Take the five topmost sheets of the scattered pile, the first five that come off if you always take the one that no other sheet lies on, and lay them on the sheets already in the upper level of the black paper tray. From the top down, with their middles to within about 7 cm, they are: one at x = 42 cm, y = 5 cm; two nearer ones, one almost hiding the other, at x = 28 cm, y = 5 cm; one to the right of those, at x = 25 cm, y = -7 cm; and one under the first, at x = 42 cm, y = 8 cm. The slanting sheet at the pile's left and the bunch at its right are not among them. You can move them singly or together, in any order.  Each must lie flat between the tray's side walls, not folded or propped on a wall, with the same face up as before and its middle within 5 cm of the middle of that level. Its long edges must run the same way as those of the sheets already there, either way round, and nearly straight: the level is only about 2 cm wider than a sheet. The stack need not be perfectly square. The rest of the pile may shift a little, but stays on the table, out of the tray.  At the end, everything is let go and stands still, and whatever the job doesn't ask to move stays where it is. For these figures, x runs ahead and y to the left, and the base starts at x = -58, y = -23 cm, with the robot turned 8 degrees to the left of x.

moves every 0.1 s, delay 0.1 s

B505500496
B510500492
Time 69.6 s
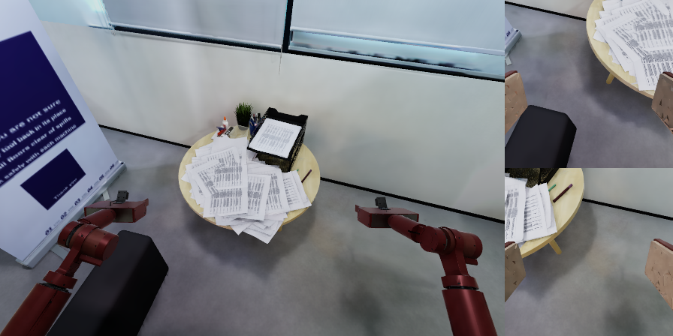C547 R603676363500568573600501500074e607639239 L402673367501565576600500499074e394638243 E500547

B515500489
B518500488
B519500487
B519500487
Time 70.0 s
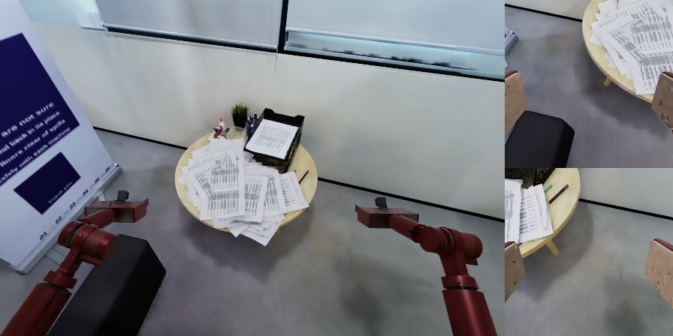C548 R603678366500568573600501499074e606641241 L402675370502565576600500498074e394641245 E500547

B519500486
B519500486
B519500486
B519500486
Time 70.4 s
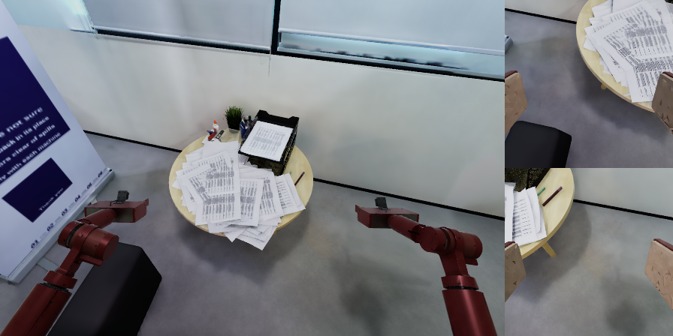C547 R604676368500568573600501499074e608639244 L403673372501565576600500498074e395638247 E500547

B519500486
B519500486
B519500486
B519500486
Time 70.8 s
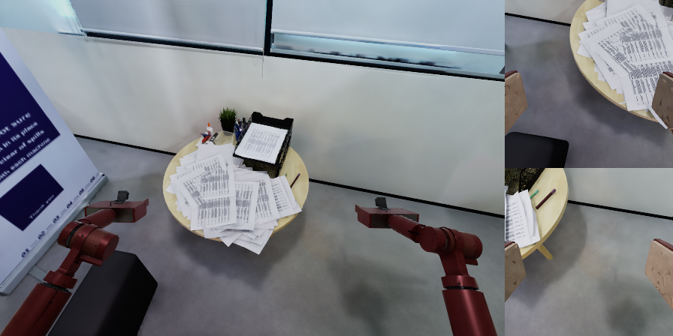C547 R602675368499568573600501500074e606639244 L401672371501565576600500499074e394638245 E500547

B519500486
B519499486
B519499486
B519499487
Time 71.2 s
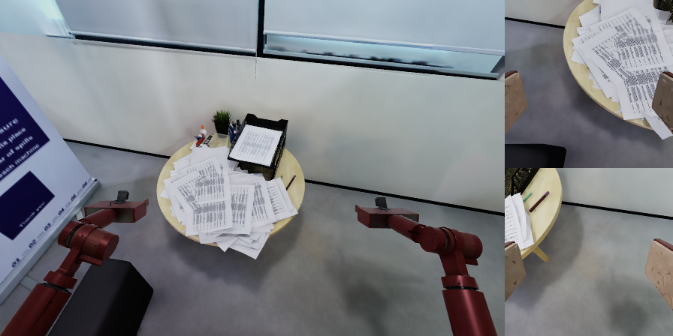C547 R601679365501568573600501498074e603643240 L400676371502565576600500498074e391642245 E500547

B519499487
B519499486
B519499486
B519499486
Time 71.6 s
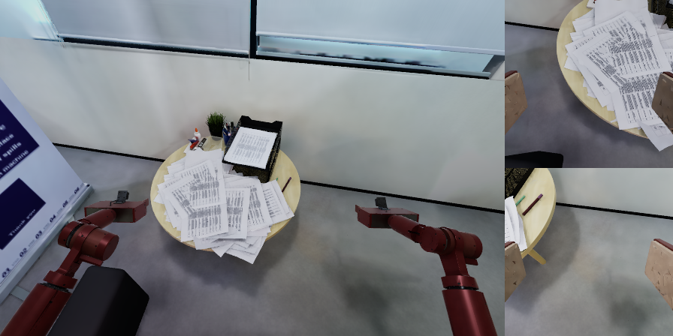C547 R607676372499568573600501501074e612639248 L406673373500565576600500500074e399639247 E500547

B519499486
B519499486
B519499486
B519499486
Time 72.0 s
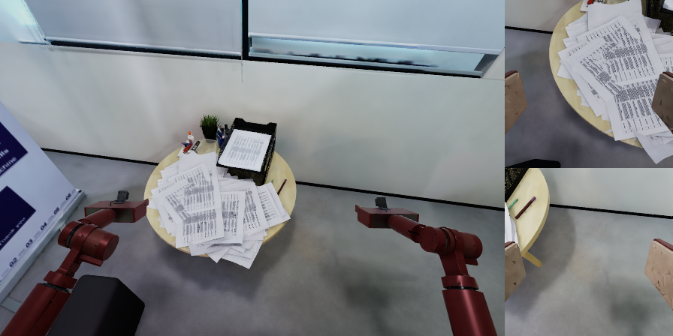C547 R605676367500568573600501499074e608639243 L404673372502565576600500498074e395639246 E500547

B519499486
B519499487
B519499486
B519499486
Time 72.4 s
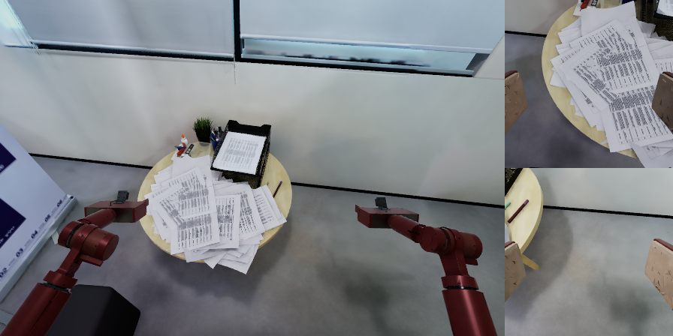C547 R604673370499568573600501500074e608636246 L403670373501565576600500499074e396636248 E500547

B519499486
B519499486
B520499486
B520499487
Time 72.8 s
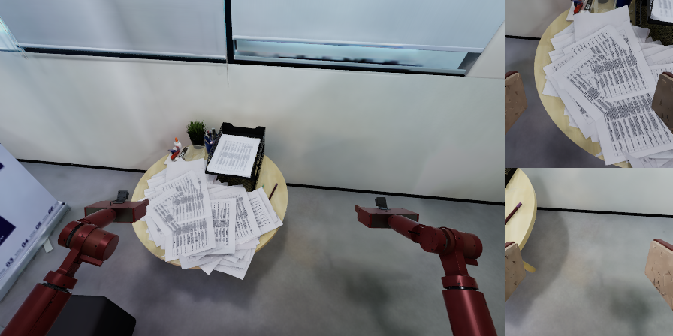C547 R603675366500568573600501499074e606638242 L402672371502565576600500498074e393638245 E500547

B520499486
B519499486
B519499486
B519499486
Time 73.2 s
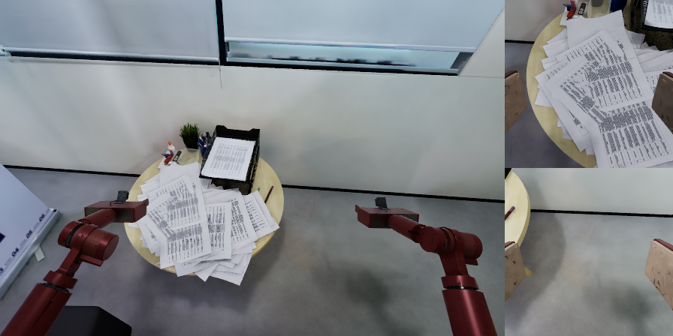C547 R603676368500568573600501499074e606640244 L402673372501565576600500499074e394639247 E500547

B519499486
B519500486
B519500486
B519500486
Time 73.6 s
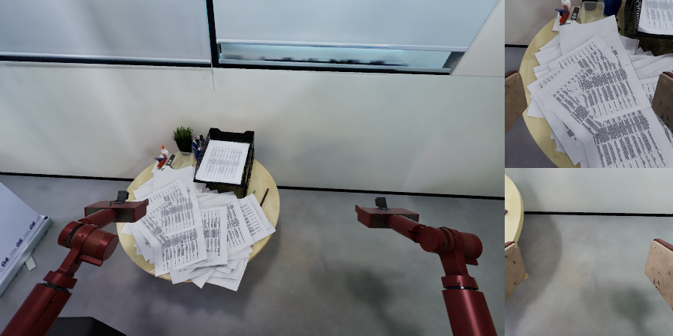C547 R606675366500568573600501499074e609638241 L405672371502565576600500498074e396638245 E500547

B519499486
B519499486
B520499486
B520499486
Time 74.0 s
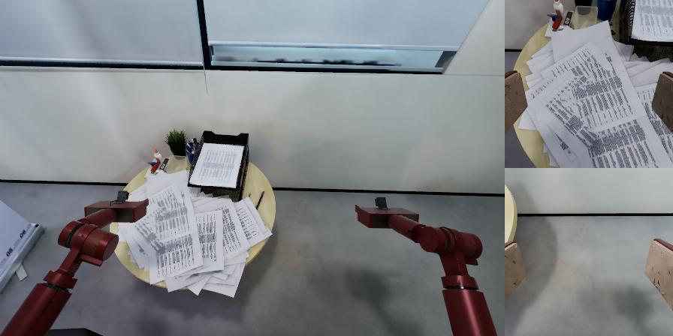C548 R603675366500568573600501499074e606639242 L402672371502565576600500498074e394638246 E500547

B520499487
B519499487
B519499487
B519499486
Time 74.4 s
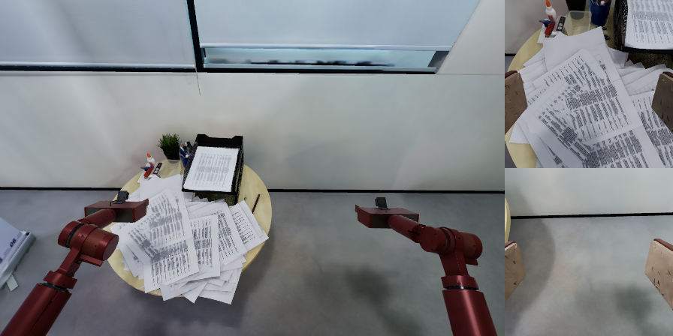C547 R602677365501568573600501498074e604640241 L401674371502565576600500498074e391640246 E500547

B519499486
B519499486
B519499486
B519500486
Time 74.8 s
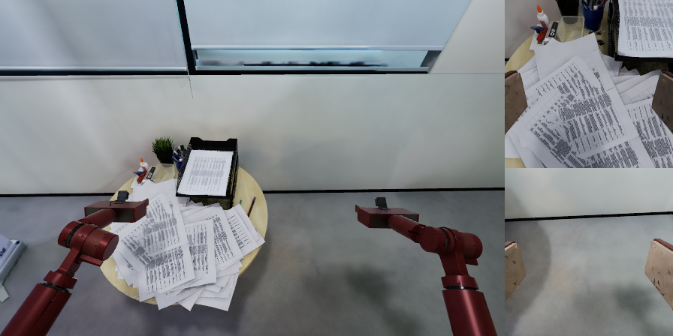C547 R606675370499568573600501500074e610639245 L405672372501565576600500499074e398638246 E500547

B520500486
B520500486
B520499486
B520499486
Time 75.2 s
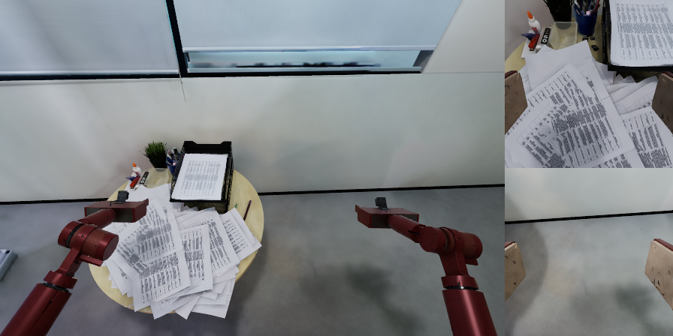C547 R604675369500568573600501499074e607639244 L403672373501565576600500498074e394638247 E500547

B519499486
B519499486
B519499486
B519499486
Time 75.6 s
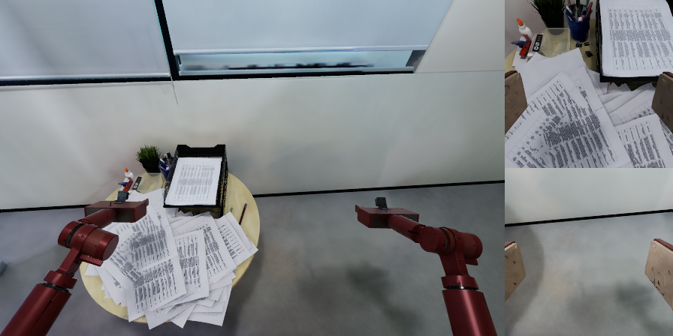C547 R602675368500568573600501499074e605638244 L401672373502565576600500498074e393637247 E500547

B519499487
B520500487
B520500486
B520500486
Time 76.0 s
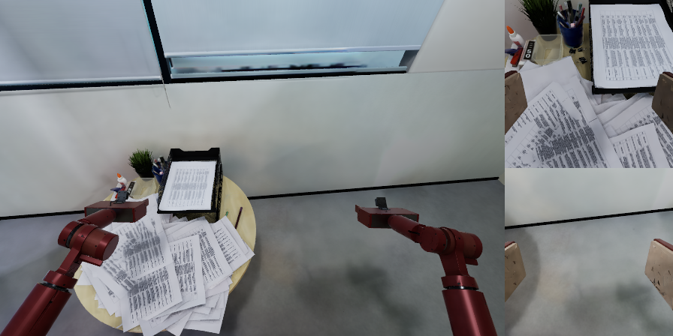C547 R599672366500568573600501499074e602635242 L398669372502565576600500498074e389635246 E500547

B520499486
B519499486
B519499486
B519499486
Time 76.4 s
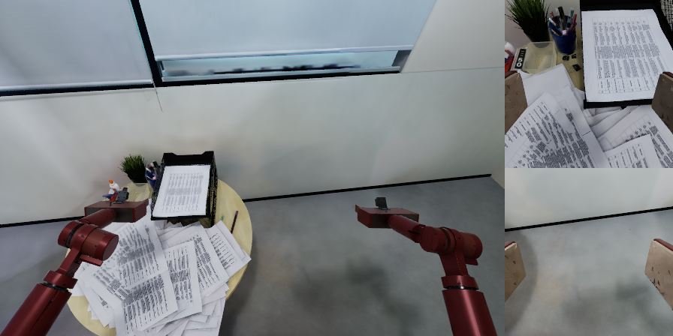C547 R602676372500568573600501499074e605639247 L401673376502565576600500498074e392639251 E500547

B519500486
B519500487
B520500487
B520499486
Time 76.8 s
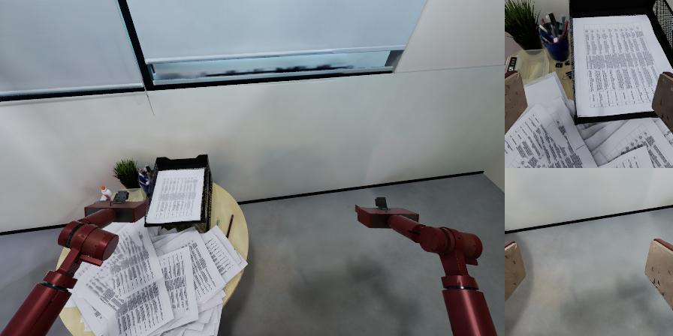C547 R602678372500568573600501500074e606642248 L401675376501565576600500499074e393641250 E500547

B520499486
B520499486
B519499486
B519500486
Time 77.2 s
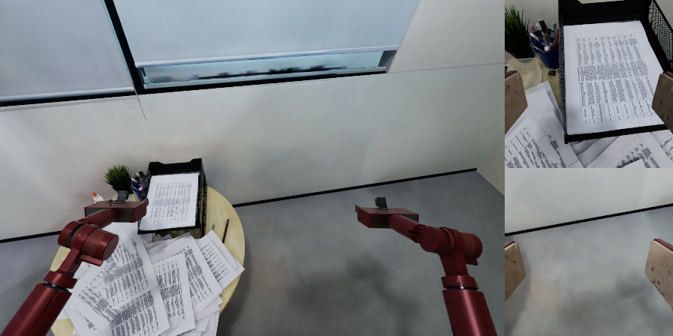C548 R603673367499568573600501500074e607637243 L402670370501565576600500499074e395636244 E500547

B519500486
B519500486
B520500486
B520499487
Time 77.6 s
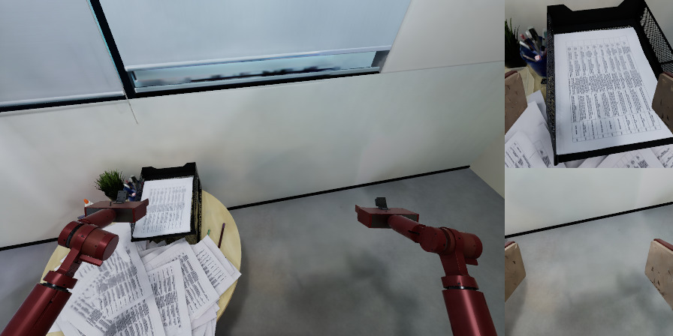C547 R604678367500568573600501499074e607641243 L403675373502565576600500498074e394640247 E500547

B520499487
B520499486
B519500486
B519500486
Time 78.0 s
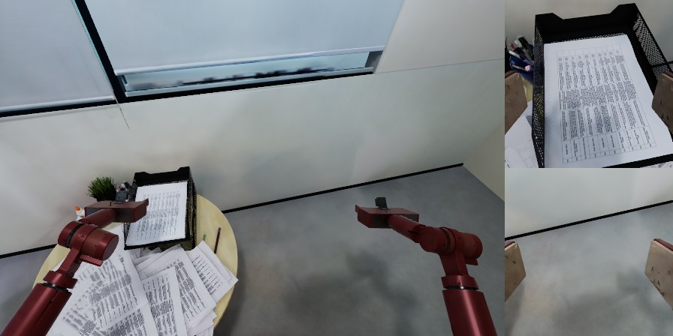C547 R605675369500568573600501499074e608638244 L404672373502565576600500498074e396638247 E500547

B519500486
B520500486
B520499486
B520499486
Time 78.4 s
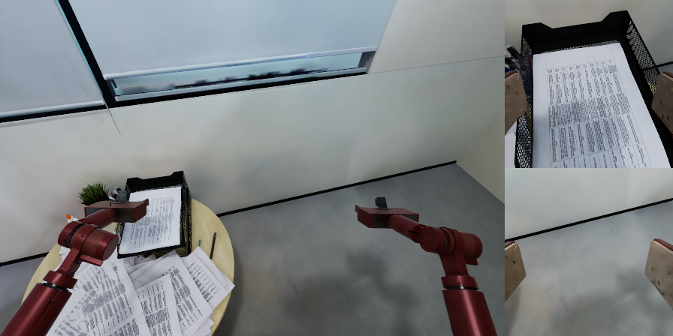C546 R604673370499568573600501500074e608637246 L403670373501565576600500499074e395636247 E500547

B520499486
B519500486
B519500486
B519500487
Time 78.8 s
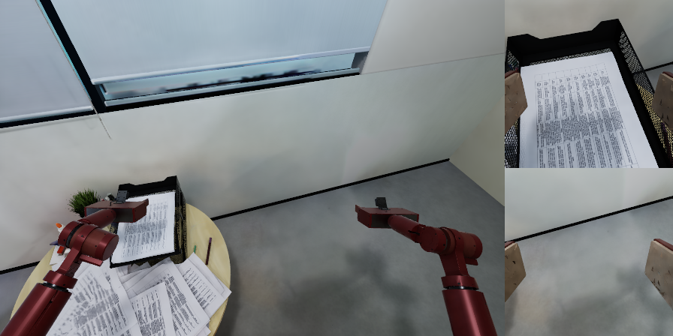C547 R605675365501568573600501498074e607639241 L404672371502565576600500497074e394638246 E500547

B520500487
B520499486
B520500486
B520499486
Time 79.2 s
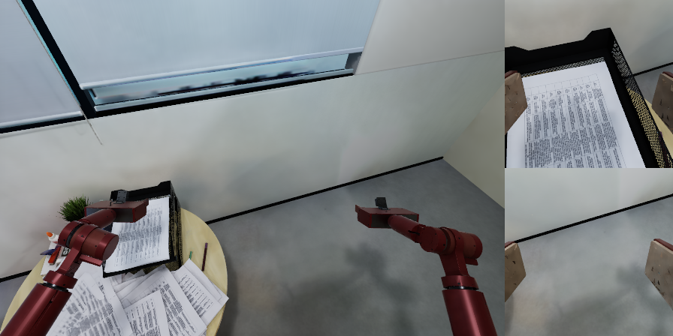C547 R602676364500568573600501499074e604639239 L401673369502565576600500498074e392638243 E500547

B520500486
B520500486
B519500486
B519500486
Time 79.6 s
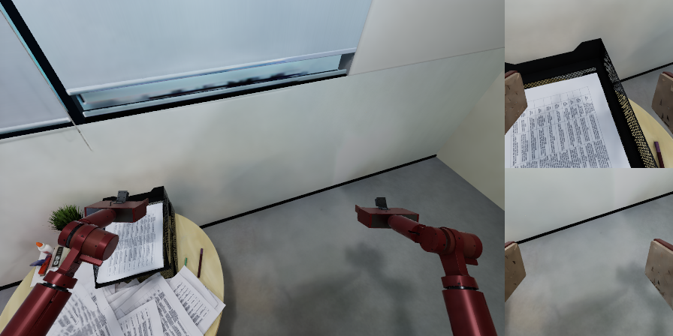C547 R602676367500568573600501499074e605639243 L401673373502565576600500498074e392639247 E500547

B519500487
B520499487
B520499486
B520499486
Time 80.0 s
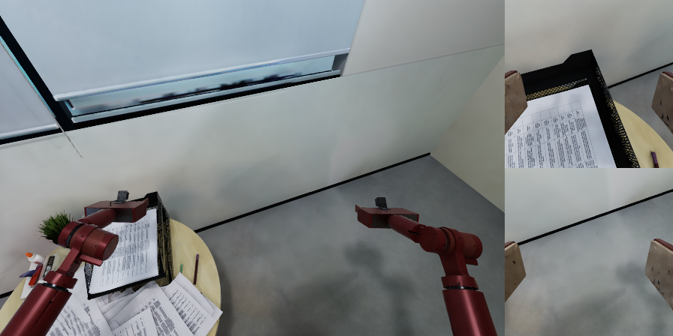C547 R605676369500568573600501499074e609640245 L404673373501565576600500498074e396639248 E500547

B520500486
B519500486
B519500486
B519500486
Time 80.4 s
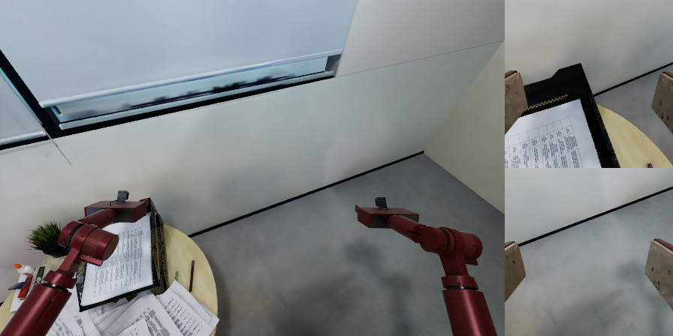C547 R604677366500568573600501499074e606640242 L403674371502565576600500498074e394640245 E500547

B520500486
B520500487
B520500487
B520500486
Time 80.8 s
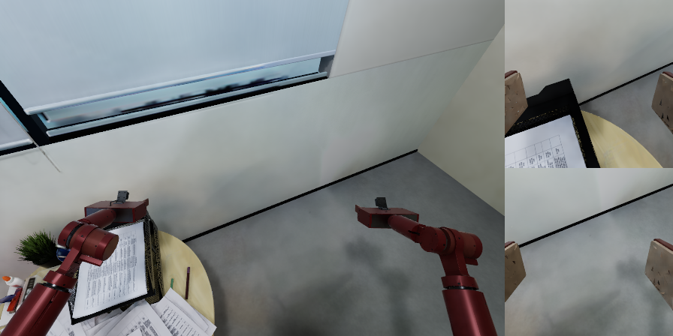C547 R602674370498568573600501502074e608637246 L401671369500565576600500501074e396637243 E500547

B515500490
B510500494
B505499497
hold
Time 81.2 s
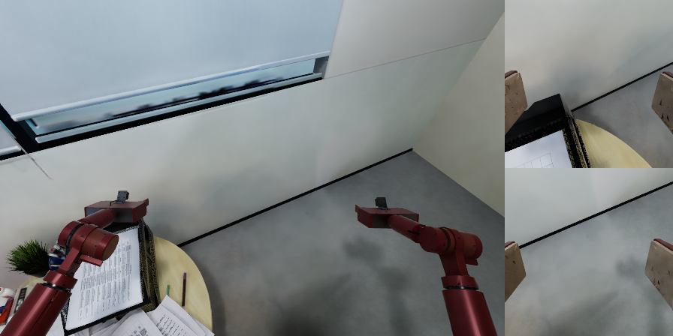C546 R599673370500568573600501500074e602636245 L398670373501565576600500499074e390636247 E500547

hold
hold
hold
E744567
E744567
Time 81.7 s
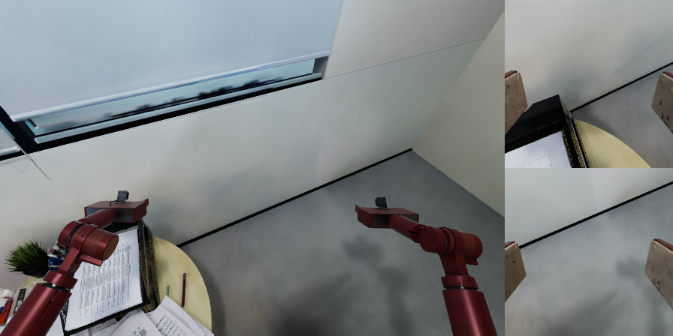C546 R599673370500568573600501500074e602636245 L398670373501565576600500499074e390636247 E512550

E697523
E627501
E555500
E511500
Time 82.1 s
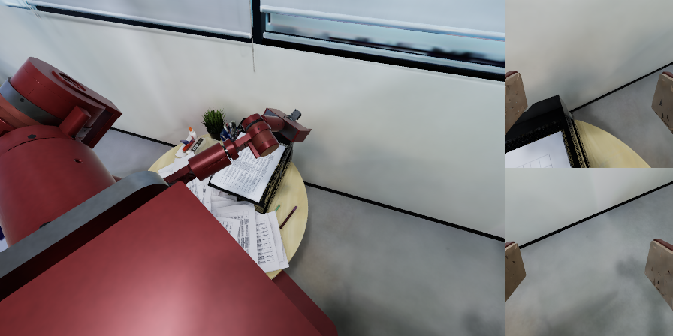C558 R672671250553568551569501428074e585635161 L535668397555565552569500427074e439634315 E547560

hold
hold
L498500502499499500500e500500501
L493500506497495500500e501499502
L485500511493490500500e503499504
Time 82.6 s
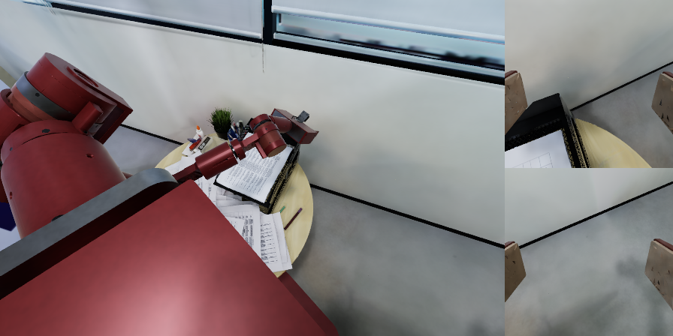C558 R673671243554568549566501425074e582635158 L540669396556567550568498427074e443634318 E549560

L478499515490486500500e504498506
L471499517488482499500e505498508
L465498518486478499500e506497509
L460498517484474499500e507496511
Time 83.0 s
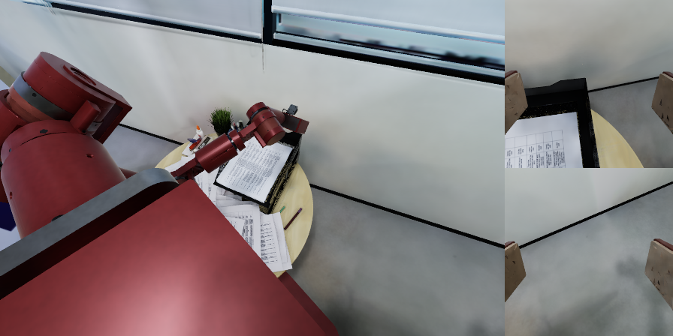C558 R673671243554568549566501425074e582635158 L529669402544574550583487446074e444633321 E549560

L457496514483472498500e508496512
L455494510482470498500e508495513
L454494504482468498500e509494514
L454492498482467498500e508495512
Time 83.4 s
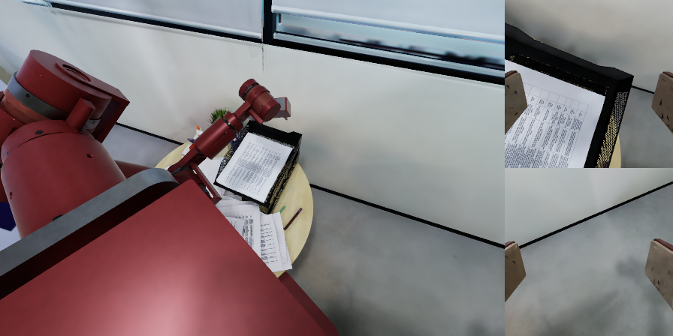C558 R673671243554568549566501425074e582635158 L510667407525586544597476493074e448632326 E549560

L455491493482467498500e509494513
L458489489483468498500e509494513
L462488485483469499500e508494512
L466488481484470499500e508493512
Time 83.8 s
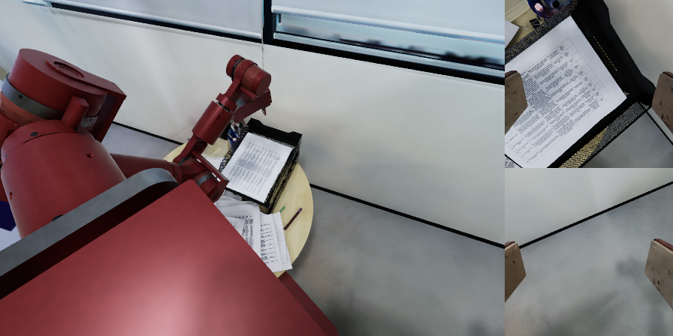C558 R673671243554568549566501425074e582635158 L489663403507597524582481554074e452629332 E549560

L471487480486473500500e507494509
L475487480487477501500e507494509
L480488482489480500500e506495507
L485490484491484500500e504496506
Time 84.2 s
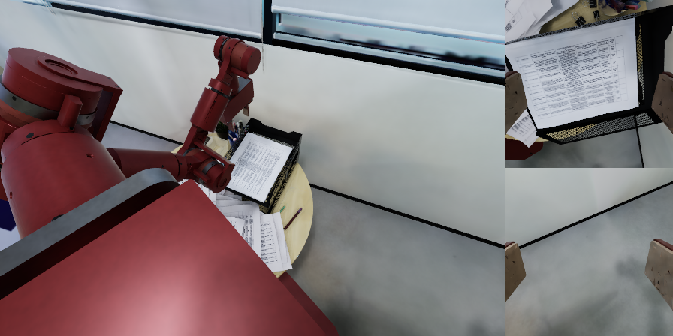C558 R673671243554568549566501425074e582635158 L478658395501600508559493581074e454627336 E549560

L489493488494489501500e503497504
L494496494497494501500e502498502
L498499498e501499501
hold
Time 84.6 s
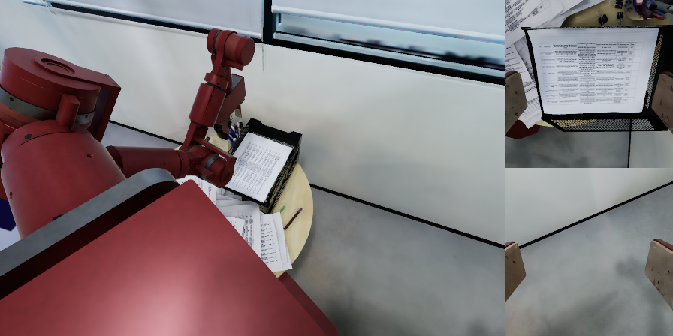C558 R673671243554568549566501425074e582635158 L474656391500600500547500588074e456626337 E549560

hold
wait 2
L500499500500500500460
L500500500500500500460
L500500500500500500471
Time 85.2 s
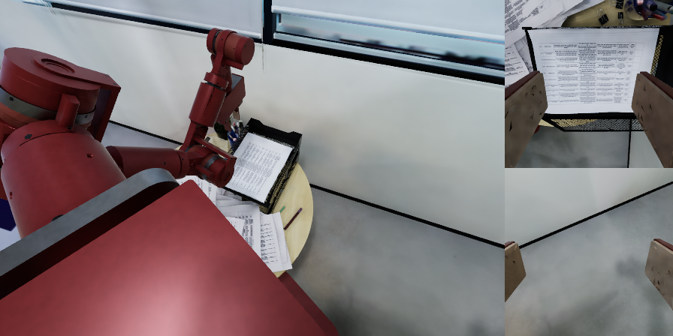C558 R673671243554568549566501425074e582635158 L474655391500600500547500588038e456625337 E549560

L500500500500500500482
L500500500500500500495
hold
hold
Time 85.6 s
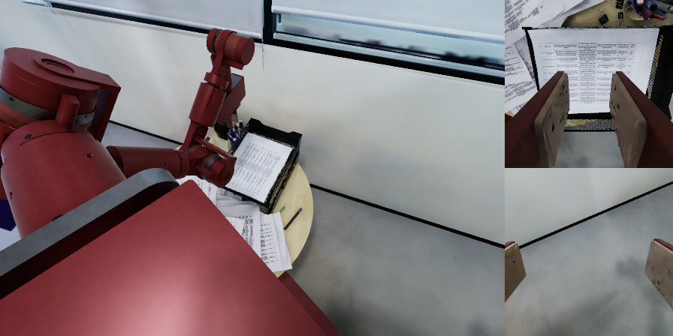C558 R673671243554568549566501425074e582635158 L474655391500600500547500588022e454626337 E549560

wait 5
L499503501e497501499
L494513503501498500500e487505496
L487525506503496501500e473510492
L478538505503496502500e460513488
L472546503503495501500e450513484
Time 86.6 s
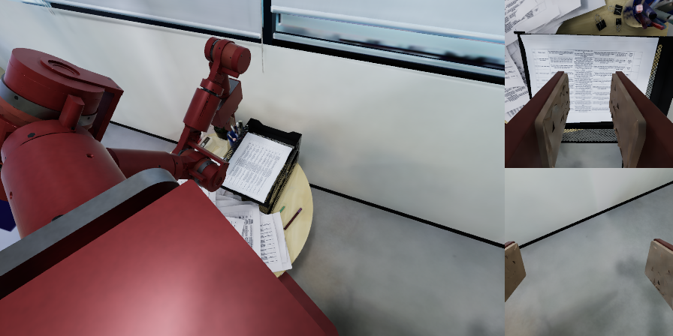C558 R673671243554568549566501425074e582635158 L469665393499600504542497591022e444629334 E549560

L467552498503493500500e442510481
L462554492502493501500e437506479
L459554486501493500500e435499479
L456552480500492499500e435493478
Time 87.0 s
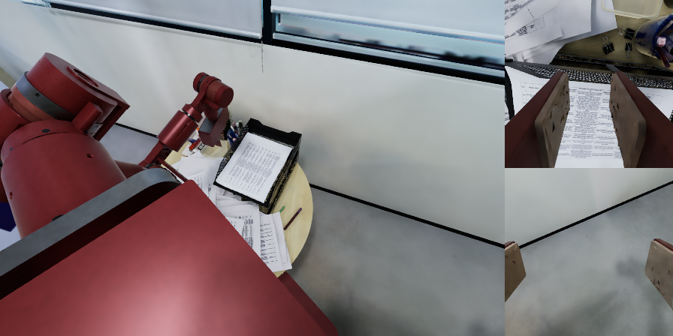C558 R673671243555568549566501425074e582635158 L455688391499600508531493595022e419631326 E549560

L454548475499491499500e438488479
L455542472498491499500e444483482
L458534472497492499500e452481486
L464525475497493499500e462482489
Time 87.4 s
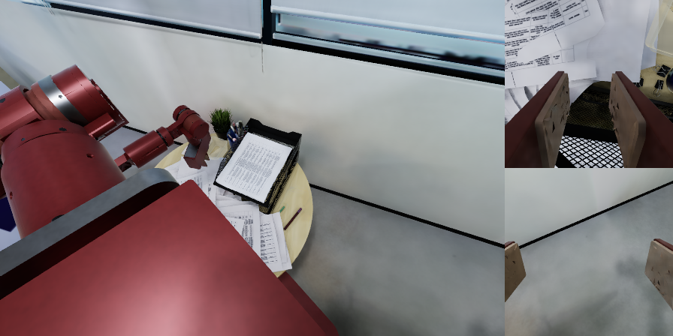C558 R673671243554568549566501425074e582635158 L436706380500600505518495598022e396626319 E549560

L473517480498494500500e472485492
L483510487499496500500e484491495
L493503495e494497498
hold
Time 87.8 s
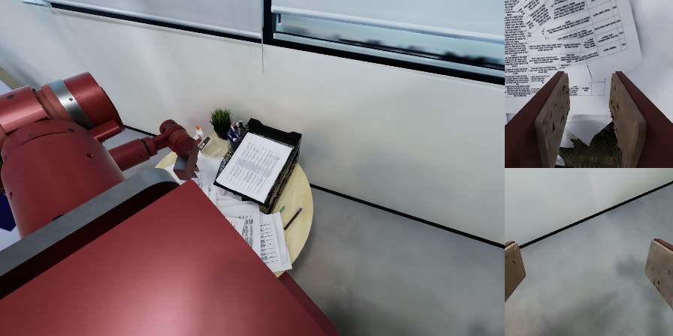C558 R673671243554568549566501425074e582635158 L428711374500600503512497599022e387621316 E549560

hold
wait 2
L500503505e504502502
L499509515501499500500e512508503
L500516525503498500500e523514504
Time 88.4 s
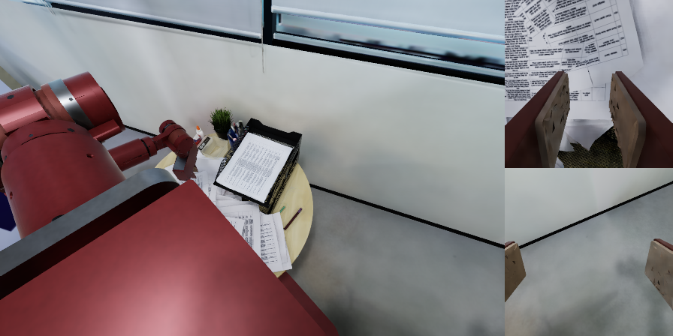C558 R673671243554568549566501425074e582635158 L427713377500600504511496599022e391623317 E549560

L503524528503497500500e534518505
L507530524e542520508
L515533516499499500500e546518509
L522533506497500499500e547515510
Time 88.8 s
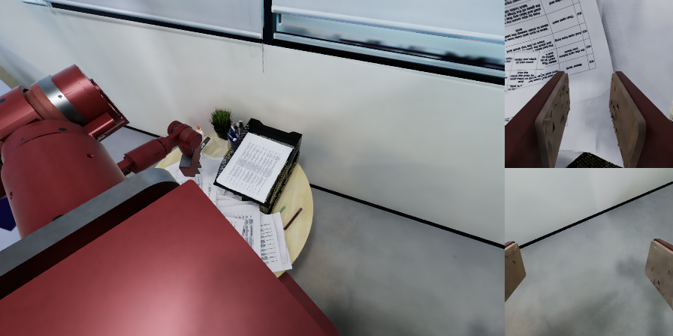C558 R673671243554568549566501425074e582635158 L429723386499600506509494599022e403629319 E549560

L526530499496502498500e542510509
L525523495496503498500e534506508
L517513495497502499500e521503505
L508505499e508501502
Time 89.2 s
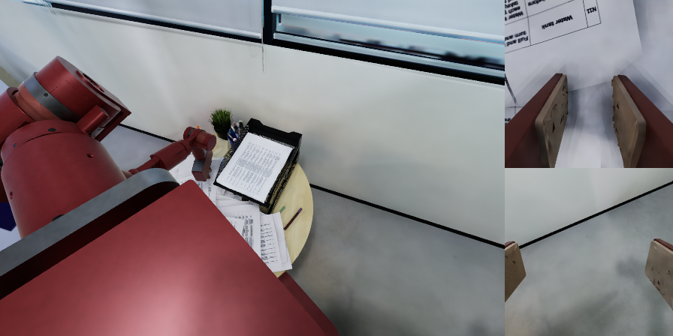C558 R673671243555568549566501425074e582635158 L438735385501600500511500599022e418633322 E549560

L502501500
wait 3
L500501500
L501503500
L501502500
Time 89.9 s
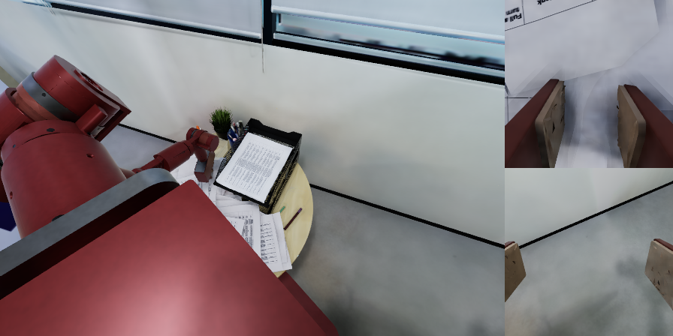C558 R673671243555568549566501425074e582635158 L439736385501600499511501599022e420633323 E549560

L500502500
L500503500
L500503500
L500503500
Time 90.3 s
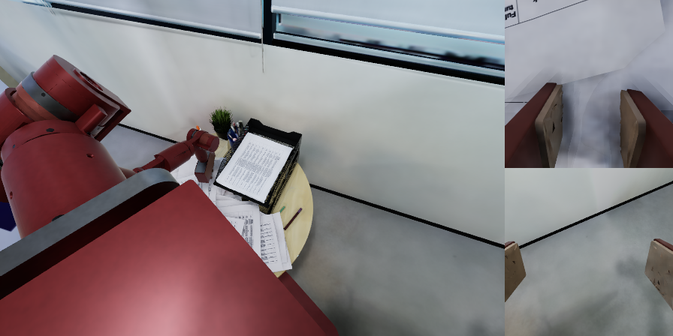C558 R673671243555568549566501425074e582635158 L439737385501600499511501599022e421633323 E549560

L500503500
L500503500
L500503501
L500503501
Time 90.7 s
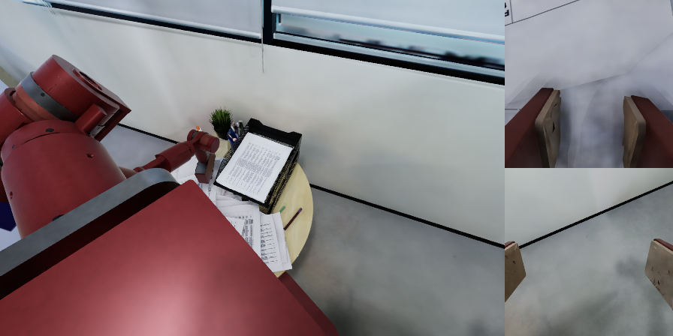C558 R673671243555568549566501425074e582635158 L439739385501600499511501599022e421633324 E549560

L500502500
L500503500
L500504500
L500503500
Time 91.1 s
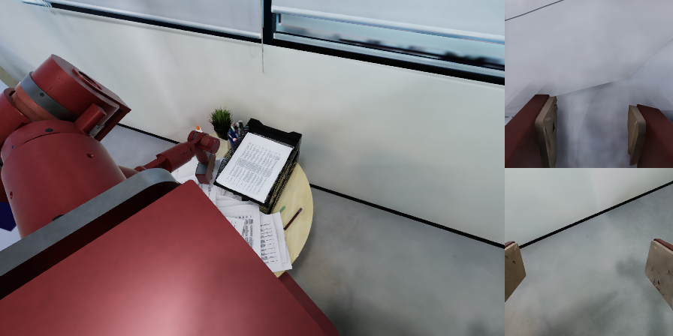C558 R673671243555568549566501425074e582635158 L440740385501600499511501599022e422633324 E549560

L500502500
L500503500
L500503500
L500503500
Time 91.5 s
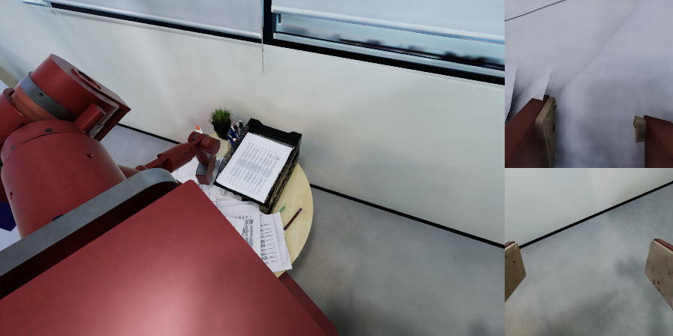C558 R673671243555568549566501425074e582635158 L440741385501600499512501599022e423633325 E549560

L500503501
L501503500
L501503500
L500503500
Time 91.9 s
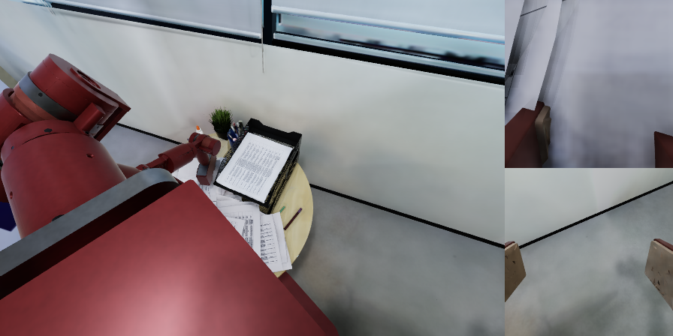C558 R673671243555568549566501425074e582635158 L440742385501600499512501599022e423633325 E549560

L500503500
L500503500
L500503501
L500500500
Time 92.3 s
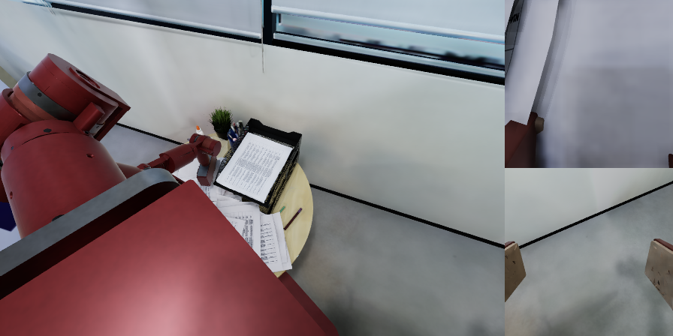C558 R673671243555568549566501425074e582635158 L440744384501600499512501599022e424633326 E549560

L500500500
hold
hold
L500500500
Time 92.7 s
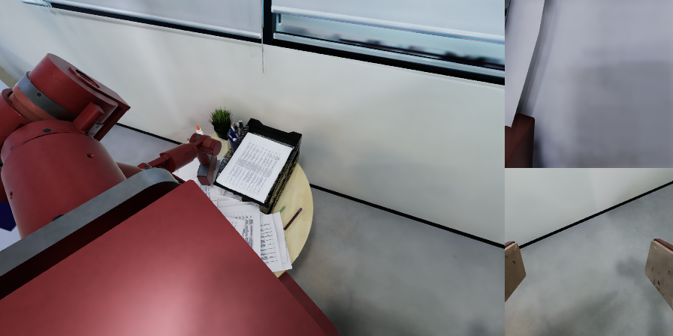C558 R673671243555568549566501425074e582635158 L440743385502600500512500599022e424633326 E549560

L500499500
L500499500500500500479
L500500500500500500479
L500500500500500500493
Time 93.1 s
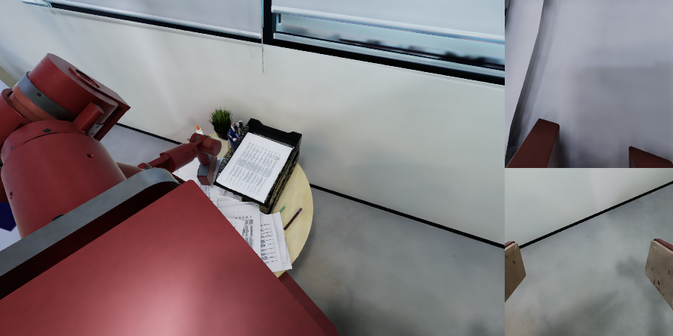C558 R673671243555568549566501425074e582635158 L440743385502600500512500599009e424633326 E549560

L500499500500500500493
L500499500500500500493
hold
hold
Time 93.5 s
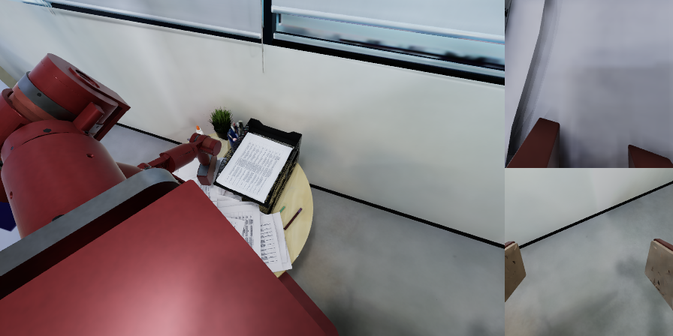C558 R673671243555568549566501425074e582635158 L440743385502600500512500599009e424633326 E549560

hold
hold
hold
hold
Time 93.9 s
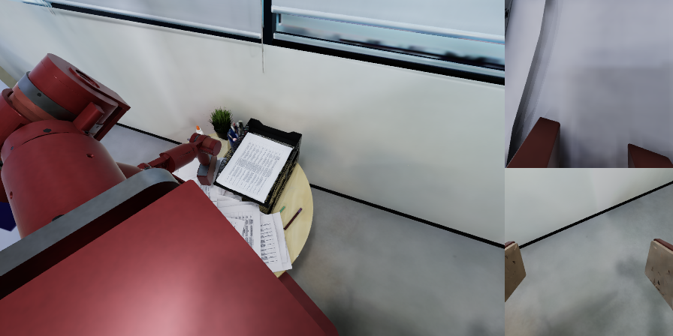C558 R673671243555568549566501425074e582635158 L440743385502600500512500599009e424633326 E549560

hold
L494485499
L489471498
L485465490
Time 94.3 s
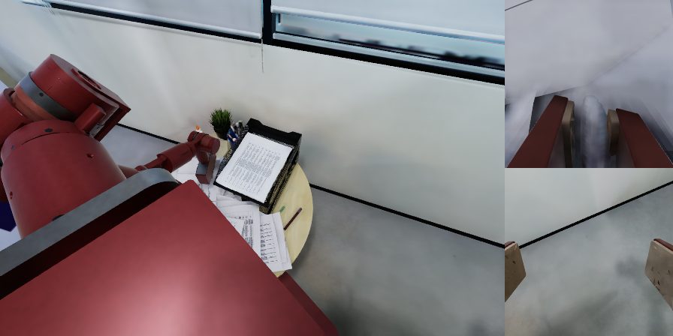C558 R673671243555568549566501425074e582635158 L439739385502600500512500599009e421633323 E549560

L484462483500502500493
L482461477499503500493
L482459475499502500493
L483458474499502500493
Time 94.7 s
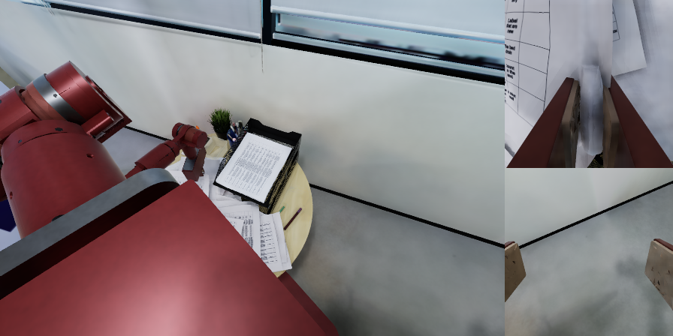C558 R673671243554568549566501425074e582635158 L431719377502600500515500599008e407632311 E549560

L483457473499503500493
L485456476499504500493
L487455479499506500493
L489453484498509500493
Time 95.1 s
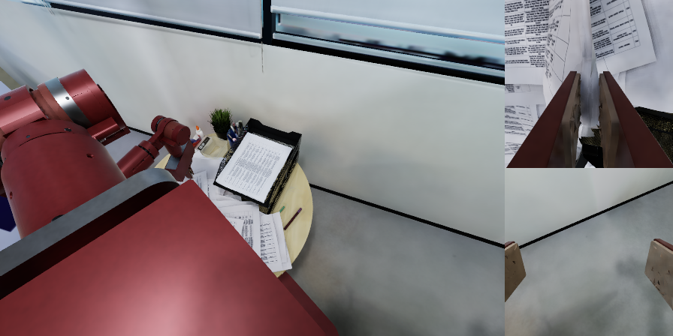C558 R673671243554568549566501425074e582635158 L426702368502600498520502598008e398630303 E549560

L491451487498512500493
L497451488498513500493
L501452488498513500493
L514458486498511500493
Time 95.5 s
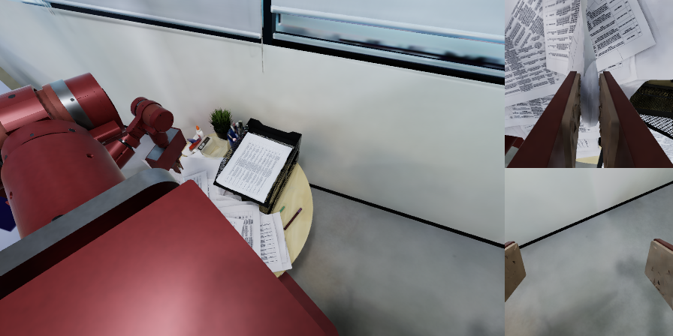C558 R673671243554568549566501425074e582635158 L424678361502600494539505592008e391626306 E549560

L525464483498509500493
L533468482498509500493
L538470482499509499493
L522484490500506499493
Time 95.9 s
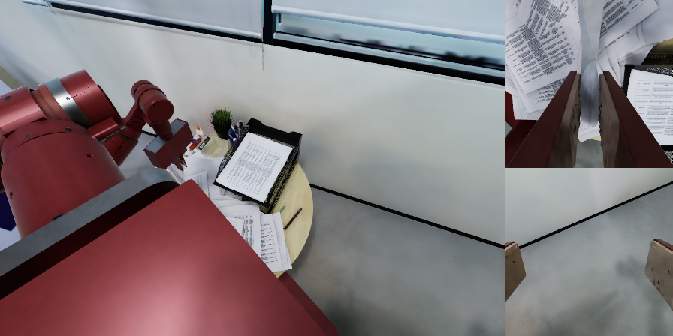C558 R673671243554568549566501425074e582635158 L436663353501600491551507586008e394627312 E549560

L505496499
hold
hold
hold
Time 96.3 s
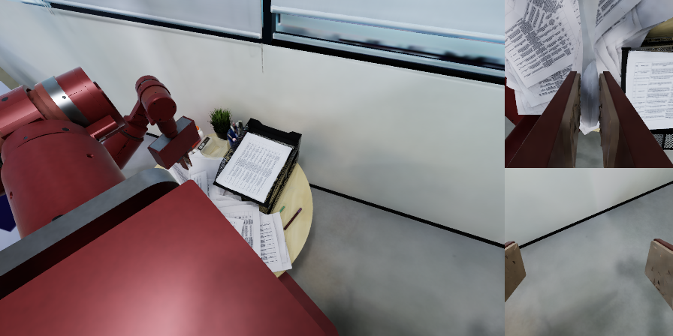C558 R673671243554568549566501425074e582635158 L438662353501600491553506585008e397628315 E549560

hold
hold
L505500499e503501502
L517500496e508502505
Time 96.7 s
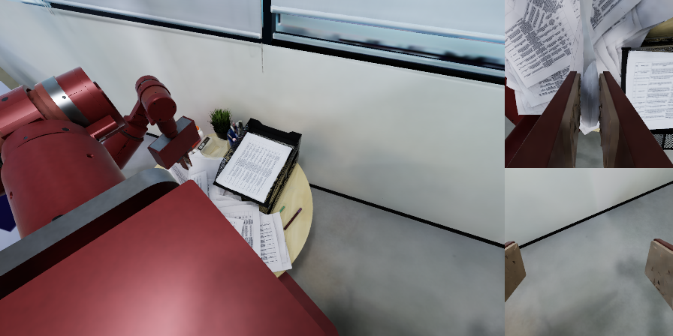C558 R673671243554568549566501425074e582635158 L439662353501600491553507585008e399628316 E549560

L532500493500500499493e515503510
L544499490500500498493e521504514
L551497486501500498493e526504517
L554496482502501498493e529503518
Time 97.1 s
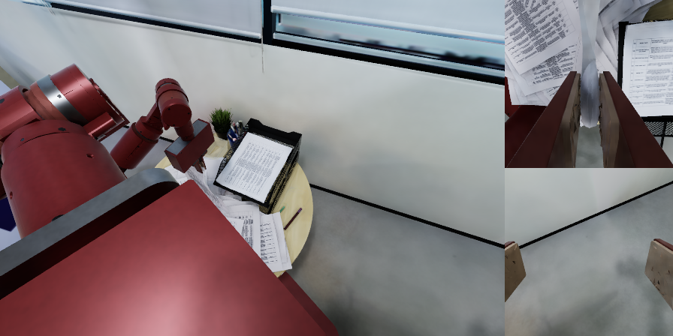C558 R673671243554568549566501425074e582635158 L456662348502600491552506585008e406629321 E549560

L553495480e531502519
L548494479502500499493e531501518
L541494479503500499493e528499516
L533495482503501499493e524498513
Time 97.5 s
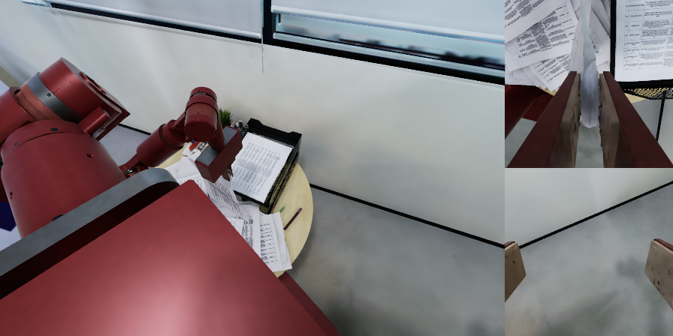C558 R673671243554568549566501425074e582635158 L477660339504600495552502586008e418630328 E549560

L524497486e519498510
L513498492e512499506
L504499498e505499503
hold
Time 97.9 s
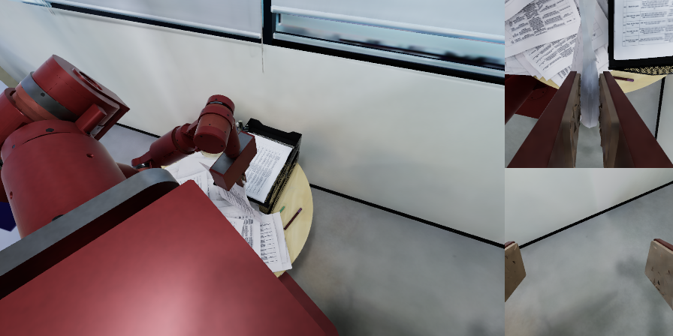C558 R673671243554568549566501425074e582635158 L484658335505600496553501585008e424629331 E549560

hold
hold
hold
hold
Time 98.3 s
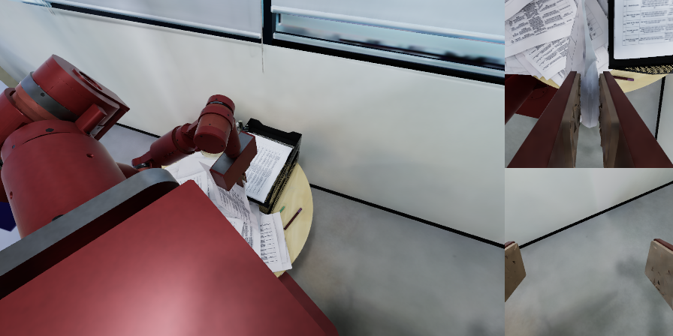C558 R673671243554568549566501425074e582635158 L484658335505600496553501585008e424629331 E549560

hold
hold
L503500503501499500493e503500500
L512501514502498499493e509501500
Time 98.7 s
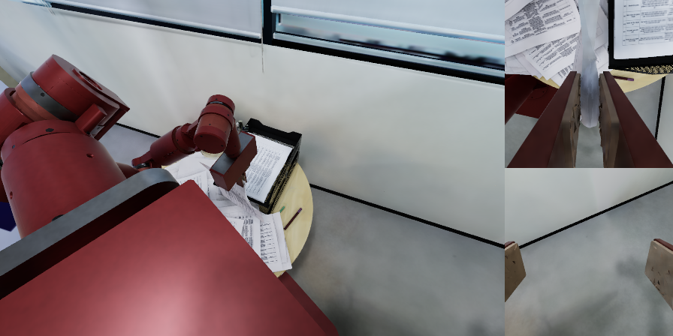C558 R673671243554568549566501425074e582635158 L484658335505600496553501585008e425629331 E549560

L521501529503497497493e516502500
L528501541504496495493e521502500
L531502550505495495493e527502500
L531503555505495496493e532501501
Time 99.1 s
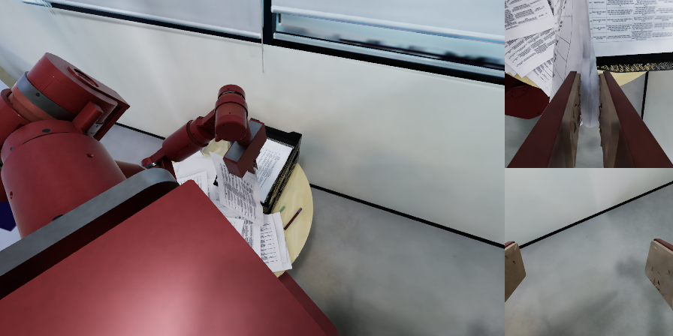C558 R673671243554568549566501425074e582635158 L495659352510599503548492588008e434630331 E549560

L529504555504496497493e535499501
L525507553503497498493e537498500
L522510547e538496499
L519512540501501500493e536494499
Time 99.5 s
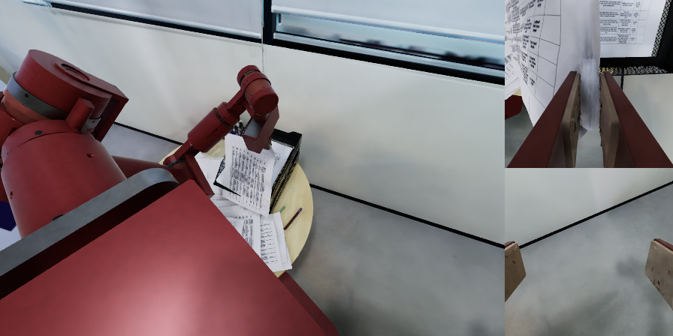C558 R673671243554568549566501425074e582635158 L506663375513599508544487589008e449629331 E549560

L517514530500503501493e533493498
L514514522499504502493e531493498
L513512513499505502493e525493498
L510510507499504502493e518494498
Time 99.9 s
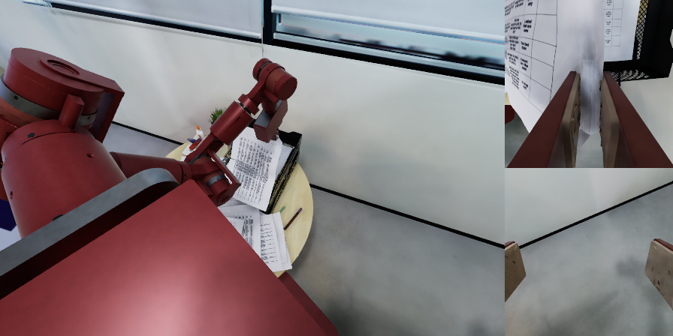C558 R673671243555568549566501425074e582635158 L512669385511599506550489586008e461626330 E549560

L505507503499503501493e510497499
L502502501e504499499
hold
hold
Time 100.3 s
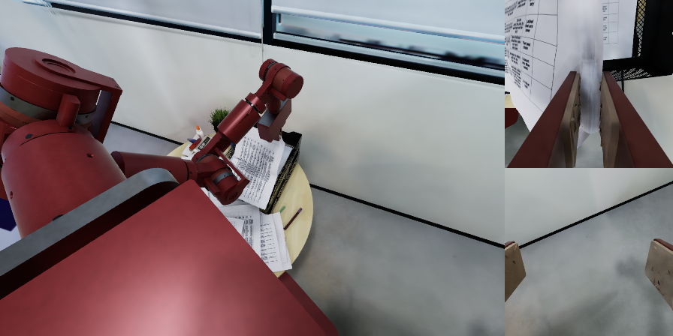C558 R673671243555568549566501425074e582635158 L513671386510599505552490585008e465625330 E549560

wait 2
L501502501501500500493e500500499
L503507506503499500493e497502499
L504513511505498499493e494503498
L505519515507497498493e490505497
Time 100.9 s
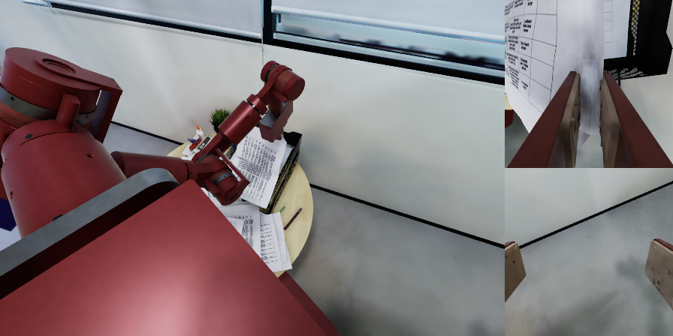C558 R673671243555568549566501425074e582635158 L516673388512599510551486585008e464626329 E549560

L507523519509497497493e487506496
L507526520510498496493e485507495
L507528520511498495493e484507494
L507529518511498495493e483507494
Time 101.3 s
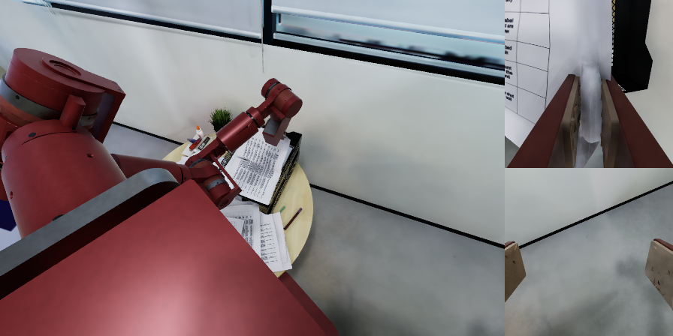C558 R673671243555568549566501425074e582635158 L519684397517595525546470583008e458628328 E549560

L507528516510500494493e483506495
L506527513510501494493e482506494
L505525509509501494493e483506494
L505522505508502494493e484505494
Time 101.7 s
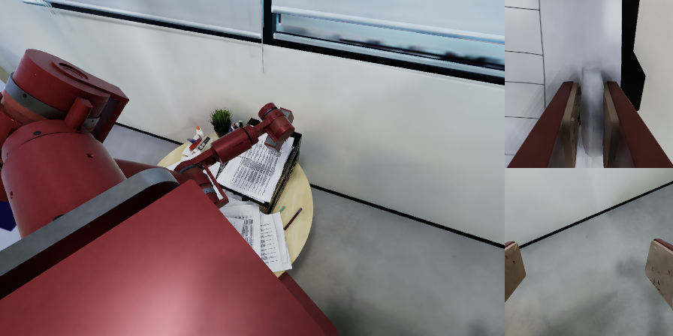C558 R673671243555568549566501425074e582635158 L523696403526588539543453577008e451631325 E549560

L504520502506503494493e486504495
L503516500505503495493e489503496
L502511499503502497493e492502497
L501507499502501498493e496501499
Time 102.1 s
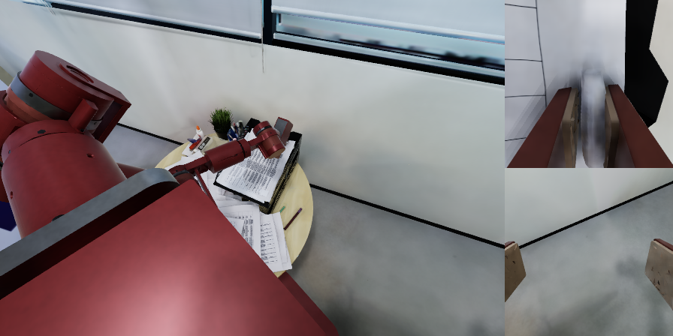C558 R673671243555568549566501425074e582635158 L524703403533583544542445572008e446632324 E549560

L500503500e498500500
hold
hold
hold
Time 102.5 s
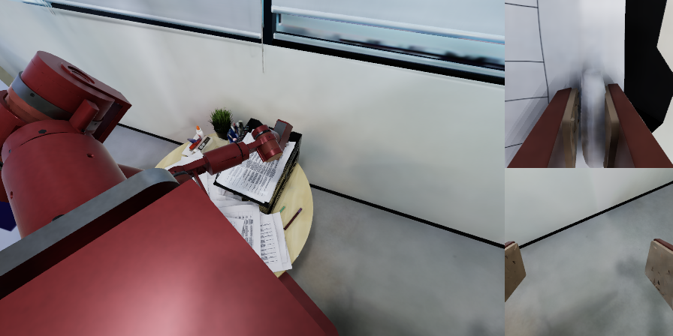C558 R673671243555568549566501425074e582635158 L524703403535582546541443571008e445633323 E549560

hold
L500500500499500500514
L500499500500500500513
hold
hold
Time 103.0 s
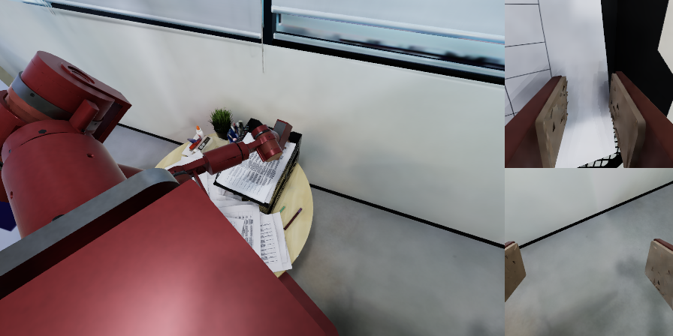C558 R673671243555568549566501425074e582635158 L524703404534582546541443571022e445633323 E549560

hold
hold
L494485497
L487469494
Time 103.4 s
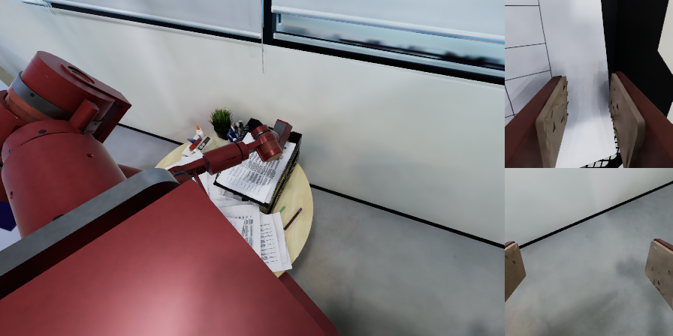C558 R673671243555568549566501425074e582635158 L524700403535582546541443571022e444633323 E549560

L478466487498497502500
L472467482496494504500
L469468479496494504500
L467469477496494504500
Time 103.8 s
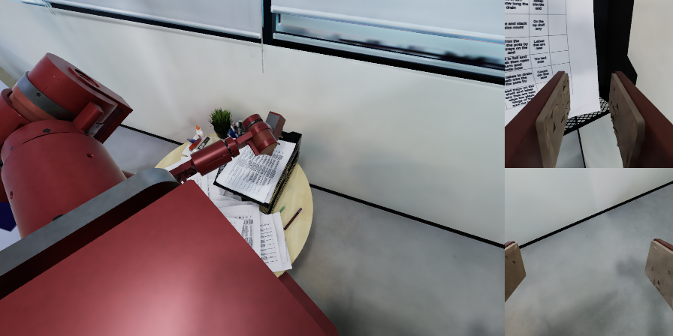C558 R673671243555568549566501425074e582635158 L512685396528585544539448576022e437634319 E549560

L466468477496494504500
L466468477496494504500
L466467477496494504500
L467468477497494504500
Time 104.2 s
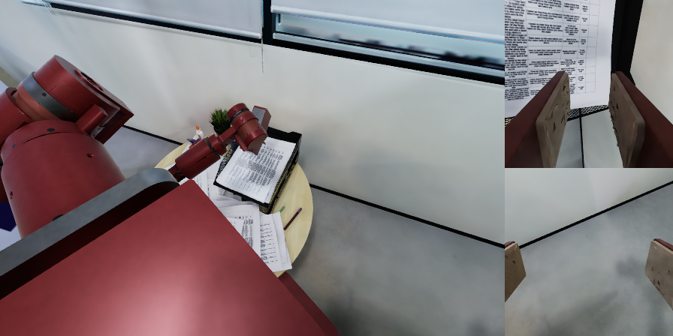C558 R673671243554568549566501425074e582635158 L497671386519589541534455583022e433635316 E549560

L481482487498497502500
L496497497
hold
hold
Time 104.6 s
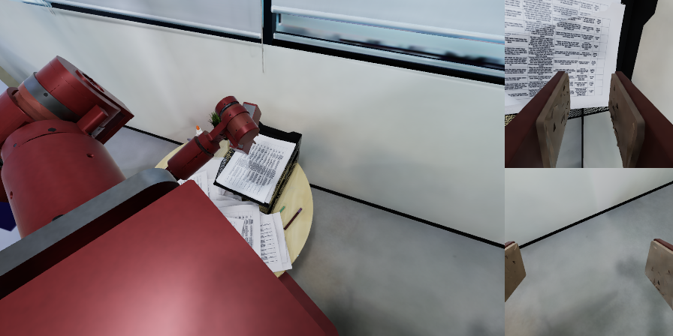C558 R673671243554568549566501425074e582635158 L492666383516590540532457584022e430636313 E549560

L495507496499499500500e496501494
L480526484494498501500e485503480
L460549468489497501500e472503464
L441563454485494502500e461501449
L423568442483492503500e456494441
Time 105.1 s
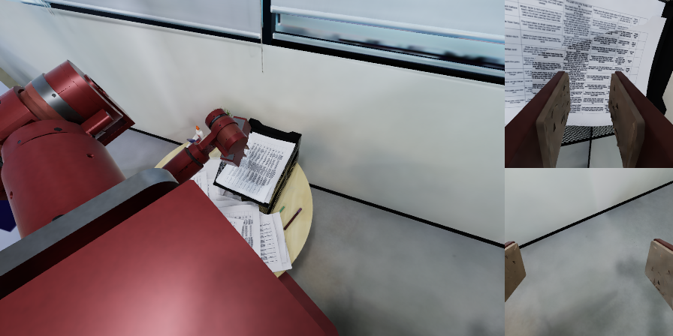C558 R673671243555568549566501425074e582635158 L480681374513594530529467590022e423636303 E549560

L412563435484490504500e453486436
L405553432485488505500e455479438
L411538438488490505500e462475446
L427523450492492505500e471477459
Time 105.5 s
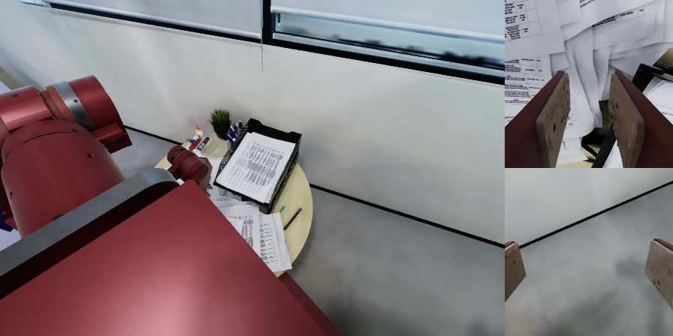C558 R673671243554568549566501425074e582635158 L442706347505599509516490598022e405630279 E549560

L455511469496494504500e483484475
L482504487498498502500e494493491
L497501498
hold
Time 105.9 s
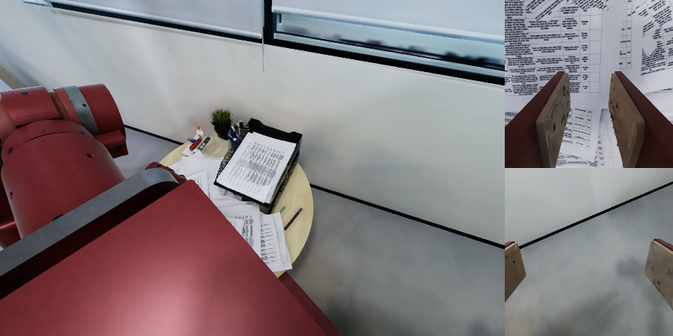C558 R673671243555568549566501425074e582635158 L426711335500600503510497599022e398625269 E549560

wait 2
L501504501e500500502
L501516504499501499500e498502509
L500529509498502497500e495504518
L497537513498502497500e493505525
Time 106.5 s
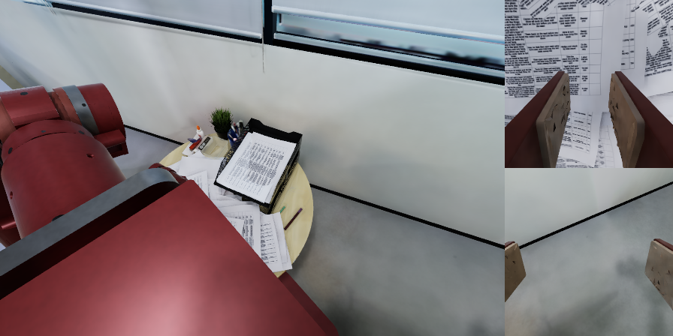C558 R673671243555568549566501425074e582635158 L426716336501600501511499599022e397625272 E549560

L491540515499501498500e493504529
L486538517499500498500e493503530
L483532517499498498500e494502528
L484523515e495501522
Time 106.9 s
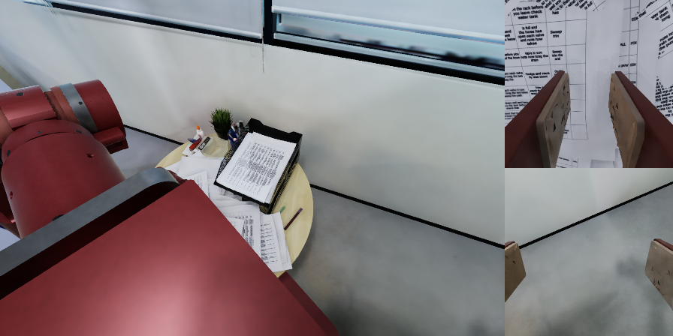C558 R673671243555568549566501425074e582635158 L420734343505600499511501599022e394627284 E549560

L489514509500498500500e497500514
L496505504e499500505
hold
hold
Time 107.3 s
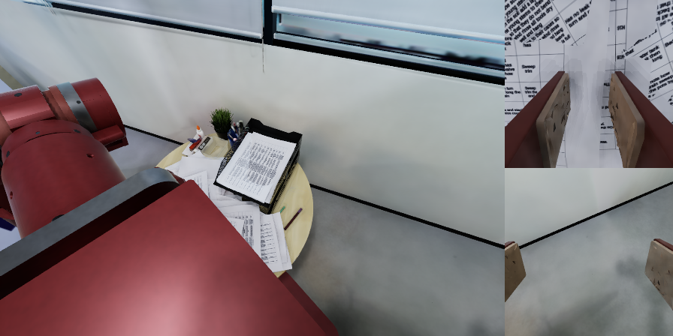C558 R673671243555568549566501425074e582635158 L417738345505600499510501600022e393627289 E549560

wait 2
L501501501
L501502502
L501502501
L501503500
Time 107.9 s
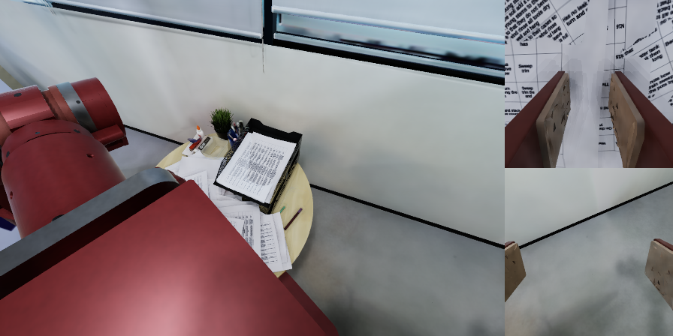C558 R673671243555568549566501425074e582635158 L418738346505600499510501600022e394627289 E549560

L500503500
L500503501
L501503500
L501503500
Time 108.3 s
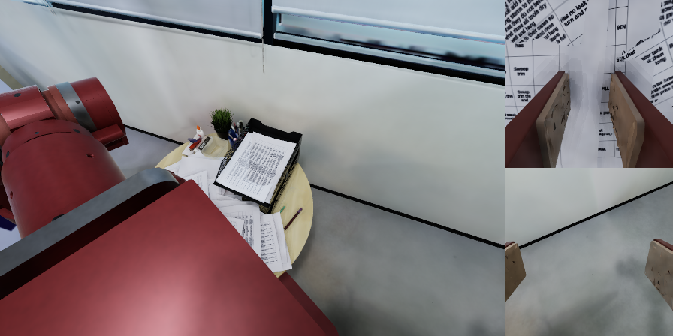C558 R673671243555568549566501425074e582635158 L418739346505600499509501600022e394628290 E549560

L500503500
L500503501
L500503500
L500503500
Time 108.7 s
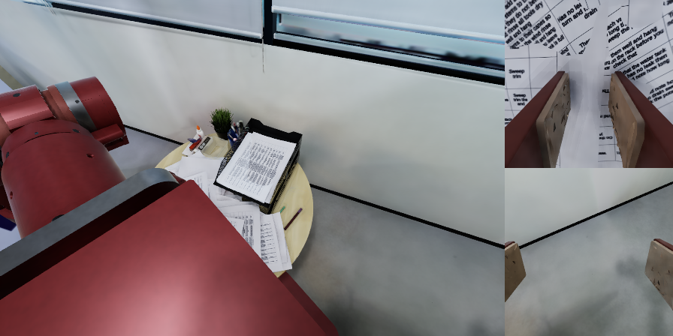C558 R673671243555568549566501425074e582635158 L418741346505600499509501600022e395628290 E549560

L500500500
L500500500
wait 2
L500499500
hold
L500500500500500500479
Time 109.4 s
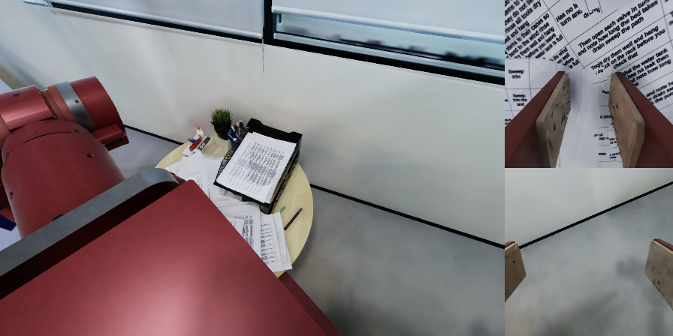C558 R673671243555568549566501425074e582635158 L418741346505600499510501600021e395628290 E549560

L501499501500500500479
L500500500500500500493
L500500500500500500493
L500499500500500500493
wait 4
L500484500
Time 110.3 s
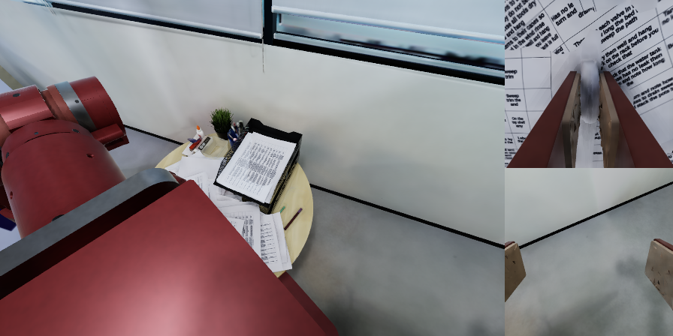C558 R673671243555568549566501425074e582635158 L418741347506600499510500600009e394627289 E549560

L500467499
L498458496500502501493
L497454494500503501493
L495451493499503501493
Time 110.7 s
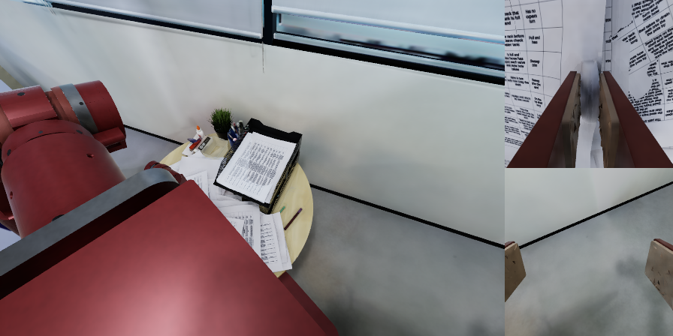C558 R673671243555568549566501425074e582635158 L418726346506600499511500599009e389624286 E549560

L495449492499503501493
L498449497500504501493
L499450501500504501493
L503451508499505501493
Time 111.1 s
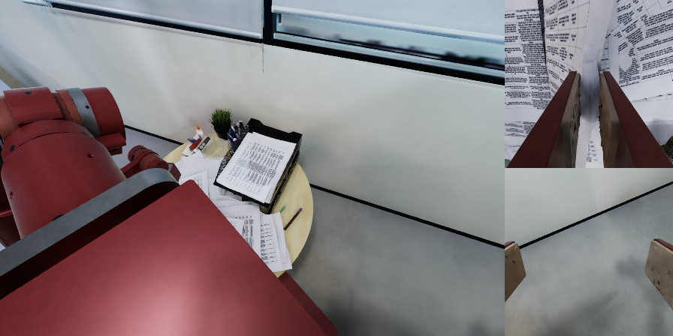C558 R673671243555568549566501425074e582635158 L417704344504600499516501599009e381618284 E549560

L507452514499507501493
L509452519499507501493
L509452521499507501493
L510452522500507501493
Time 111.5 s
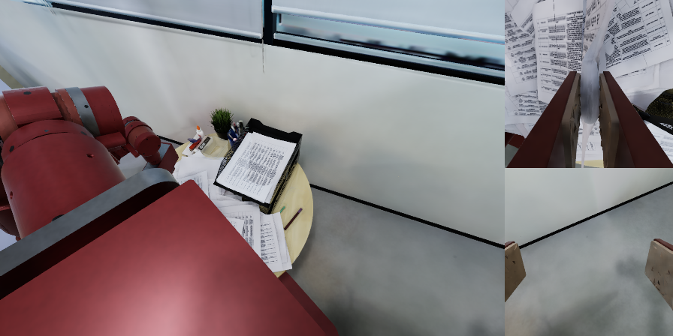C558 R673671243555568549566501425074e582635158 L420680351502600496527504596009e377615298 E549560

L511452522500507501493
L510454520500508501493
L509456519500508502493
L506463513499511502493
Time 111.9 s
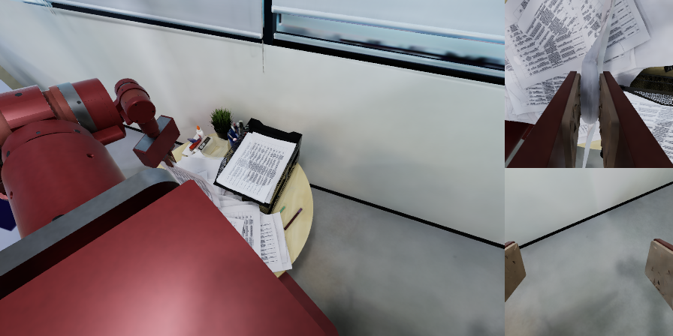C558 R673671243554568549566501425074e582635158 L425660359499600495537505593009e377613316 E549560

L503469507499515502493
L501484503499509502493
L500497502
hold
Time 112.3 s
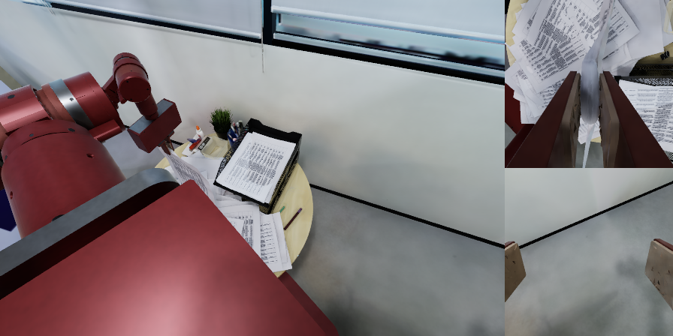C558 R673671243554568549566501425074e582635158 L425652362496600494549507587009e377610326 E549560

hold
hold
hold
hold
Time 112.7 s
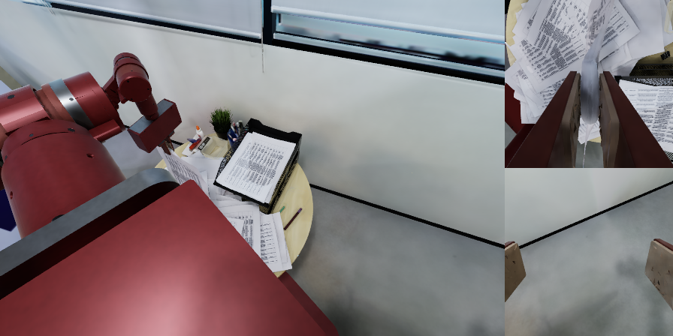C558 R673671243554568549566501425074e582635158 L425652362496600494549507587009e378610326 E549560

hold
L505503497e504504498
L517512490500499500493e515515496
L533520483e530527494
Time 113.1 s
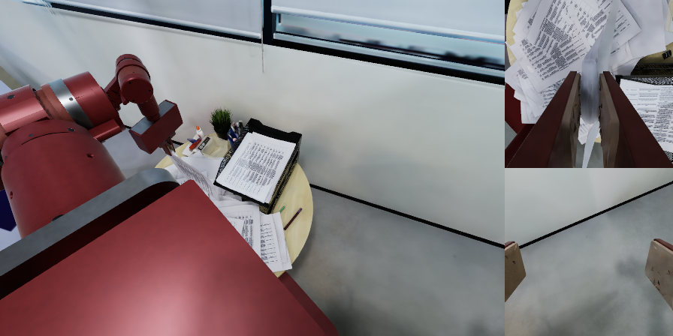C558 R673671243554568549566501425074e582635158 L428655360496600494549508587009e382614325 E549560

L548523477e544534494
L560519474501499499493e554535494
L566513474503500498493e559532493
L564505476504502497493e556525493
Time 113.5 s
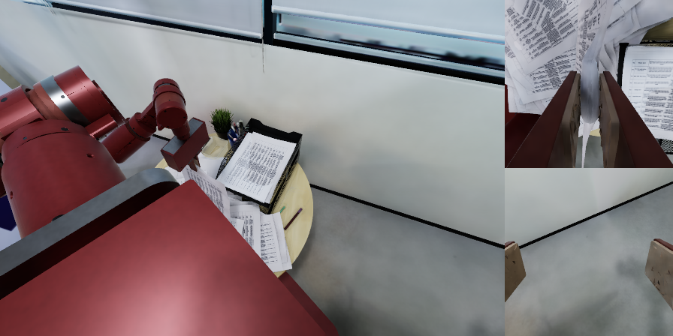C558 R673671243554568549566501425074e582635158 L452663349497600496548506588008e400626322 E549560

L552498482504501497493e546516495
L533497489503500498493e529509497
L513499496e511503498
L502500499
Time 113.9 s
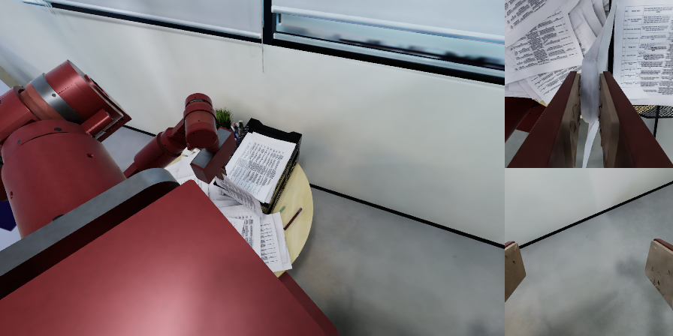C558 R673671243555568549566501425074e582635158 L468662343500600500549501587008e415632321 E549560

hold
hold
hold
hold
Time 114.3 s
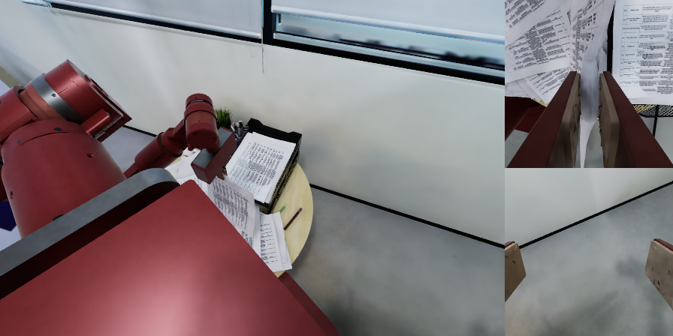C558 R673671243554568549566501425074e582635158 L468662343500600500549500587008e415632321 E549560

hold
hold
L503500506e503500501
L510501520502499498493e512502503
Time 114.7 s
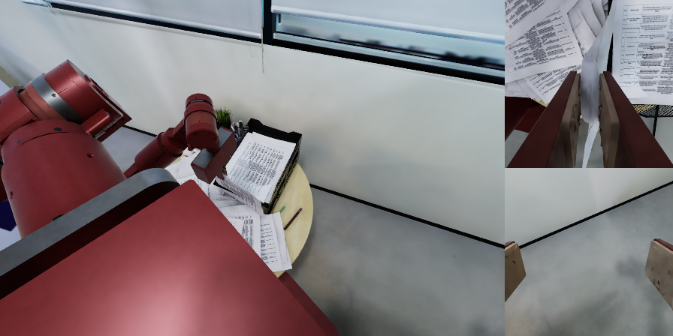C558 R673671243554568549566501425074e582635158 L468662344500600500549500587008e417632321 E549560

L519501537505497496493e523504504
L524502550506495496493e534504506
L527502557505496497493e543503509
L527502558504497498493e548500510
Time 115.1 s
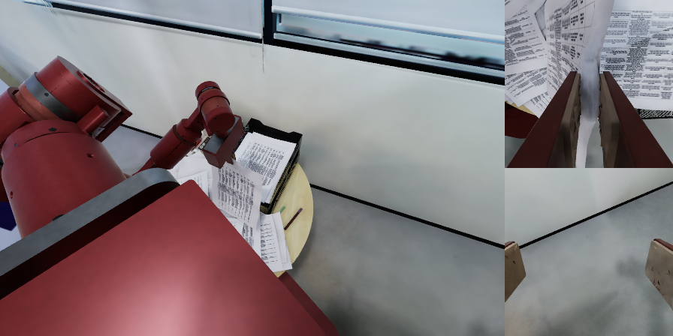C558 R673671243554568549566501425074e582635158 L477664365504600507545492589008e429633323 E549560

L525503554503498498493e549497510
L524504545502500499493e548495507
L523505535500503500493e545492507
L521505525499504500493e539491505
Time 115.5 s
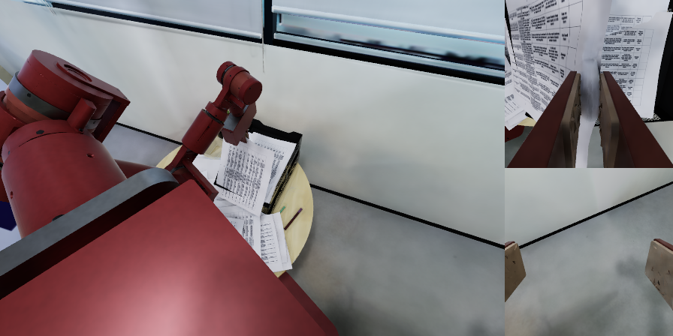C558 R673671243555568549566501425074e582635158 L487666384505599510546489588008e448631327 E549560

L517504517499503500493e529492504
L511503508499503500493e517495502
L504500503e507498501
hold
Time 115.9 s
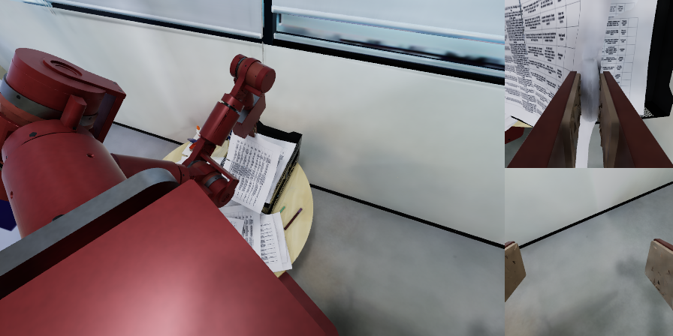C558 R673671243555568549566501425074e582635158 L491667389505600508550490586008e458629328 E549560

hold
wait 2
L501502502e500500500
L503506506502499500493e498501499
L505511511504499499493e495502497
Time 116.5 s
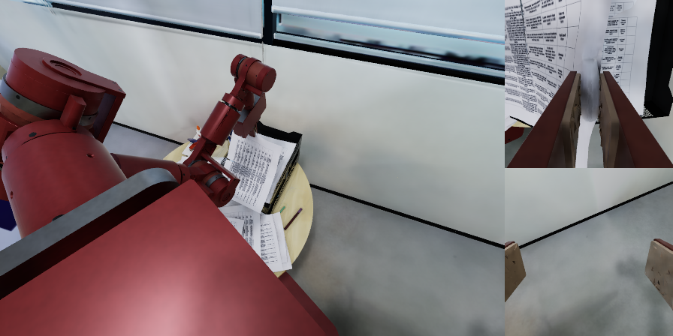C558 R673671243555568549566501425074e582635158 L492668390505599510549489586008e457629328 E549560

L507516516506499498493e493503497
L508520520507498497493e491504496
L509523522508499497493e490504496
L510526523509499497493e489504495
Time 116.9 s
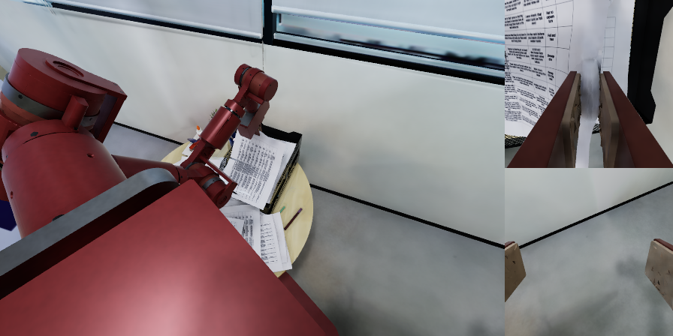C558 R673671243555568549566501425074e582635158 L497676399509597520547478585008e455630326 E549560

L510528523510499496493e488505495
L509528522510500495493e487505494
L508528520509500495493e487504495
L508527518509500495493e488504495
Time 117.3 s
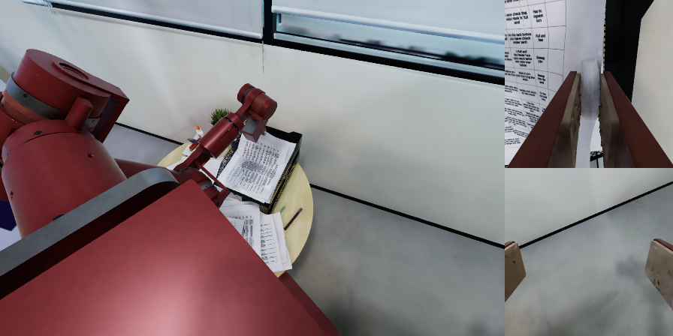C558 R673671243555568549566501425074e582635158 L501688408516592534544462581008e450632324 E549560

L507525515509501495493e488504495
L505523512508502495493e488503495
L504521509506502495493e489503496
L504518506505501495493e491502497
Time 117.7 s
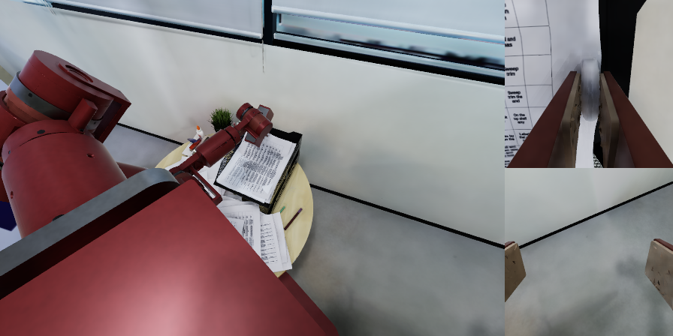C558 R673671243555568549566501425074e582635158 L504698414524586545542449575008e445633323 E549560

L502514504505501496493e492502496
L501510502503501497493e494501497
L501505501e497500499
Le499500500
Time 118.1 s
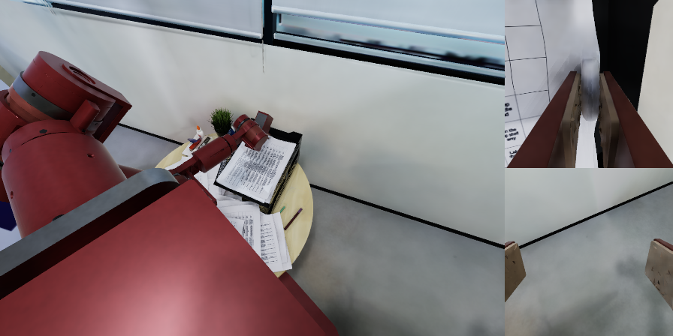C558 R673671243555568549566501425074e582635158 L505703415528583549541444572008e442634322 E549560

hold
hold
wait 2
L500500500501500500514
L500500500501500500513
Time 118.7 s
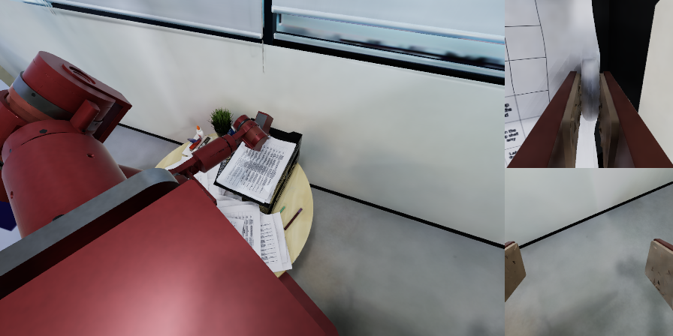C558 R673671243555568549566501425074e582635158 L505703415528582549541443572017e442634322 E549560

hold
hold
hold
hold
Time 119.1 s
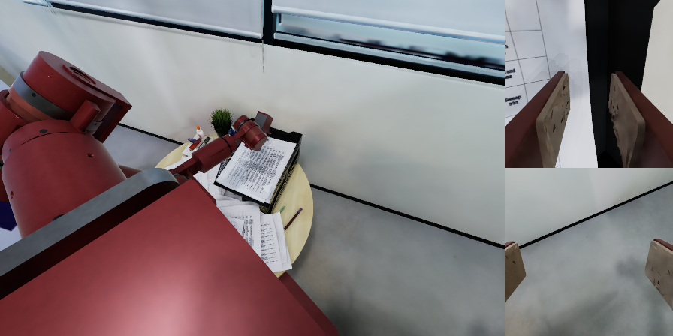C558 R673671243555568549566501425074e582635158 L504703415528582549541443572022e442634321 E549560

L497485495
L493470490
L484467483497498501500
L476468479496496502500
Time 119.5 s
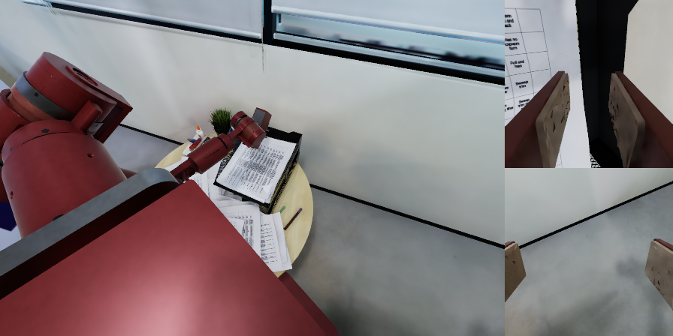C558 R673671243555568549566501425074e582635158 L501693411527583548540445573022e438635318 E549560

L472468477496495502500
L470468476496495502500
L469469475496496502500
L469469475496495502500
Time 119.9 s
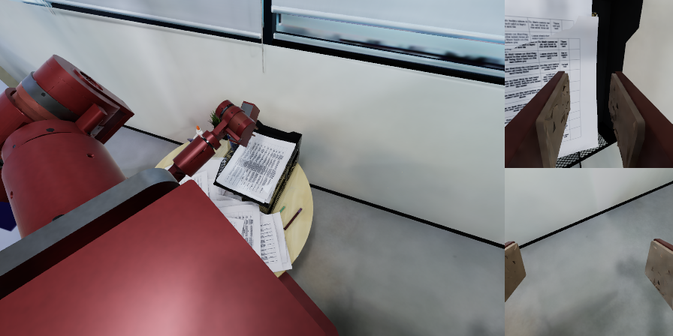C558 R673671243555568549566501425074e582635158 L490680402522586545537450578022e433636314 E549560

L468469475495495503500
L468469475495496503500
L483482486498498501500
L496497497
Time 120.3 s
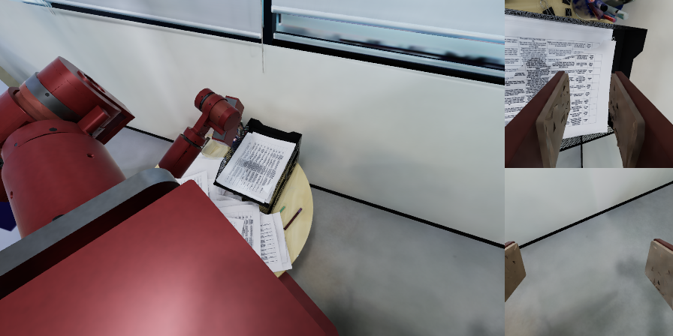C558 R673671243554568549566501425074e582635158 L477667392516590541533456584022e430637311 E549560

hold
hold
hold
L490512493497498500500e496501492
L462544474489494501500e484503470
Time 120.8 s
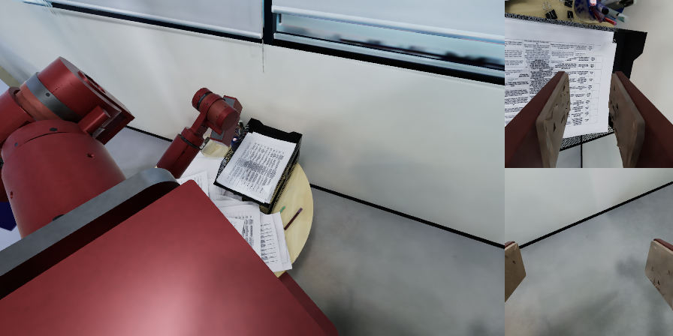C558 R673671243555568549566501425074e582635158 L476668392516590540532456584022e428637308 E549560

L428576447481489503500e471501445
L400588422478485504500e463495429
L388579408478483505500e462487426
L397558410482483506500e470482437
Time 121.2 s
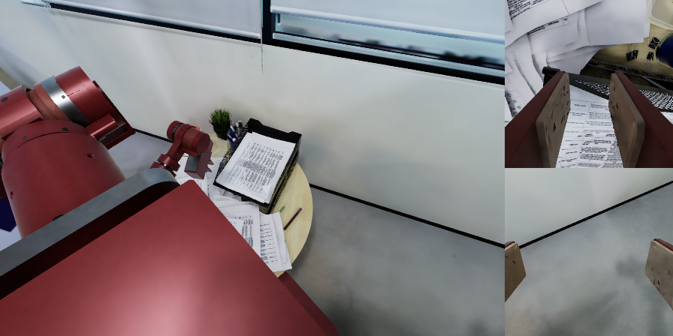C558 R673671243554568549566501425074e582635158 L442699366507598516517483597022e417636288 E549560

L432531438489489505500e481486459
L473511475496496502500e493494485
L495502496
hold
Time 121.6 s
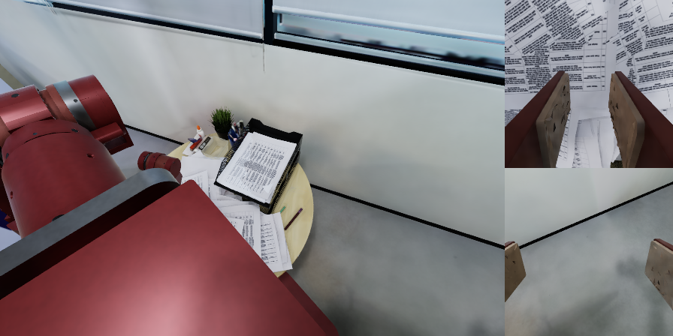C558 R673671243555568549566501425074e582635158 L418711345500600503504497600022e409631272 E549560

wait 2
L503504503e498501504
L508515509500502498500e491501513
L510528513499504496500e483500522
L507536514499503496500e478498529
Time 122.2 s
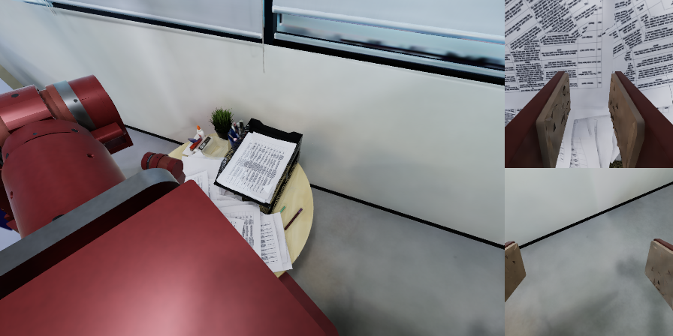C558 R673671243555568549566501425074e582635158 L421718348503600502507498600022e406631277 E549560

L500540513499501497500e476496533
L489540510498499499500e476494534
L479535509498498501500e478493532
L476525506499497501500e483493525
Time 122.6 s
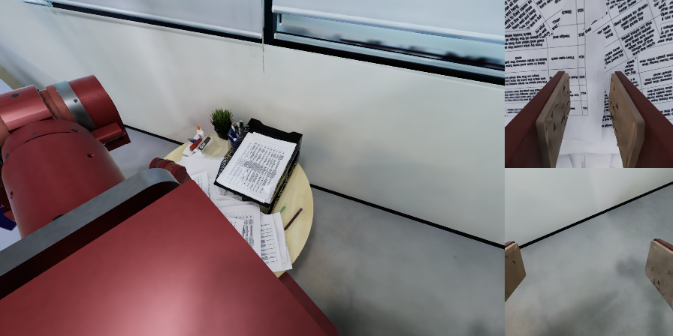C558 R673671243555568549566501425074e582635158 L418735352506600500507500600022e397629289 E549560

L482514504e489495515
L493504503e496498506
hold
hold
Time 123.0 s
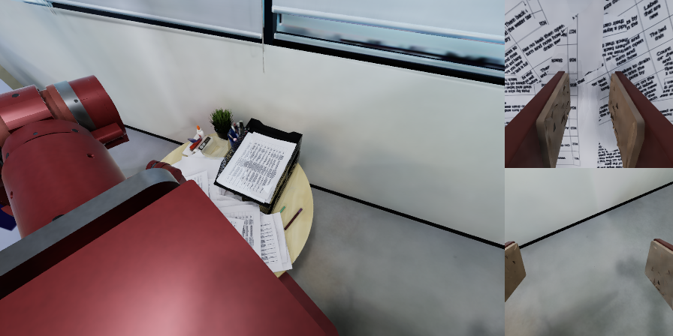C558 R673671243555568549566501425074e582635158 L413738353506600500505500600022e393628294 E549560

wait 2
L501501499500500501500
L502502498
L501503498
L501503499
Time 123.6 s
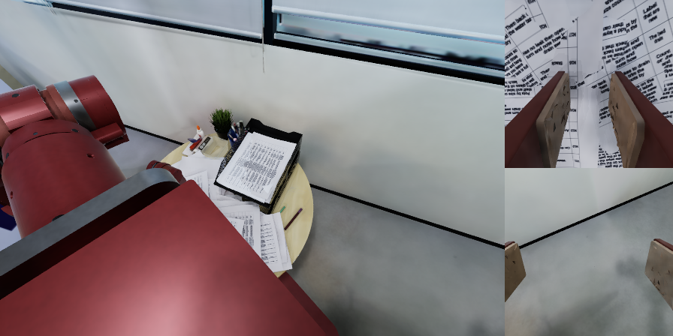C558 R673671243555568549566501425074e582635158 L413739353505600500505500600022e394628294 E549560

L501503500
L500504500
L500503500
L501502500
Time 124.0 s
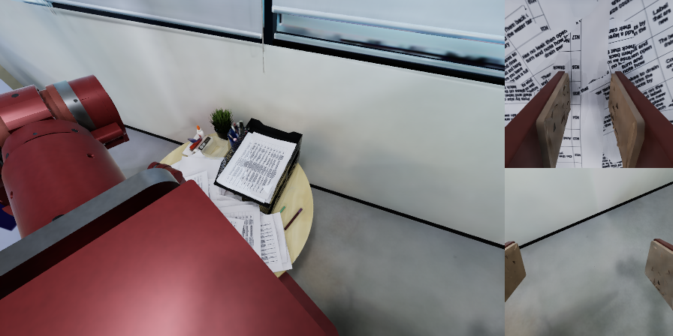C558 R673671243555568549566501425074e582635158 L413740353504600500504500600021e394628295 E549560

L501503501
L500504501
L500503500
L500502500
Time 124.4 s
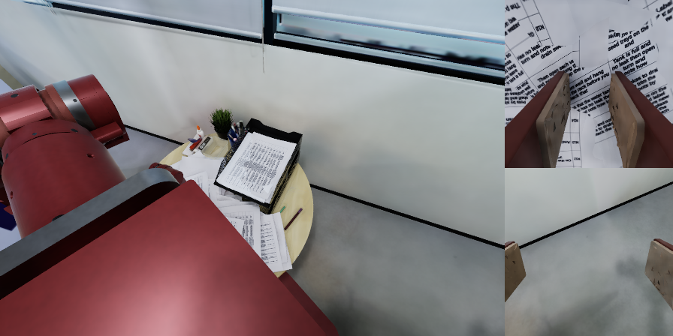C558 R673671243555568549566501425074e582635158 L413741353504600500504500600021e395628295 E549560

L500503500
L500500500
L500500500
hold
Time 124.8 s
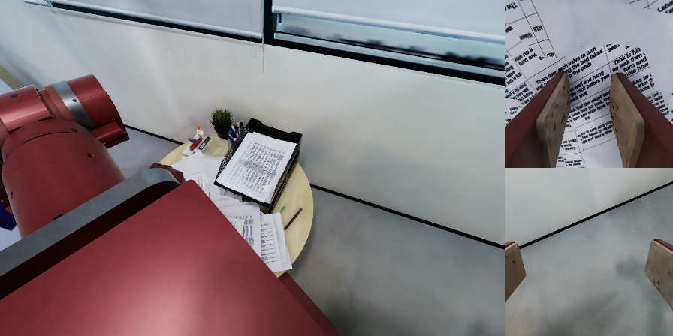C558 R673671243555568549566501425074e582635158 L413742353504600500504500600021e395629295 E549560

hold
L500499500
hold
L500500500500500500479
L501500500500500500479
L500499500500500500493
L500499500500500500493
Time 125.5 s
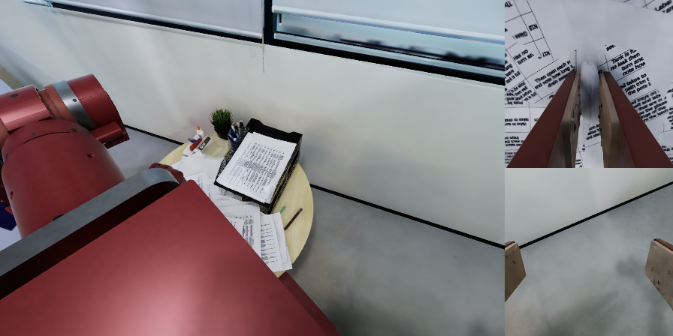C558 R673671243555568549566501425074e582635158 L413742353505600500505500600009e395628295 E549560

L500500500500500500493
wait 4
L500485500
L500470499
L498463497499501500493
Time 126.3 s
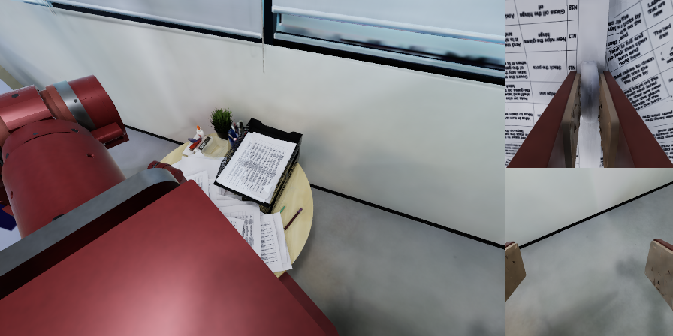C558 R673671243555568549566501425074e582635158 L414737353505600500505500600009e393627294 E549560

L497460495499502500493
L496457494500503501493
L495454493500503501493
L496453494499503501493
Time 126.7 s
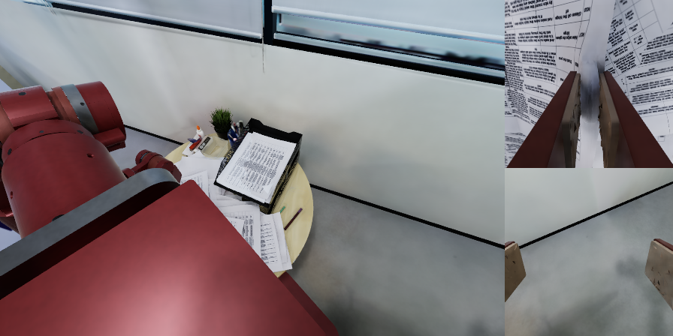C558 R673671243555568549566501425074e582635158 L413716351505600499508500600009e384621289 E549560

L497453495499504501493
L500454502500505501493
L502455507499506501493
L505455511499507501493
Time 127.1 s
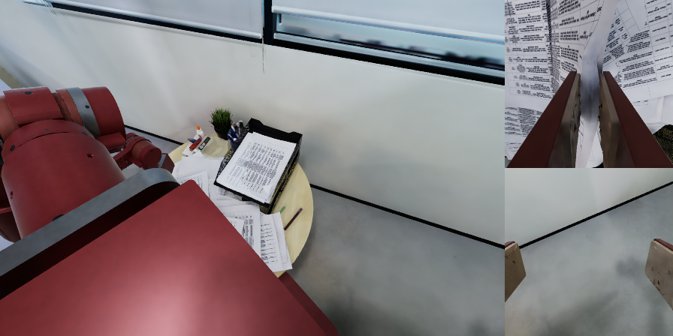C558 R673671243555568549566501425074e582635158 L412698351503600498514502599009e378616289 E549560

L506455514499508501493
L507455516499508501493
L508455517500508501493
L508455517500508501493
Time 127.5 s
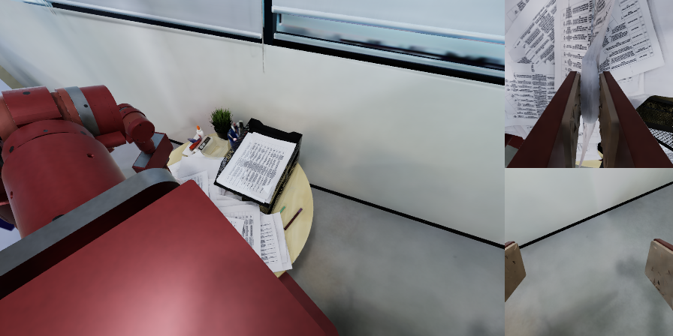C558 R673671243555568549566501425074e582635158 L415676358501600496527504596009e373612303 E549560

L509456516499508501493
L511460512499509501493
L512463508500509501493
L515470502499512501493
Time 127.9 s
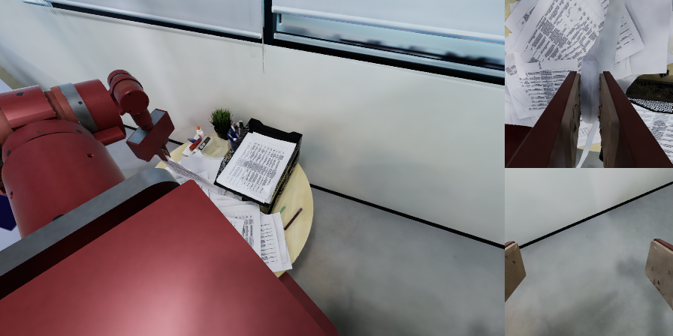C558 R673671243554568549566501425074e582635158 L419660362499600495538505592009e373609317 E549560

L518477496499515502493
L510488497499508501493
L502496501
hold
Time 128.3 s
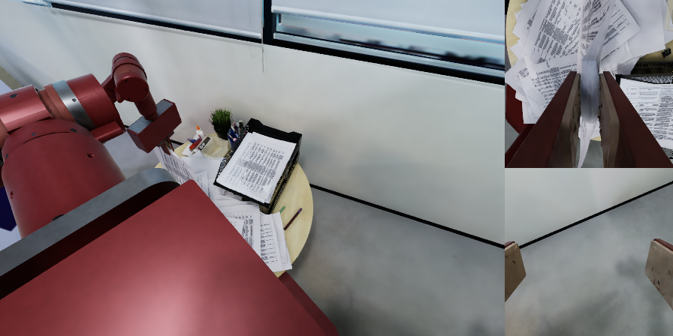C558 R673671243555568549566501425074e582635158 L425652361497600493551507586009e374606326 E549560

hold
hold
hold
hold
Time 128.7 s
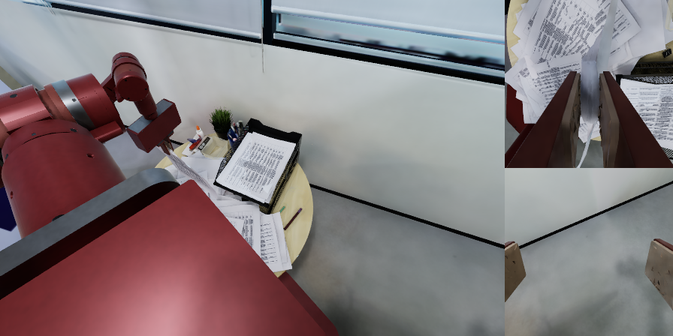C558 R673671243554568549566501425074e582635158 L425652361497600493551507586009e375607327 E549560

L505504497e504505499
L519513489499499501493e516516499
L537522481e532529499
L554524476e546536499
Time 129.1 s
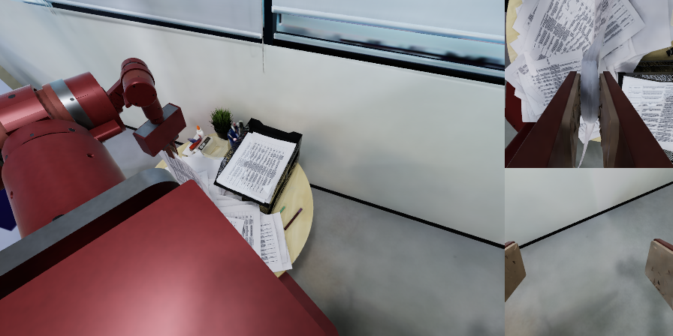C558 R673671243554568549566501425074e582635158 L433658357496600492550509586008e383613327 E549560

L567520473501500499493e556537501
L573511475504501498493e562533502
L570503477505502497493e560526501
L558498482505502496493e551517501
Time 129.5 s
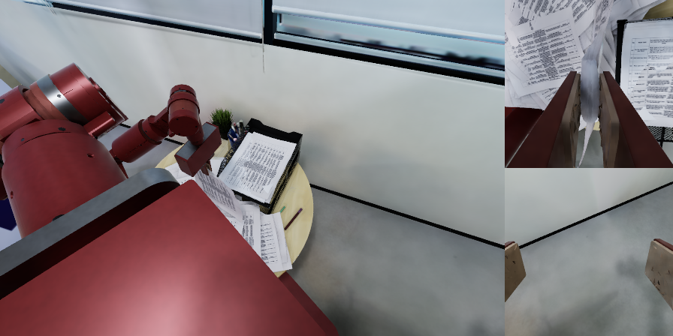C558 R673671243555568549566501425074e582635158 L462663346498600496550504586008e404626327 E549560

L536496489503502497493e532509500
L514498496e513503500
L503500499
hold
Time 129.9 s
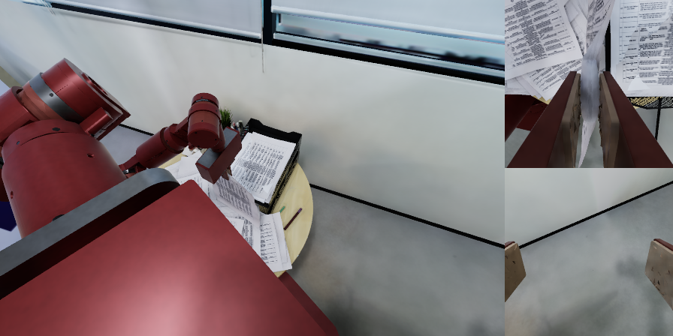C558 R673671243554568549566501425074e582635158 L471662343501600499552500586008e415629326 E549560

hold
hold
hold
hold
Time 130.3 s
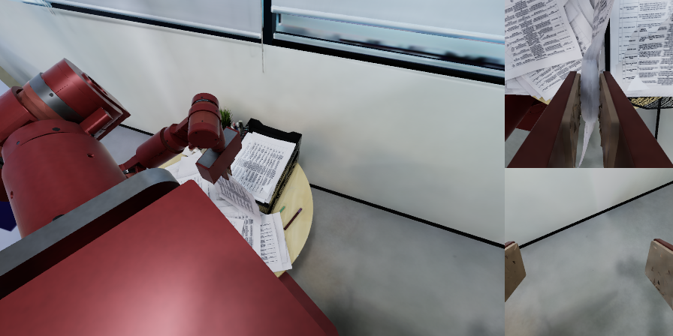C558 R673671243554568549566501425074e582635158 L471662343501600499552500586008e415629326 E549560

hold
L503500506501499500493e504501500
L512500522503498498493e514503501
L522499540505496496493e525505501
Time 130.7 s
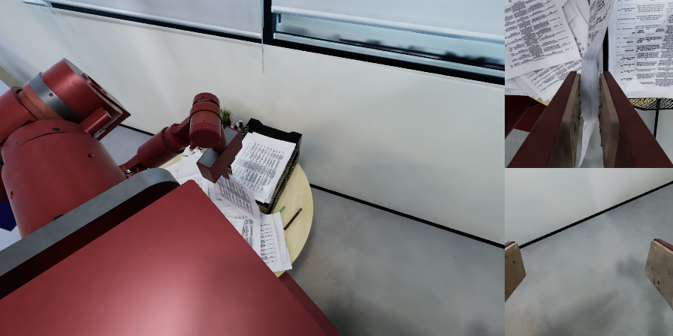C558 R673671243554568549566501425074e582635158 L472662346501600501551499586008e417630327 E549560

L526498554507495495493e535506502
L527498560507496495493e543505502
L526500559505496497493e549503502
L523503553503498499493e552500502
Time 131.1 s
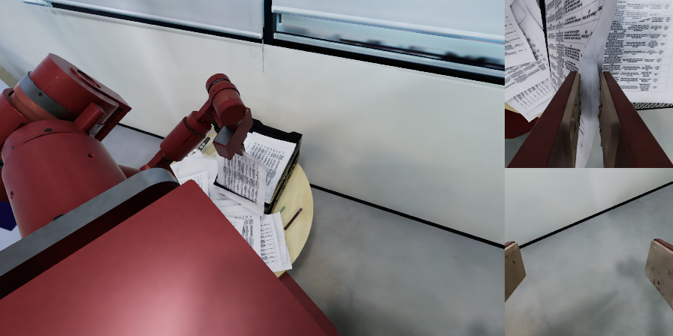C558 R673671243554568549566501425074e582635158 L483662369506599510546488588008e432632327 E549560

L521506542501500500493e551497501
L520508530499502500493e547494499
L519508520498505501493e541493499
L515507511498505501493e532493499
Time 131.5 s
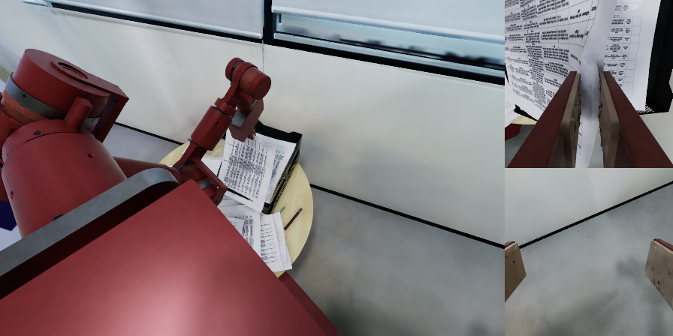C558 R673671243554568549566501425074e582635158 L491666385506599510548488587008e452631327 E549560

L510504504498503501493e519495499
L504501501e507498501
hold
hold
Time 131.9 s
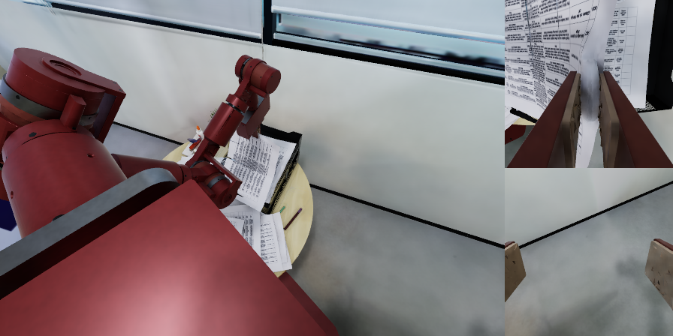C558 R673671243554568549566501425074e582635158 L494667388505600508551491585008e460629327 E549560

hold
hold
L501502502e499500499
L503506506502499499493e498501499
L506511511504499498493e495502497
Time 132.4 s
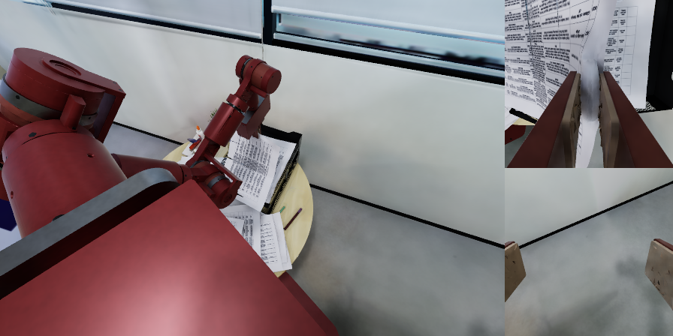C558 R673671243554568549566501425074e582635158 L496668389506599510551489585008e459629327 E549560

L509515516506499498493e494503498
L510520519507499497493e492503497
L510523521508499497493e491504496
L511525523509499496493e490504496
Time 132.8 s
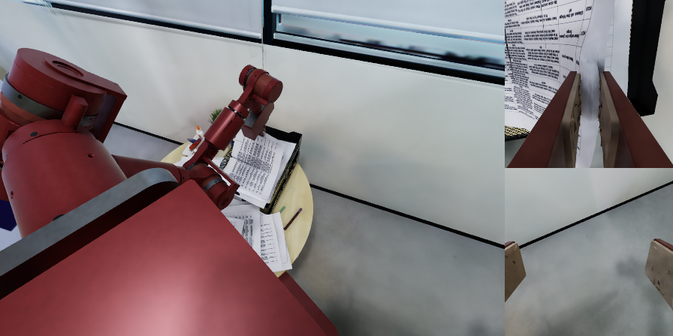C558 R673671243554568549566501425074e582635158 L500676397510597520549478584008e457630326 E549560

L512527523509500496493e489504496
L511528522510500495493e489504496
L510527519510500495493e488504495
L509527517509500495493e489503496
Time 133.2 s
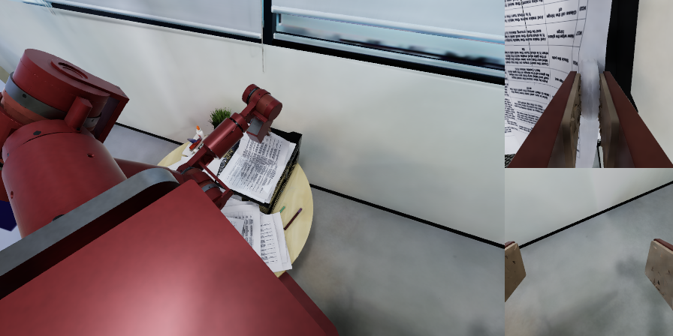C558 R673671243554568549566501425074e582635158 L506688406517592534546462580008e452632324 E549560

L509525515508501494493e490503496
L508523511507502495493e490503497
L506521508506502495493e490502497
L504518506506501495493e491502497
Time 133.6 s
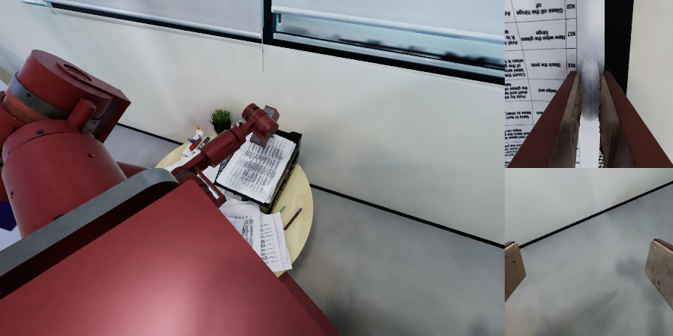C558 R673671243554568549566501425074e582635158 L510698412526586544544449574008e448633323 E549560

L503514504504501496493e493502497
L503510502503502498493e496501498
L501506501e497501499
L500502500e498500499
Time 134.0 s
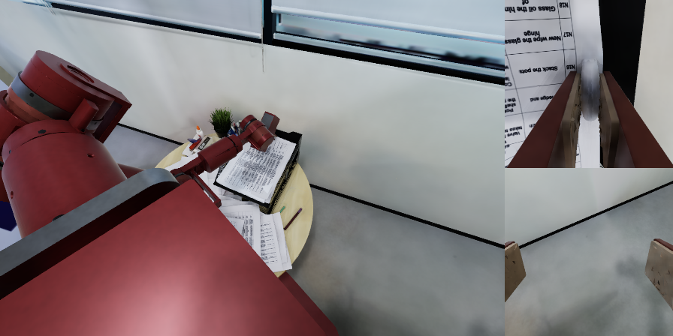C558 R673671243554568549566501425074e582635158 L511703413530583548543444571008e446634322 E549560

hold
hold
hold
hold
L500500500500500499514
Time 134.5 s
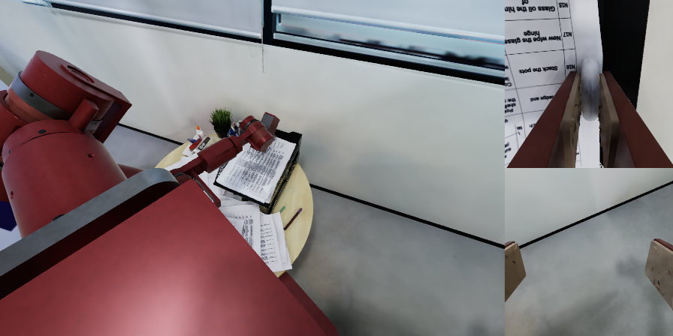C558 R673671243554568549566501425074e582635158 L511703413530583548543444571008e445634322 E549560

L500500500500500499513
hold
hold
hold
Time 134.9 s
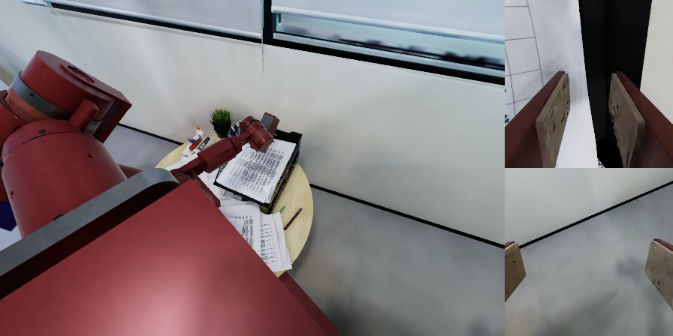C558 R673671243554568549566501425074e582635158 L511703413530583548543444571022e445634321 E549560

hold
L495487495
L490474490
L486473483498497501500
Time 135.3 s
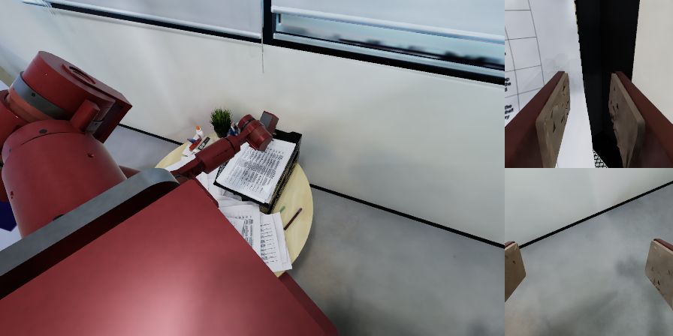C558 R673671243554568549566501425074e582635158 L509697411530582548542443571022e443635319 E549560

L484473478497495502500
L483473474496495502500
L482473472496494502500
L481473471496494502500
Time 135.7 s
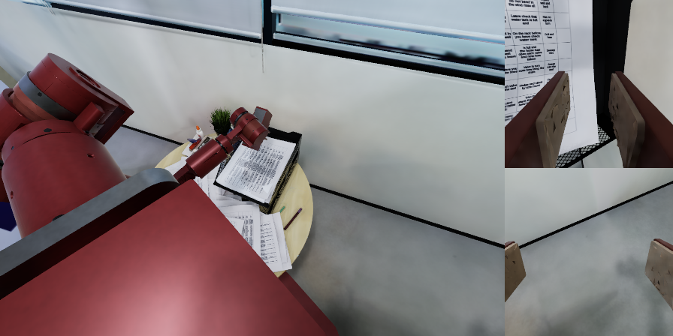C558 R673671243554568549566501425074e582635158 L501685401524586546538448577022e440636313 E549560

L482473470495495502500
L482473470495494502500
L482472471496494502500
L490485484497497501500
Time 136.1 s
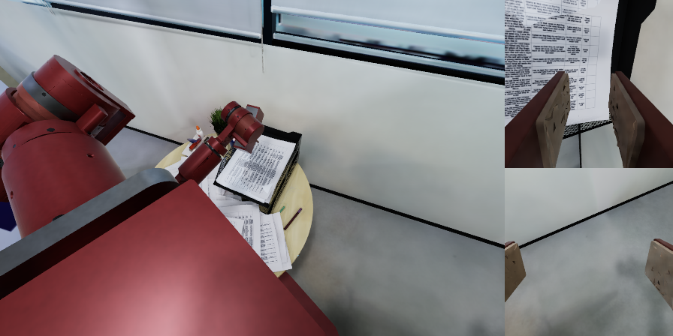C558 R673671243554568549566501425074e582635158 L493672388517589541532455583022e440637308 E549560

L498497496
hold
hold
hold
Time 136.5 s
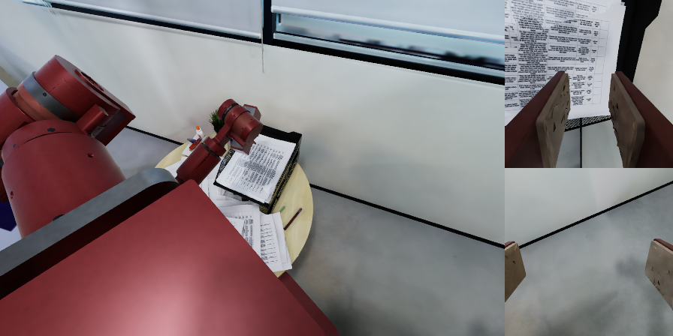C558 R673671243554568549566501425074e582635158 L492672387517590541532456584022e439637305 E549560

L496508493499500501500e497501494
L486527474494499502500e490502477
L472549449489498503500e481502458
L458561428485497504500e473499442
L447563413482495505500e470493434
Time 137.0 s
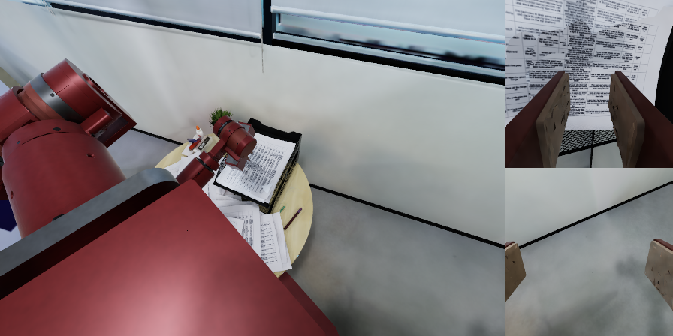C558 R673671243554568549566501425074e582635158 L484686371513594530531467589022e434637293 E549560

L442556408483494506500e471486434
L443544413485494506500e474481440
L451531428487495506500e480481454
L469517456492497504500e489488473
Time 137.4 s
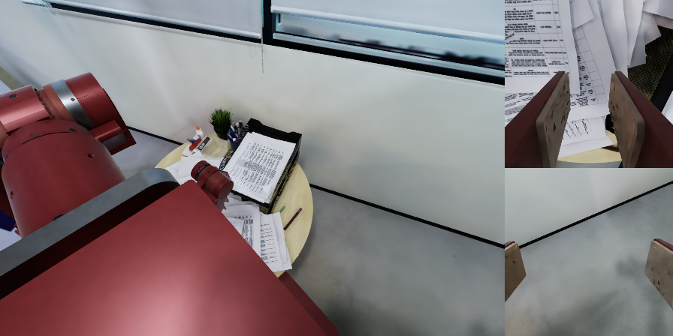C558 R672671243554568549566501425074e582635158 L457710331501600505524495597022e423631267 E549560

L488505484497499501500e496495489
L498501497
hold
hold
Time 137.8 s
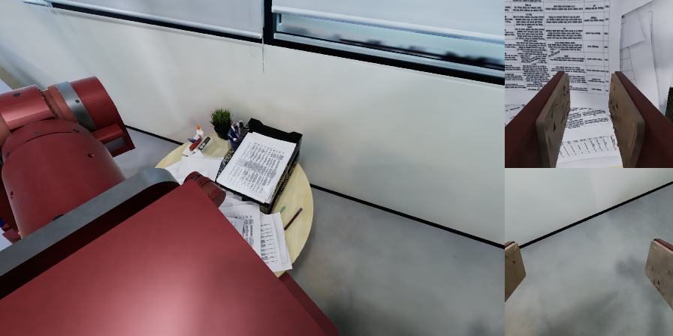C558 R673671243554568549566501425074e582635158 L454711327500600502524498597022e420629263 E549560

hold
L500506503e500501502
L500521509e500505510
L498538516500501498500e500508518
L495547520e500509523
L494546520500499497500e500509525
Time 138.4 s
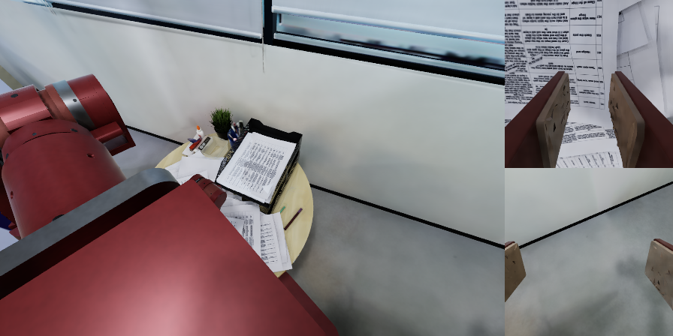C558 R673671243554568549566501425074e582635158 L453726332502600502524498597022e421632269 E549560

L494538517500498497500e500507521
L495524511e501504514
L498508505e500502505
hold
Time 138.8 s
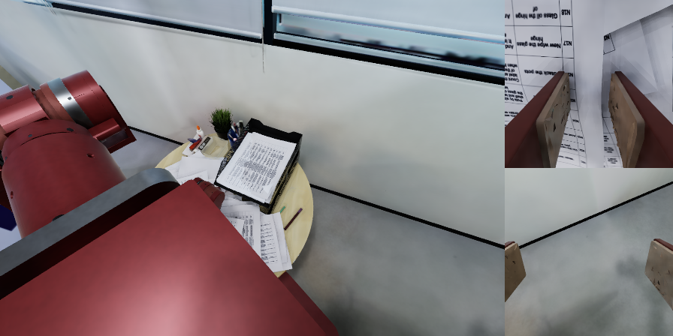C558 R673671243554568549566501425074e582635158 L452737337505600502523497597022e421634275 E549560

hold
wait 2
L501501501502499499500
L501503502504499498500
L500500500500500500500
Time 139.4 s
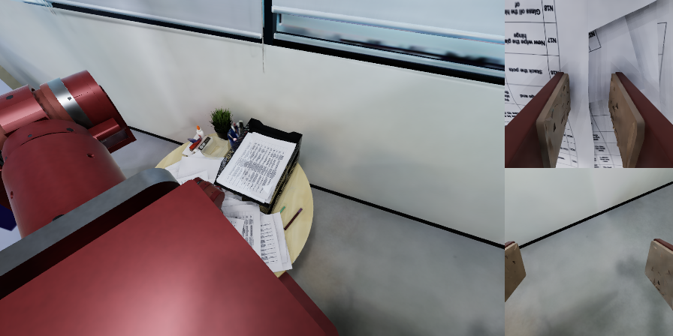C558 R673671243554568549566501425074e582635158 L452737338506600505522494597022e421634275 E549560

L500500500500500500500
L500501502
hold
hold
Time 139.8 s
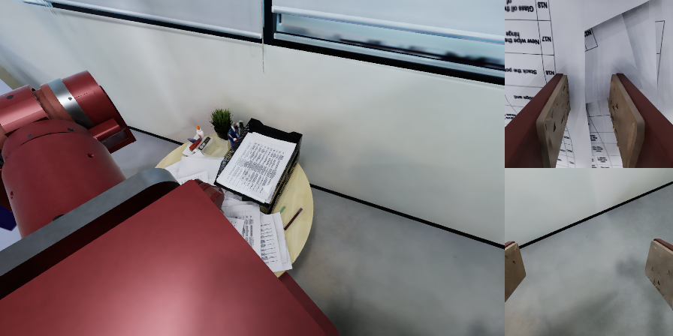C558 R673671243554568549566501425074e582635158 L452737338507600506522493597021e421634275 E549560

hold
L500499500500500500479
L500499500500500500479e495499502
Le495499502
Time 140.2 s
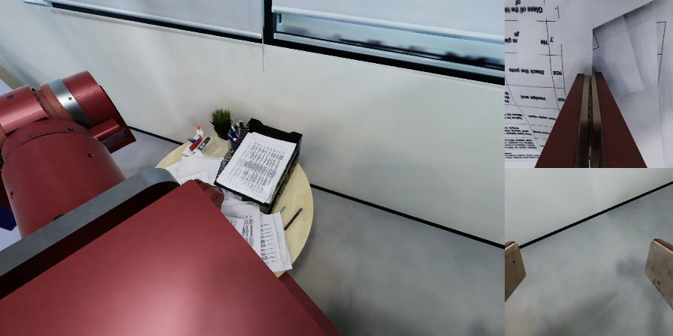C558 R673671243554568549566501425074e582635158 L453737338507600505522493597000e421634275 E549560

hold
hold
hold
hold
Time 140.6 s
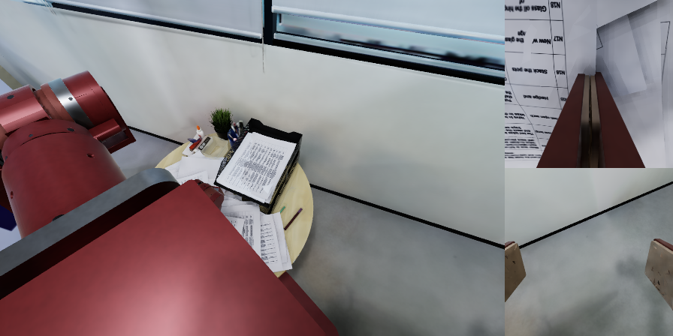C558 R673671243554568549566501425074e582635158 L452737338507600505522493597000e420634275 E549560

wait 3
L500500500500500500520
L500500500500500500520
L500500499500500500506
hold
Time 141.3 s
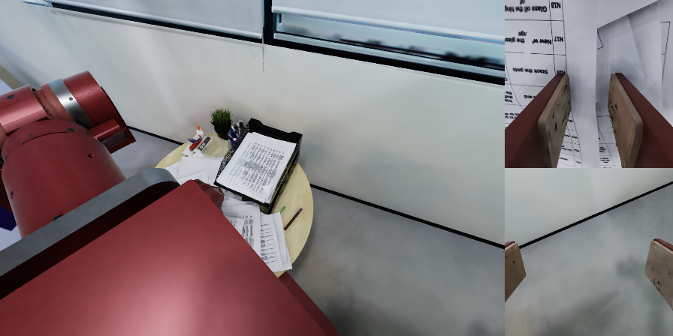C558 R673671243554568549566501425074e582635158 L452737338507600505522493597021e420634275 E549560

hold
hold
hold
hold
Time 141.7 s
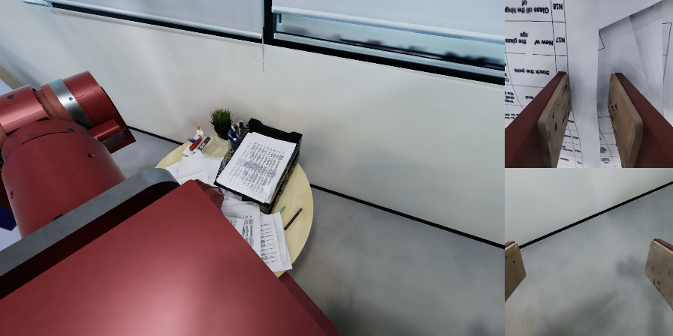C558 R673671243554568549566501425074e582635158 L452737338507600505522493597021e420634275 E549560

hold
hold
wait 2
L500502500
L500503500
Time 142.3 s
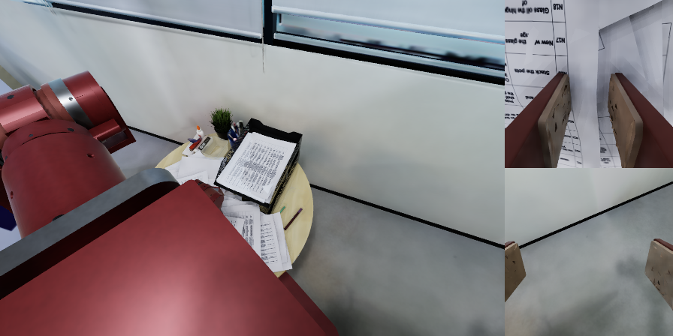C558 R673671243554568549566501425074e582635158 L452737338507600506522493597021e420634275 E549560

L500502500
L500502500
L500503500e489499506
L500504499e487499507
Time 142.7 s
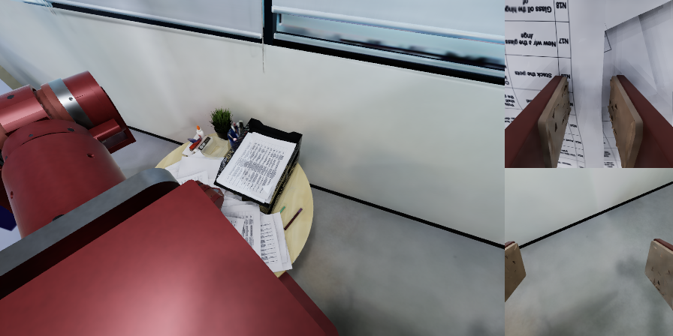C558 R673671243554568549566501425074e582635158 L453738338507600506521493597021e419634275 E549560

L499503500
L499502500
L500503500
L500503500
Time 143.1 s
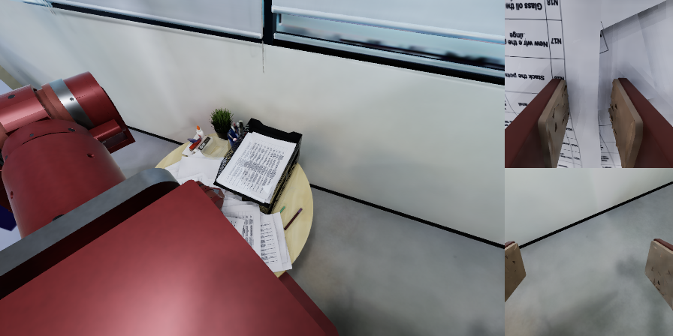C558 R673671243554568549566501425074e582635158 L452740337507600505522493597021e416634278 E549560

L500502500e493499505
L500500500
L500500500
hold
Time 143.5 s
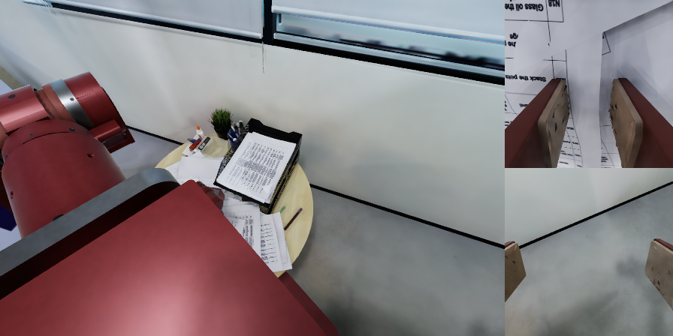C558 R673671243554568549566501425074e582635158 L453740338507600506522493597021e415634279 E549560

hold
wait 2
L500500500500500500480
L500500500500500500480
L500500500500500500493
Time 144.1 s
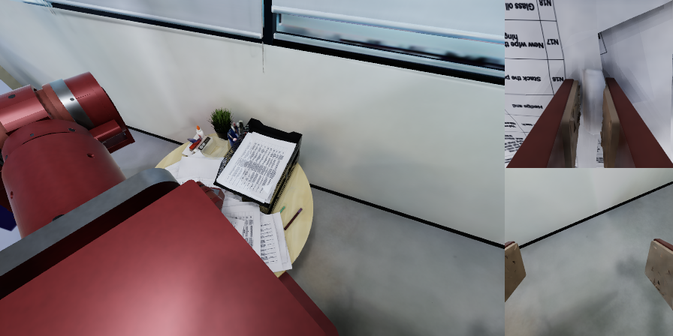C558 R673671243554568549566501425074e582635158 L452740338507600506522492597009e415634279 E549560

L500500500500500500493
L500500500500500500493
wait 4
L500484500
L500469500
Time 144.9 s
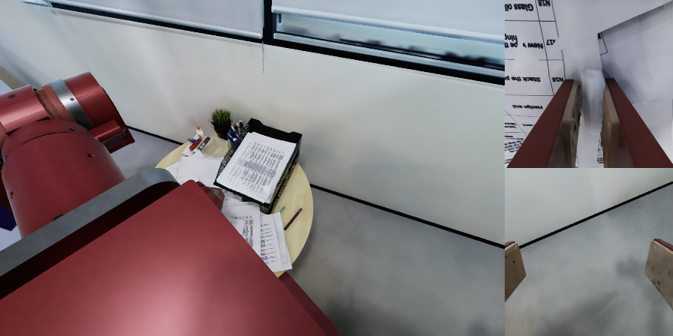C558 R673671243554568549566501425074e582635158 L452737338507600506522493597009e414633278 E549560

L500461499
L499457499500501501493
L499454499e484494498
L499451500500502500493e483495501
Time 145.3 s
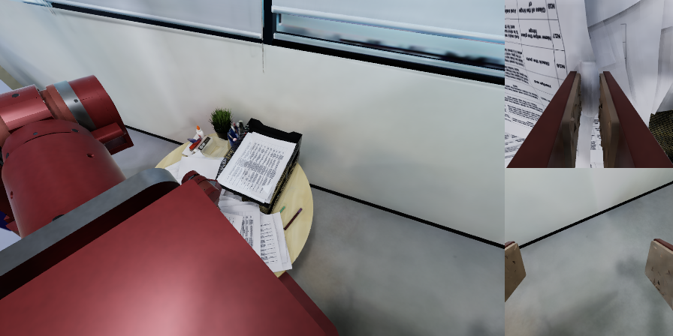C558 R673671243554568549566501425074e582635158 L453718338507600506522493597009e411631275 E549560

L499452502500503501493
L502452505500502501493
L505452510499504501493
L507453515498507502493
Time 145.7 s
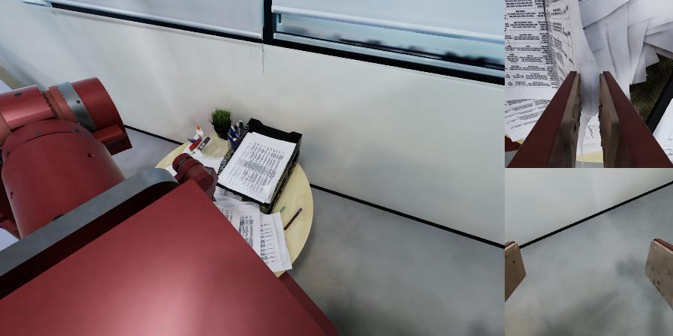C558 R672671243554568549566501425074e582635158 L453697339505600504527495596009e409631279 E549560

L510455516499507502493
L513456515499507502493
L519460507498507502493
L524464501499506502493
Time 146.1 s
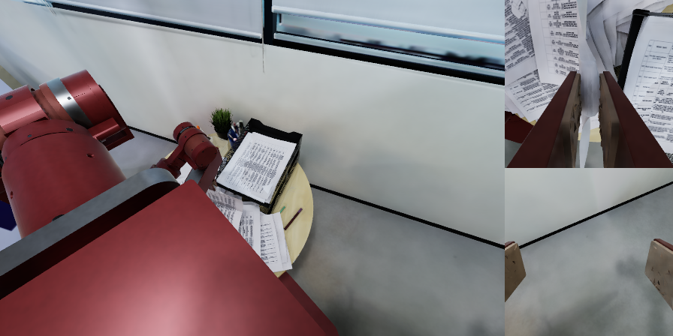C558 R673671243554568549566501425074e582635158 L457681344502600501536498593009e415635291 E549560

L531467493499506502493
L535470487499506501493
L521483492500503500493
L506496498
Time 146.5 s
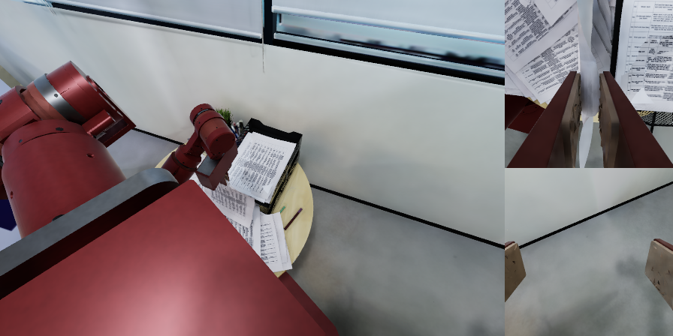C558 R673671243555568549566501425074e582635158 L471667341501600500545500589009e429637301 E549560

hold
hold
hold
hold
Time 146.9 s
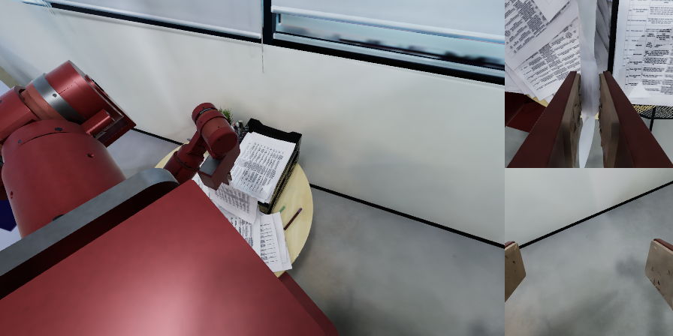C558 R672671243554568549566501425074e582635158 L471667341500600500544500590009e430637301 E549560

hold
L503501505501500499493e501500502
L512503519505500497493e502500505
L523505536509499494493e505500508
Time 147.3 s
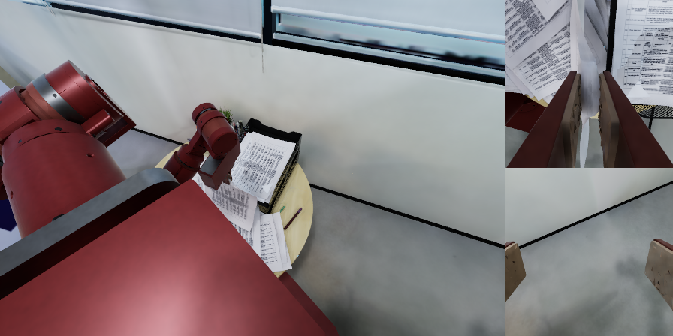C558 R672671243554568549566501425074e582635158 L473668344502600503544496590008e431637302 E549560

L530505549513499492493e506500510
L533503558516499491493e507499512
L532500562517500492493e507499513
L530496561517501493493e508499513
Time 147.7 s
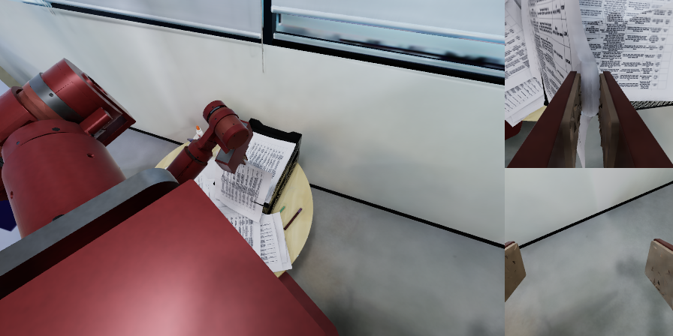C558 R672671243554568549566501425074e582635158 L487669368515596525541471586008e433637306 E549560

L526493555516501493493e507499511
L519493542512501495493e505499509
L511496524507501498493e503499506
L504498509503500499493e501500502
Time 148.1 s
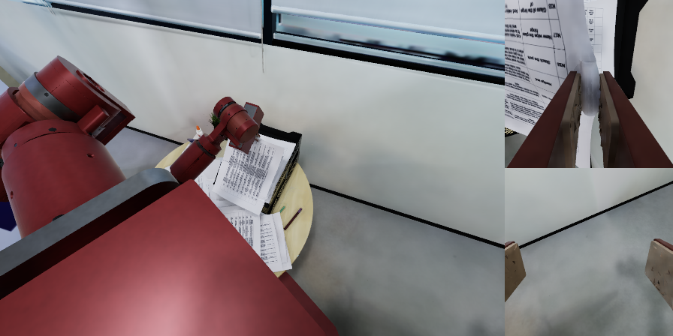C558 R672671243554568549566501425074e582635158 L495667386522588542540453579008e435637310 E549560

L500499502
hold
hold
hold
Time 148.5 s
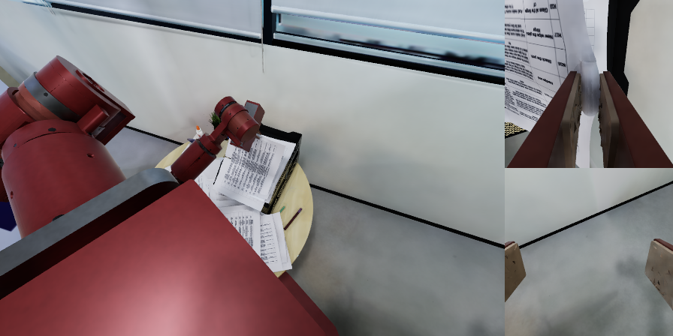C558 R672671243554568549566501425074e582635158 L495667387522588542540452579008e436636311 E549560

L502502503e501500501
L505508510e502500503
L509516518502500500493e504499505
L512523525503499500493e506499506
L513529529503499499493e508498508
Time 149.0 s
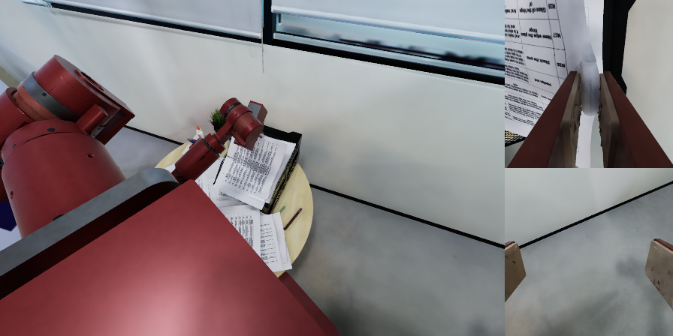C558 R672671243554568549566501425074e582635158 L499674394522587544539451578008e437636313 E549560

L513533532503499499493e509498509
L512536531503500499493e510497510
L511536528503500498493e509497510
L509536524502500499493e509497510
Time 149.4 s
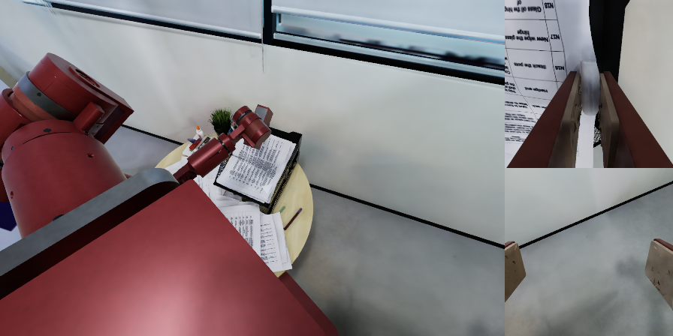C558 R672671243554568549566501425074e582635158 L504690407523584548538446575008e441635317 E549560

L508533519502501499493e509497509
L506528514e507498507
L504521509501500498493e505498506
L503511505e503499503
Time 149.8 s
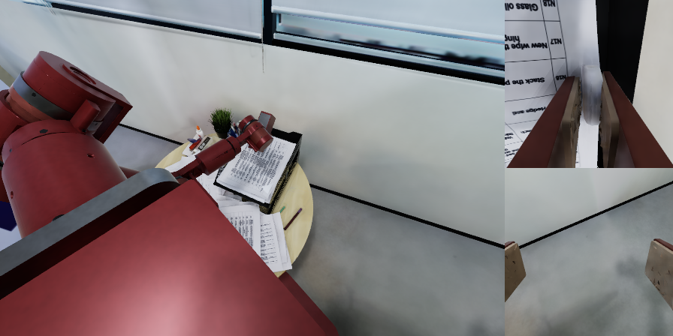C558 R672671243554568549566501425074e582635158 L507702413525583550537444574008e444634320 E549560

L501504501e502499501
hold
hold
hold
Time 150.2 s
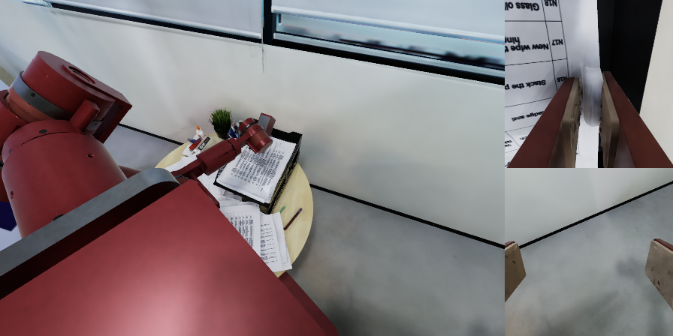C558 R672671243554568549566501425074e582635158 L507703413525583550537444574008e445634320 E549560

hold
L500500501500500500514
L500500500500500500513
hold
hold
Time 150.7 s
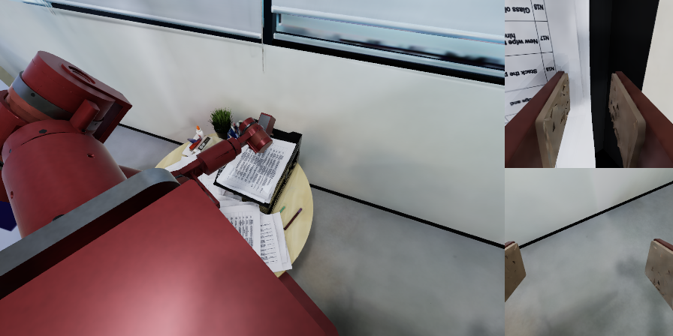C558 R672671243554568549566501425074e582635158 L507703414525583550537444574022e445634320 E549560

hold
hold
L497485495
L494469491
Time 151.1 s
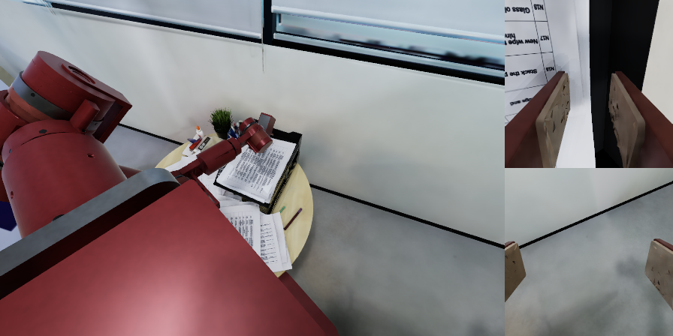C558 R672671243554568549566501425074e582635158 L507700414526582551536443574022e444634320 E549560

L483466489498499501500
L473469486495498502500
L467469485495497502500
L464469486496497502500
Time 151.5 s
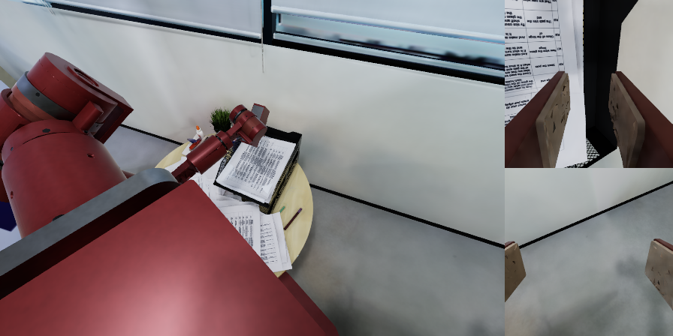C558 R672671243554568549566501425074e582635158 L497685408523585547535448578022e438635317 E549560

L463469486496498502500
L463469486495497502500
L463469486495497503500
L463468486496497503500
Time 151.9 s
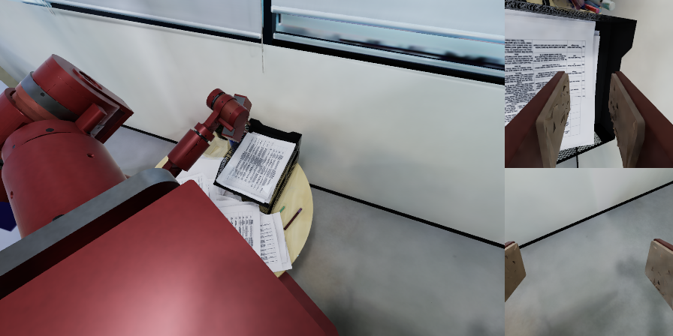C558 R672671243554568549566501425074e582635158 L480671402518589542534455583022e432636317 E549560

L480483492
L496497498
hold
hold
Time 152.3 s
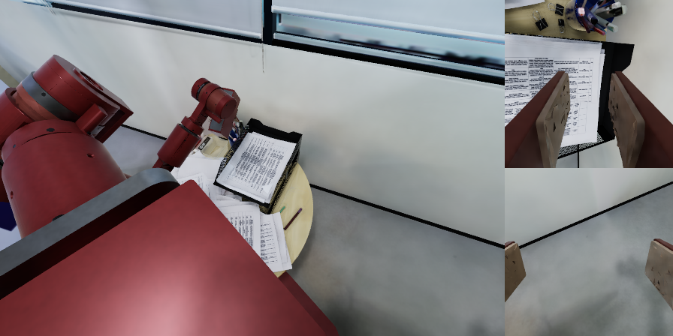C558 R672671243554568549566501425074e582635158 L475666400515590541532456584022e426635317 E549560

hold
L486517496496497500500e489500497
L450558482485488501500e464499488
L405593463476475502500e439494480
L375599448473467504500e426486474
L378576446478467504500e434481478
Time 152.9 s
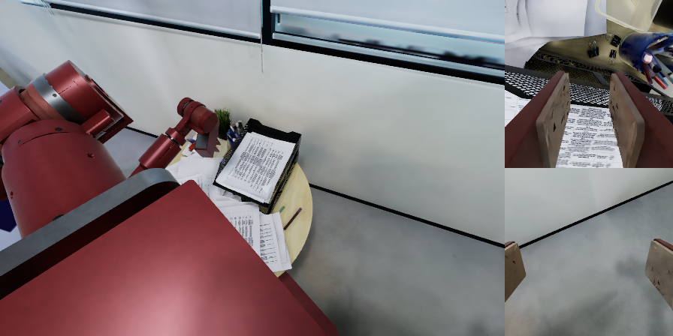C558 R672671243554568549566501425074e582635158 L447695389507598519508481598022e412634312 E549560

L415541462487477503500e457484485
L465514484495491502500e483493495
L494502498
hold
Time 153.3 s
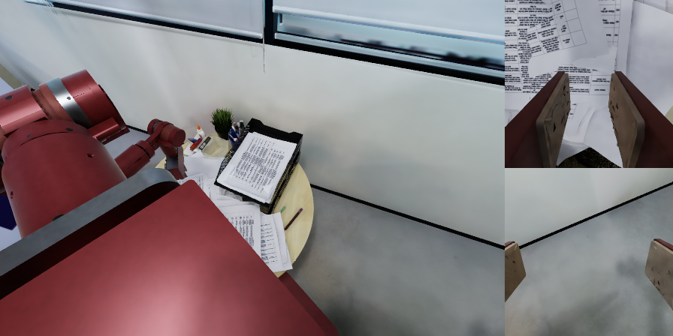C558 R672671243554568549566501425074e582635158 L417711375499600502481498598022e396628306 E549560

hold
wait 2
L501502501e501500502
L500510505500501499500e503501506
L499519509499502499500e505501512
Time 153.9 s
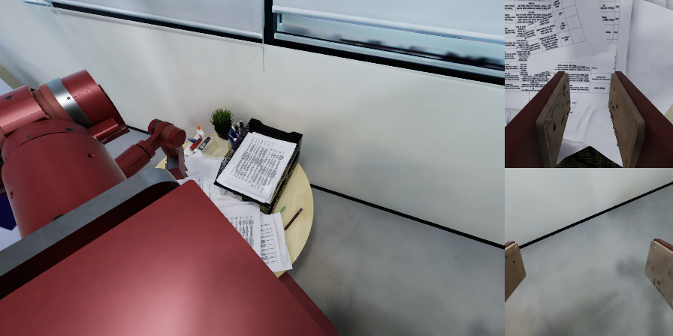C558 R672671243554568549566501425074e582635158 L418713376500600502482498598022e396629308 E549560

L498525512499502499500e508501517
L496529514499501498500e509501519
L493531514499500498500e510500521
L492531514499500498500e510499522
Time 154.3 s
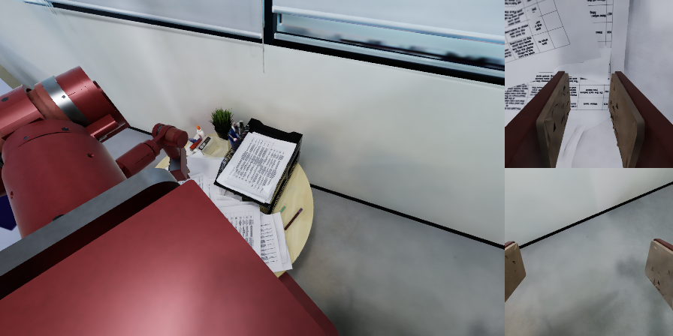C558 R672671243554568549566501425074e582635158 L415726381502600500484500599021e399629315 E549560

L492529513e510499522
L491525510500500499500e509498519
L491520508501499499500e507498515
L493514505e505498511
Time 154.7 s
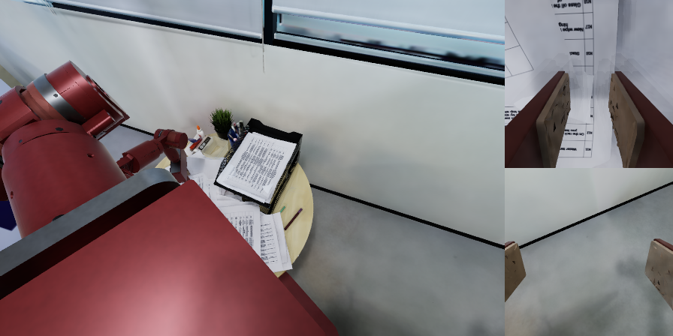C558 R672671243554568549566501425074e582635158 L411737385504600500483500599021e403628323 E549560

L496508502e504499507
L499502502e502500504
hold
hold
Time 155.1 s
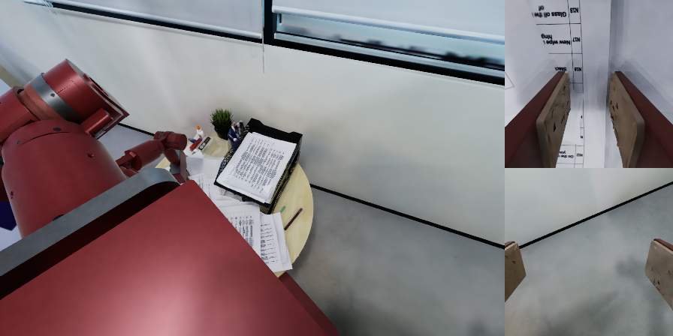C558 R672671243554568549566501425074e582635158 L410739386504600501483500599021e404628325 E549560

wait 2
L500502500500500499500
L501503500
hold
L500502500
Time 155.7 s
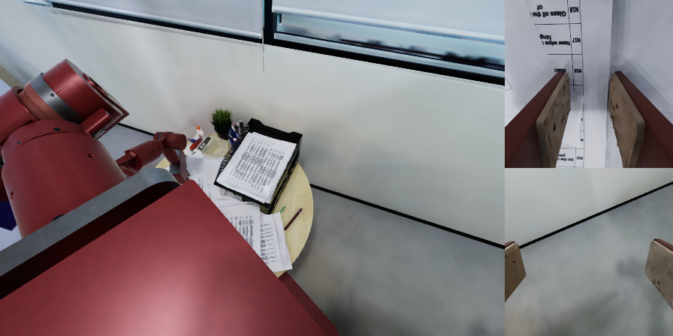C558 R672671243554568549566501425074e582635158 L410740386505600500483500599021e405628325 E549560

L500503500
L501503500
L500503500
L500503500
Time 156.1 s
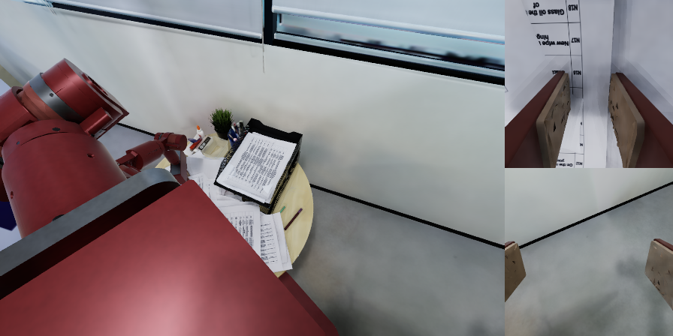C558 R672671243554568549566501425074e582635158 L410741386505600500483500599021e405628326 E549560

L500503500
L500503500
L501502501
L501502501
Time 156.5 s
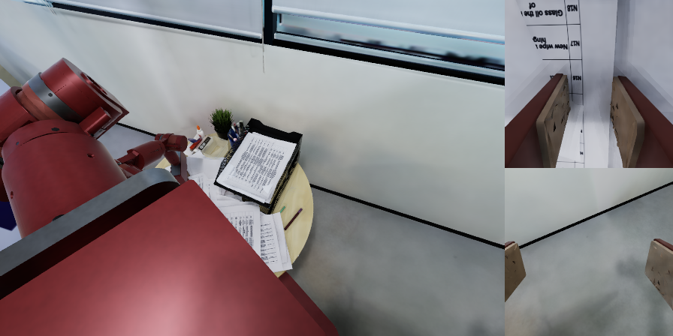C558 R672671243554568549566501425074e582635158 L410742386505600500483500599021e406628327 E549560

L500503500
L500503500
L500502500
L500500500
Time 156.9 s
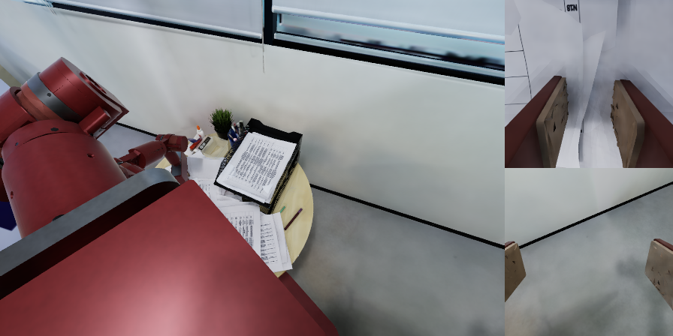C558 R672671243554568549566501425074e582635158 L410743386505600500483500599021e407628328 E549560

hold
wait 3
L500499500
L500499500500500500479
L500500500500500500479
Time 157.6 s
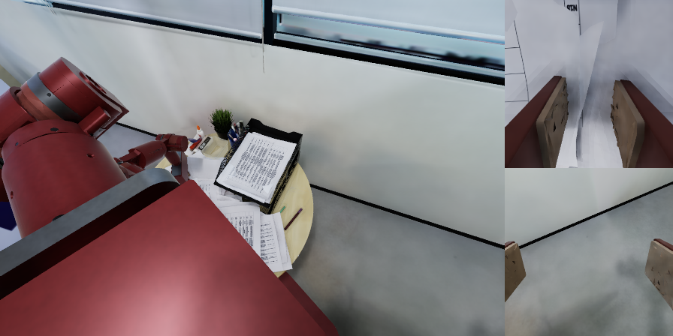C558 R672671243554568549566501425074e582635158 L411743387505600501483500599009e407628328 E549560

L500500500500500500493
L500499500500500500493
L500499500500500500493
hold
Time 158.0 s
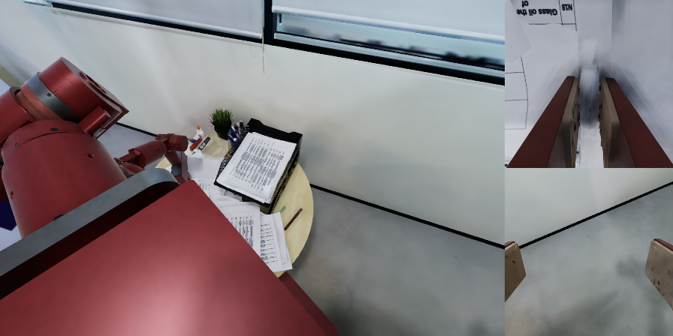C558 R672671243554568549566501425074e582635158 L411743387505600501483500599009e406628327 E549560

hold
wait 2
L499485497
L498470495
L494463489499502501493
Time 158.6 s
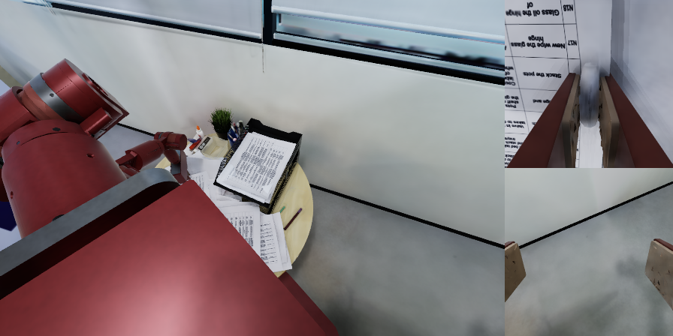C558 R672671243554568549566501425074e582635158 L410736386505600501483500599009e402627323 E549560

L492458486499504501493
L490456483499505501493
L489455482499504501493
L490454482499504501493
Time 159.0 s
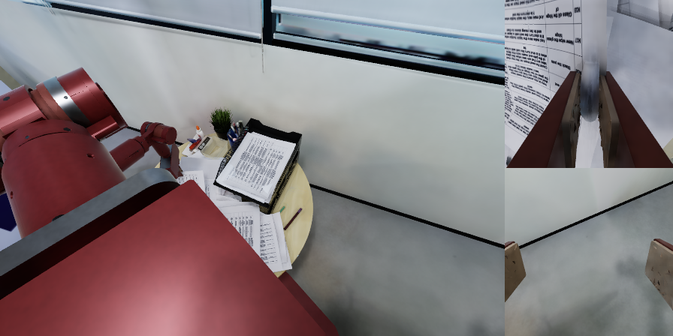C558 R672671243554568549566501425074e582635158 L407717380504600500488501599009e390624313 E549560

L492453484499504500493
L492453487498508501493
L493452489497512502493
L494451492497514502493
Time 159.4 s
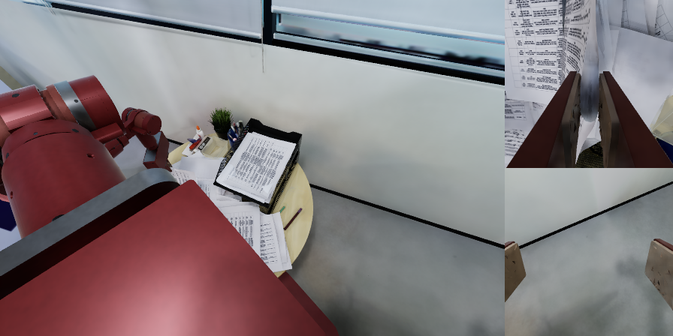C558 R672671243554568549566501425074e582635158 L404696374503600496500504600009e379617310 E549560

L496450494497515501493
L499451495497515502493
L501453494497515502493
L510458491498514501493
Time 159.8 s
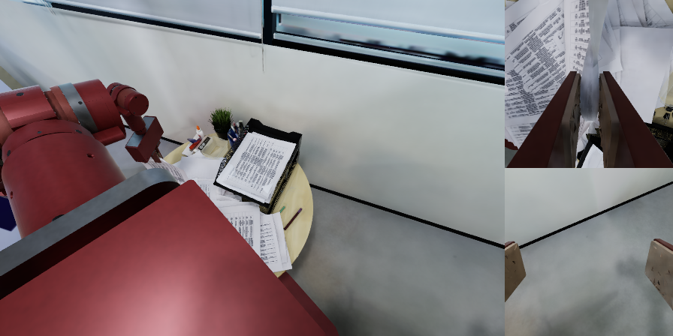C558 R672671243554568549566501425074e582635158 L404675371499600491523509597009e372609315 E549560

L518462488498512501493
L526466485498511501493
L532470483498511501493
L536471482498511501493
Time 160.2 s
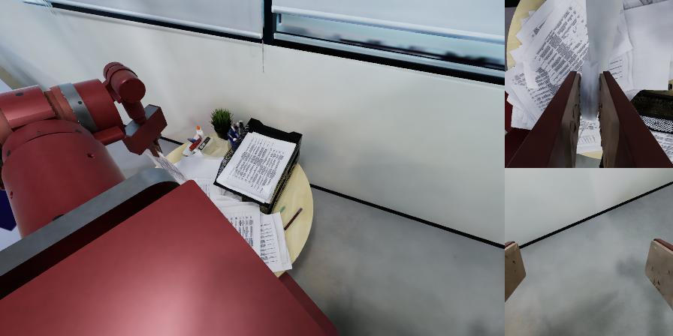C558 R672671243554568549566501425074e582635158 L414660364496599488539512591009e372605322 E549560

L537472482498510501493
L522484491500506500493
L505496499
hold
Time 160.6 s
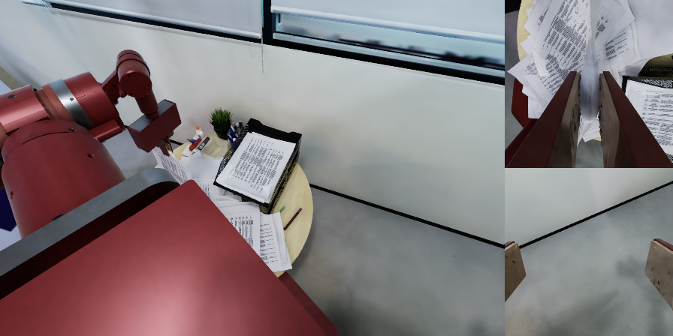C558 R672671243554568549566501425074e582635158 L424652360494599488547514587009e375606329 E549560

hold
hold
hold
hold
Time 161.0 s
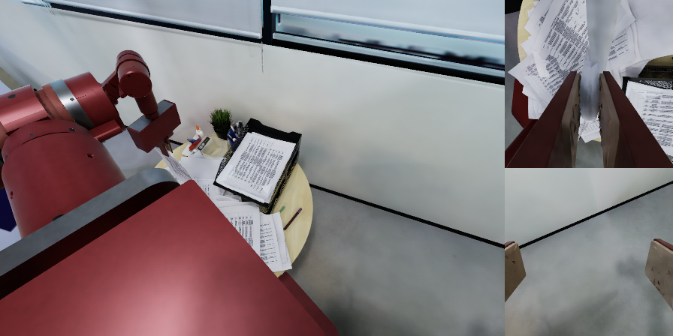C558 R672671243554568549566501425074e582635158 L424652360494599488547514587009e376606329 E549560

L506503497e505504501
L521510489498499500493e517515503
L539516481e532526505
L556517476499499500493e546533506
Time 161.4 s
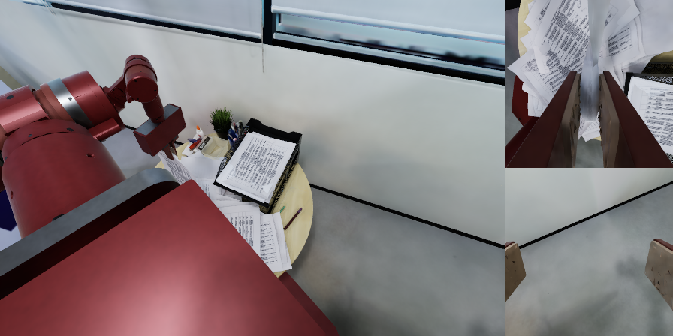C558 R672671243554568549566501425074e582635158 L430655356494599486546515588009e381610330 E549560

L566513474501500499493e556534508
L571506476503501498493e561530508
L566499478504502498493e560522508
L554495484505502497493e549514506
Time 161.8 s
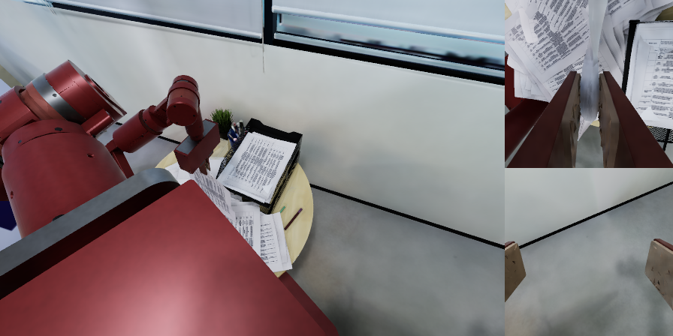C558 R672672243554568549566501425074e582635158 L461660344495599489546512588009e405623333 E549560

L533495491504502498493e530507504
L512498496e511502501
L502500499
hold
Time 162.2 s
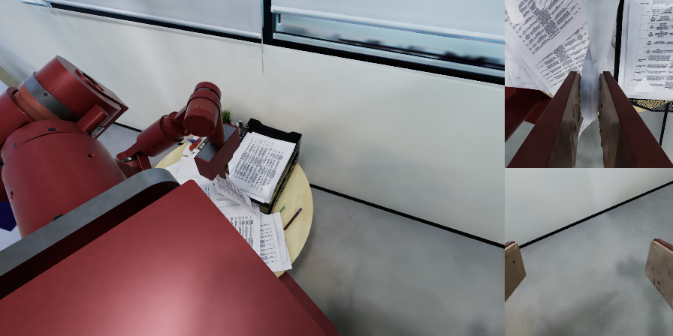C558 R672672243554568549566501425074e582635158 L470658342496600492548508587009e415626334 E549560

hold
hold
hold
hold
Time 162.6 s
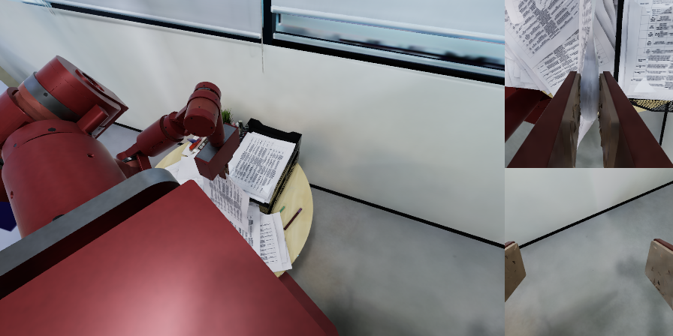C558 R672672243554568549566501425074e582635158 L470658342496600492548508587008e415626334 E549560

hold
L503500504501499499493e501501499
L511500514502498497493e507503498
L520500527504497495493e516505498
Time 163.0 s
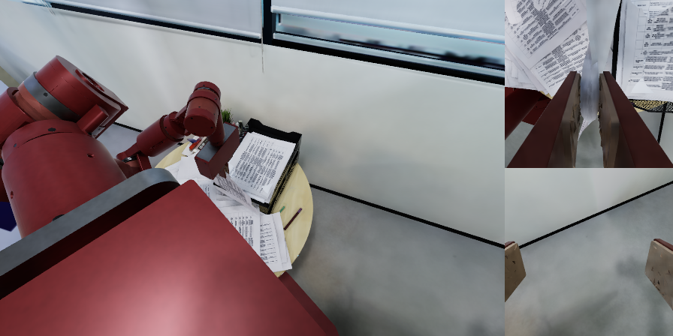C558 R672672243554568549566501425074e582635158 L471658343497600494547507588008e416626334 E549560

L526499538506496493493e523507497
L529499546506496493493e530508495
L528500549506496494493e536507495
L525501550507496495493e538506493
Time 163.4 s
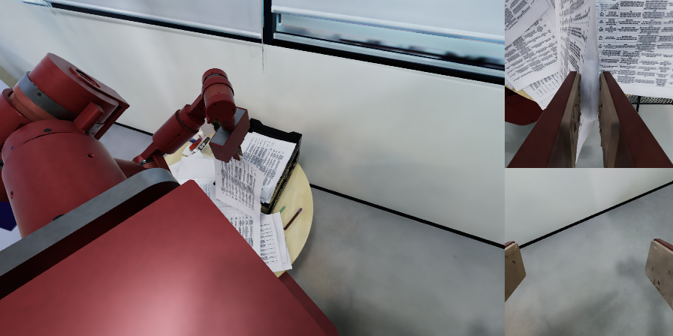C558 R672672243554568549566501425074e582635158 L483659364508600503542494591008e429629332 E549560

L521504546506497496493e541505492
L517507540504499498493e542502492
L514510532502500501493e541500493
L512512523501502503493e540498493
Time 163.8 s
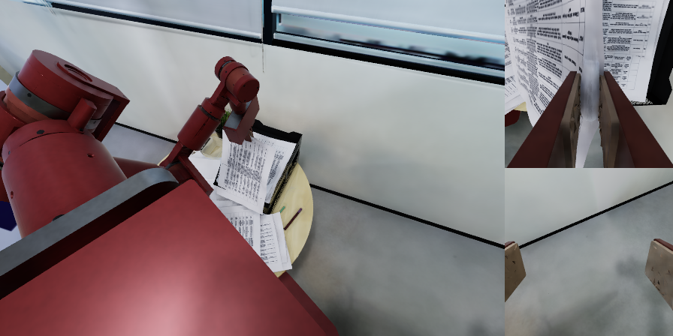C558 R672672243554568549566501425074e582635158 L490662382509599510540487591008e446631329 E549560

L511512515500504503493e535497492
L509511508499504503493e529496493
L507509504499503503493e521496495
L505505502499502501493e513497497
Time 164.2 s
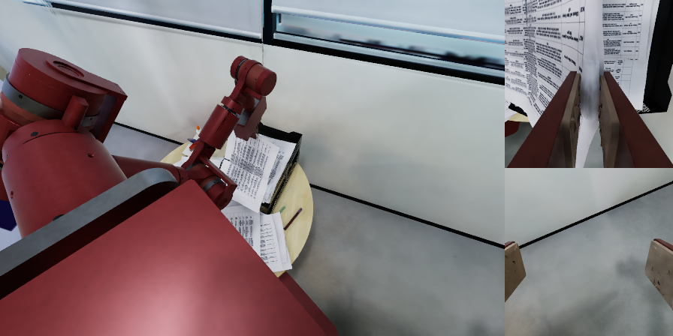C558 R672672243554568549566501425074e582635158 L493667386505599509546490588008e458630326 E549560

L502502501e505499499
L501500500
hold
hold
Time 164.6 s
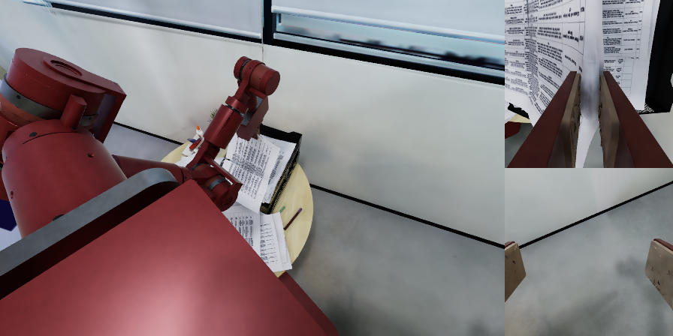C558 R672672243554568549566501425074e582635158 L494667386505600508547490588008e460629325 E549560

hold
L501501501e500500500
L503505506502500500493e499500500
L506511512504499499493e496502499
L508515517506499498493e494502498
L509519520507499498493e493503497
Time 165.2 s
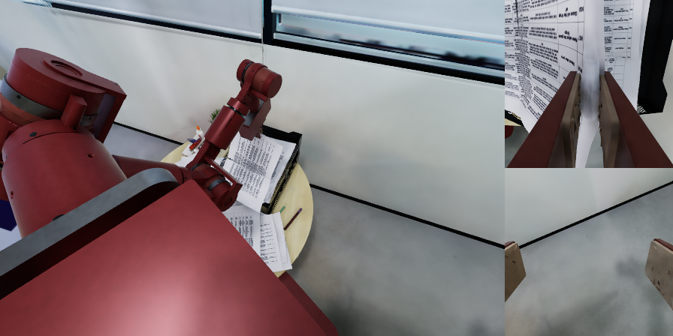C558 R672672243554568549566501425074e582635158 L497671391507599514546484587008e459630325 E549560

L510523522508498498493e491503497
L511524524509499497493e490504497
L512526524510500496493e489504496
L512527523510499495493e489504496
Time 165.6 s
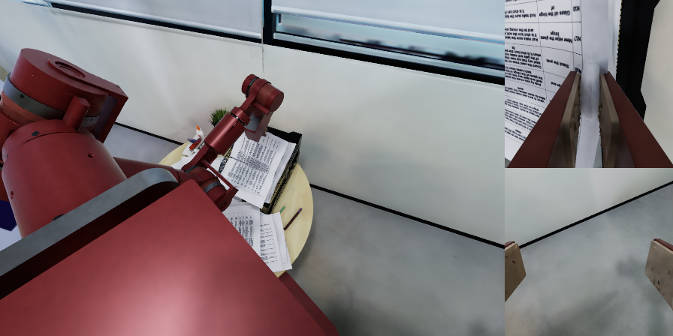C558 R672672243554568549566501425074e582635158 L502680400511596526544472585008e456631324 E549560

L511527521510500495493e489504496
L510526519510501495493e489503497
L509525516508501495493e490503497
L508522513507502495493e491502498
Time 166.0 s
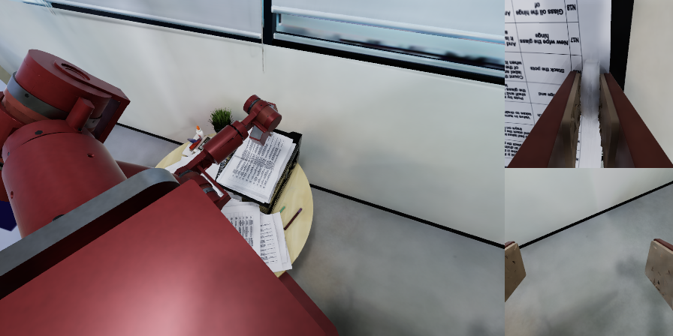C558 R672672243554568549566501425074e582635158 L507693410519589541541455579008e451633322 E549560

L507520510507502495493e491502497
L506518506506501496493e492502497
L505513504504502497493e494501498
L503510503503502497493e495501499
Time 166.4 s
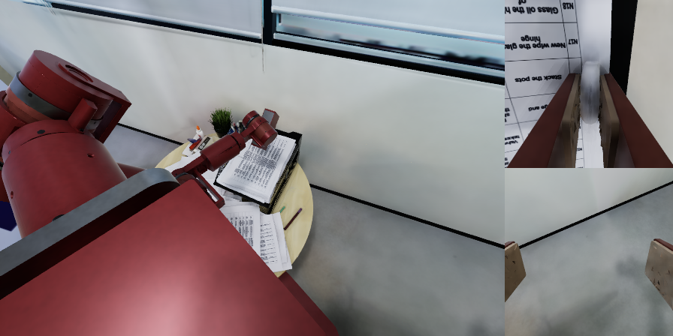C558 R672672243554568549566501425074e582635158 L510700413526584548540445574008e447633321 E549560

L502506502e496501499
L500502500e499500500
hold
hold
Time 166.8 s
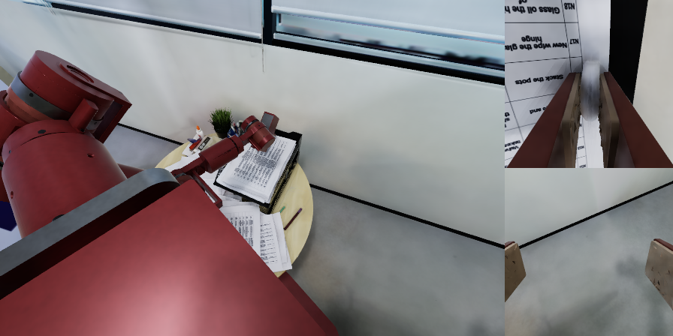C558 R672672243554568549566501425074e582635158 L510702414528583549540444573008e446634321 E549560

hold
hold
L500500500500500500514
L500500500500500500513
hold
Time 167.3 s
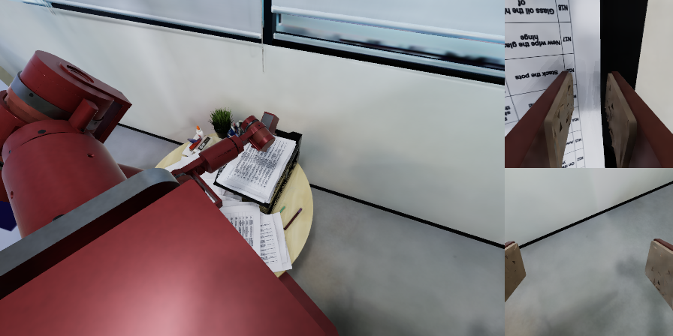C558 R672672243554568549566501425074e582635158 L510702414528583549540444573022e446634321 E549560

hold
hold
hold
L496486497
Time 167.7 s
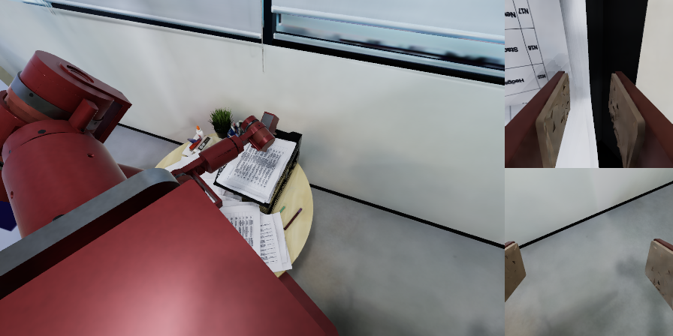C558 R672672243554568549566501425074e582635158 L510702414528583549540444573022e446634321 E549560

L491472493
L482468489499498501540
L476469484497497502540
L472471481496497502527
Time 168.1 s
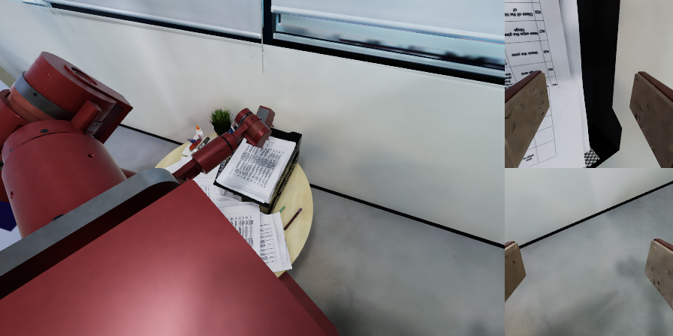C558 R672672243554568549566501425074e582635158 L503689409525584548538446575062e441635317 E549560

L469471480497497501513
L468471480497497502500
L469471479496497502500
L470471480497496502500
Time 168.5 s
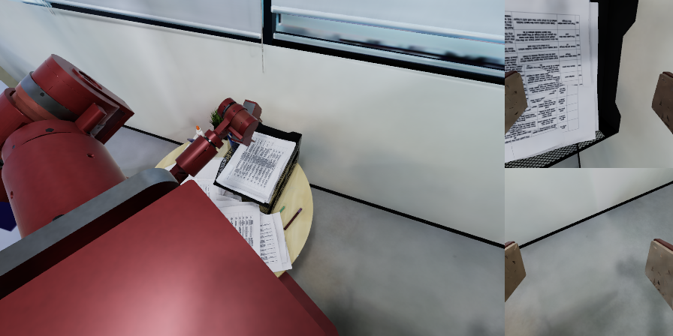C558 R672672243554568549566501425074e582635158 L490676401521587545536451579074e435636314 E549560

L469471480497496502500
L469471480496497501500
L469471480496497502500
L483484489
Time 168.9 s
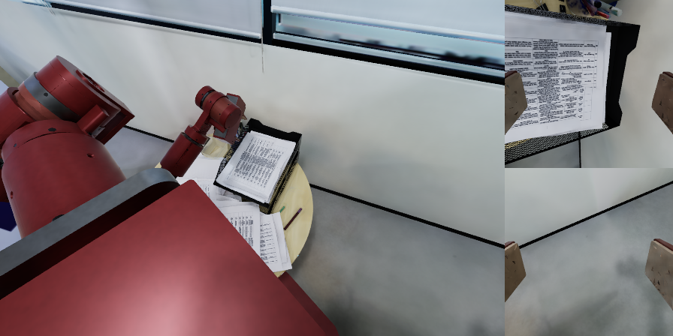C558 R672672243554568549566501425074e582635158 L478664393517589541533455583074e431637312 E549560

L496496498
hold
hold
hold
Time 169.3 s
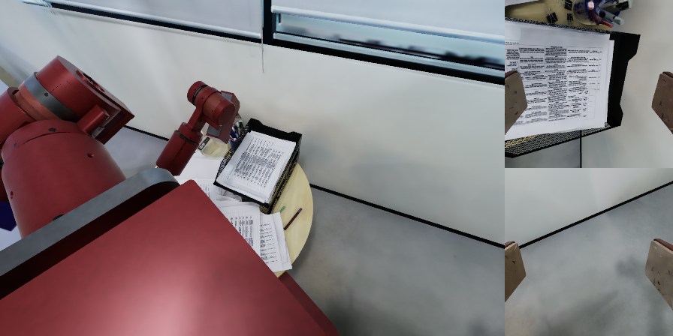C558 R672672243554568549566501425074e582635158 L475662391516590541533456584074e431636313 E549560

hold
hold
hold
hold
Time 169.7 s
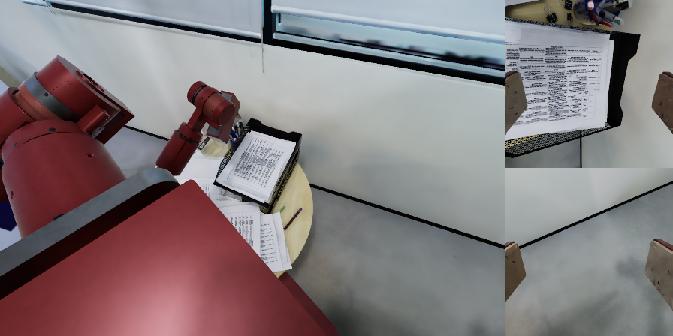C558 R672672243554568549566501425074e582635158 L475662391516590541533456584074e431636313 E549560

hold
hold
hold
hold
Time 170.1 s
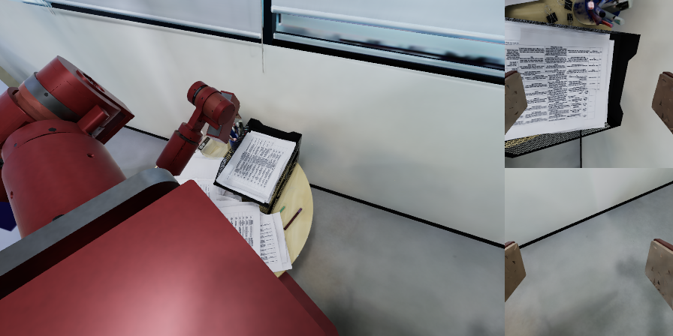C558 R672672243554568549566501425074e582635158 L475662391516590541533456584074e431636313 E549560

hold
hold
hold
hold
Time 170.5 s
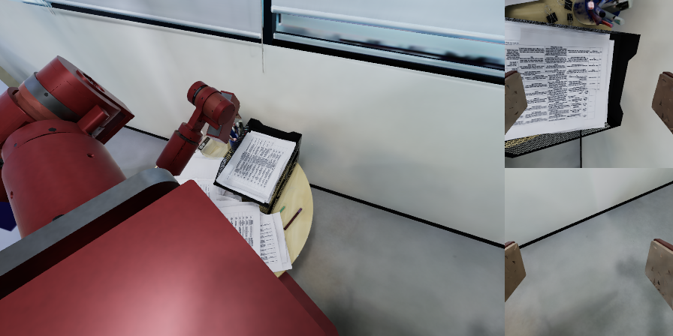C558 R672672243554568549566501425074e582635158 L475662391516590541533456584074e431636313 E549560

done
